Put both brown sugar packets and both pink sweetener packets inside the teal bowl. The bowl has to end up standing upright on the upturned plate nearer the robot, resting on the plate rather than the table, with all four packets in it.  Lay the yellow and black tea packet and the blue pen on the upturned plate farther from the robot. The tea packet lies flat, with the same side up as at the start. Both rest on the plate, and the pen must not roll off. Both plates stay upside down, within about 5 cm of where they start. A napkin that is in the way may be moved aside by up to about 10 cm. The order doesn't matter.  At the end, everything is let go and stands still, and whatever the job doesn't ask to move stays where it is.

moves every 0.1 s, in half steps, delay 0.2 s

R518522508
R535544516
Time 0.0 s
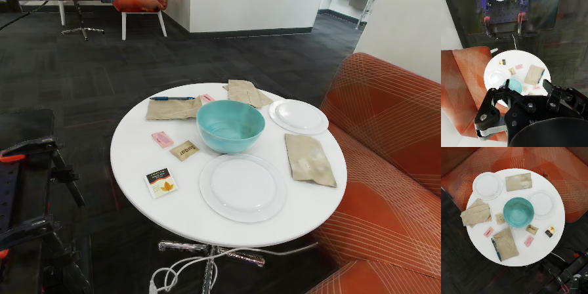C542 R455520369510599486462517591087e364424299

R552564522497498501500
R563578521
R568580523
R571578528
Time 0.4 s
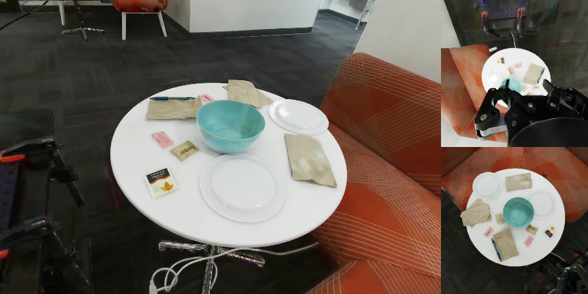C542 R459526371510599487461516591087e368423302

R571574532
R573572535496500501500
R573572535
R573572535
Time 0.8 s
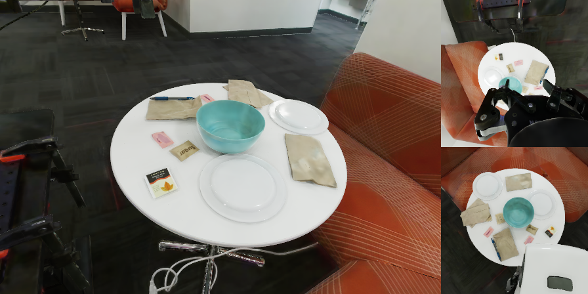C542 R467538374510599486460517590087e381423308

R573574535497500501460
R573574535497500501460
R573574535497502501461
R575574536498502499471
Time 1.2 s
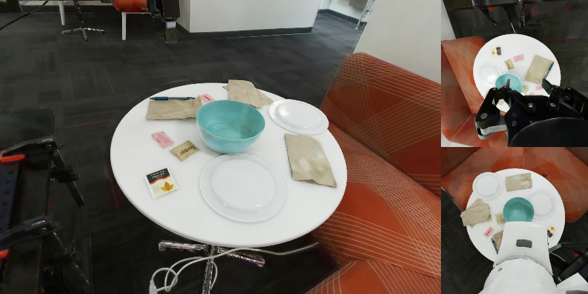C542 R476548377510598485459518589078e395425315

R575576534498502499482
R578576532498502499492
R576578532
R578578532497500501500
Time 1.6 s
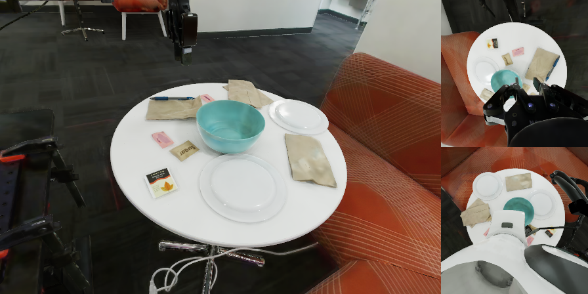C542 R484559382509598484458518589044e408430320

R573574533
R566566531
R558556528
R544536521
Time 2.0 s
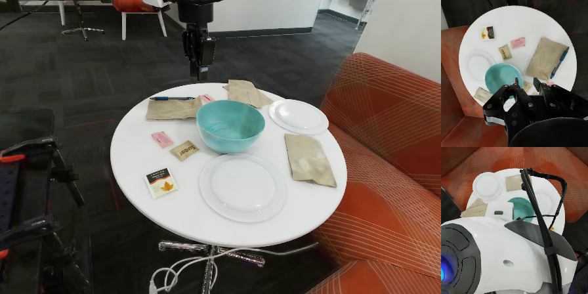C542 R493570385508598484457518589045e420436325

R536528518
R533522515
R530520512
R528520510
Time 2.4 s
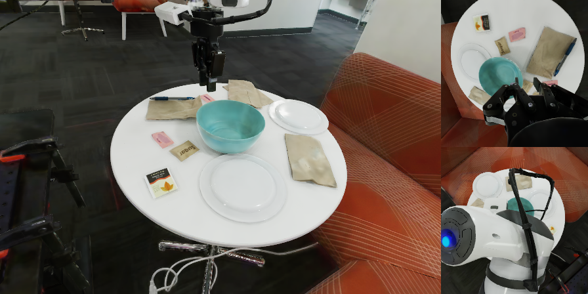C542 R498576387507598484457518589045e427442328

R527518509
R527518509
R525518508
R525518508
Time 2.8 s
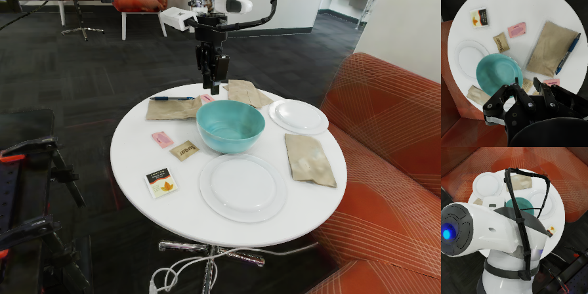C542 R501579389507598484457518589045e429445329

R521512507
R517508506
R514504503
R512502502
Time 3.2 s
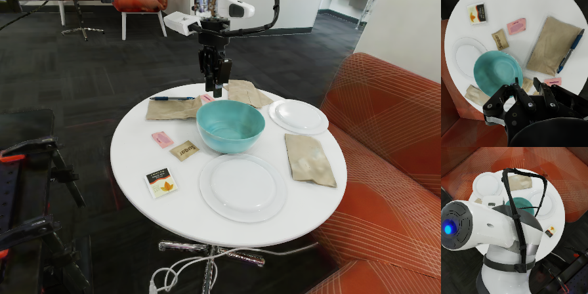C542 R502581389507598484457518589045e431446330

R512500502
R510500501
R506502500
hold
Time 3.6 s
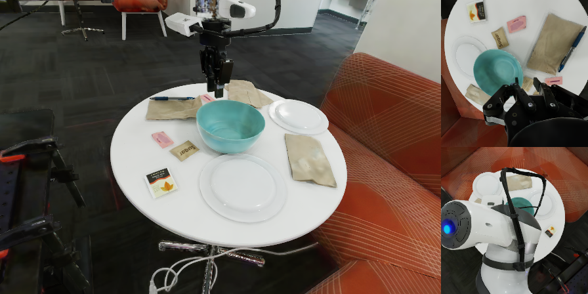C542 R503581390508598483458518589045e431447331

hold
hold
hold
hold
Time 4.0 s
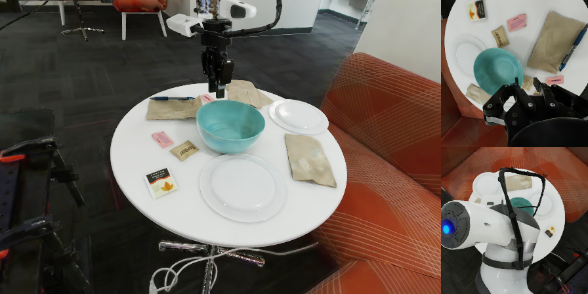C542 R504582390509598483458519589045e432447331

R499514496
R501528492
R501534490
R501538490
R503534492
R502528494
R501522496
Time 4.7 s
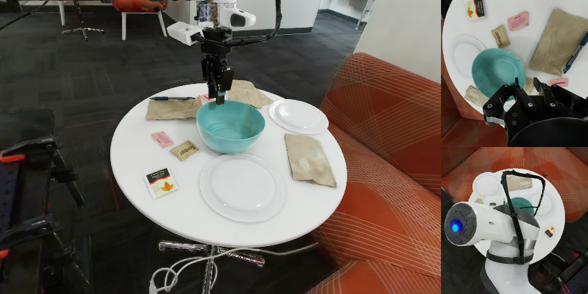C542 R504586388508598482458520589045e433449332

R501518498
R501518498
R500514500500498500475
R500510500500498500475
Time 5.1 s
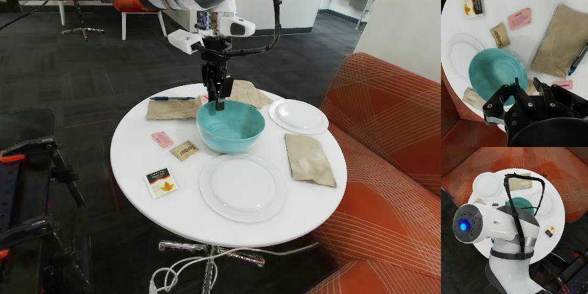C542 R505590387508598482458520589045e435451332

R501504503500498500460
R501498503503500499469
R501498503503500499479
R502498501503500499489
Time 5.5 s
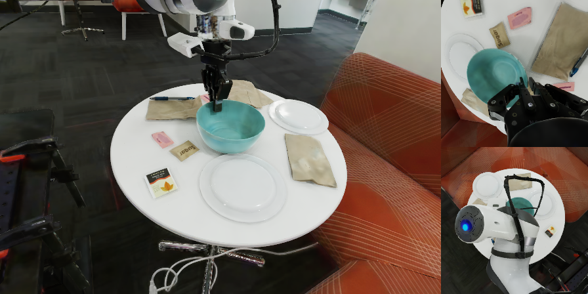C542 R504591387508598482458520588016e435452332

R500500500500500500495
R500500500500500500495
R500500500500500500495
hold
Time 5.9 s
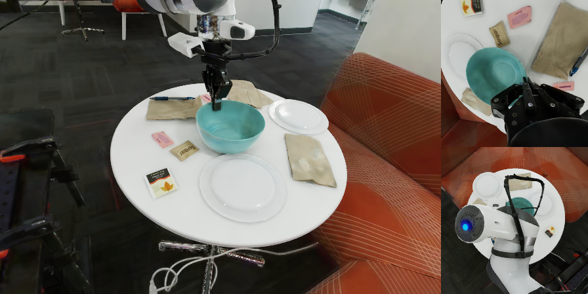C542 R505591387508598482458520588005e435451332

R499470496
R501442492
R503428472
R505420449
R500436420
R494454399500498506495
R491470389499496508495
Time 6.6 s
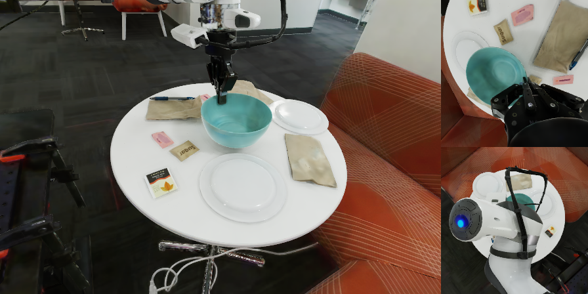C542 R508584385511598483459520589005e433449330

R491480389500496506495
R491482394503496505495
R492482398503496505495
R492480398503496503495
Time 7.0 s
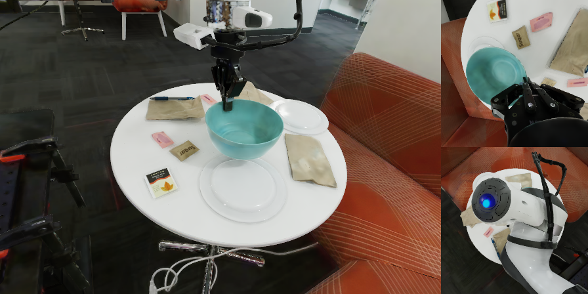C542 R511581371510598481459521589005e432444324

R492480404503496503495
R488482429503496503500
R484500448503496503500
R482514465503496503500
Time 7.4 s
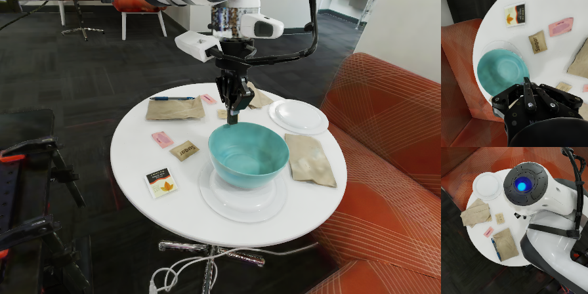C542 R514580357510598481460521589000e431442319

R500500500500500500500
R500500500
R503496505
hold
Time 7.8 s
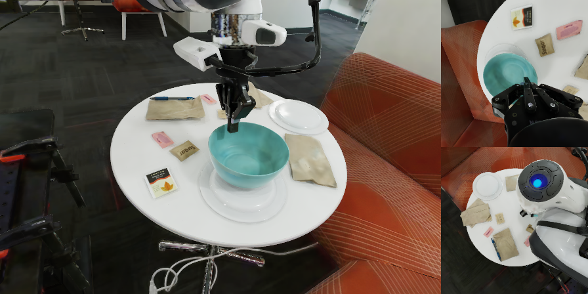C542 R514581352510598481460521589000e430441318

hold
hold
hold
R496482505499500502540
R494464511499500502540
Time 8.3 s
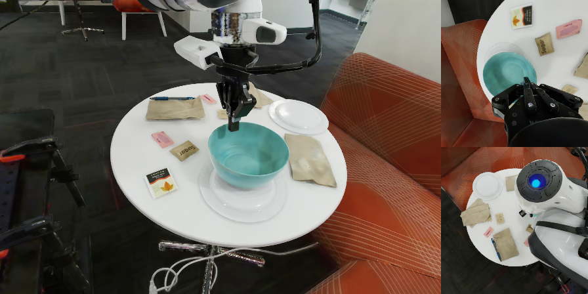C542 R514581353510598481460521589000e430441318

R489464526501500503540
R482468540501500504531
R477486543500498506522
R476504540500498506512
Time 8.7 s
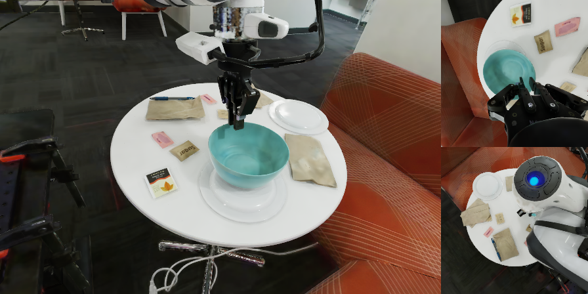C542 R515579354511598482460521589022e430441318

R482524523500500506500
R487538508500502506500
R494542498
R499540496
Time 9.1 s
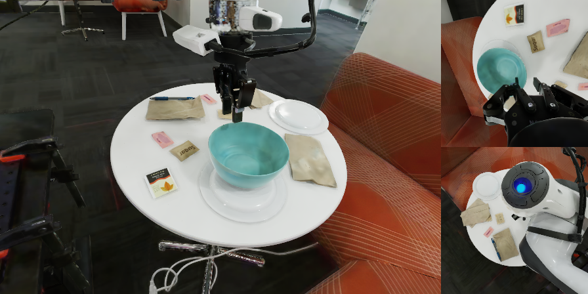C542 R513579360511598482458521588045e429441320

R505534497
R507530498
R506526500
R506524500
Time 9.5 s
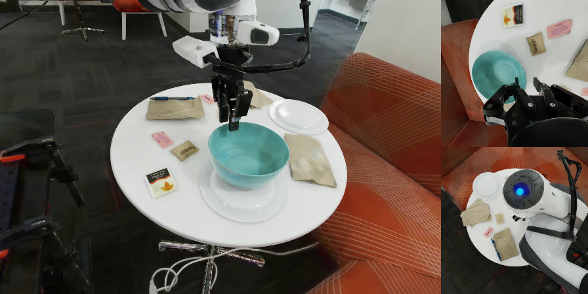C542 R512584359508598482458520589045e432443321

R506520500
R506516500500498500475
R506512502500498500475
R506506502500498500460
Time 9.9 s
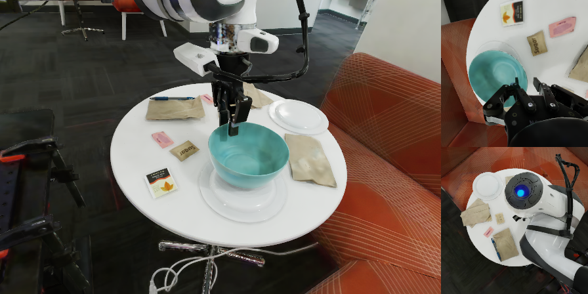C542 R512587359508598482458520589043e434445321

R504502501501498498469
R504502501501498498479
R502502501501498498490
R502504501500498500495
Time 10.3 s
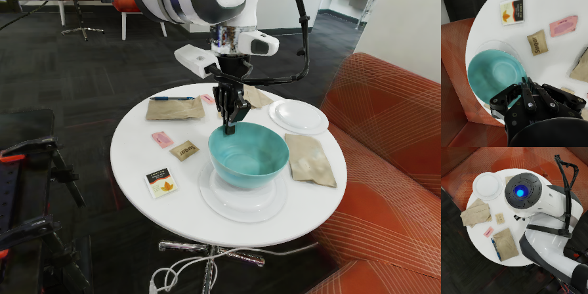C542 R512588359508598482458520589007e434445321

R502504501500500500495
R500504500500500500495
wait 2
R499484496
R499464491
R496462473
R494460456
R489464456
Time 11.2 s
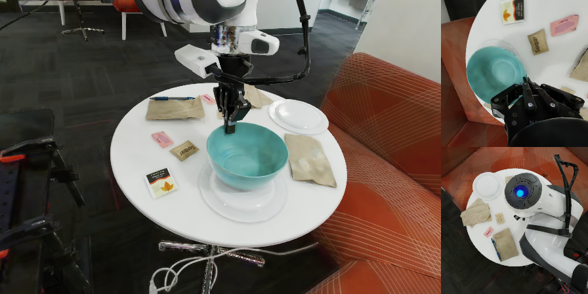C542 R513588359508598482458520588005e434445321

R481476451
R477484454
R476488458
R479486468
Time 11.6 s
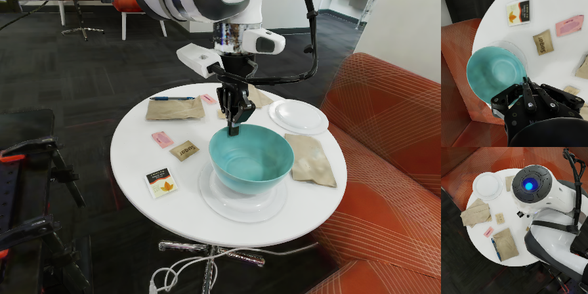C542 R514586354508598482460520589005e433444319

R482488477
R484488484
R485492489502494501495
R487494489
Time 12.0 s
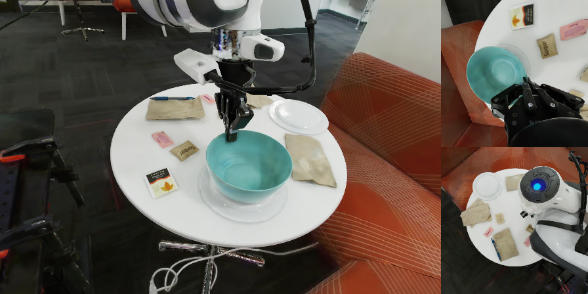C542 R513587351508598482460520590005e433443318

R489496488
R489498488
R489500488
R489502488
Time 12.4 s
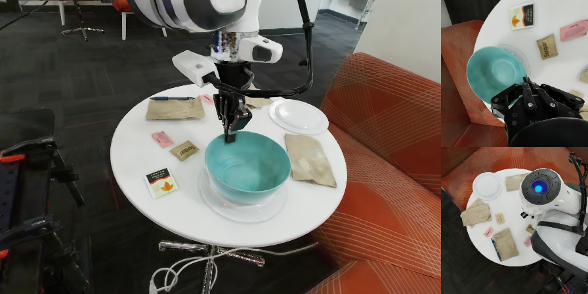C542 R512588351508598482460519589005e433443318

R489502490
R489502490
R489502490499496502514
R489500488499496502507
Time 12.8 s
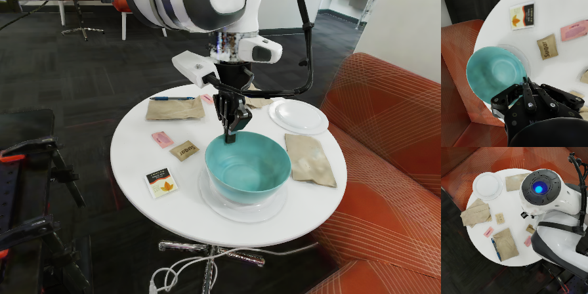C542 R512588351508598482459520589005e433443318

R491500490499496502528
R492496493500496500519
R495494496500498500518
R497492497500498500508
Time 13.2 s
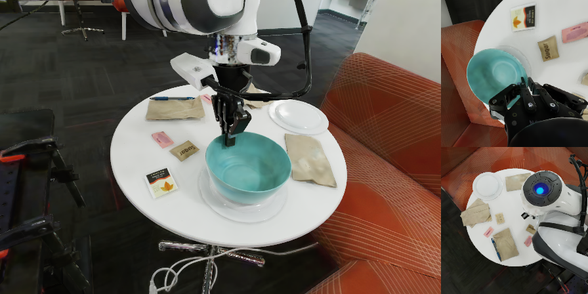C542 R511589350508598482459520589020e433443318

R499490497
R499490497
R499490497
R499492497
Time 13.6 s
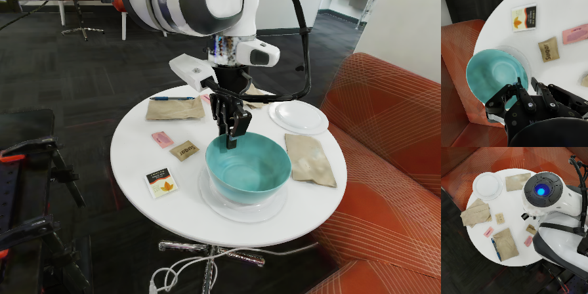C542 R511589349508598482457519588033e433443318

R498496499
hold
hold
hold
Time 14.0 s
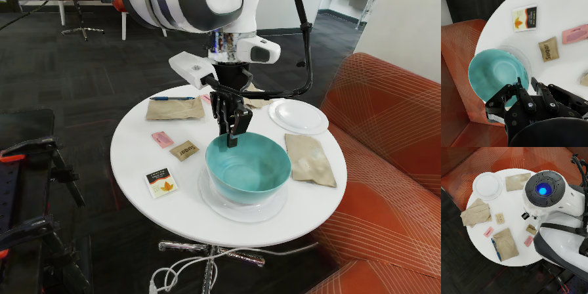C542 R511588349509598482457520588033e432442318

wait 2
R486474504
R472448508
R456434511502506501500
R446430511502512501500
R449446506504526499500
R459466503507538498500
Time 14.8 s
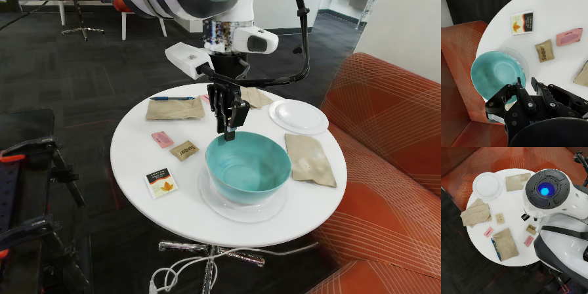C542 R509583351509598483458519589033e429440317

R468482502509548497500
R473492504509554497500
R479498506511556497500
R482498509512558496500
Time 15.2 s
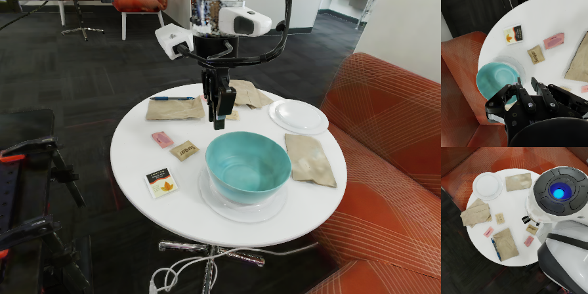C542 R503577351507599485473516595033e423435316

R484500509512558496500
R487502508511558493500
R487504508510558495500
R486504510510558495500
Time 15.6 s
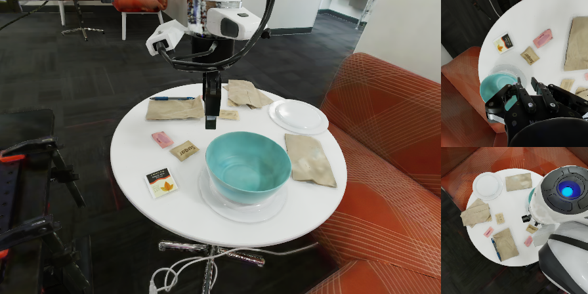C542 R501577351504599488495512599033e421434315

R487506513510558495540
R487506513510558495540
R488508511509558497540
R488508511509558497533
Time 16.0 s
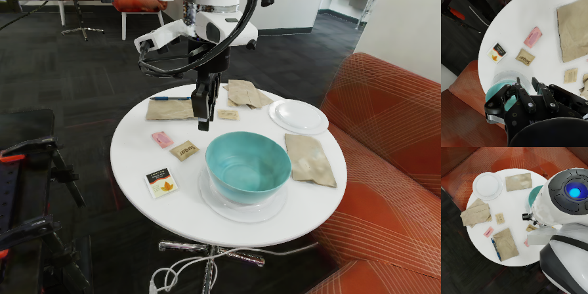C542 R498578352502600492525508597042e421434316

R490508509509560497524
R492510510509560499514
R488518511509554499505
R485524512509550499500
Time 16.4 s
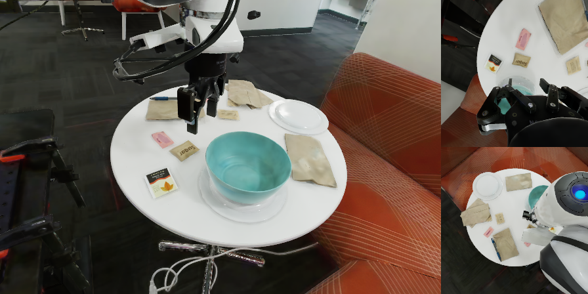C542 R496580352500600495550504587078e421434316

R477542513505536497500
R472552514503524499500
R472558516503514499500
R482548515503510499500
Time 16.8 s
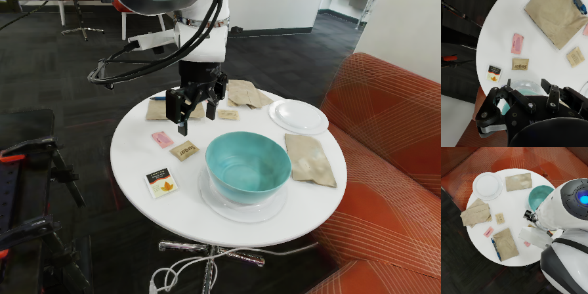C542 R493583353499600499566502575080e421434316

R489544513501508498500
R494538511501508498500
R496536511501508498500
R496534511501506498500
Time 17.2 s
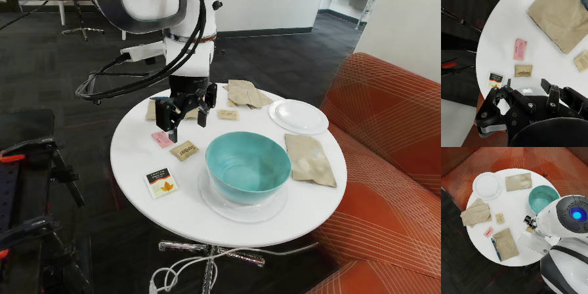C542 R488589354498600499568501574080e423436318

R499532510501506498500
R499530510499506497500
R499528510499506497500
R499528510499506496500
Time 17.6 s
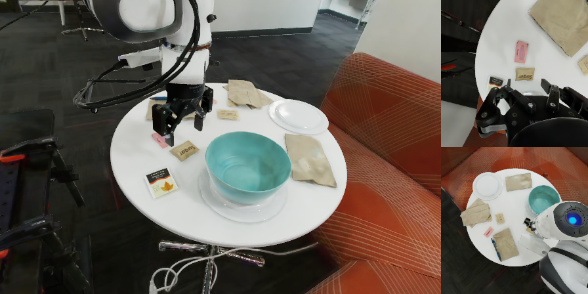C542 R486592354498600500568502573080e424437319

R501524509499506496500
R504520506499506496500
R507516504
R509512505
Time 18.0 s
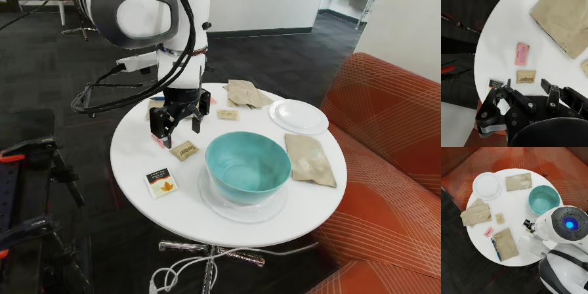C542 R485594355498600500568501573080e425438320

R509512505
R509512505
R509510505
R507508504
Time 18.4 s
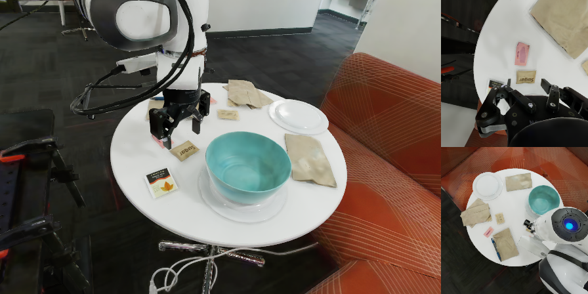C542 R485595355499600500569501572080e425438321

R507504504
R508502503
R508500503
R504500501
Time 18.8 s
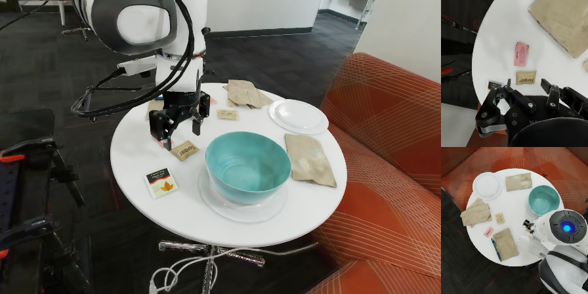C542 R485596355500600499570500571080e426439322

hold
hold
hold
hold
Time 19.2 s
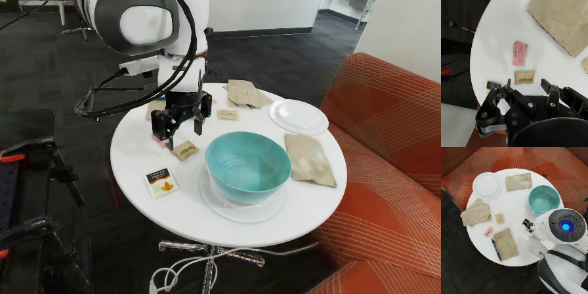C542 R486596356500600499570500571080e427439322

R500512500
R500524500
R501524503
R503528503
R505526504
R505524504
R505522504
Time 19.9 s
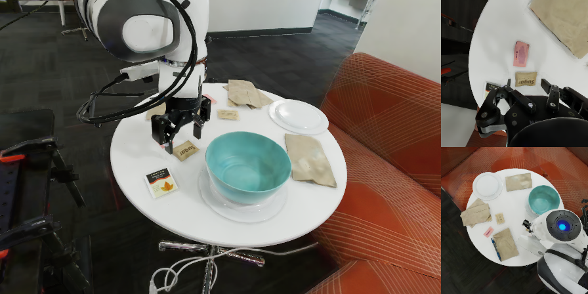C542 R486599356499600499570501572080e428441323

R505518504
R504512501
R504508501
R504506501
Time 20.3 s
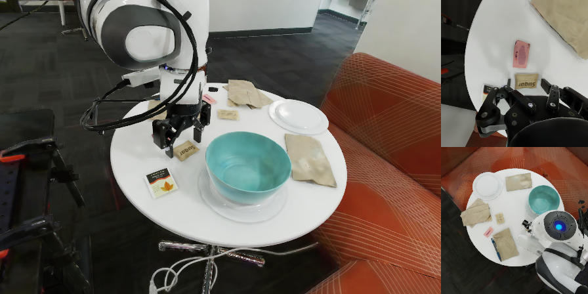C542 R486602356499600499570501572080e430443324

R504504501
R504504501
R501506503
R501506503
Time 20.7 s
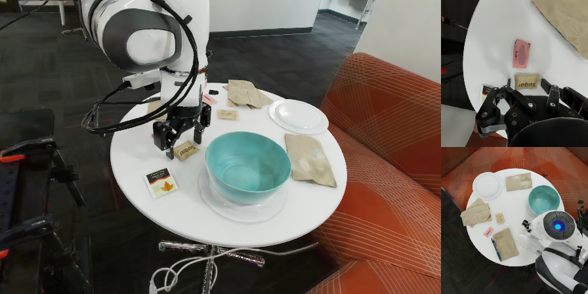C542 R486603356499600499570501572080e431444324

R501506503
R502506501
R502504501
R504504501
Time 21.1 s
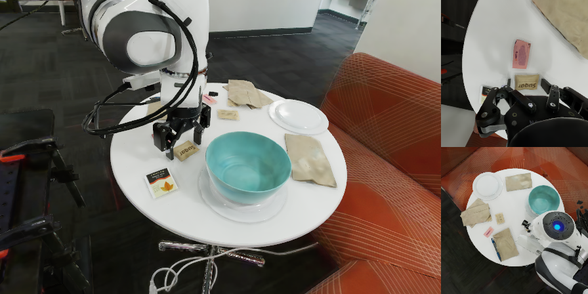C542 R486604356499600499570501572080e432444325

R504504501
R504502501
hold
hold
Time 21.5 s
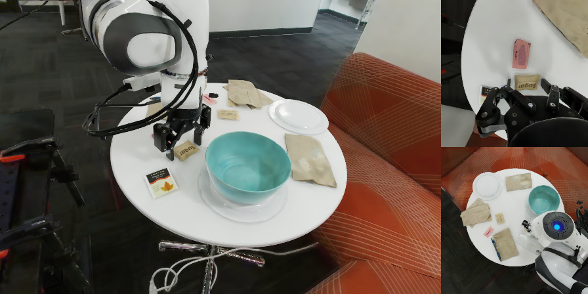C542 R486604356500600499570501571080e432445325

R500494500
R500486500
R500486500
R500486500
R498486499
R496488499
R496488499
R494488498
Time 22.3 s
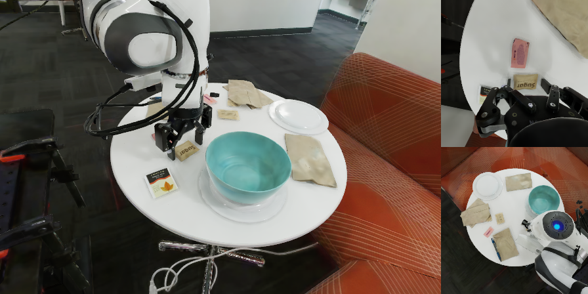C542 R487604356500600499570500571080e432445325

R492490497
R491494497
R489498496
R491500497
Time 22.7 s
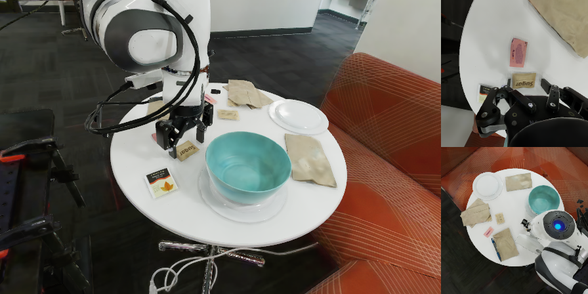C542 R488603356501600500570499571080e431444324

R494500498
hold
hold
R499502502499500502469
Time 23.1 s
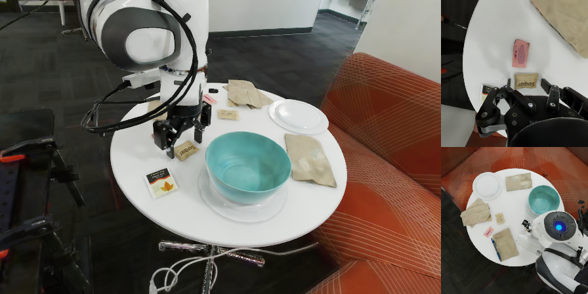C542 R486603356500600499570500571080e431443324

R499502502502500501469
R501502503502500501472
R503502503502500501482
R504502501502500501488
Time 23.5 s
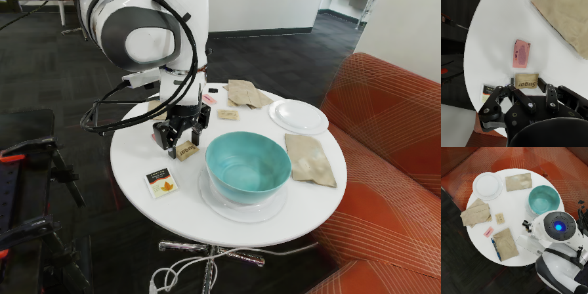C542 R486603356500600499570501572063e431443324

R504502501500500500488
R504504501500500500488
R504504501
R504504501
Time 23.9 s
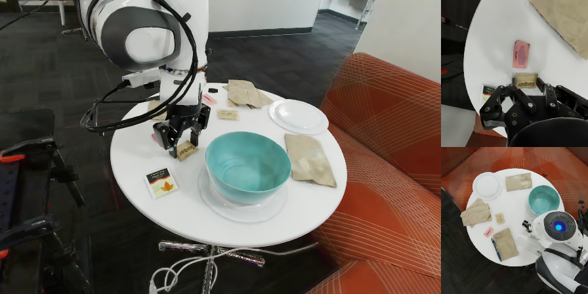C542 R486602356500600499570501571060e430443324

R504504501
R504504501
R502504501
R502504501
R502504501
R502504501
R502504501
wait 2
R503474499
R505444497
R509416492
R510392489
R510380484
R510376478
R510380472
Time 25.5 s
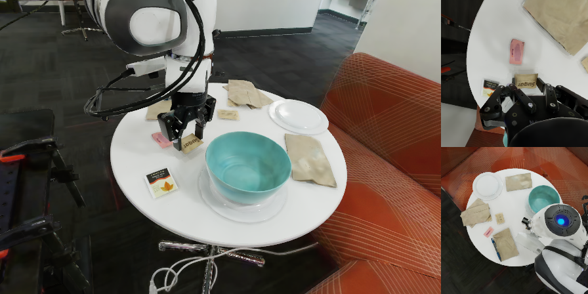C542 R489595356500600499571501571060e427440322

R512386470
R527410458
R542434449
R558460439
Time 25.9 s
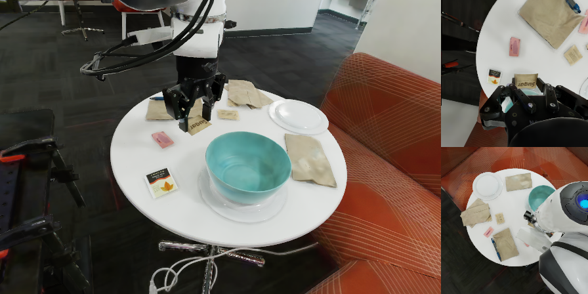C542 R493579354500600499570501571060e418433317

R568478434
R575490434
R578498438
R579512442
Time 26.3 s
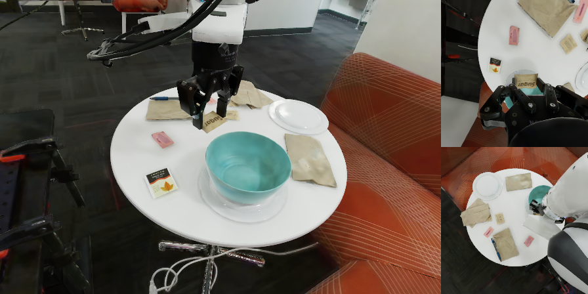C542 R501573346500600499570500571060e417432314

R578524444
R570548454
R565568463
R547558478
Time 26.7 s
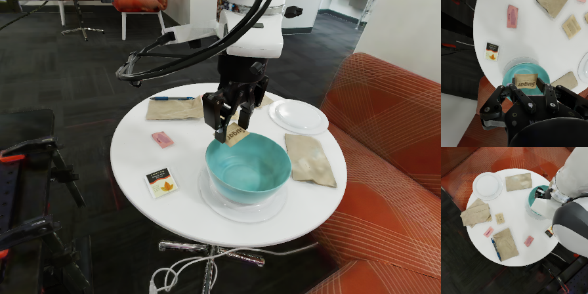C542 R512574337500600499570500571060e423435312

R545568486
R546568490
R541558491
R534558492
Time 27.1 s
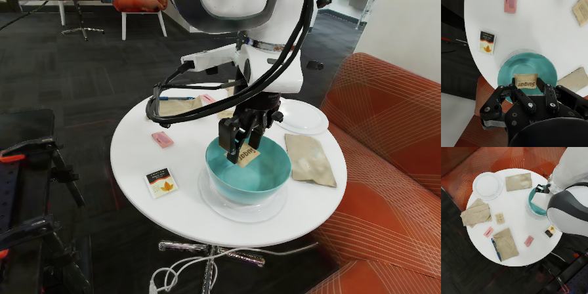C542 R518583334498600499570502571060e432441313

R528552492
R523548495
R519542494
R516532495
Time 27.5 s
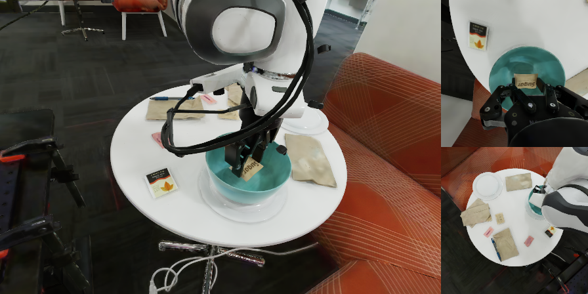C542 R521591334498600499570503571060e438447314

R511522493
R505514491
R503508491
R501504492
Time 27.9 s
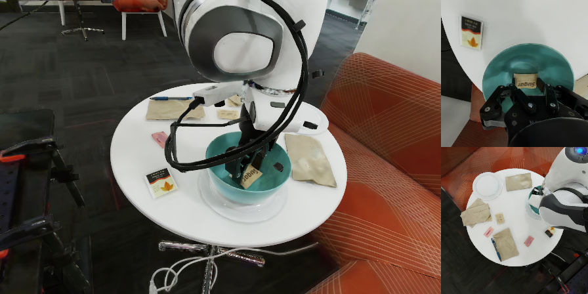C542 R521597334498600499570503571060e441450314

R497502491
R495500490501498496514
R491500489501498496506
R489500488501498496506
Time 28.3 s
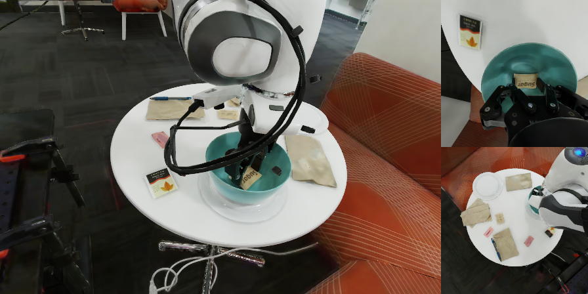C542 R521598334498600499570502571060e441450314

R489498490
R489496488501500496507
R491494489501500496507
R493492489
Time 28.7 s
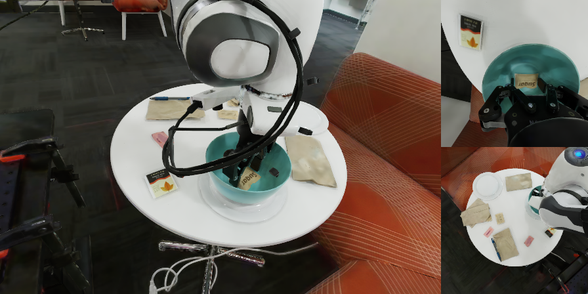C542 R521598333498600499570503571067e441450314

R493492489
R492492491
R492492491
R492490493
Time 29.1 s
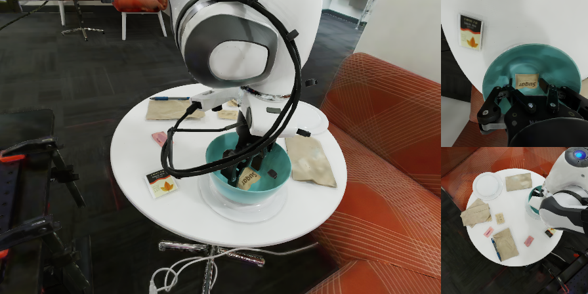C542 R520599333498600499570502571073e441450314

R495490496
R496490499
R499494502
hold
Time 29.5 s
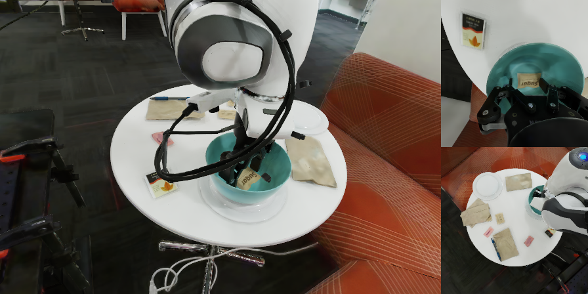C542 R520598332499600499570501571073e440449314

hold
R499504502
R501504503
R501504503
R501504503
R501504503
R501504503
R501504503
R501474503
R499446504
R491418508
R479398512
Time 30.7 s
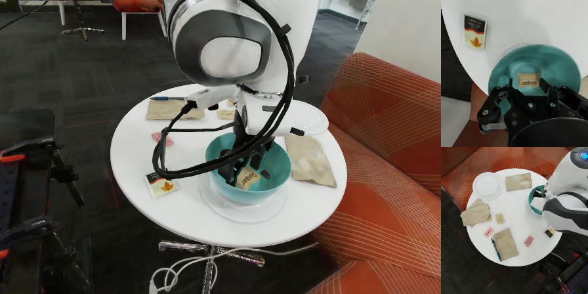C542 R519596332500600499570501571073e439448314

R462394519
R446398524
R426422532
R413444538499506502500
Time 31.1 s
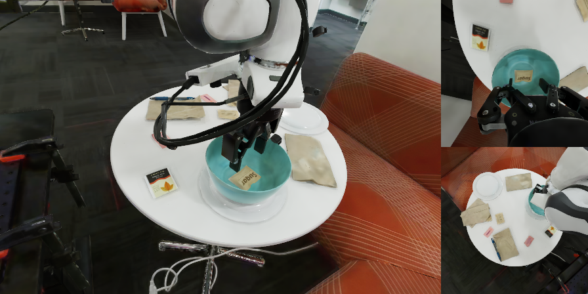C542 R519585335500600500569500572073e433442313

R403468543497508501500
R400480547497510501500
R404486548498512499480
R408488547499512497480
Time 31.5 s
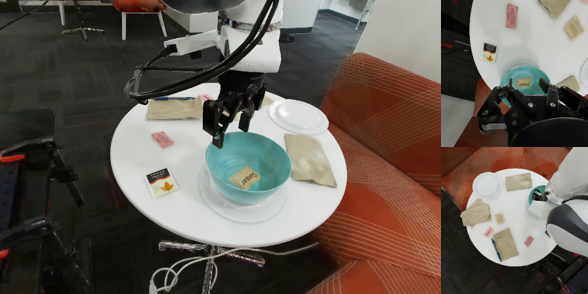C542 R509578341499600500569501572073e424436314

R413492547499512497484
R415494545499512496494
R420508543499510496500
R423520542497510495500
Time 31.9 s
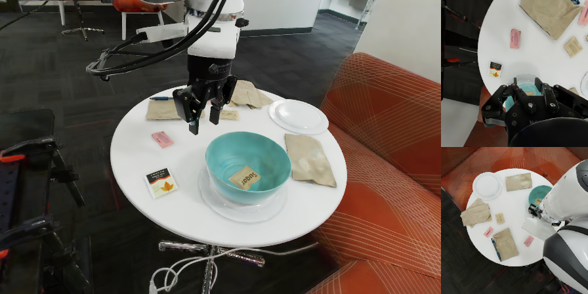C542 R496578350497600500571502570052e419433316

R428532539497510495500
R432540538497510495500
R456530525497508495500
R463532523499508496500
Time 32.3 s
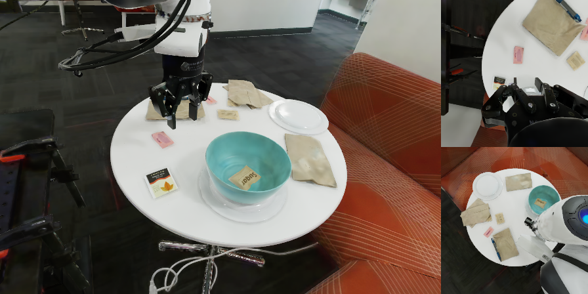C542 R484582357498600500573502568052e416432318

R471532522499508496500
R471534522499508496500
R479526518499506497500
R484526518499506497500
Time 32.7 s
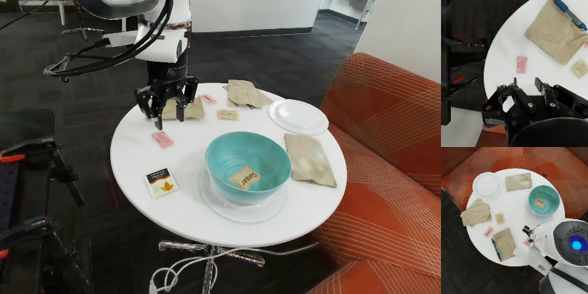C542 R477586360498600500574501567052e415432320

R491524514499506497500
R494524513499506496500
R494524511499504496500
R494522511497504495500
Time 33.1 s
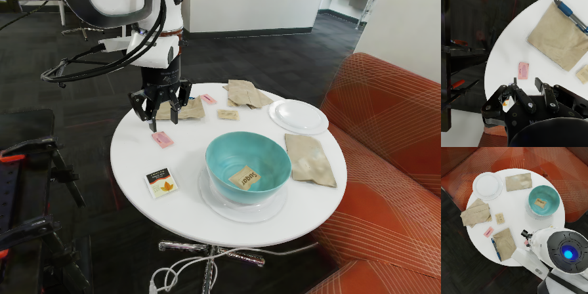C542 R473590363498600500575502566052e417434322

R495520509497504497500
R495520509497504497500
R497518508499504497500
R503514505499504496500
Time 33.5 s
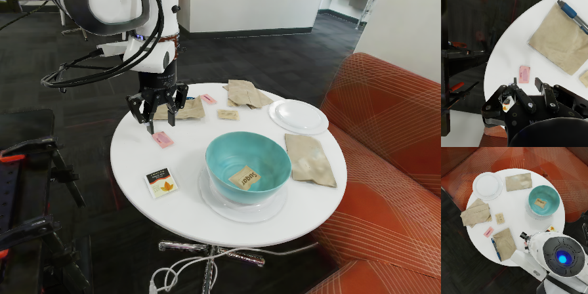C542 R471593364498600500575502566052e418435324

R506508502499504496500
R508506501499504496500
R508502501499504496500
R508502501499504496500
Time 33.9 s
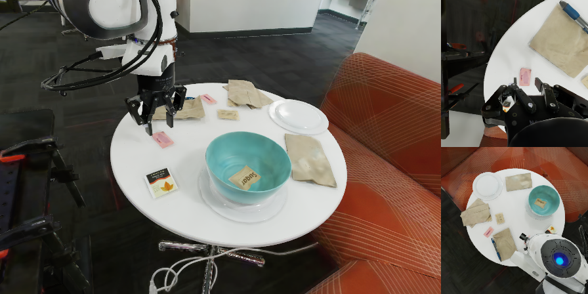C542 R470595365498600500575502566052e419436325

R504502499
hold
hold
hold
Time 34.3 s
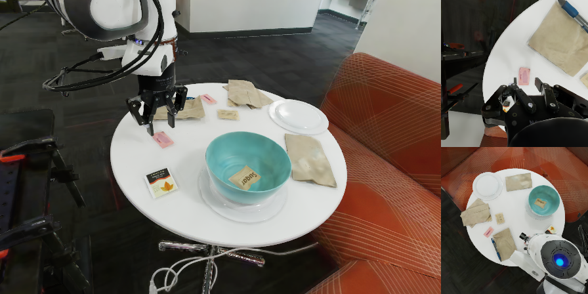C542 R471595365499600500576501565052e419436325

hold
hold
R500510500500502500500
R501518503
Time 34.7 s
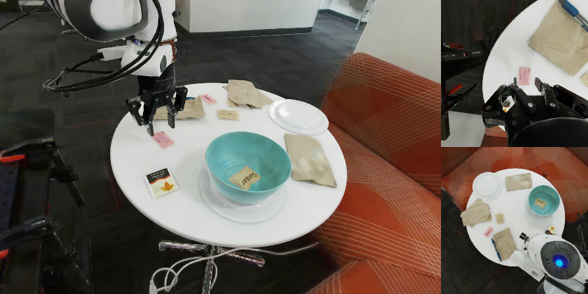C542 R471595365500600500577500564052e420436326

R501524503
R501526503
R503526503
R505524504
R507524504
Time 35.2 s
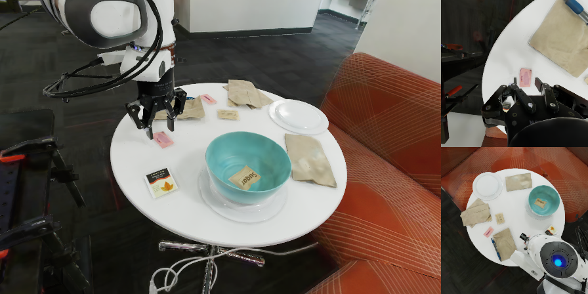C542 R471598364500600500577500563052e421438327

R509518505
R510514508
R510508508
R510506508
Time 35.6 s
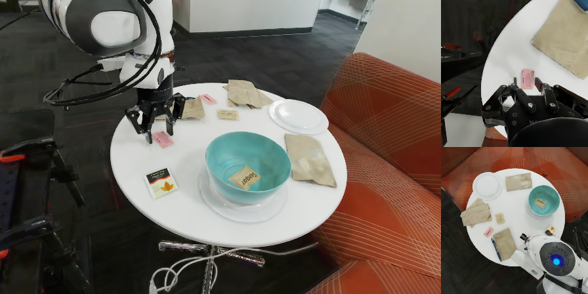C542 R470601364500600500577500563052e423439328

R510504508
R509502505
R509502505
R509502505
R509502505
R505502504
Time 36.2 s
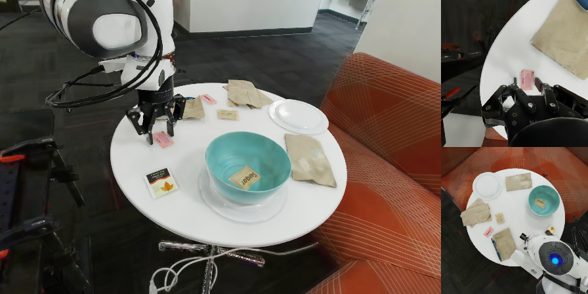C542 R471601364500600500577500563052e423440329

hold
hold
hold
R498500499497502501469
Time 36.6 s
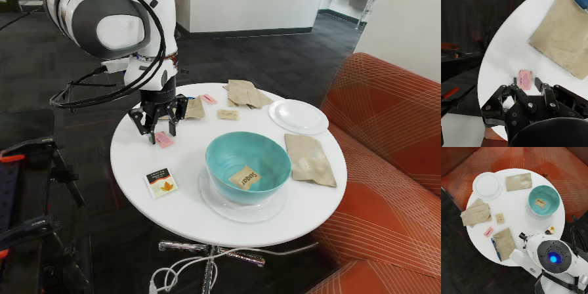C542 R472602365500600500577500563052e424440329

R498502499497502501469
R498502499499500502473
R498502499499500502483
R499502497499500502488
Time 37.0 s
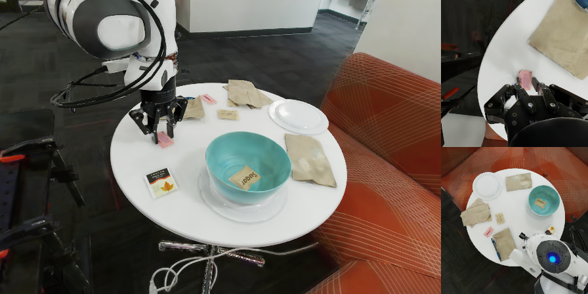C542 R472602365500600500578500563036e424441329

R499502497499500502488
R499502497499500502488
hold
hold
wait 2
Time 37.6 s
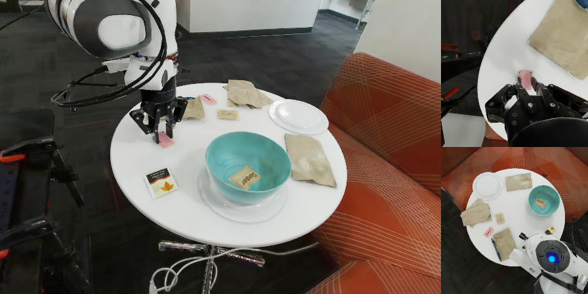C542 R472602365500600500578500563033e424441329

hold
hold
hold
hold
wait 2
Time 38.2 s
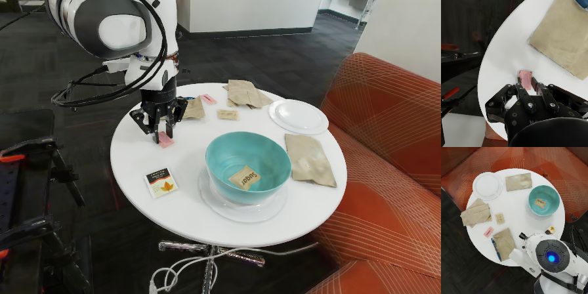C542 R472602365500600500578500563033e424441329

hold
R502474494
R507446492500496500490
R523424480500490500490
R540404475501484498490
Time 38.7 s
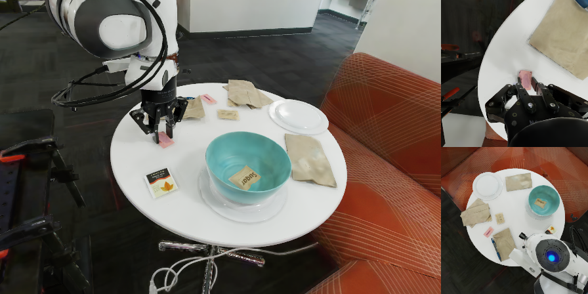C542 R472602365499600499578501563033e424440328

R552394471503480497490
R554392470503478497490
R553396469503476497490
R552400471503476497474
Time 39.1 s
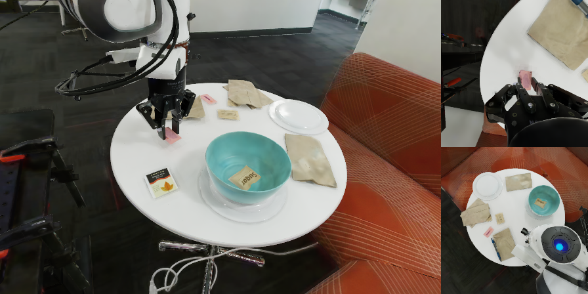C542 R478593360498600498573503568029e421436323

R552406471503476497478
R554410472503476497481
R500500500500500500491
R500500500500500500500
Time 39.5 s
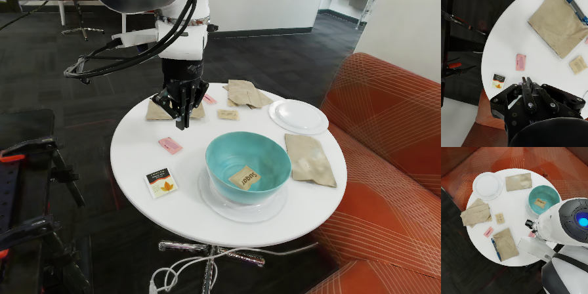C542 R486582354498600498565502576004e417432317

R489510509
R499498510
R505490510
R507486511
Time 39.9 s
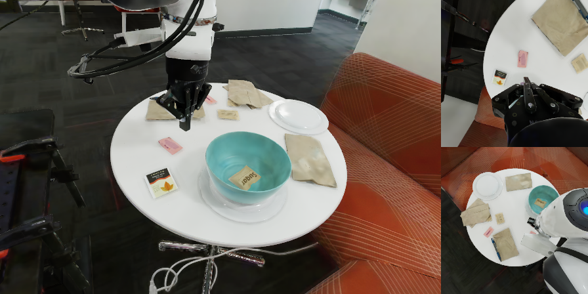C542 R487582352496600498564504577000e417432316

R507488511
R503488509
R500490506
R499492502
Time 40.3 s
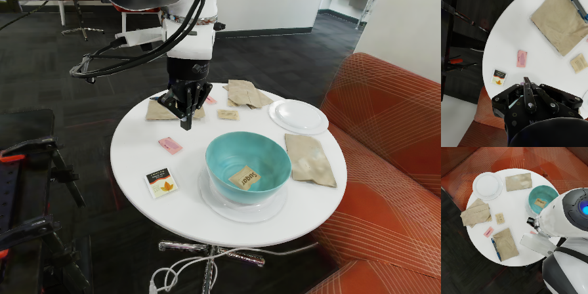C542 R487582353497600498564503577000e417432316

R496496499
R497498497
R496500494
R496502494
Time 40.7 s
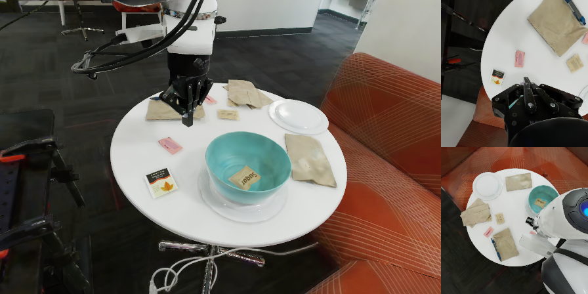C542 R488580354498600499564502577000e416432317

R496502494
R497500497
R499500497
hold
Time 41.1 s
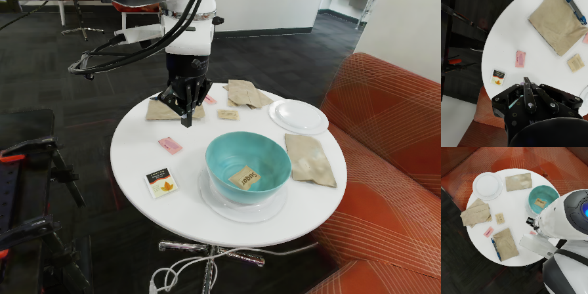C542 R487581354498600498564502576000e416432316

hold
hold
R488516511501502498540
R476532521501506496540
R465546528501506496540
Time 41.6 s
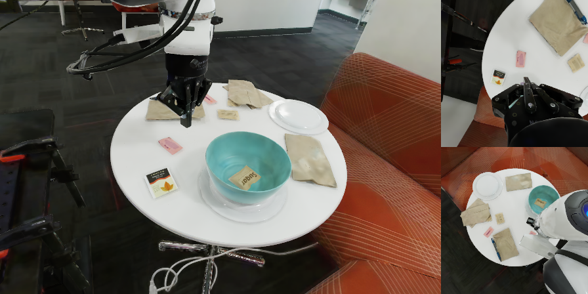C542 R487580353499600498565502576001e416432317

R465552528501506498540
R473552525501506498530
R486542516500504500521
R492538512500504500511
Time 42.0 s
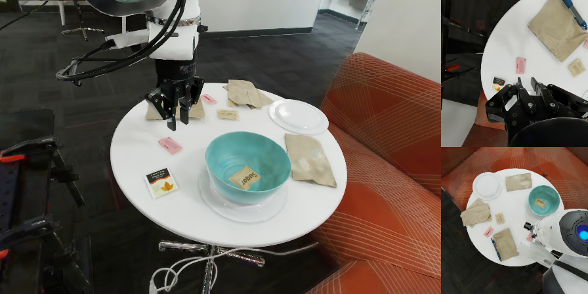C542 R482584357501600500567500574036e416432318

R495534509
R497532509501502498500
R495532509
R494532511
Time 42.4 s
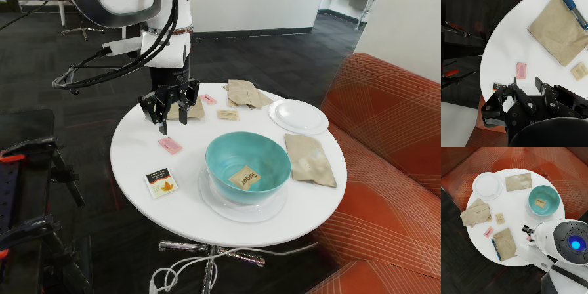C542 R480588359501600500568499573053e418434320

R494530511500502500500
R494530511
R497526508
R501522504
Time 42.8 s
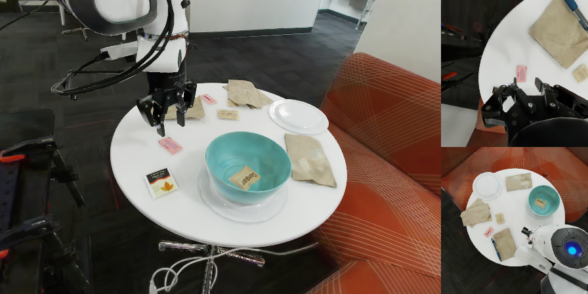C542 R478591361502600501569498572053e419434322

R504518501
R506516502
R506514502
R505510504
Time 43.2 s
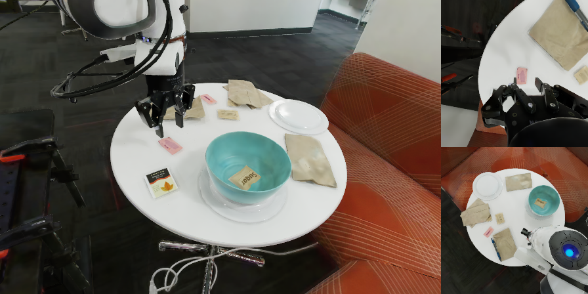C542 R477592361502600501569498572053e420435323

R507506504
R507502504
R506500502
hold
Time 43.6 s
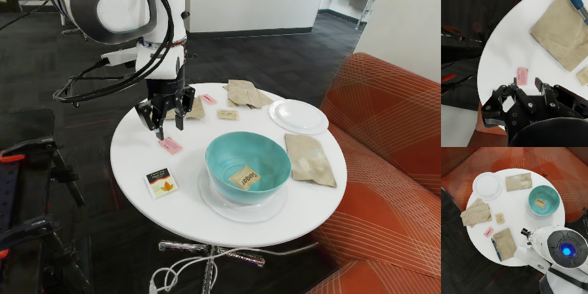C542 R477594361502600500569499572053e421436323

hold
hold
hold
hold
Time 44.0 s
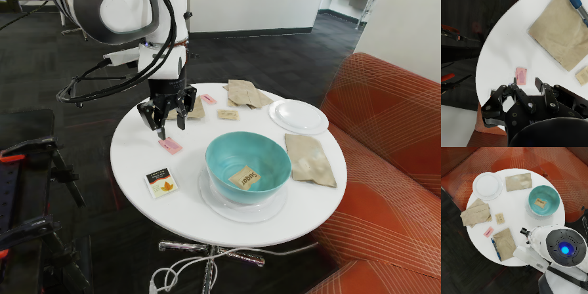C542 R478594361502600500569498572053e422437324

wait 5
R496514494499502502500
R492526491499502504500
R492528491
R494532494
R499530497
R504528501
R506526502
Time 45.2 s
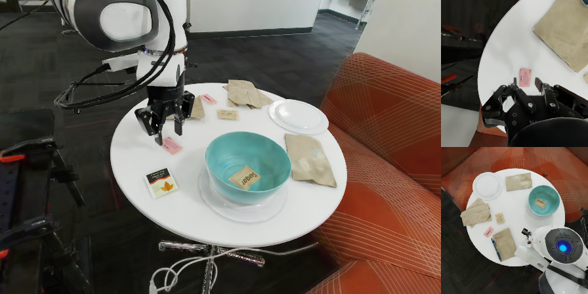C542 R476597360500600499570501572053e423438324

R507522504
R508518507
R508514507
R508510509
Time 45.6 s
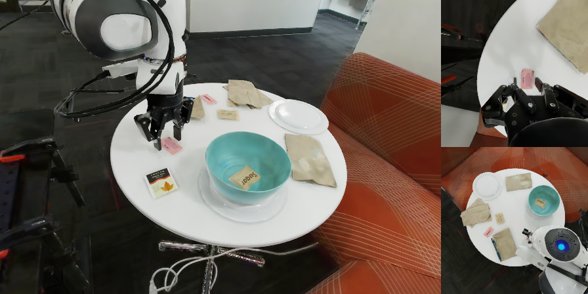C542 R476600359499600499570501571053e425440325

R508510509
R508508509
R508508509
R508508509
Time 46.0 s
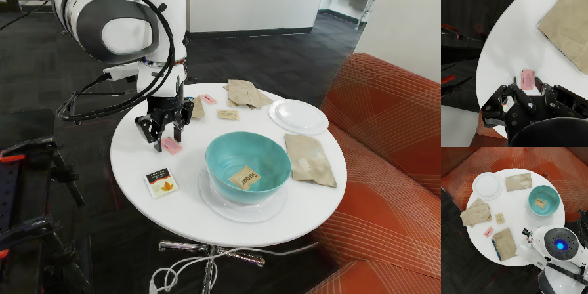C542 R476601359499600499570501571053e426440325

R506510506
R506510506
R506510508
R506510508
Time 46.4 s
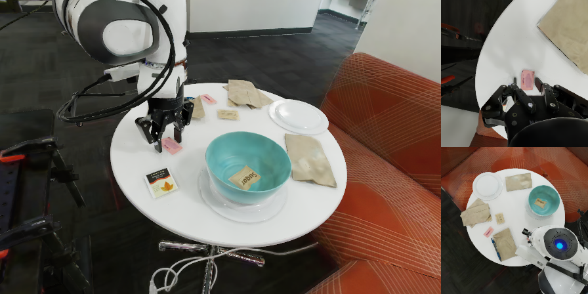C542 R476602359499600499570501571053e426441326

R508510509
R508508509
R508506509
R506506508
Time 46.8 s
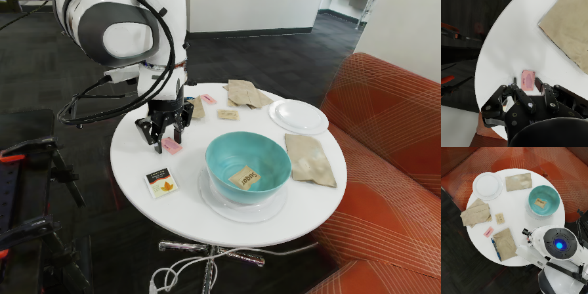C542 R476602359499600499570501571053e427441326

R506506508
R504506508
R503506505
R501506504
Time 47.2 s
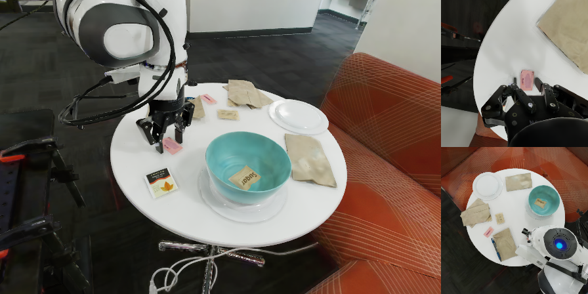C542 R477603359500600500570500571053e427441326

R499506502
R499506502
R499506502
R499506502
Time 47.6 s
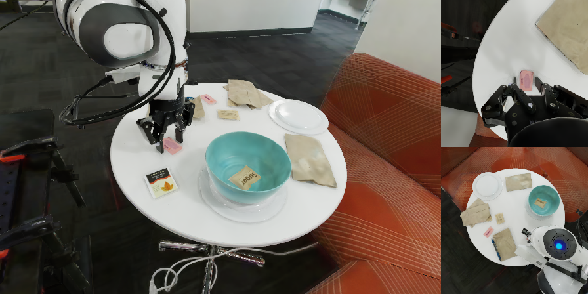C542 R477603360501600500570500572053e427441327

R499506502
R499506502
R499506502
R499506502
R499498502
R499492502
R499492502
R499492502
R497492501
R498492499
R498492499
R498492499
R498492499
R498492499
R498492499
R498492499
R497492497
R497494497
R495496496
R496498494
R493500496499500504469
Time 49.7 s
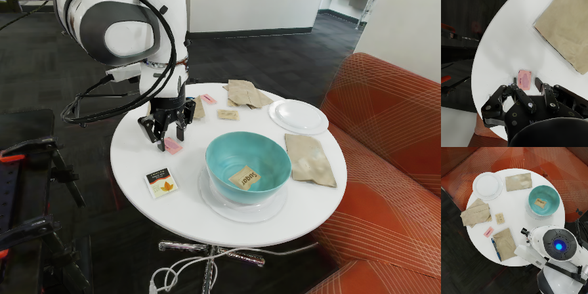C542 R478602360501600500570499572053e427441326

R495502496499500502469
R497502497499500502473
R498502499500500500483
R498502499500500500488
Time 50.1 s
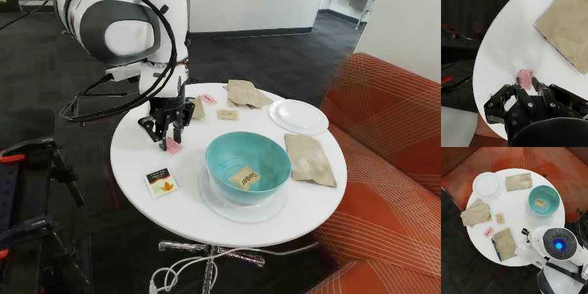C542 R477602360500600500570500571036e427441326

R498502499500500500488
R498502499500500500488
hold
R503474499
R506446496
R516422491
R524406485
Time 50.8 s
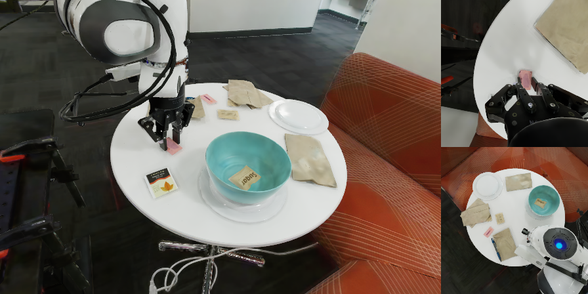C542 R477601360500600500571500571033e426440325

R531402477
R535404472
R537408470
R537412472
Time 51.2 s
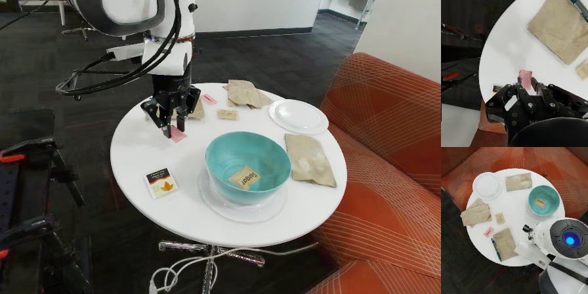C542 R481589358500600500571501570033e419434321

R548424470500490500490
R560434467500484500490
R575458464500474500490
R585478459500468500490
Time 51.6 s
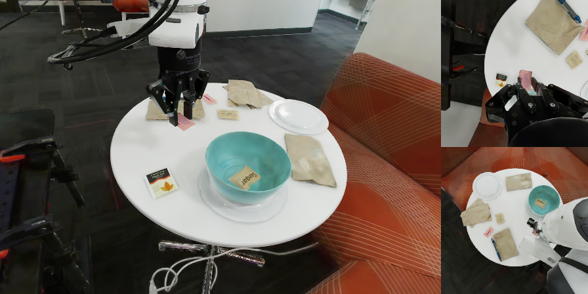C542 R485577353500600499570501571033e412430315

R592494457500464500490
R598504455500464500490
R601512456499462502490
R603516457499462502490
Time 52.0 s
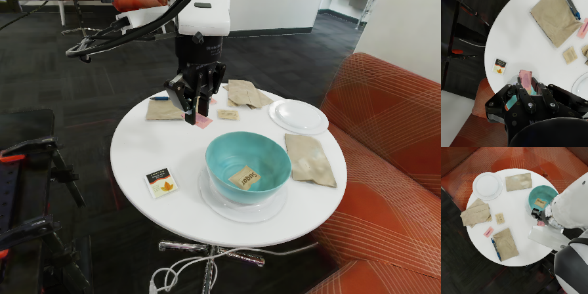C542 R495571346501600499559500580033e412429313

R603524457501462503490
R603532458501462503490
R599554464501472503490
R594572470499484502490
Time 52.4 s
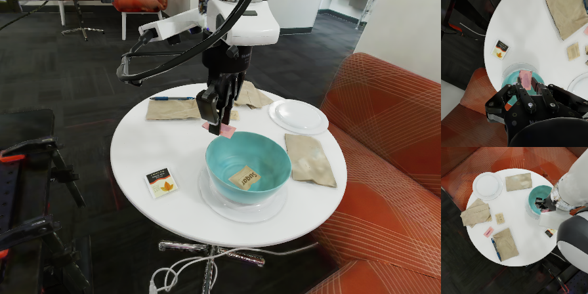C542 R506571339501600499544500590033e418432311

R572566486499490502490
R568578493500494500490
R565582496
R561572495
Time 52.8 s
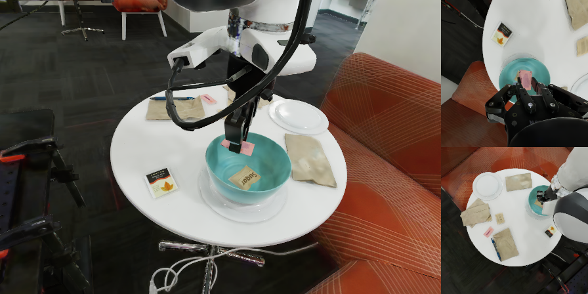C542 R515577335499600500537501593033e427437311

R554572495
R546570494
R542566495
R537560496499496496490
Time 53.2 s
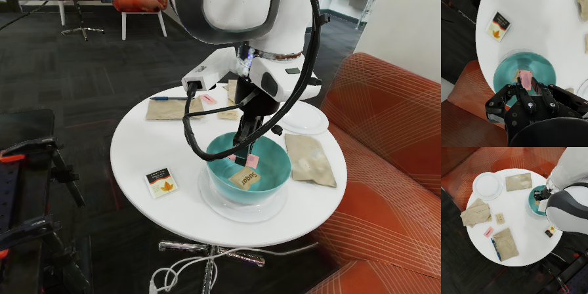C542 R518585335498600500537501593033e434442312

R535550495499496496490
R529540495499496496490
R523534493497496495490
R522528492497496495490
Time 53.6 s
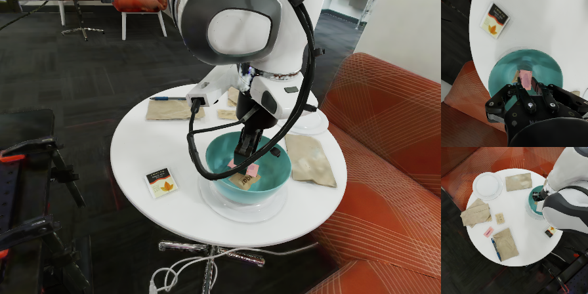C542 R519591335498600500537501593033e437446312

R520526492497496495490
R516524491497496495490
R514524490498496493514
R510522491498496493506
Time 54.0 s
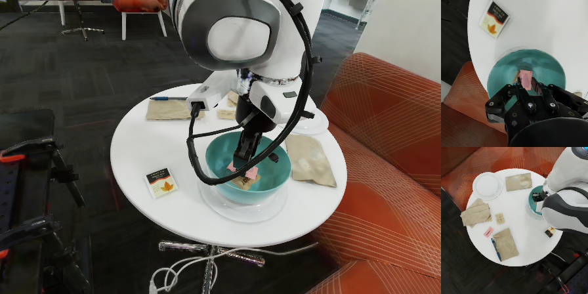C542 R519592335497600500537501593033e438447312

R508522490497496495506
R508520490497496495500
R510516491497496495507
R510514491497496495507
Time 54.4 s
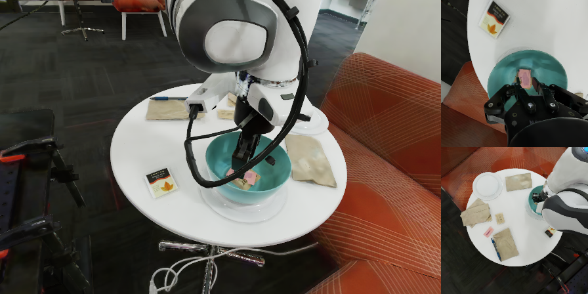C542 R519593334498600500537501593039e438447312

R511514491497496495505
R511514491497496495500
R511514491497496495500
R511514491497496495500
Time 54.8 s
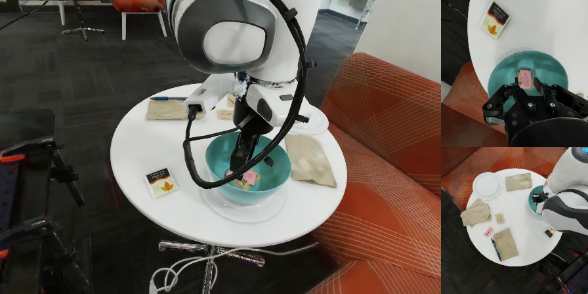C542 R518593334498600500537501593046e438447312

R511514491497496495500
R508512494
R505510497
R504504501
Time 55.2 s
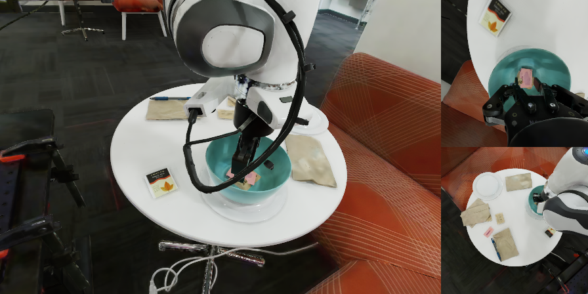C542 R519594333499600500537500593046e439447312

hold
hold
R504498499
R504498499
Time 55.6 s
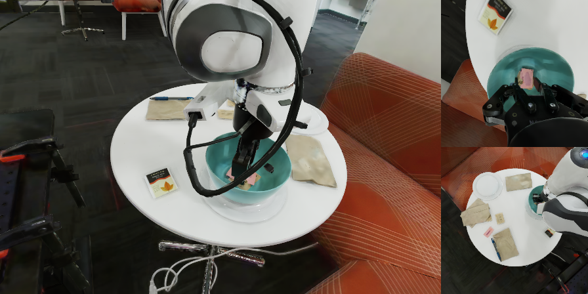C542 R519595333500600499536501593046e439448313

R504498499
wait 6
R497472501
R497442503
R496416511
R491396520
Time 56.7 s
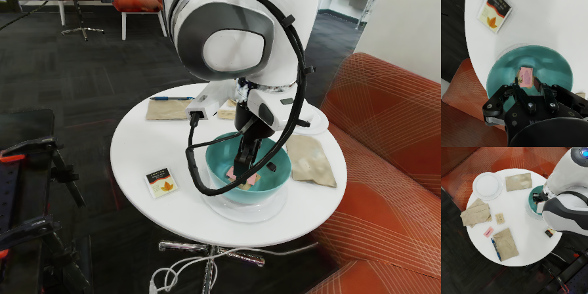C542 R520594333501600499536500593046e439447313

R487390533
R482392547
R480416565501496503500
R481438582501494503500
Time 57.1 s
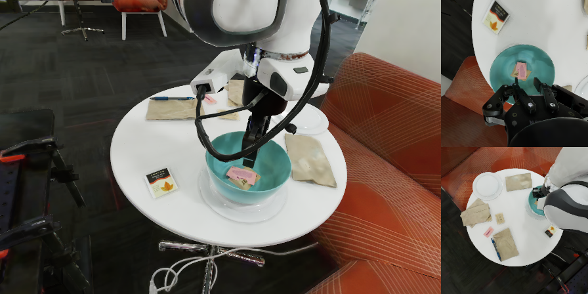C542 R522583336501600499534501594046e434443313

R481466593501490504500
R484482598501488504500
R488494597501488504516
R495500597499488502516
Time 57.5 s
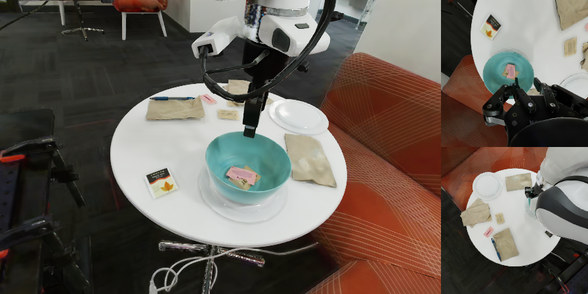C542 R521574347501600500528500596046e429440315

R500514595499488502513
R500526595499488504500
R500540593499488504500
R504548590499488504500
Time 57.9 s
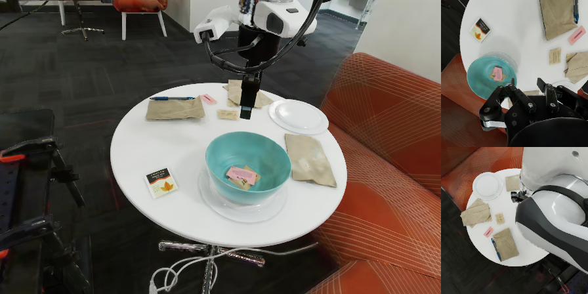C542 R520573361502600500519500598063e430441319

R504552590499486504500
R505554590499486502500
R505552590499486502500
R505552590499486502500
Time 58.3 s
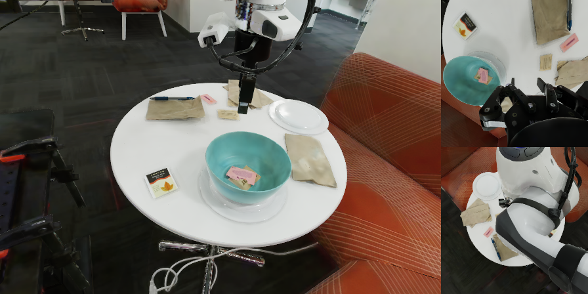C542 R520579374501600500510500599063e434447324

R506538565499492502500
R505534561499494502500
R505530554499494502500
R504528552499494502500
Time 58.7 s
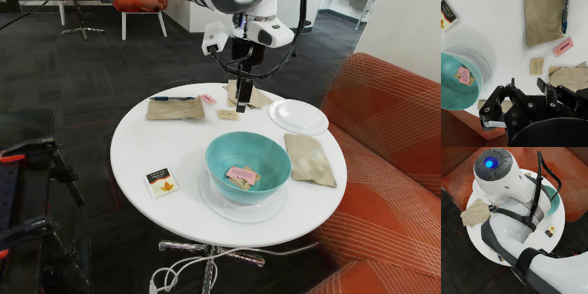C542 R520586385501600500502500600063e438454330

R501522542
R501522536499496502500
R501522530
R499520527499498504500
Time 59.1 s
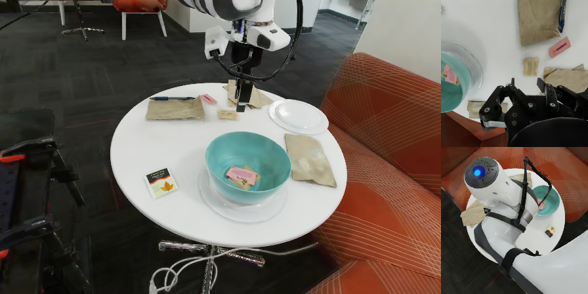C542 R521590392501600500498500600063e441458333

R498520525
R497518522499498504500
R497518522
R496516520
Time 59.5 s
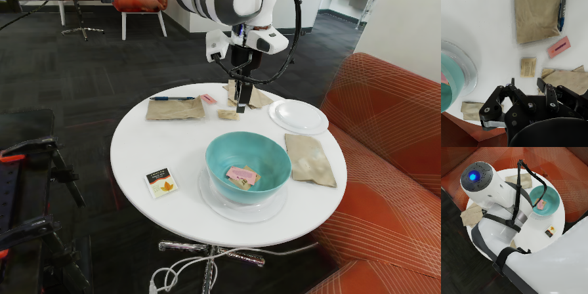C542 R521592394501600500496500600063e442461334

R496516520499498502500
R495510515
R496506511
R497502509
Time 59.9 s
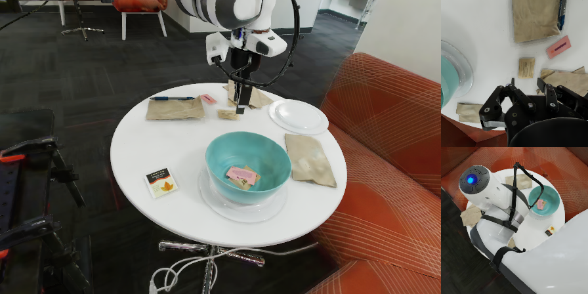C542 R521595397501600500495500600063e443463336

R497502508
R496502507
R494502506
R494502506
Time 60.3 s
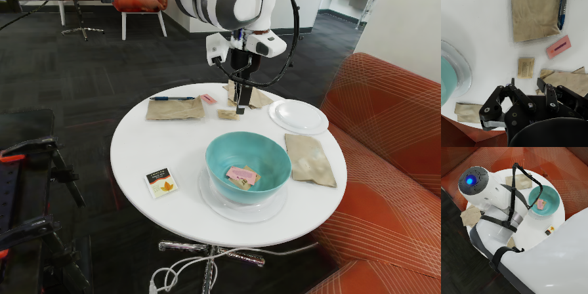C542 R521595397501600500495500600063e443464336

R496500505
hold
hold
hold
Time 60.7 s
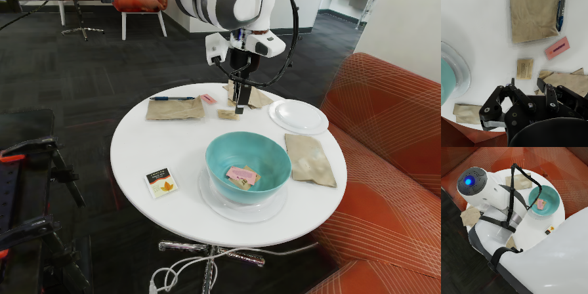C542 R521595398500600500494500600063e443464336

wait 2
R498510499
R497518501
R497524503
R499526504
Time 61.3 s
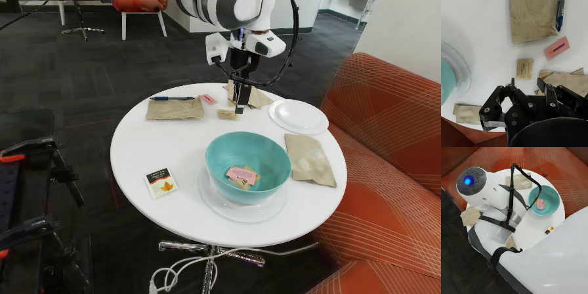C542 R520596398500600499495501600063e443465336

R503524505
R504522506
R506520508
R506516508
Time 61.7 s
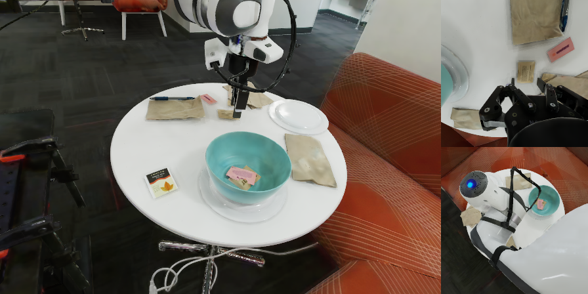C542 R519599397499600498495501600063e444466337

R508512509
R508508509
R508504507
R506502506
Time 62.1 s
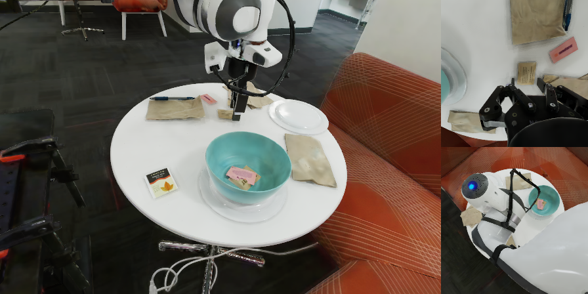C542 R519601397498600498495502600063e445468337

R506502506
R505502504
hold
hold
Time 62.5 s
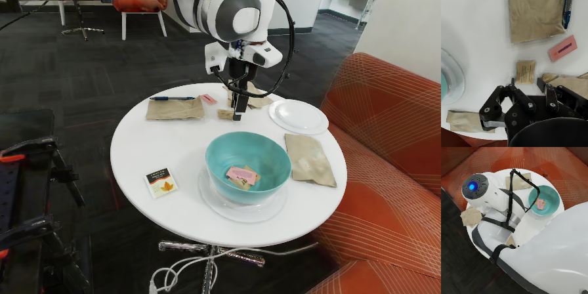C542 R520601398499600499495501600063e445468337

hold
R499500496
R497500497
R497500497
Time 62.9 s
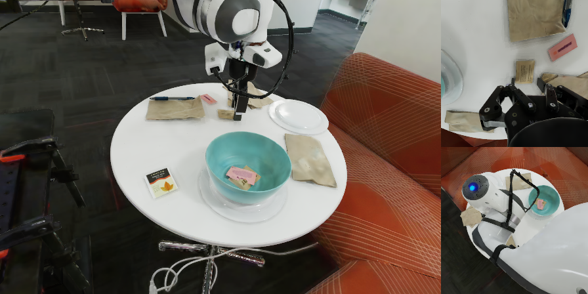C542 R520602399500600500495500600063e445468337

hold
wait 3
R498498499500500500469
R498500499500500500469
R498500499500500500473
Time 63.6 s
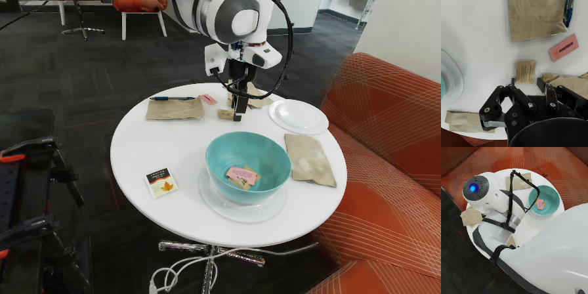C542 R520602398500600499495501600061e445468338

R498500499500500500483
R498500499500500500487
R498500499500500500487
R498500499500500500487
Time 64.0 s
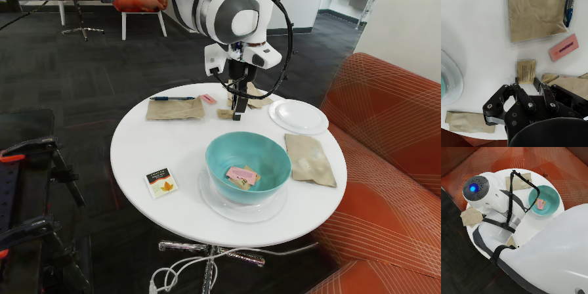C542 R520602398500600500495500600045e444468337

hold
R498498499
R498496499
R498490499
R498484499
R501456492
R501428485
R500414462
R497410440
R493414422
R489420412498498506490
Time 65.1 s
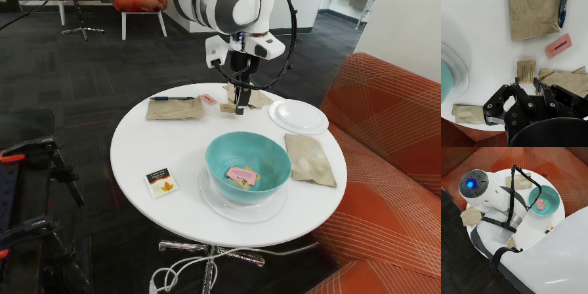C542 R522595397503600500495500600045e443464336

R486424411499496508490
R484426415499494508490
R482434414501494509490
R482442414502494507490
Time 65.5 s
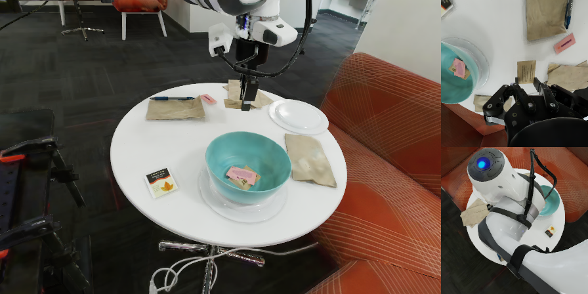C542 R523585385504600499497502600045e439455330

R482458410504494508490
R484472408504494508490
R487480407504494506490
R490486410504494506490
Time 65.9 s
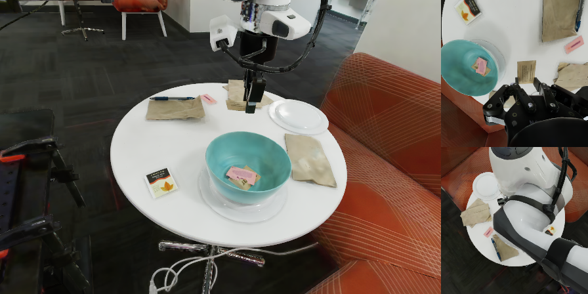C542 R523578371503600498497503600045e436448323

R494488411505494504490
R498488413506494502490
R500486411506494502490
R500486411506494502490
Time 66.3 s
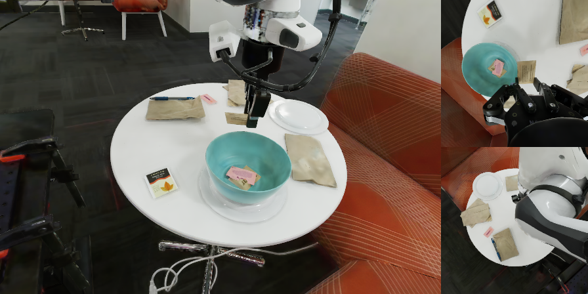C542 R523578356501600497497503600044e434444317

R507498416506494500490
R512510420506494500490
R519534437506494500490
R522552455506494500490
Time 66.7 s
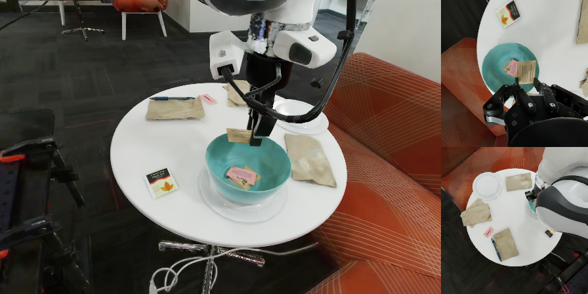C542 R523579342500600497497503600044e434442312

R522548480506494502490
R522556497506494502490
R523552508506494502490
R528548511504494499490
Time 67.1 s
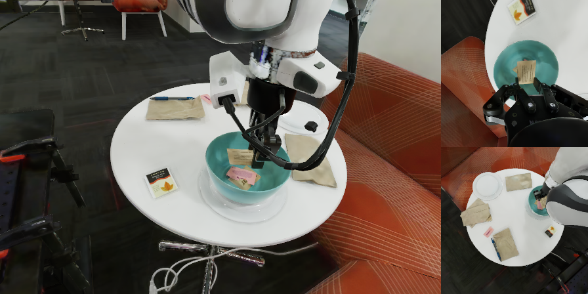C542 R524584333500600497497503600044e436444310

R530544510504496499490
R531534508504494499490
R525526506504494499490
R519520506503494499490
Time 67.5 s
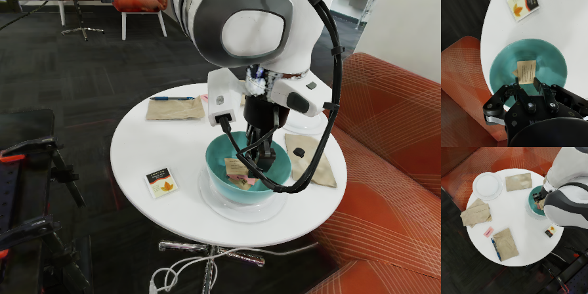C542 R523591333500600498497502600044e439447310

R519514506503494499490
R515510505
R511508504
R508506503502494501514
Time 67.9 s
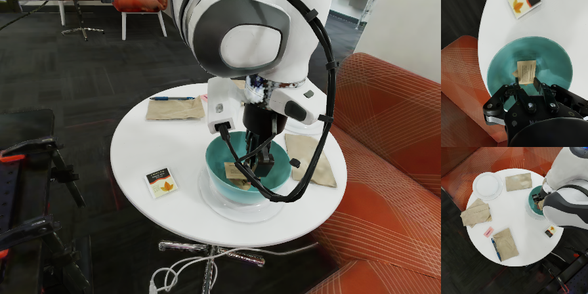C542 R523594333500600499497501600044e441449310

R506506502502494501507
R504504501502494501507
R504502501
R506500502503494499507
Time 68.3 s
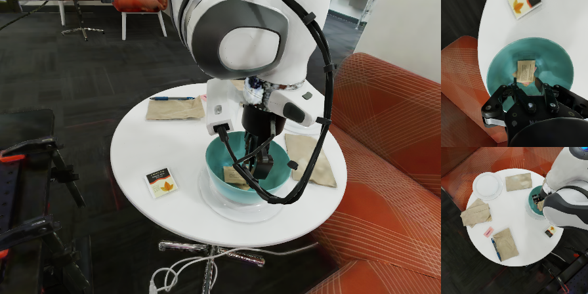C542 R523594333500600499497501600052e441449310

R508498503503494499507
R508498503
R508496503
R510496501
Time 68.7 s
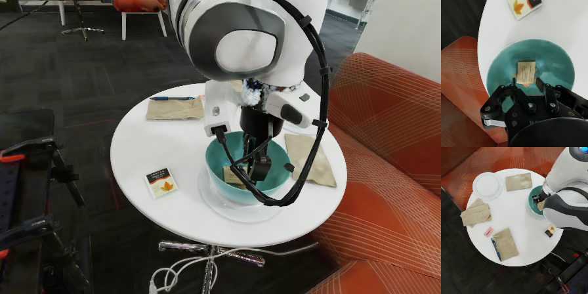C542 R522595333500600499497501600058e441449310

R510496501
R510496501
R508496503
R508496503
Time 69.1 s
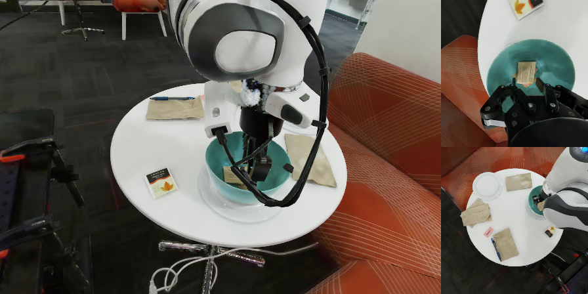C542 R522595333500600499496501600058e441449310

R506496502
R504498501
hold
hold
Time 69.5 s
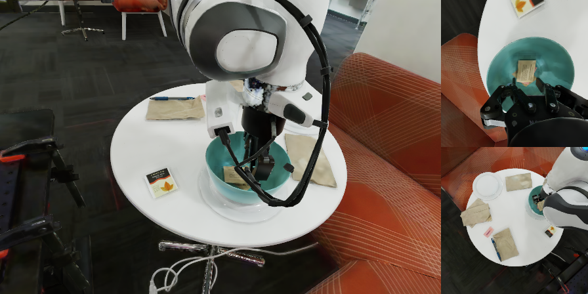C542 R523594333501600499494501600058e441449310

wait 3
R497474503
R497444503
R495418509
R494400513
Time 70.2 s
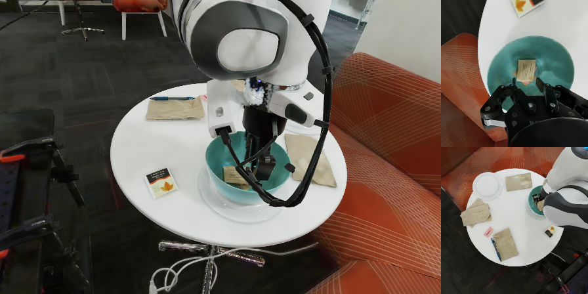C542 R524593333501600500495500600058e440448310

R483404532499496502500
R475418549499492502500
R467450567499488502500
R463474580500484500500
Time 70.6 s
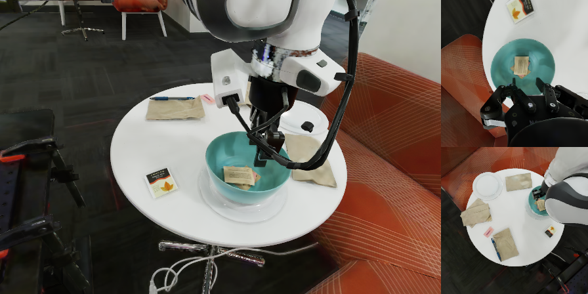C542 R524581336500600500494500600058e435443310

R459492585498484499500
R458500587498482499500
R461500584498482499500
R464500583496482499500
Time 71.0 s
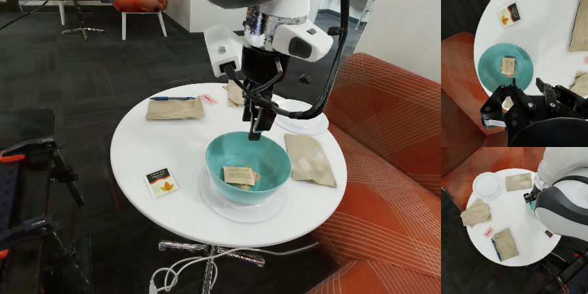C542 R521576348500600501486499599058e432441313

R467504580496482499500
R469508578494482498500
R473516580494482498522
R477524581494482498522
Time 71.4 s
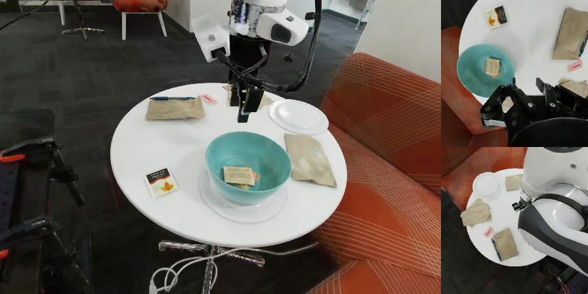C542 R515576362500600502476498597058e431441317

R481532582496484499518
R485538583496484499508
R486540586496486499500
R488540587496486499500
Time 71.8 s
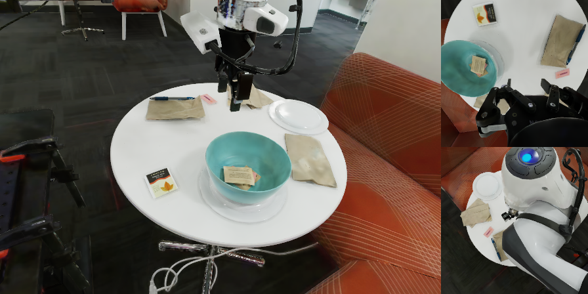C542 R510578375499600501465498594080e431442321

R489540589497486497500
R488540591497484497500
R488540591495484496500
R487540590495486496500
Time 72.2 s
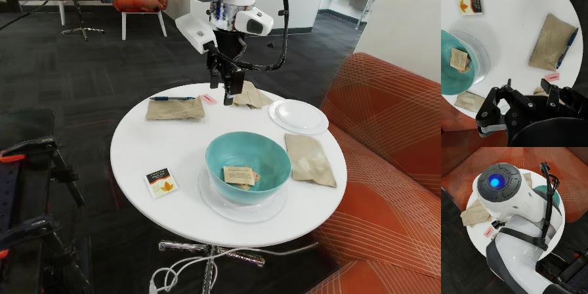C542 R506582387499600502456498590079e433446326

R487540590495486496500
R487540589497486497500
R495532564497490497500
R497532558496492499500
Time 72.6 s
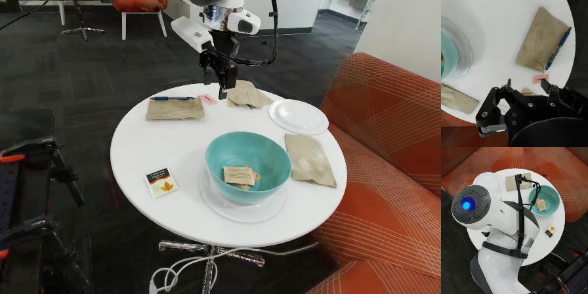C542 R503586400499600501447498585079e435451332

R497528552496492499500
R497528552497492497500
R499524542495494496500
R499526535495494496500
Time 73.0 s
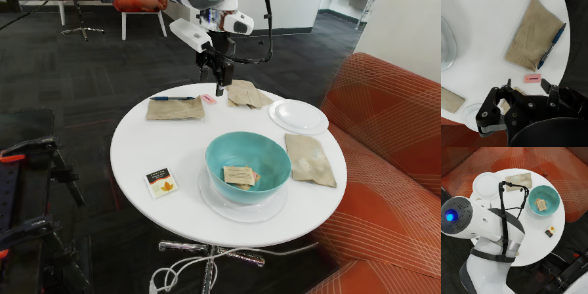C542 R500589409499600502443498582079e437455336

R501526528495496496500
R502528524
R502528520
R502526520497498497500
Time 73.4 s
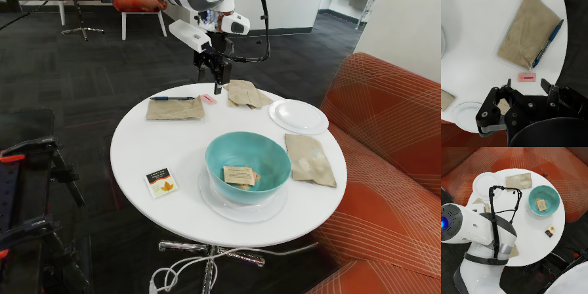C542 R499591414499600501440498580079e437458338

R502526518
R502524520
R502522518497498497500
R504518514
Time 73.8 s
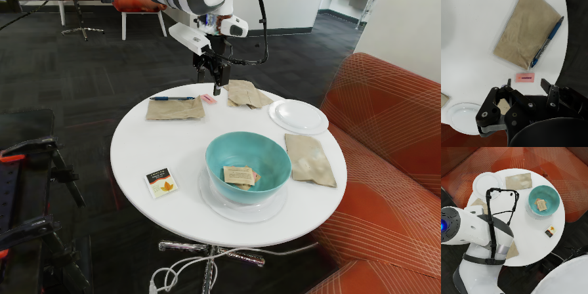C542 R499594416498600501439498579079e438460340

R505516510495498496500
R504512506495500496500
R504512506
R503510503
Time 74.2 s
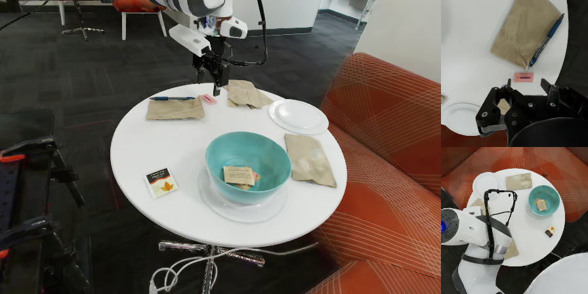C542 R499595417498600501438498578079e438462341

R503512503
R503510503
R503508503
R504504501
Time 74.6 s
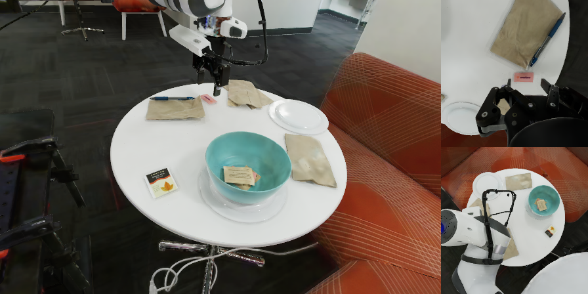C542 R499595418499600500437499578079e438462341

hold
hold
hold
hold
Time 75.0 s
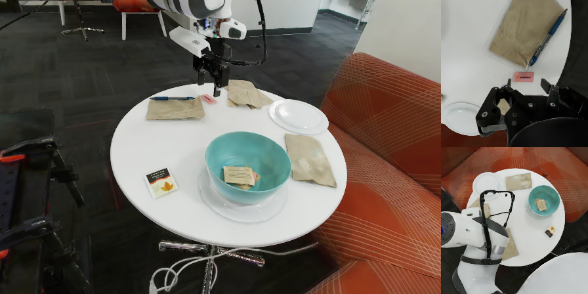C542 R499596418500600499438500579079e439463342

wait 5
R497510497
R497518497500502500500
R497524497
R497528497
R500528500
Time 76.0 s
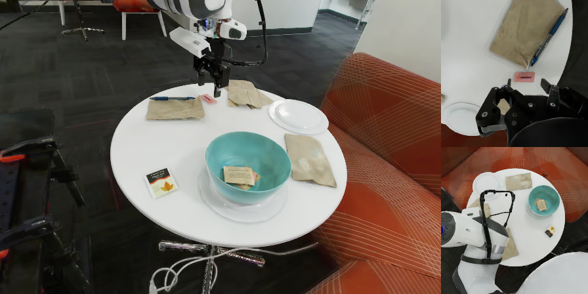C542 R499597418500600499438501579079e439464342

R501526503
R504526506
R506520508
R507516511505502497500
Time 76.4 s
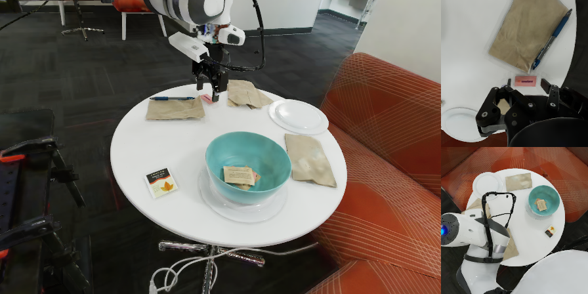C542 R498600417499600498439501579079e439465343

R509512511505502497500
R509510511506502496500
R509508511506500496500
R507508511
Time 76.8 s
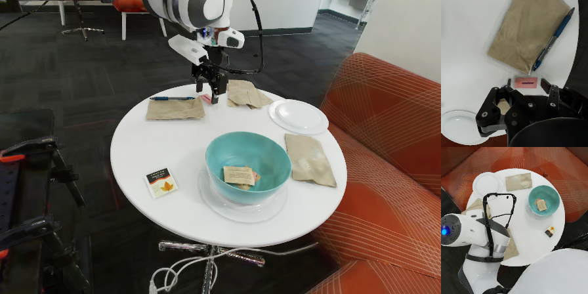C542 R498602416499600497439501579079e439466343

R504508508
R503506503
hold
hold
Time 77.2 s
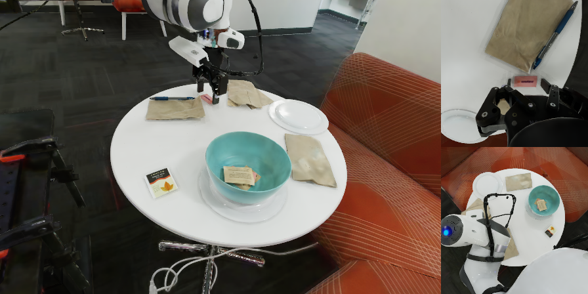C542 R499603418500600499439501579079e440466343

hold
R500498500500500500469
R500500500499500502469
R498500499499500502473
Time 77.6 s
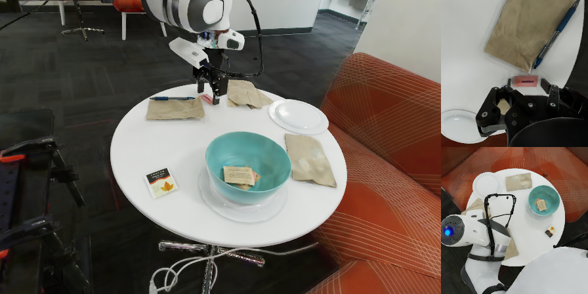C542 R499603418501600500439500579077e440467344

R498500499499500502483
R498502499499500502488
R498502499499500502488
R498502499499500502488
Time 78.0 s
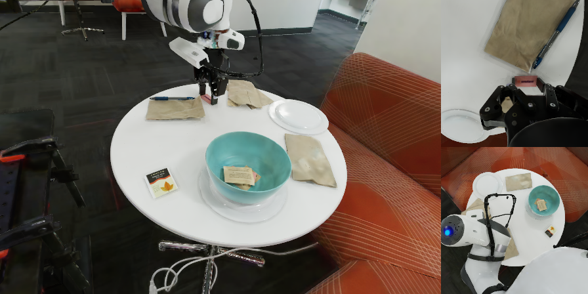C542 R499603418501600500439500579061e440467344

hold
R500498500
hold
R502490501
R502486501
R503460491
R502434482
R505426455
R506422430
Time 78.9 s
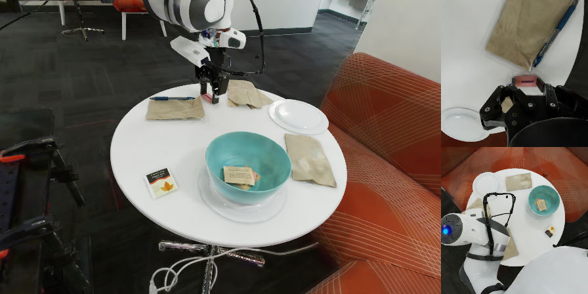C542 R500602418501600500439501580061e440466343

R503430408
R500440394
R495444391
R491446394
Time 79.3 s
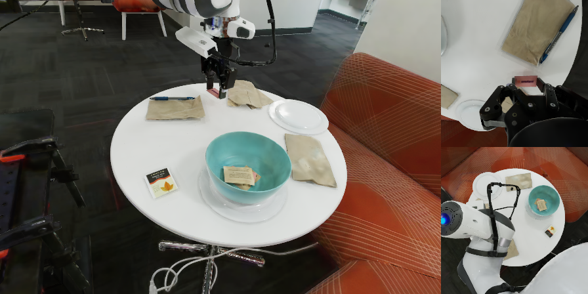C542 R505593411502600499441502581061e439461338

R490446398
R489444399
R489444401
R491444402
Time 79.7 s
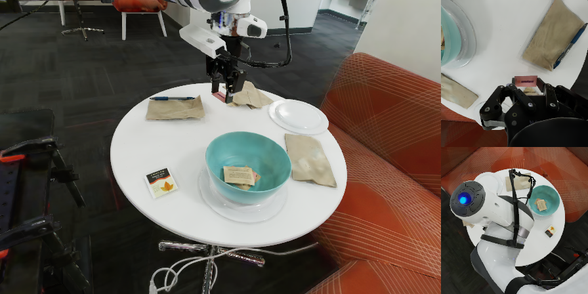C542 R509588396501600498441502581061e438454331

R493446403
R493446403
R493446403
R492446404
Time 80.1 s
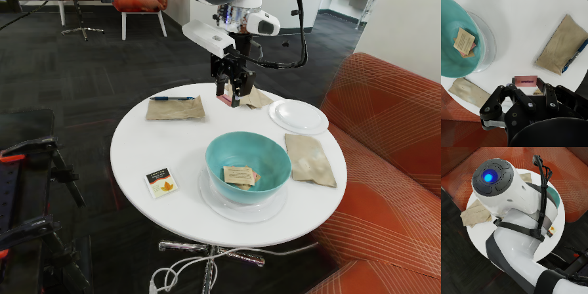C542 R512582383500600498441502581061e436448324

R493452403
R493456403
R493466401
R493474401
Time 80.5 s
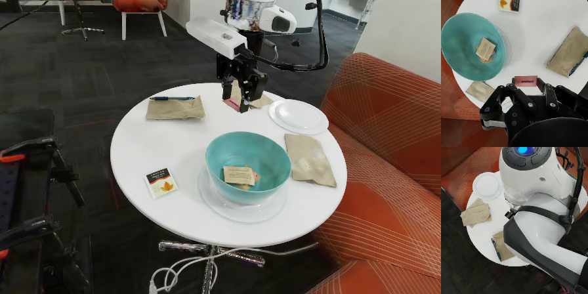C542 R515577369501600499441501581061e433443318

R494480399
R496484399
R498486400
R500488401
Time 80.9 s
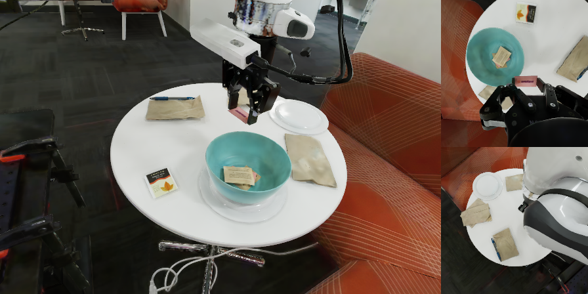C542 R518575355500600499441501581061e432441312

R505508411
R510526421
R513552441
R517568461505496497490
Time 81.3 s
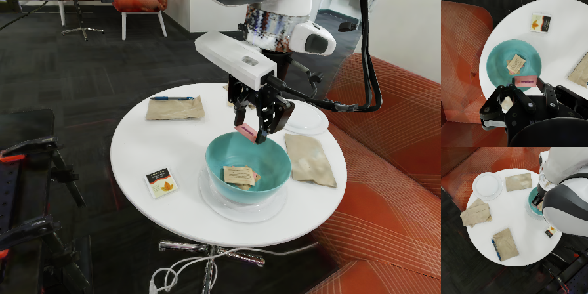C542 R520576340499600498441501580061e432440308

R515562480505496497490
R514560490503496497490
R516552497503496497490
R517544499501494496490
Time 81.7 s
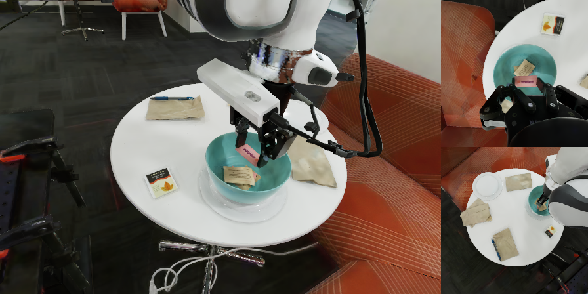C542 R521583334498600499441500581061e435443306

R517540499501494496490
R515530499502494494490
R509522497500494494490
R501516496499494496490
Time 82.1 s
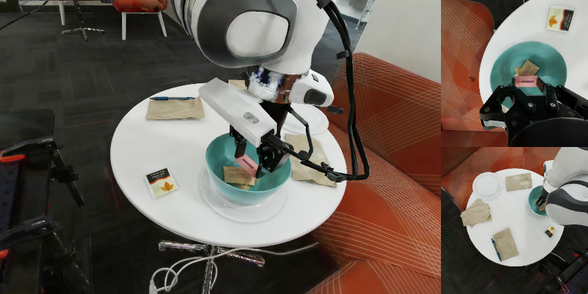C542 R522591334498600500441499581061e440448306

R501508496499496496490
R497504497499496496490
R496502494499496496490
R492502493499496496514
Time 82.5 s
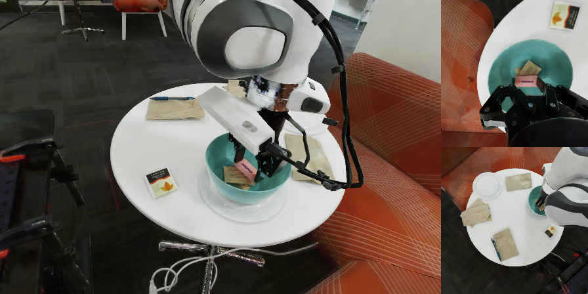C542 R522594334498600500441499581061e441449306

R489502494499496496506
R487500494499496496506
R487498494
R489496494499496496507
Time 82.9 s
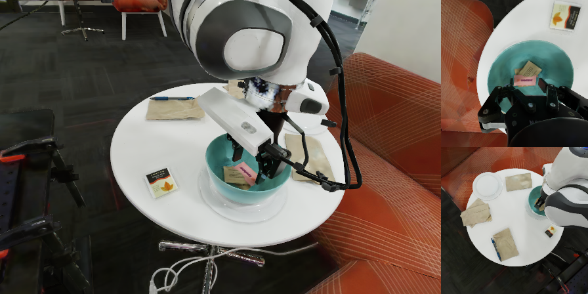C542 R522594334498600500441499580068e441449306

R490494492499496496507
R492492493499496496505
R492492493
R492492493499496496500
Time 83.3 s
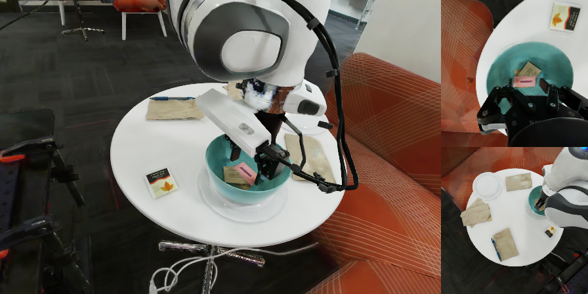C542 R521595334498600500441499580074e441449306

R492492493499496496500
R492492493
R493490496
R495490496
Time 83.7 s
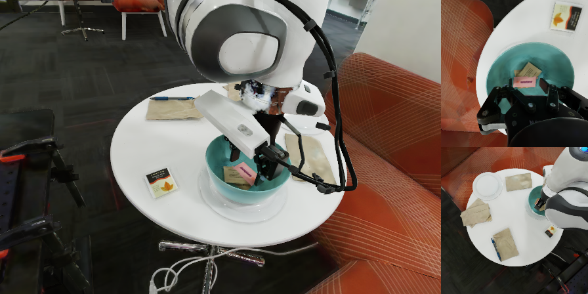C542 R521595333499600500440500580074e441449306

R496492499
R498496499
hold
hold
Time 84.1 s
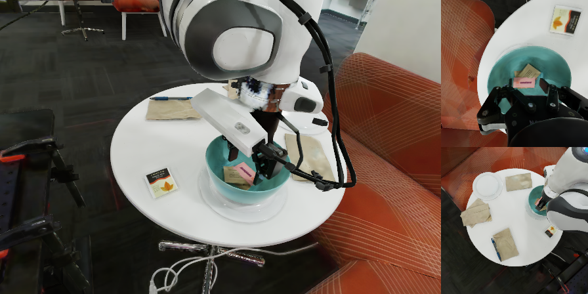C542 R520594333500600499439501579074e440448307

R502504501
R504504501
R504502501
R504502501
R504502501
R504502501
R504502501
R501476503
R499448502
R489424501
R473406499
R444408498501502503500
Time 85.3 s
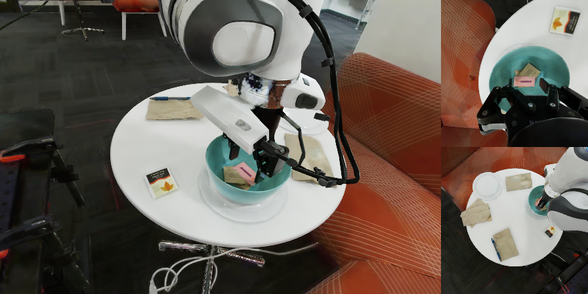C542 R521591332501600499439502579074e438446307

R422418495503504505500
R399442492503508505500
R388462488501510504500
R382478488501512504507
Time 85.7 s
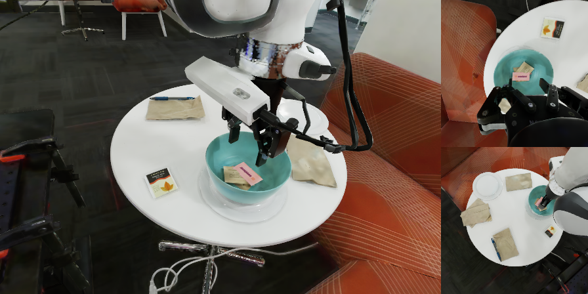C542 R518580333502600499440502580074e431439306

R384484488501514503507
R387486490502518501500
R389486490501520498500
R391490491501520498500
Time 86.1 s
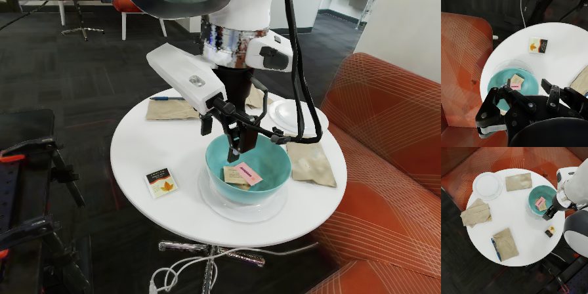C542 R505578332500600499441500581082e423434306

R393494492501520498500
R408516492501516498500
R422536493499514497500
R441550495499510497500
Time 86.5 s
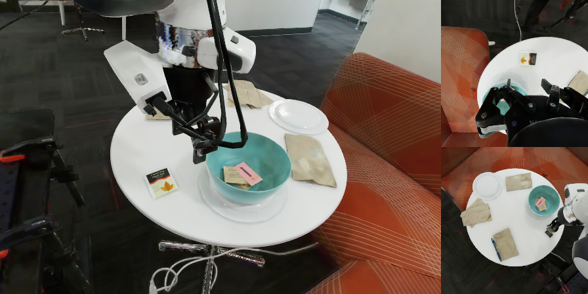C542 R489579331499600500447500585081e414429307

R456556498499508497500
R470554501501506498500
R485542501500506500500
R491536501
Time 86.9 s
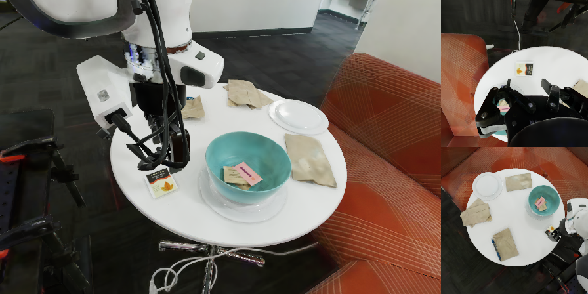C542 R480585329500600500449500586081e414429307

R495532503
R496530505
R496528505
R496526505
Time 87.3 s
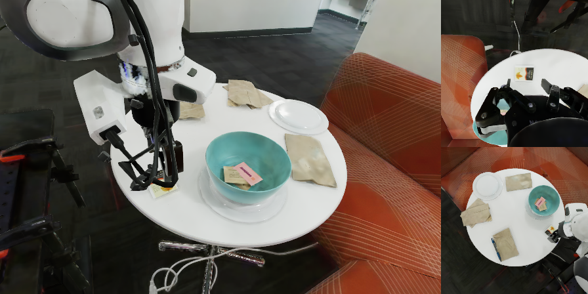C542 R478590329500600500449500586081e418431307

R497526503
R499524504
R499522504
R501516504
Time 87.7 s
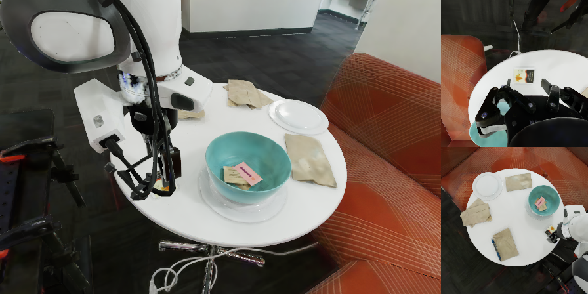C542 R477594329500600500449500586081e421433308

R503512505
R503506505
R504504506
R504504506
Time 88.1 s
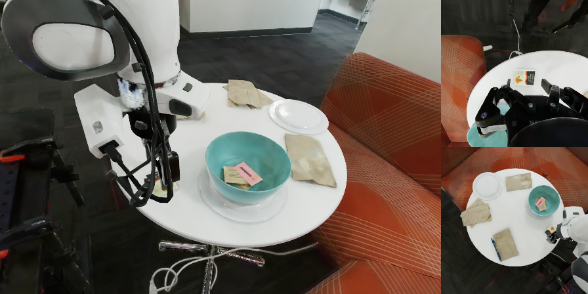C542 R477596329500600500450500586081e423434308

R504504506
R505504504
R503504503
R504502501
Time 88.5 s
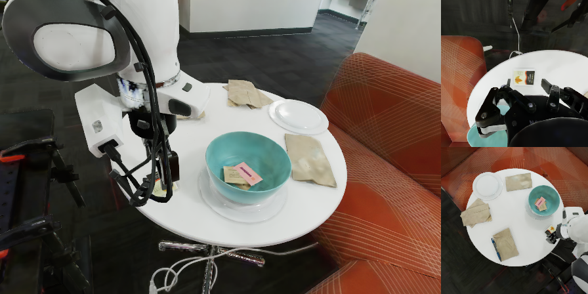C542 R477596329500600500451500587081e423434308

hold
hold
hold
hold
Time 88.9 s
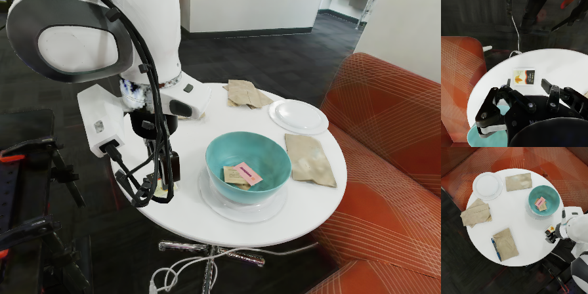C542 R477596330500600500452500587081e424434308

hold
R499510497
R499518497
R499524497
R500526500
R501526503
R501524503
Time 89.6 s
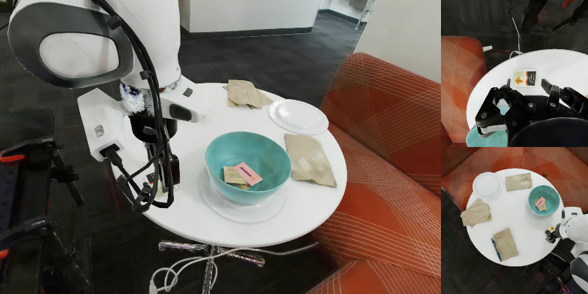C542 R477598329500600499451500587081e425435308

R501522503
R501516503
R502512501
R504508501
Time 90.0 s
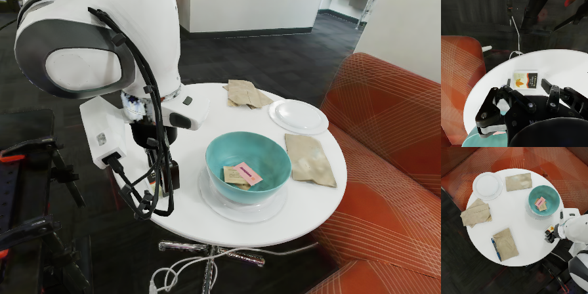C542 R477601329500600500451500587081e428438309

R504504501
hold
hold
hold
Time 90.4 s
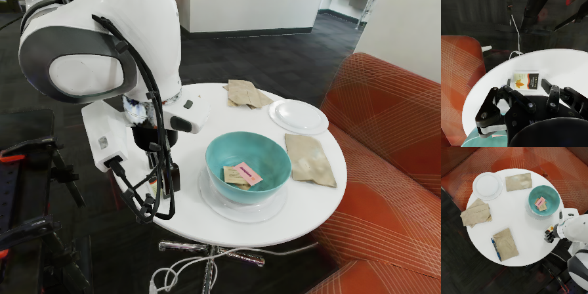C542 R477602329500600500451500587081e429439310

R500502500500502500467
R500504500500502500467
R500504500500502500471
R500504500500500500481
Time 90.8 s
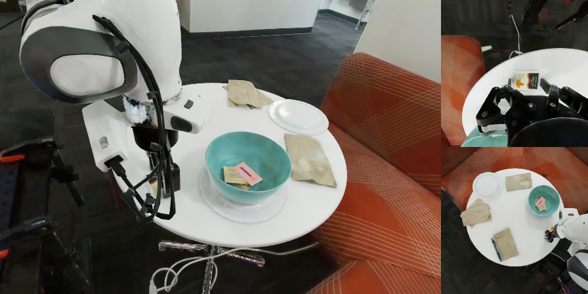C542 R477603329500600500452500588072e429439310

R500504500500500500487
R500504500500500500488
R500504500500500500488
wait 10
R501474503
R503446503
R509420510501502498490
R513398511501504498490
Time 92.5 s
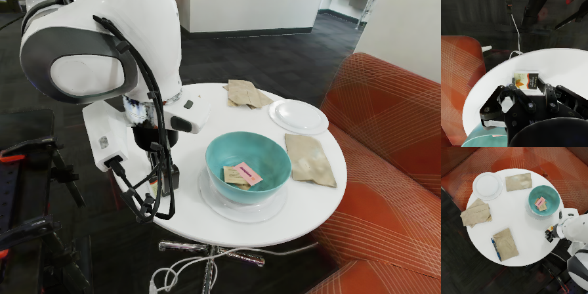C542 R478602330500600500452501588060e429438310

R517388512501506498490
R517386512501506498490
R515388511503504499490
R515392511503504499490
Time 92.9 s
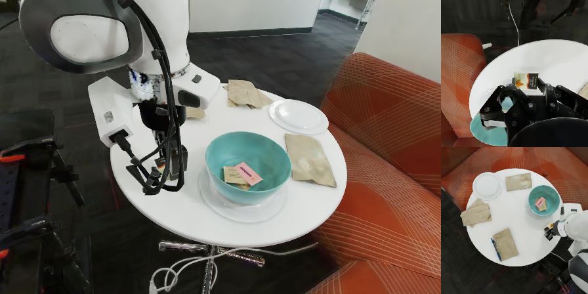C542 R482592333503600501455501589060e421433308

R519398513503502499490
R524402516503502499490
R535424527503502499490
R547444537503502499490
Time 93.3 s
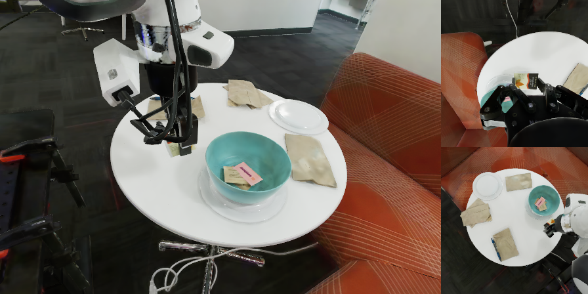C542 R487578336506600502459501591060e411428308

R556468546504504499490
R560484554504506501490
R566498560504506501490
R570506562504506501490
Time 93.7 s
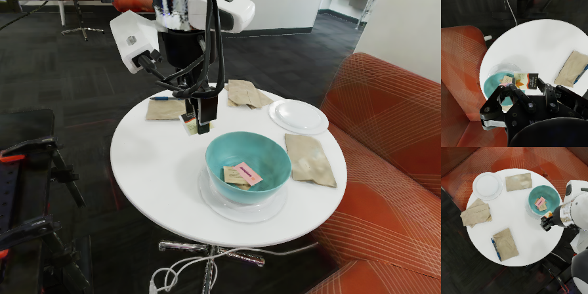C542 R496569341510599504460501592060e408427309

R572512562503506503490
R575516559503506503490
R576522557501508503490
R578526556502508501490
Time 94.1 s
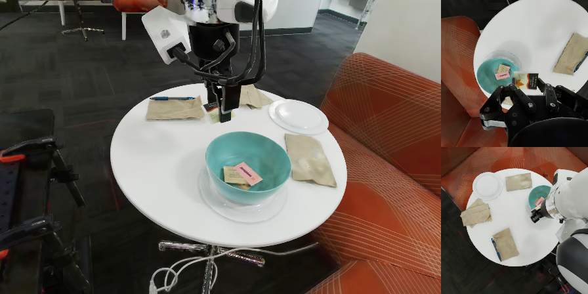C542 R506569350513599506463499593060e416430310

R576530555502506501490
R576532555502506501490
R578532556502506501490
R580532556502506501490
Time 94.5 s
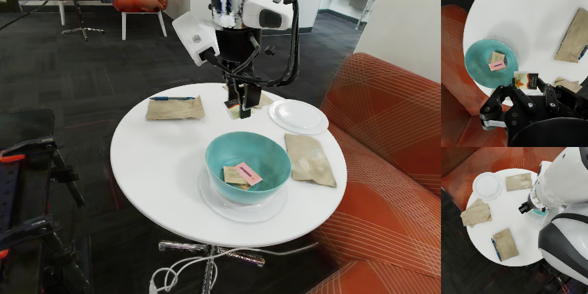C542 R517571358515599507467499594060e425436313

R580532556502506501490
R580534556502508501490
R578534556502508501490
R578532556502506501490
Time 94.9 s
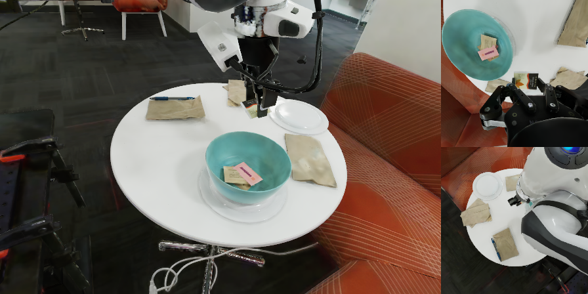C542 R528575366518598508470497595060e434443316

R580532556502506501490
R580532556502506501490
R582532557503508499490
R582532557503508499490
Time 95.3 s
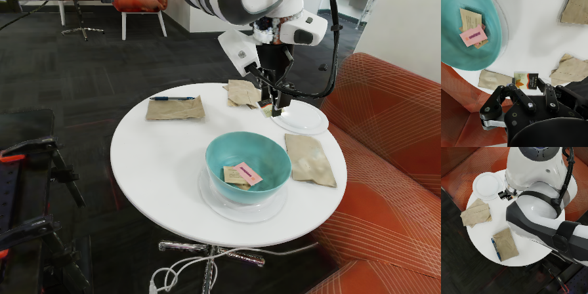C542 R539579375520597510473496596060e441452321

R582534557502506501490
R582534557502506501490
R584534558502506501490
R586534558503508499490
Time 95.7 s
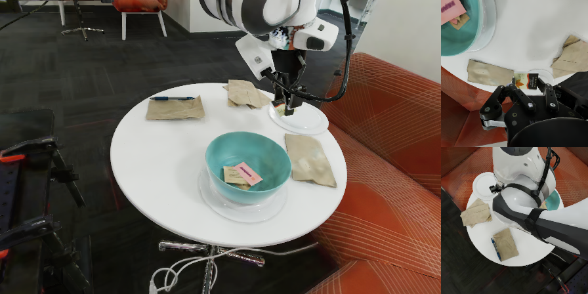C542 R550583383523597511476494597060e447462325

R582534557503508499490
R576532551503508499490
R564530543502506501490
R549534531
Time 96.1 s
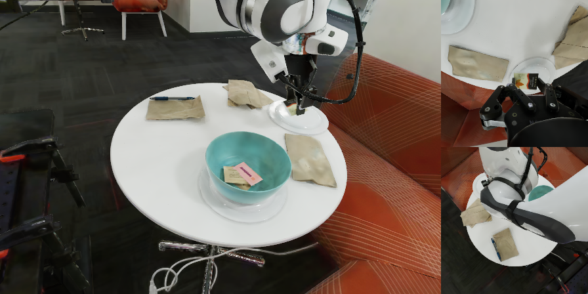C542 R561587391525596512479493598060e451475330

R537534521
R527534515
R520530511501502503490
R515526507
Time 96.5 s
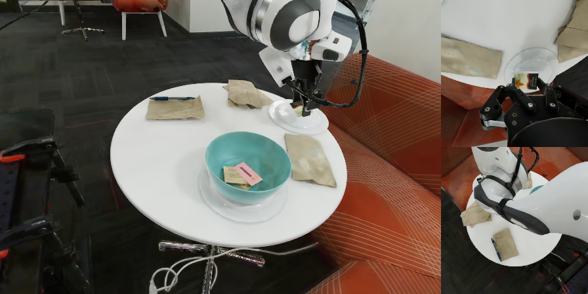C542 R567591395526596512480493598060e454486333

R513522506
R509516503
R506514502
R503512499
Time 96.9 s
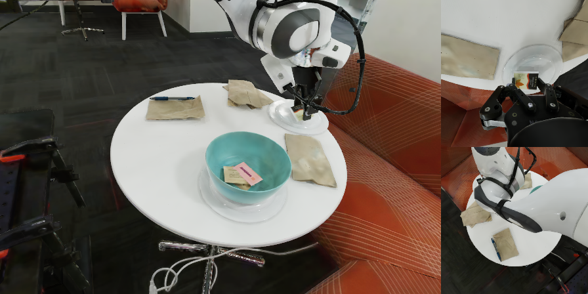C542 R569595397527595512481493598060e455492334

R501510498
R499508497
R497506497
R497506497
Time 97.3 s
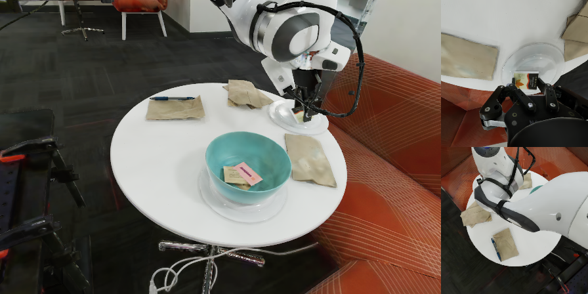C542 R570596397527595513481493598060e455495334

R497506497501502504514
R497504495501502504506
R497504495501502504506
R497502495
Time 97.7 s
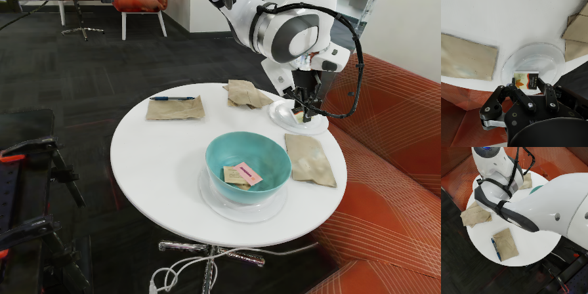C542 R570597397527595513481493598065e455495334

R497502497501502504508
R497500497501502504507
R496500499501500504505
hold
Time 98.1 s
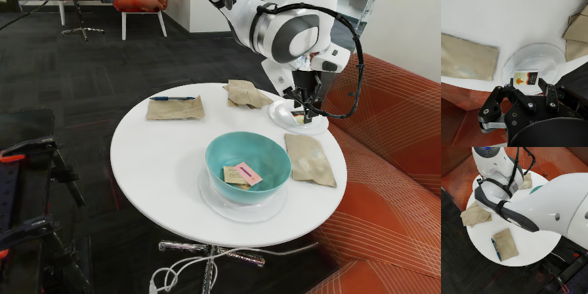C542 R570597397527595512481493598071e455495334

hold
hold
hold
hold
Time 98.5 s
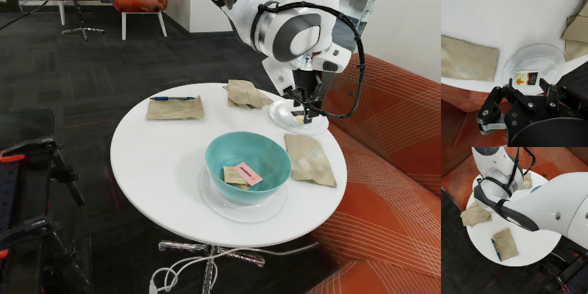C542 R570597397526596512482492598073e455496334

hold
hold
R496470501
R491442501
R462438506
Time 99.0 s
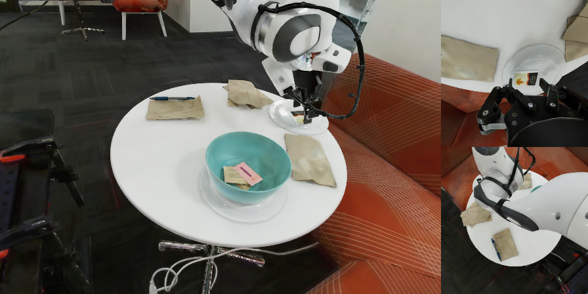C542 R570597397526596512482492598073e455495334

R430444508499500504500
R398464510496500505500
R379478508496502505500
R372488504497504503500
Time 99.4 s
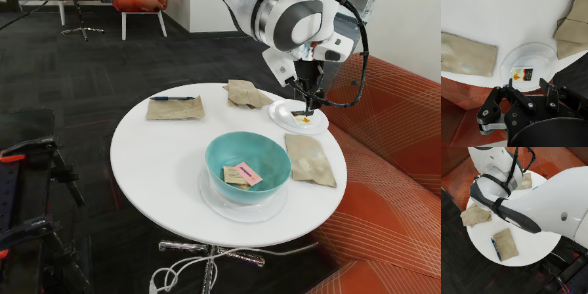C542 R568591399526596513480492598073e454490335

R371490495495506503500
R374488487496506501500
R374486485496506501500
R374484485494506500500
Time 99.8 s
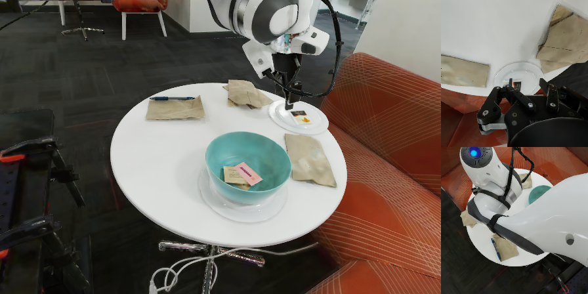C542 R554591404523596512479492598073e450478337

R374484485494506500500
R374482487494506498500
R375482490496504499500
R375482490496504499460
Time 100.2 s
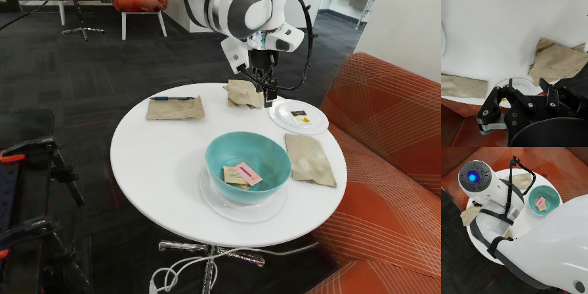C542 R539592405521597510480494598074e444469339

R377482488496504499460
R379482489497504497460
R379482491497504497466
R378482493497504497476
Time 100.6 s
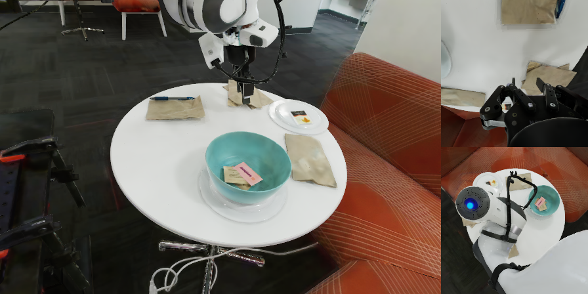C542 R526592407520598509481495598060e439462341

R378482493498504499486
R380482493
R382482492499504497500
R383482490
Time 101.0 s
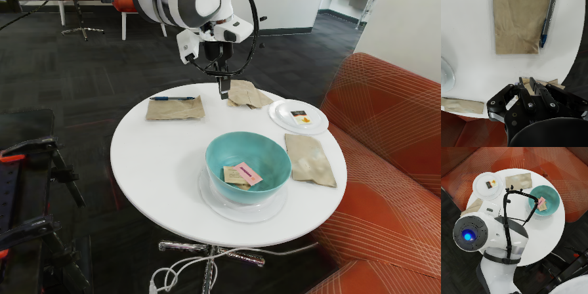C542 R509593410519598506481497598025e431456344

R382482492499504497500
R382482494
R384482495498504499500
R413482490
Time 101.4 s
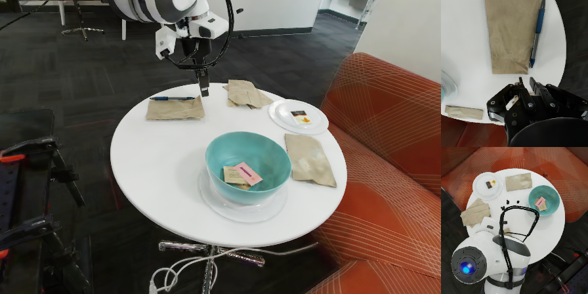C542 R494593412519598505481499598025e425452346

R420482488
R429482487
R431484485
R441484487
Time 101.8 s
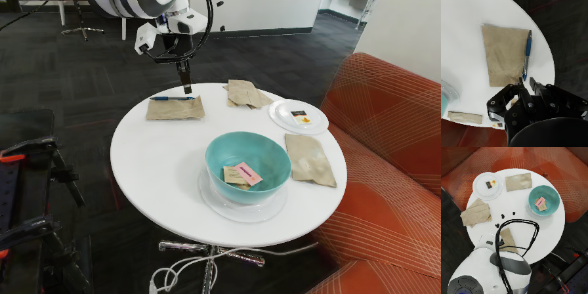C542 R482593414518598503482501598025e419449348

R447488488
R454490487
R458492488
R460492489
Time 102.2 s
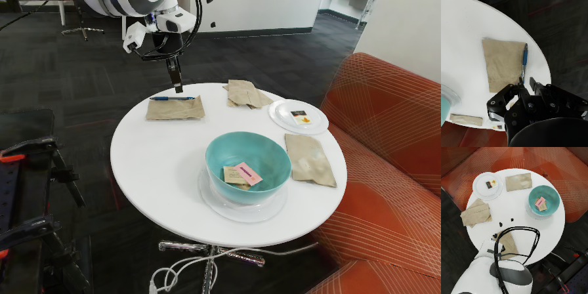C542 R476593414518598502482501598025e416447348

R461492489503502499500
R461492489
R464492488
R467492487
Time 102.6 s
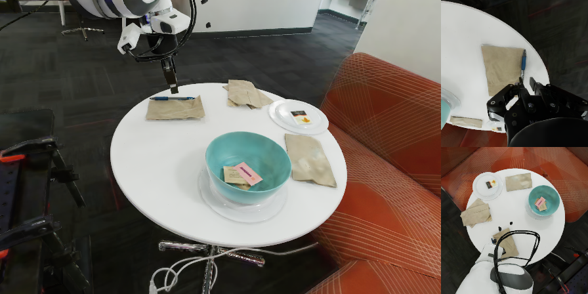C542 R473594414518598502482502598025e415447349

R473490487
R477488488
R481488487
R481486487
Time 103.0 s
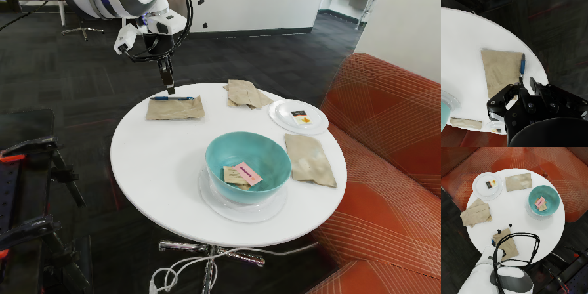C542 R471595414518598501482502598025e414447350

R481486487
R481488487
R481488487
R485490489
R490492492
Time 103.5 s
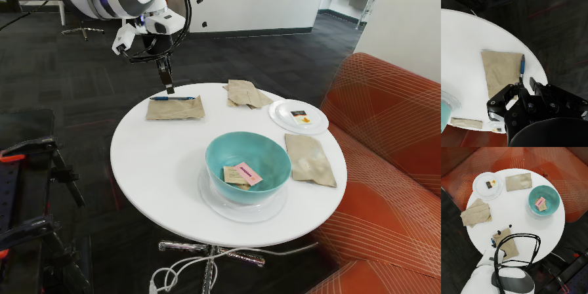C542 R470595414519598502482501598025e413447349

R497496497
hold
R504504501
R503504503
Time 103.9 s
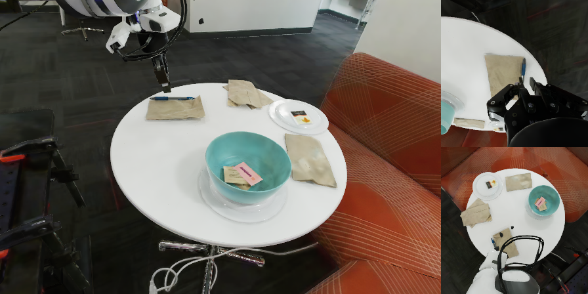C542 R468593413519598503483500599025e412445348

R503504503
R503504503
R503504503
R503504503
R503504503
R503504503
R505516504
R505524504500502500500
R507528504
R507530504
R506528506
R506526508
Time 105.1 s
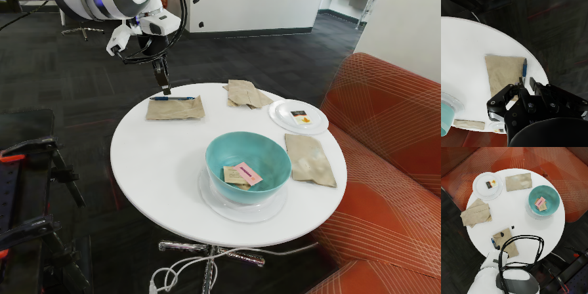C542 R468595412519598503483500599025e413446349

R506524508
R506520508
R506514508
R506510508
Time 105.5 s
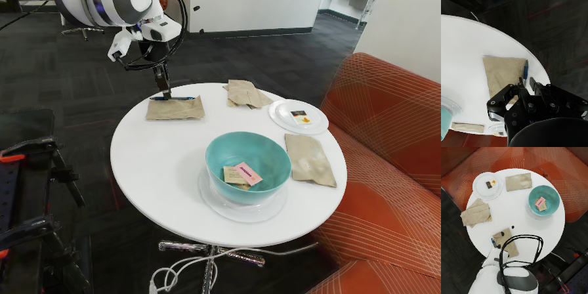C542 R468598412519598503484500599025e414448350

R506506508
R504506506
R504504506
R504504506
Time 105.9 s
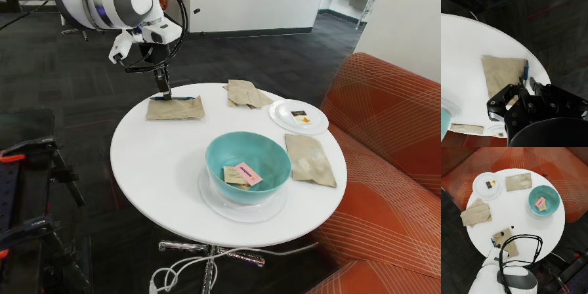C542 R468599412519598503484500599025e414449351

R504504506
R503504505
R501504503
hold
hold
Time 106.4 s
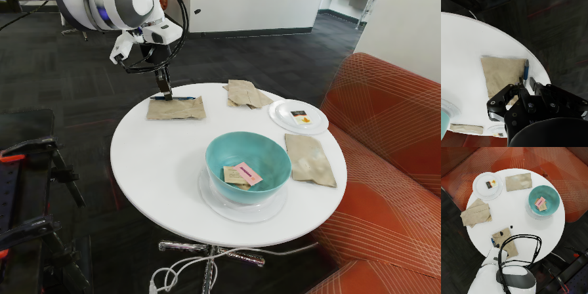C542 R469600413519598503484500599025e414449352

hold
R501496498
R500496500
R498496499
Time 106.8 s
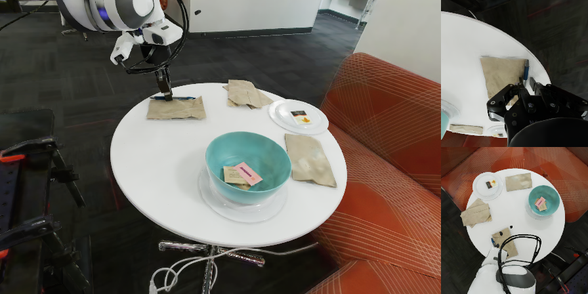C542 R469600413519598503484500599025e414450352

R498496499
R499496497500502500474
R499496497500502500474
R499496497500502500478
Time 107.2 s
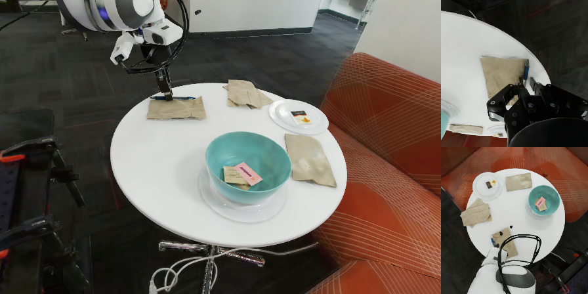C542 R469600413519598503484500599023e414450352

R499496497500500500488
R499496497500500500490
R499496497500500500490
R499496497500500500490
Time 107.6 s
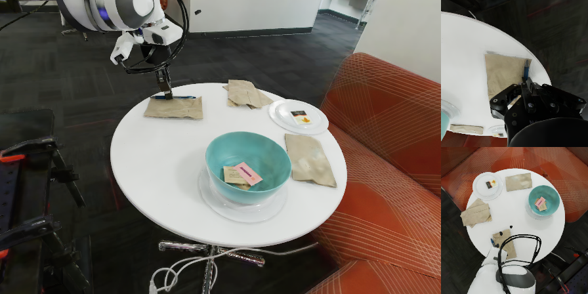C542 R469600413519598503485500599010e414450352

R498496499
R498496499
R499498497
R497498497
R497500497
R497500497
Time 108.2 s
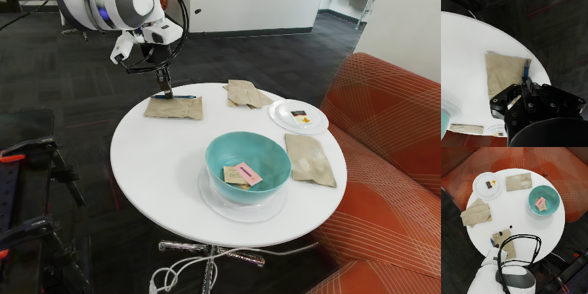C542 R469600413519598503484500599010e414449352

R497500497
R497500497
hold
R499458497
R500420500
R501422498
R496442494
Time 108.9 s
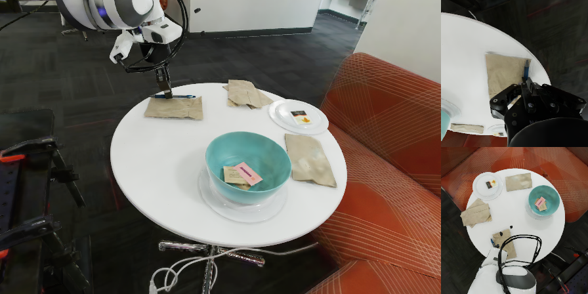C542 R469598413520598503485500599010e414448351

R492472493
R490494492496498505490
R494506494496498505490
R495506496
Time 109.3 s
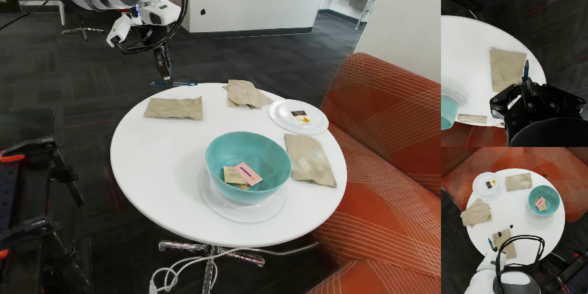C542 R470589414521598504486499599010e411443346

hold
hold
R503500503
R503500503
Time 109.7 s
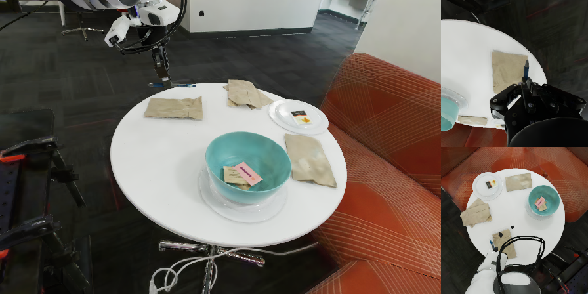C542 R468590413519598503485500599010e411443346

R503500505
R504500506
R504500506
R503500503
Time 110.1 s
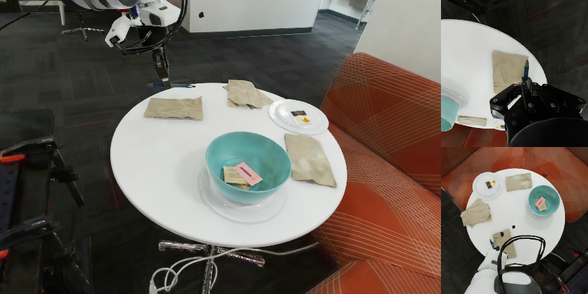C542 R468590412519598503485500599010e412443346

hold
hold
hold
R527500501
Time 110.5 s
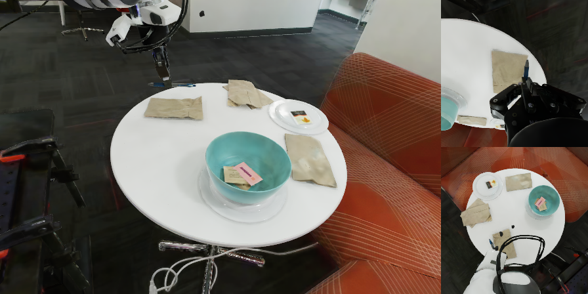C542 R469589413519598503485500599010e412443346

R555498499503500499490
R580498500
R594504498503500497490
R597508499
R596512503503498497490
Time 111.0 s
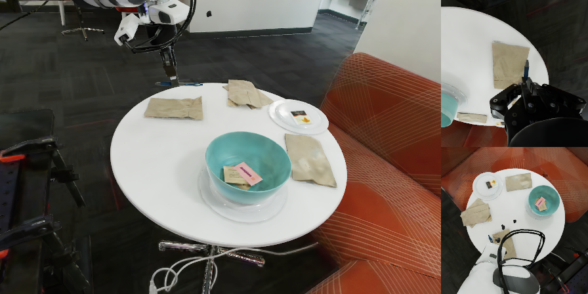C542 R476588412519598503485499599010e414444345

R593514506
R593514506505498497490
R595514507
R595514507504498499490
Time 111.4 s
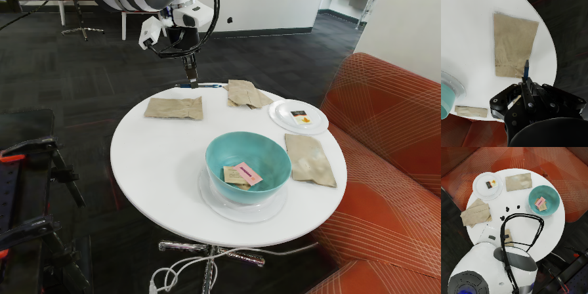C542 R490588411521598505485498599010e420447344

R597514507504498499490
R596514509
R596514509505498497490
R598514510
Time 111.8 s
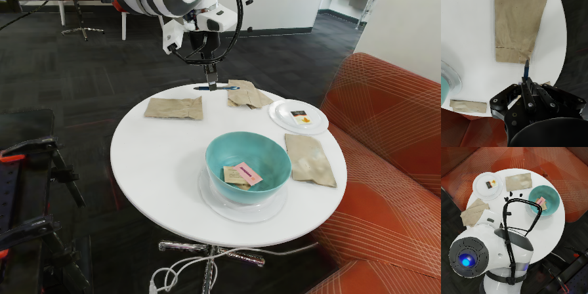C542 R504588410522597507484496599010e427451343

R598516510
R599516508505498497490
R599516508
R599516508
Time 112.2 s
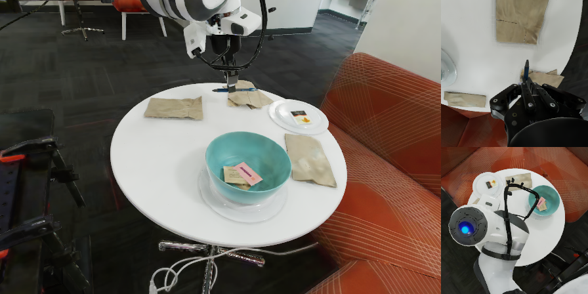C542 R518588410523597509484495599010e433456342

R599518508505498497490
R600516510505498497490
R602518511505498497490
R602518511
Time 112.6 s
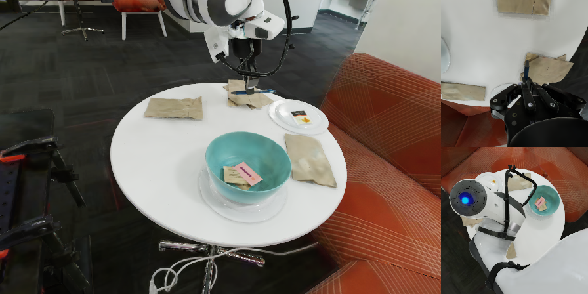C542 R532588409524597511483493598010e440463340

R604518512505498497490
R604520512506498496490
R600522510506498496490
R591522512
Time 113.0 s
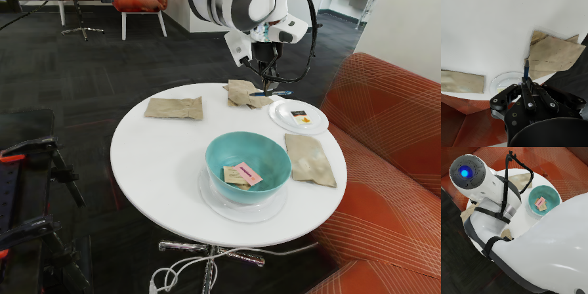C542 R545587409524596513483492598010e445471339

R576522513
R559530513
R544538515
R533542513
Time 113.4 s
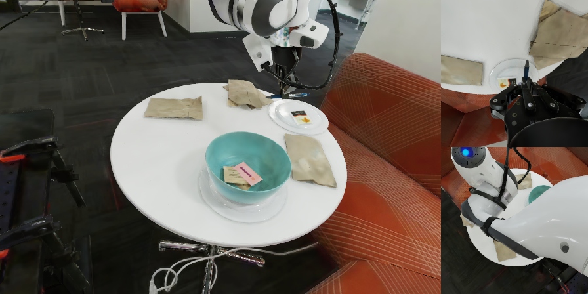C542 R557588408525596514482490598010e450481338

R525542513
R522538510
R520532509503498497490
R516526508
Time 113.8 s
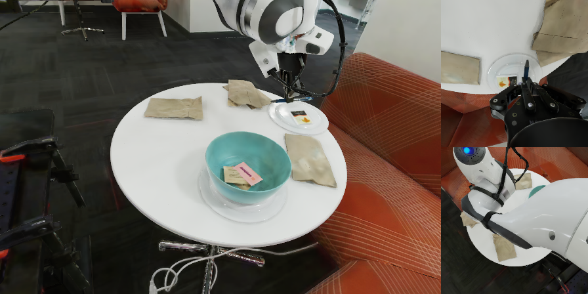C542 R561592409525596514482490598010e452488339

R510522508
R508520507
R504518508
R504518508
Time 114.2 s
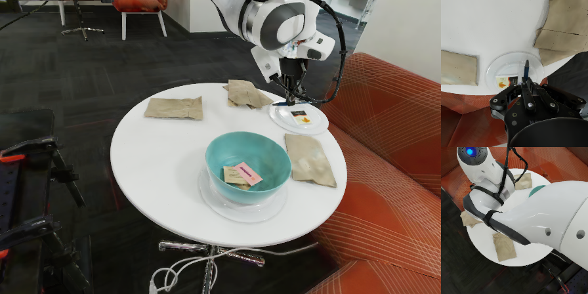C542 R563594409525595515482489598010e452492339

R504518508
R504518506
R503518505499500497514
R503516505499500497506
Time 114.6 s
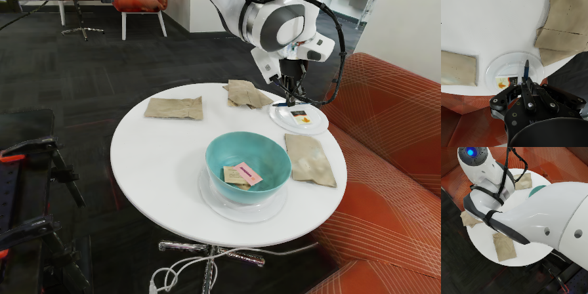C542 R563595409525595516482489598010e452493339

R503514505499500497506
R503512505
R502512507499500497507
R500512506499500497507
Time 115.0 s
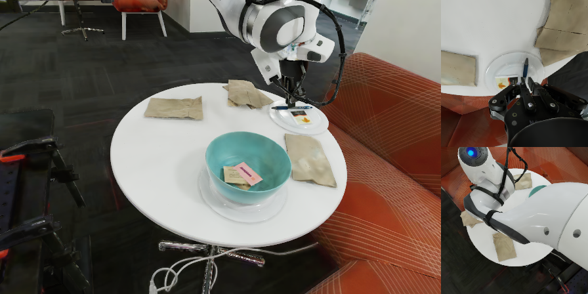C542 R563595409525595516482489598016e452494339

R501508504499500497505
R503504503
R504500499
R505498497
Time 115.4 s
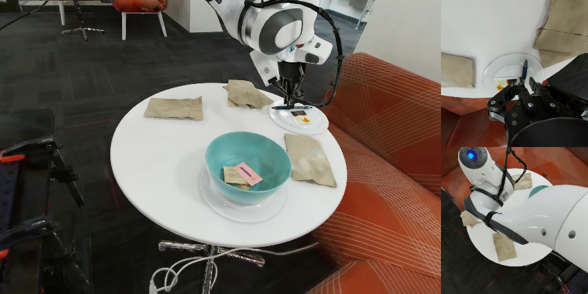C542 R563597410525595516481489598023e452495339

R503498497
hold
hold
hold
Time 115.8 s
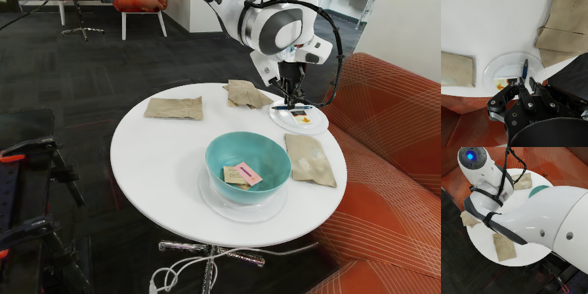C542 R563597410526595515481490598023e452495340

hold
hold
hold
hold
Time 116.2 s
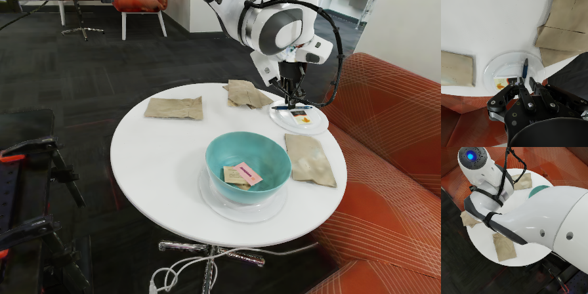C542 R564597410527595515481489598023e452495340

hold
hold
R488462492
R478424484
R451394469499498502540
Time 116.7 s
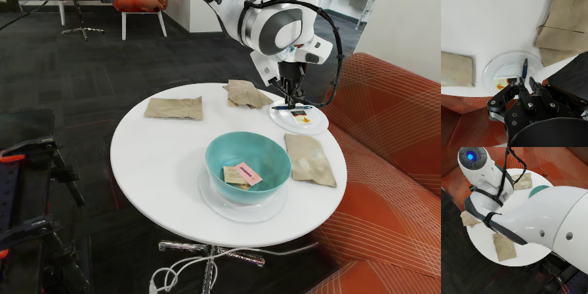C542 R564597410527595516482489598023e452494339

R425376452499498504540
R403372438496498505540
R412408443496500505540
R400412441497500508540
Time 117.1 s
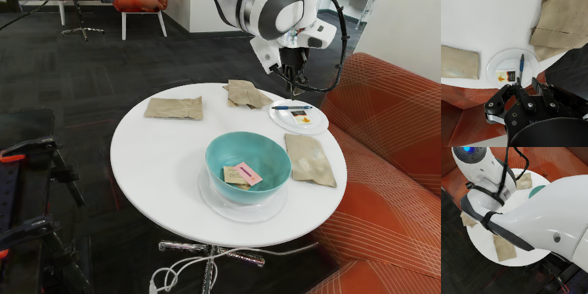C542 R562585409529594517481488598041e450483338

R420442456498498506532
R439464467498498506522
R456478479501498504513
R470488490
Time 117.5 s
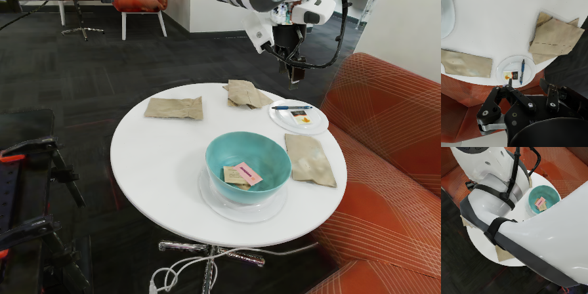C542 R553574403528595515482490598079e445466334

R479490495
R484490499
R487488500
R491488501
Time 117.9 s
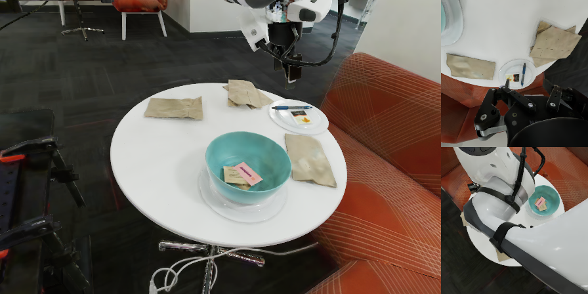C542 R550573401527595515482490598087e443462332

R496492501
hold
hold
R502504501
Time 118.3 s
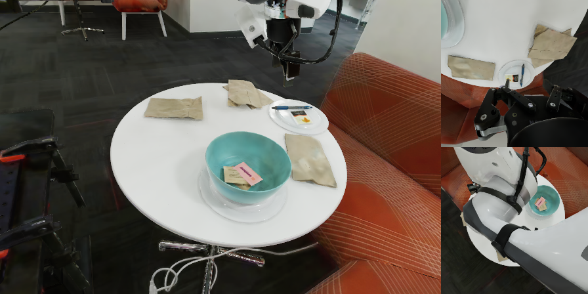C542 R548571401526595516482489598087e443460331

R502504501
R504502501
R504502501
R504502501
R504502501
R504502501
R504502501
R504502501
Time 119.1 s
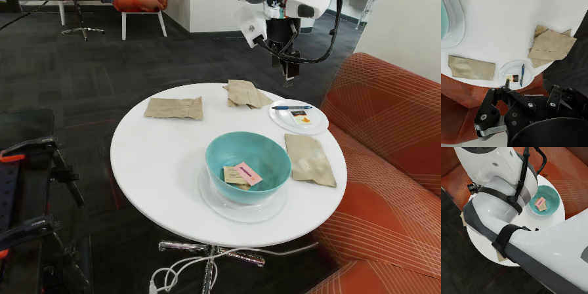C542 R548571401526595516481489598087e443460331

R504502501
R504502501
R504502501
R503502503
R503502503
R503502503
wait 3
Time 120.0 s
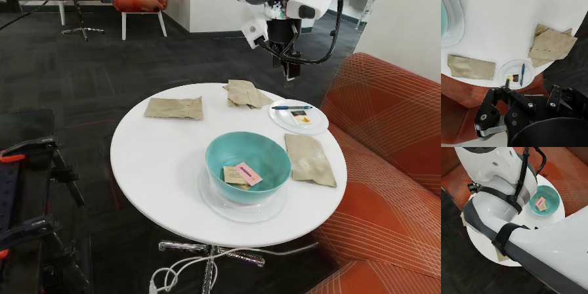C542 R549572401526595516481489598087e443460331

done
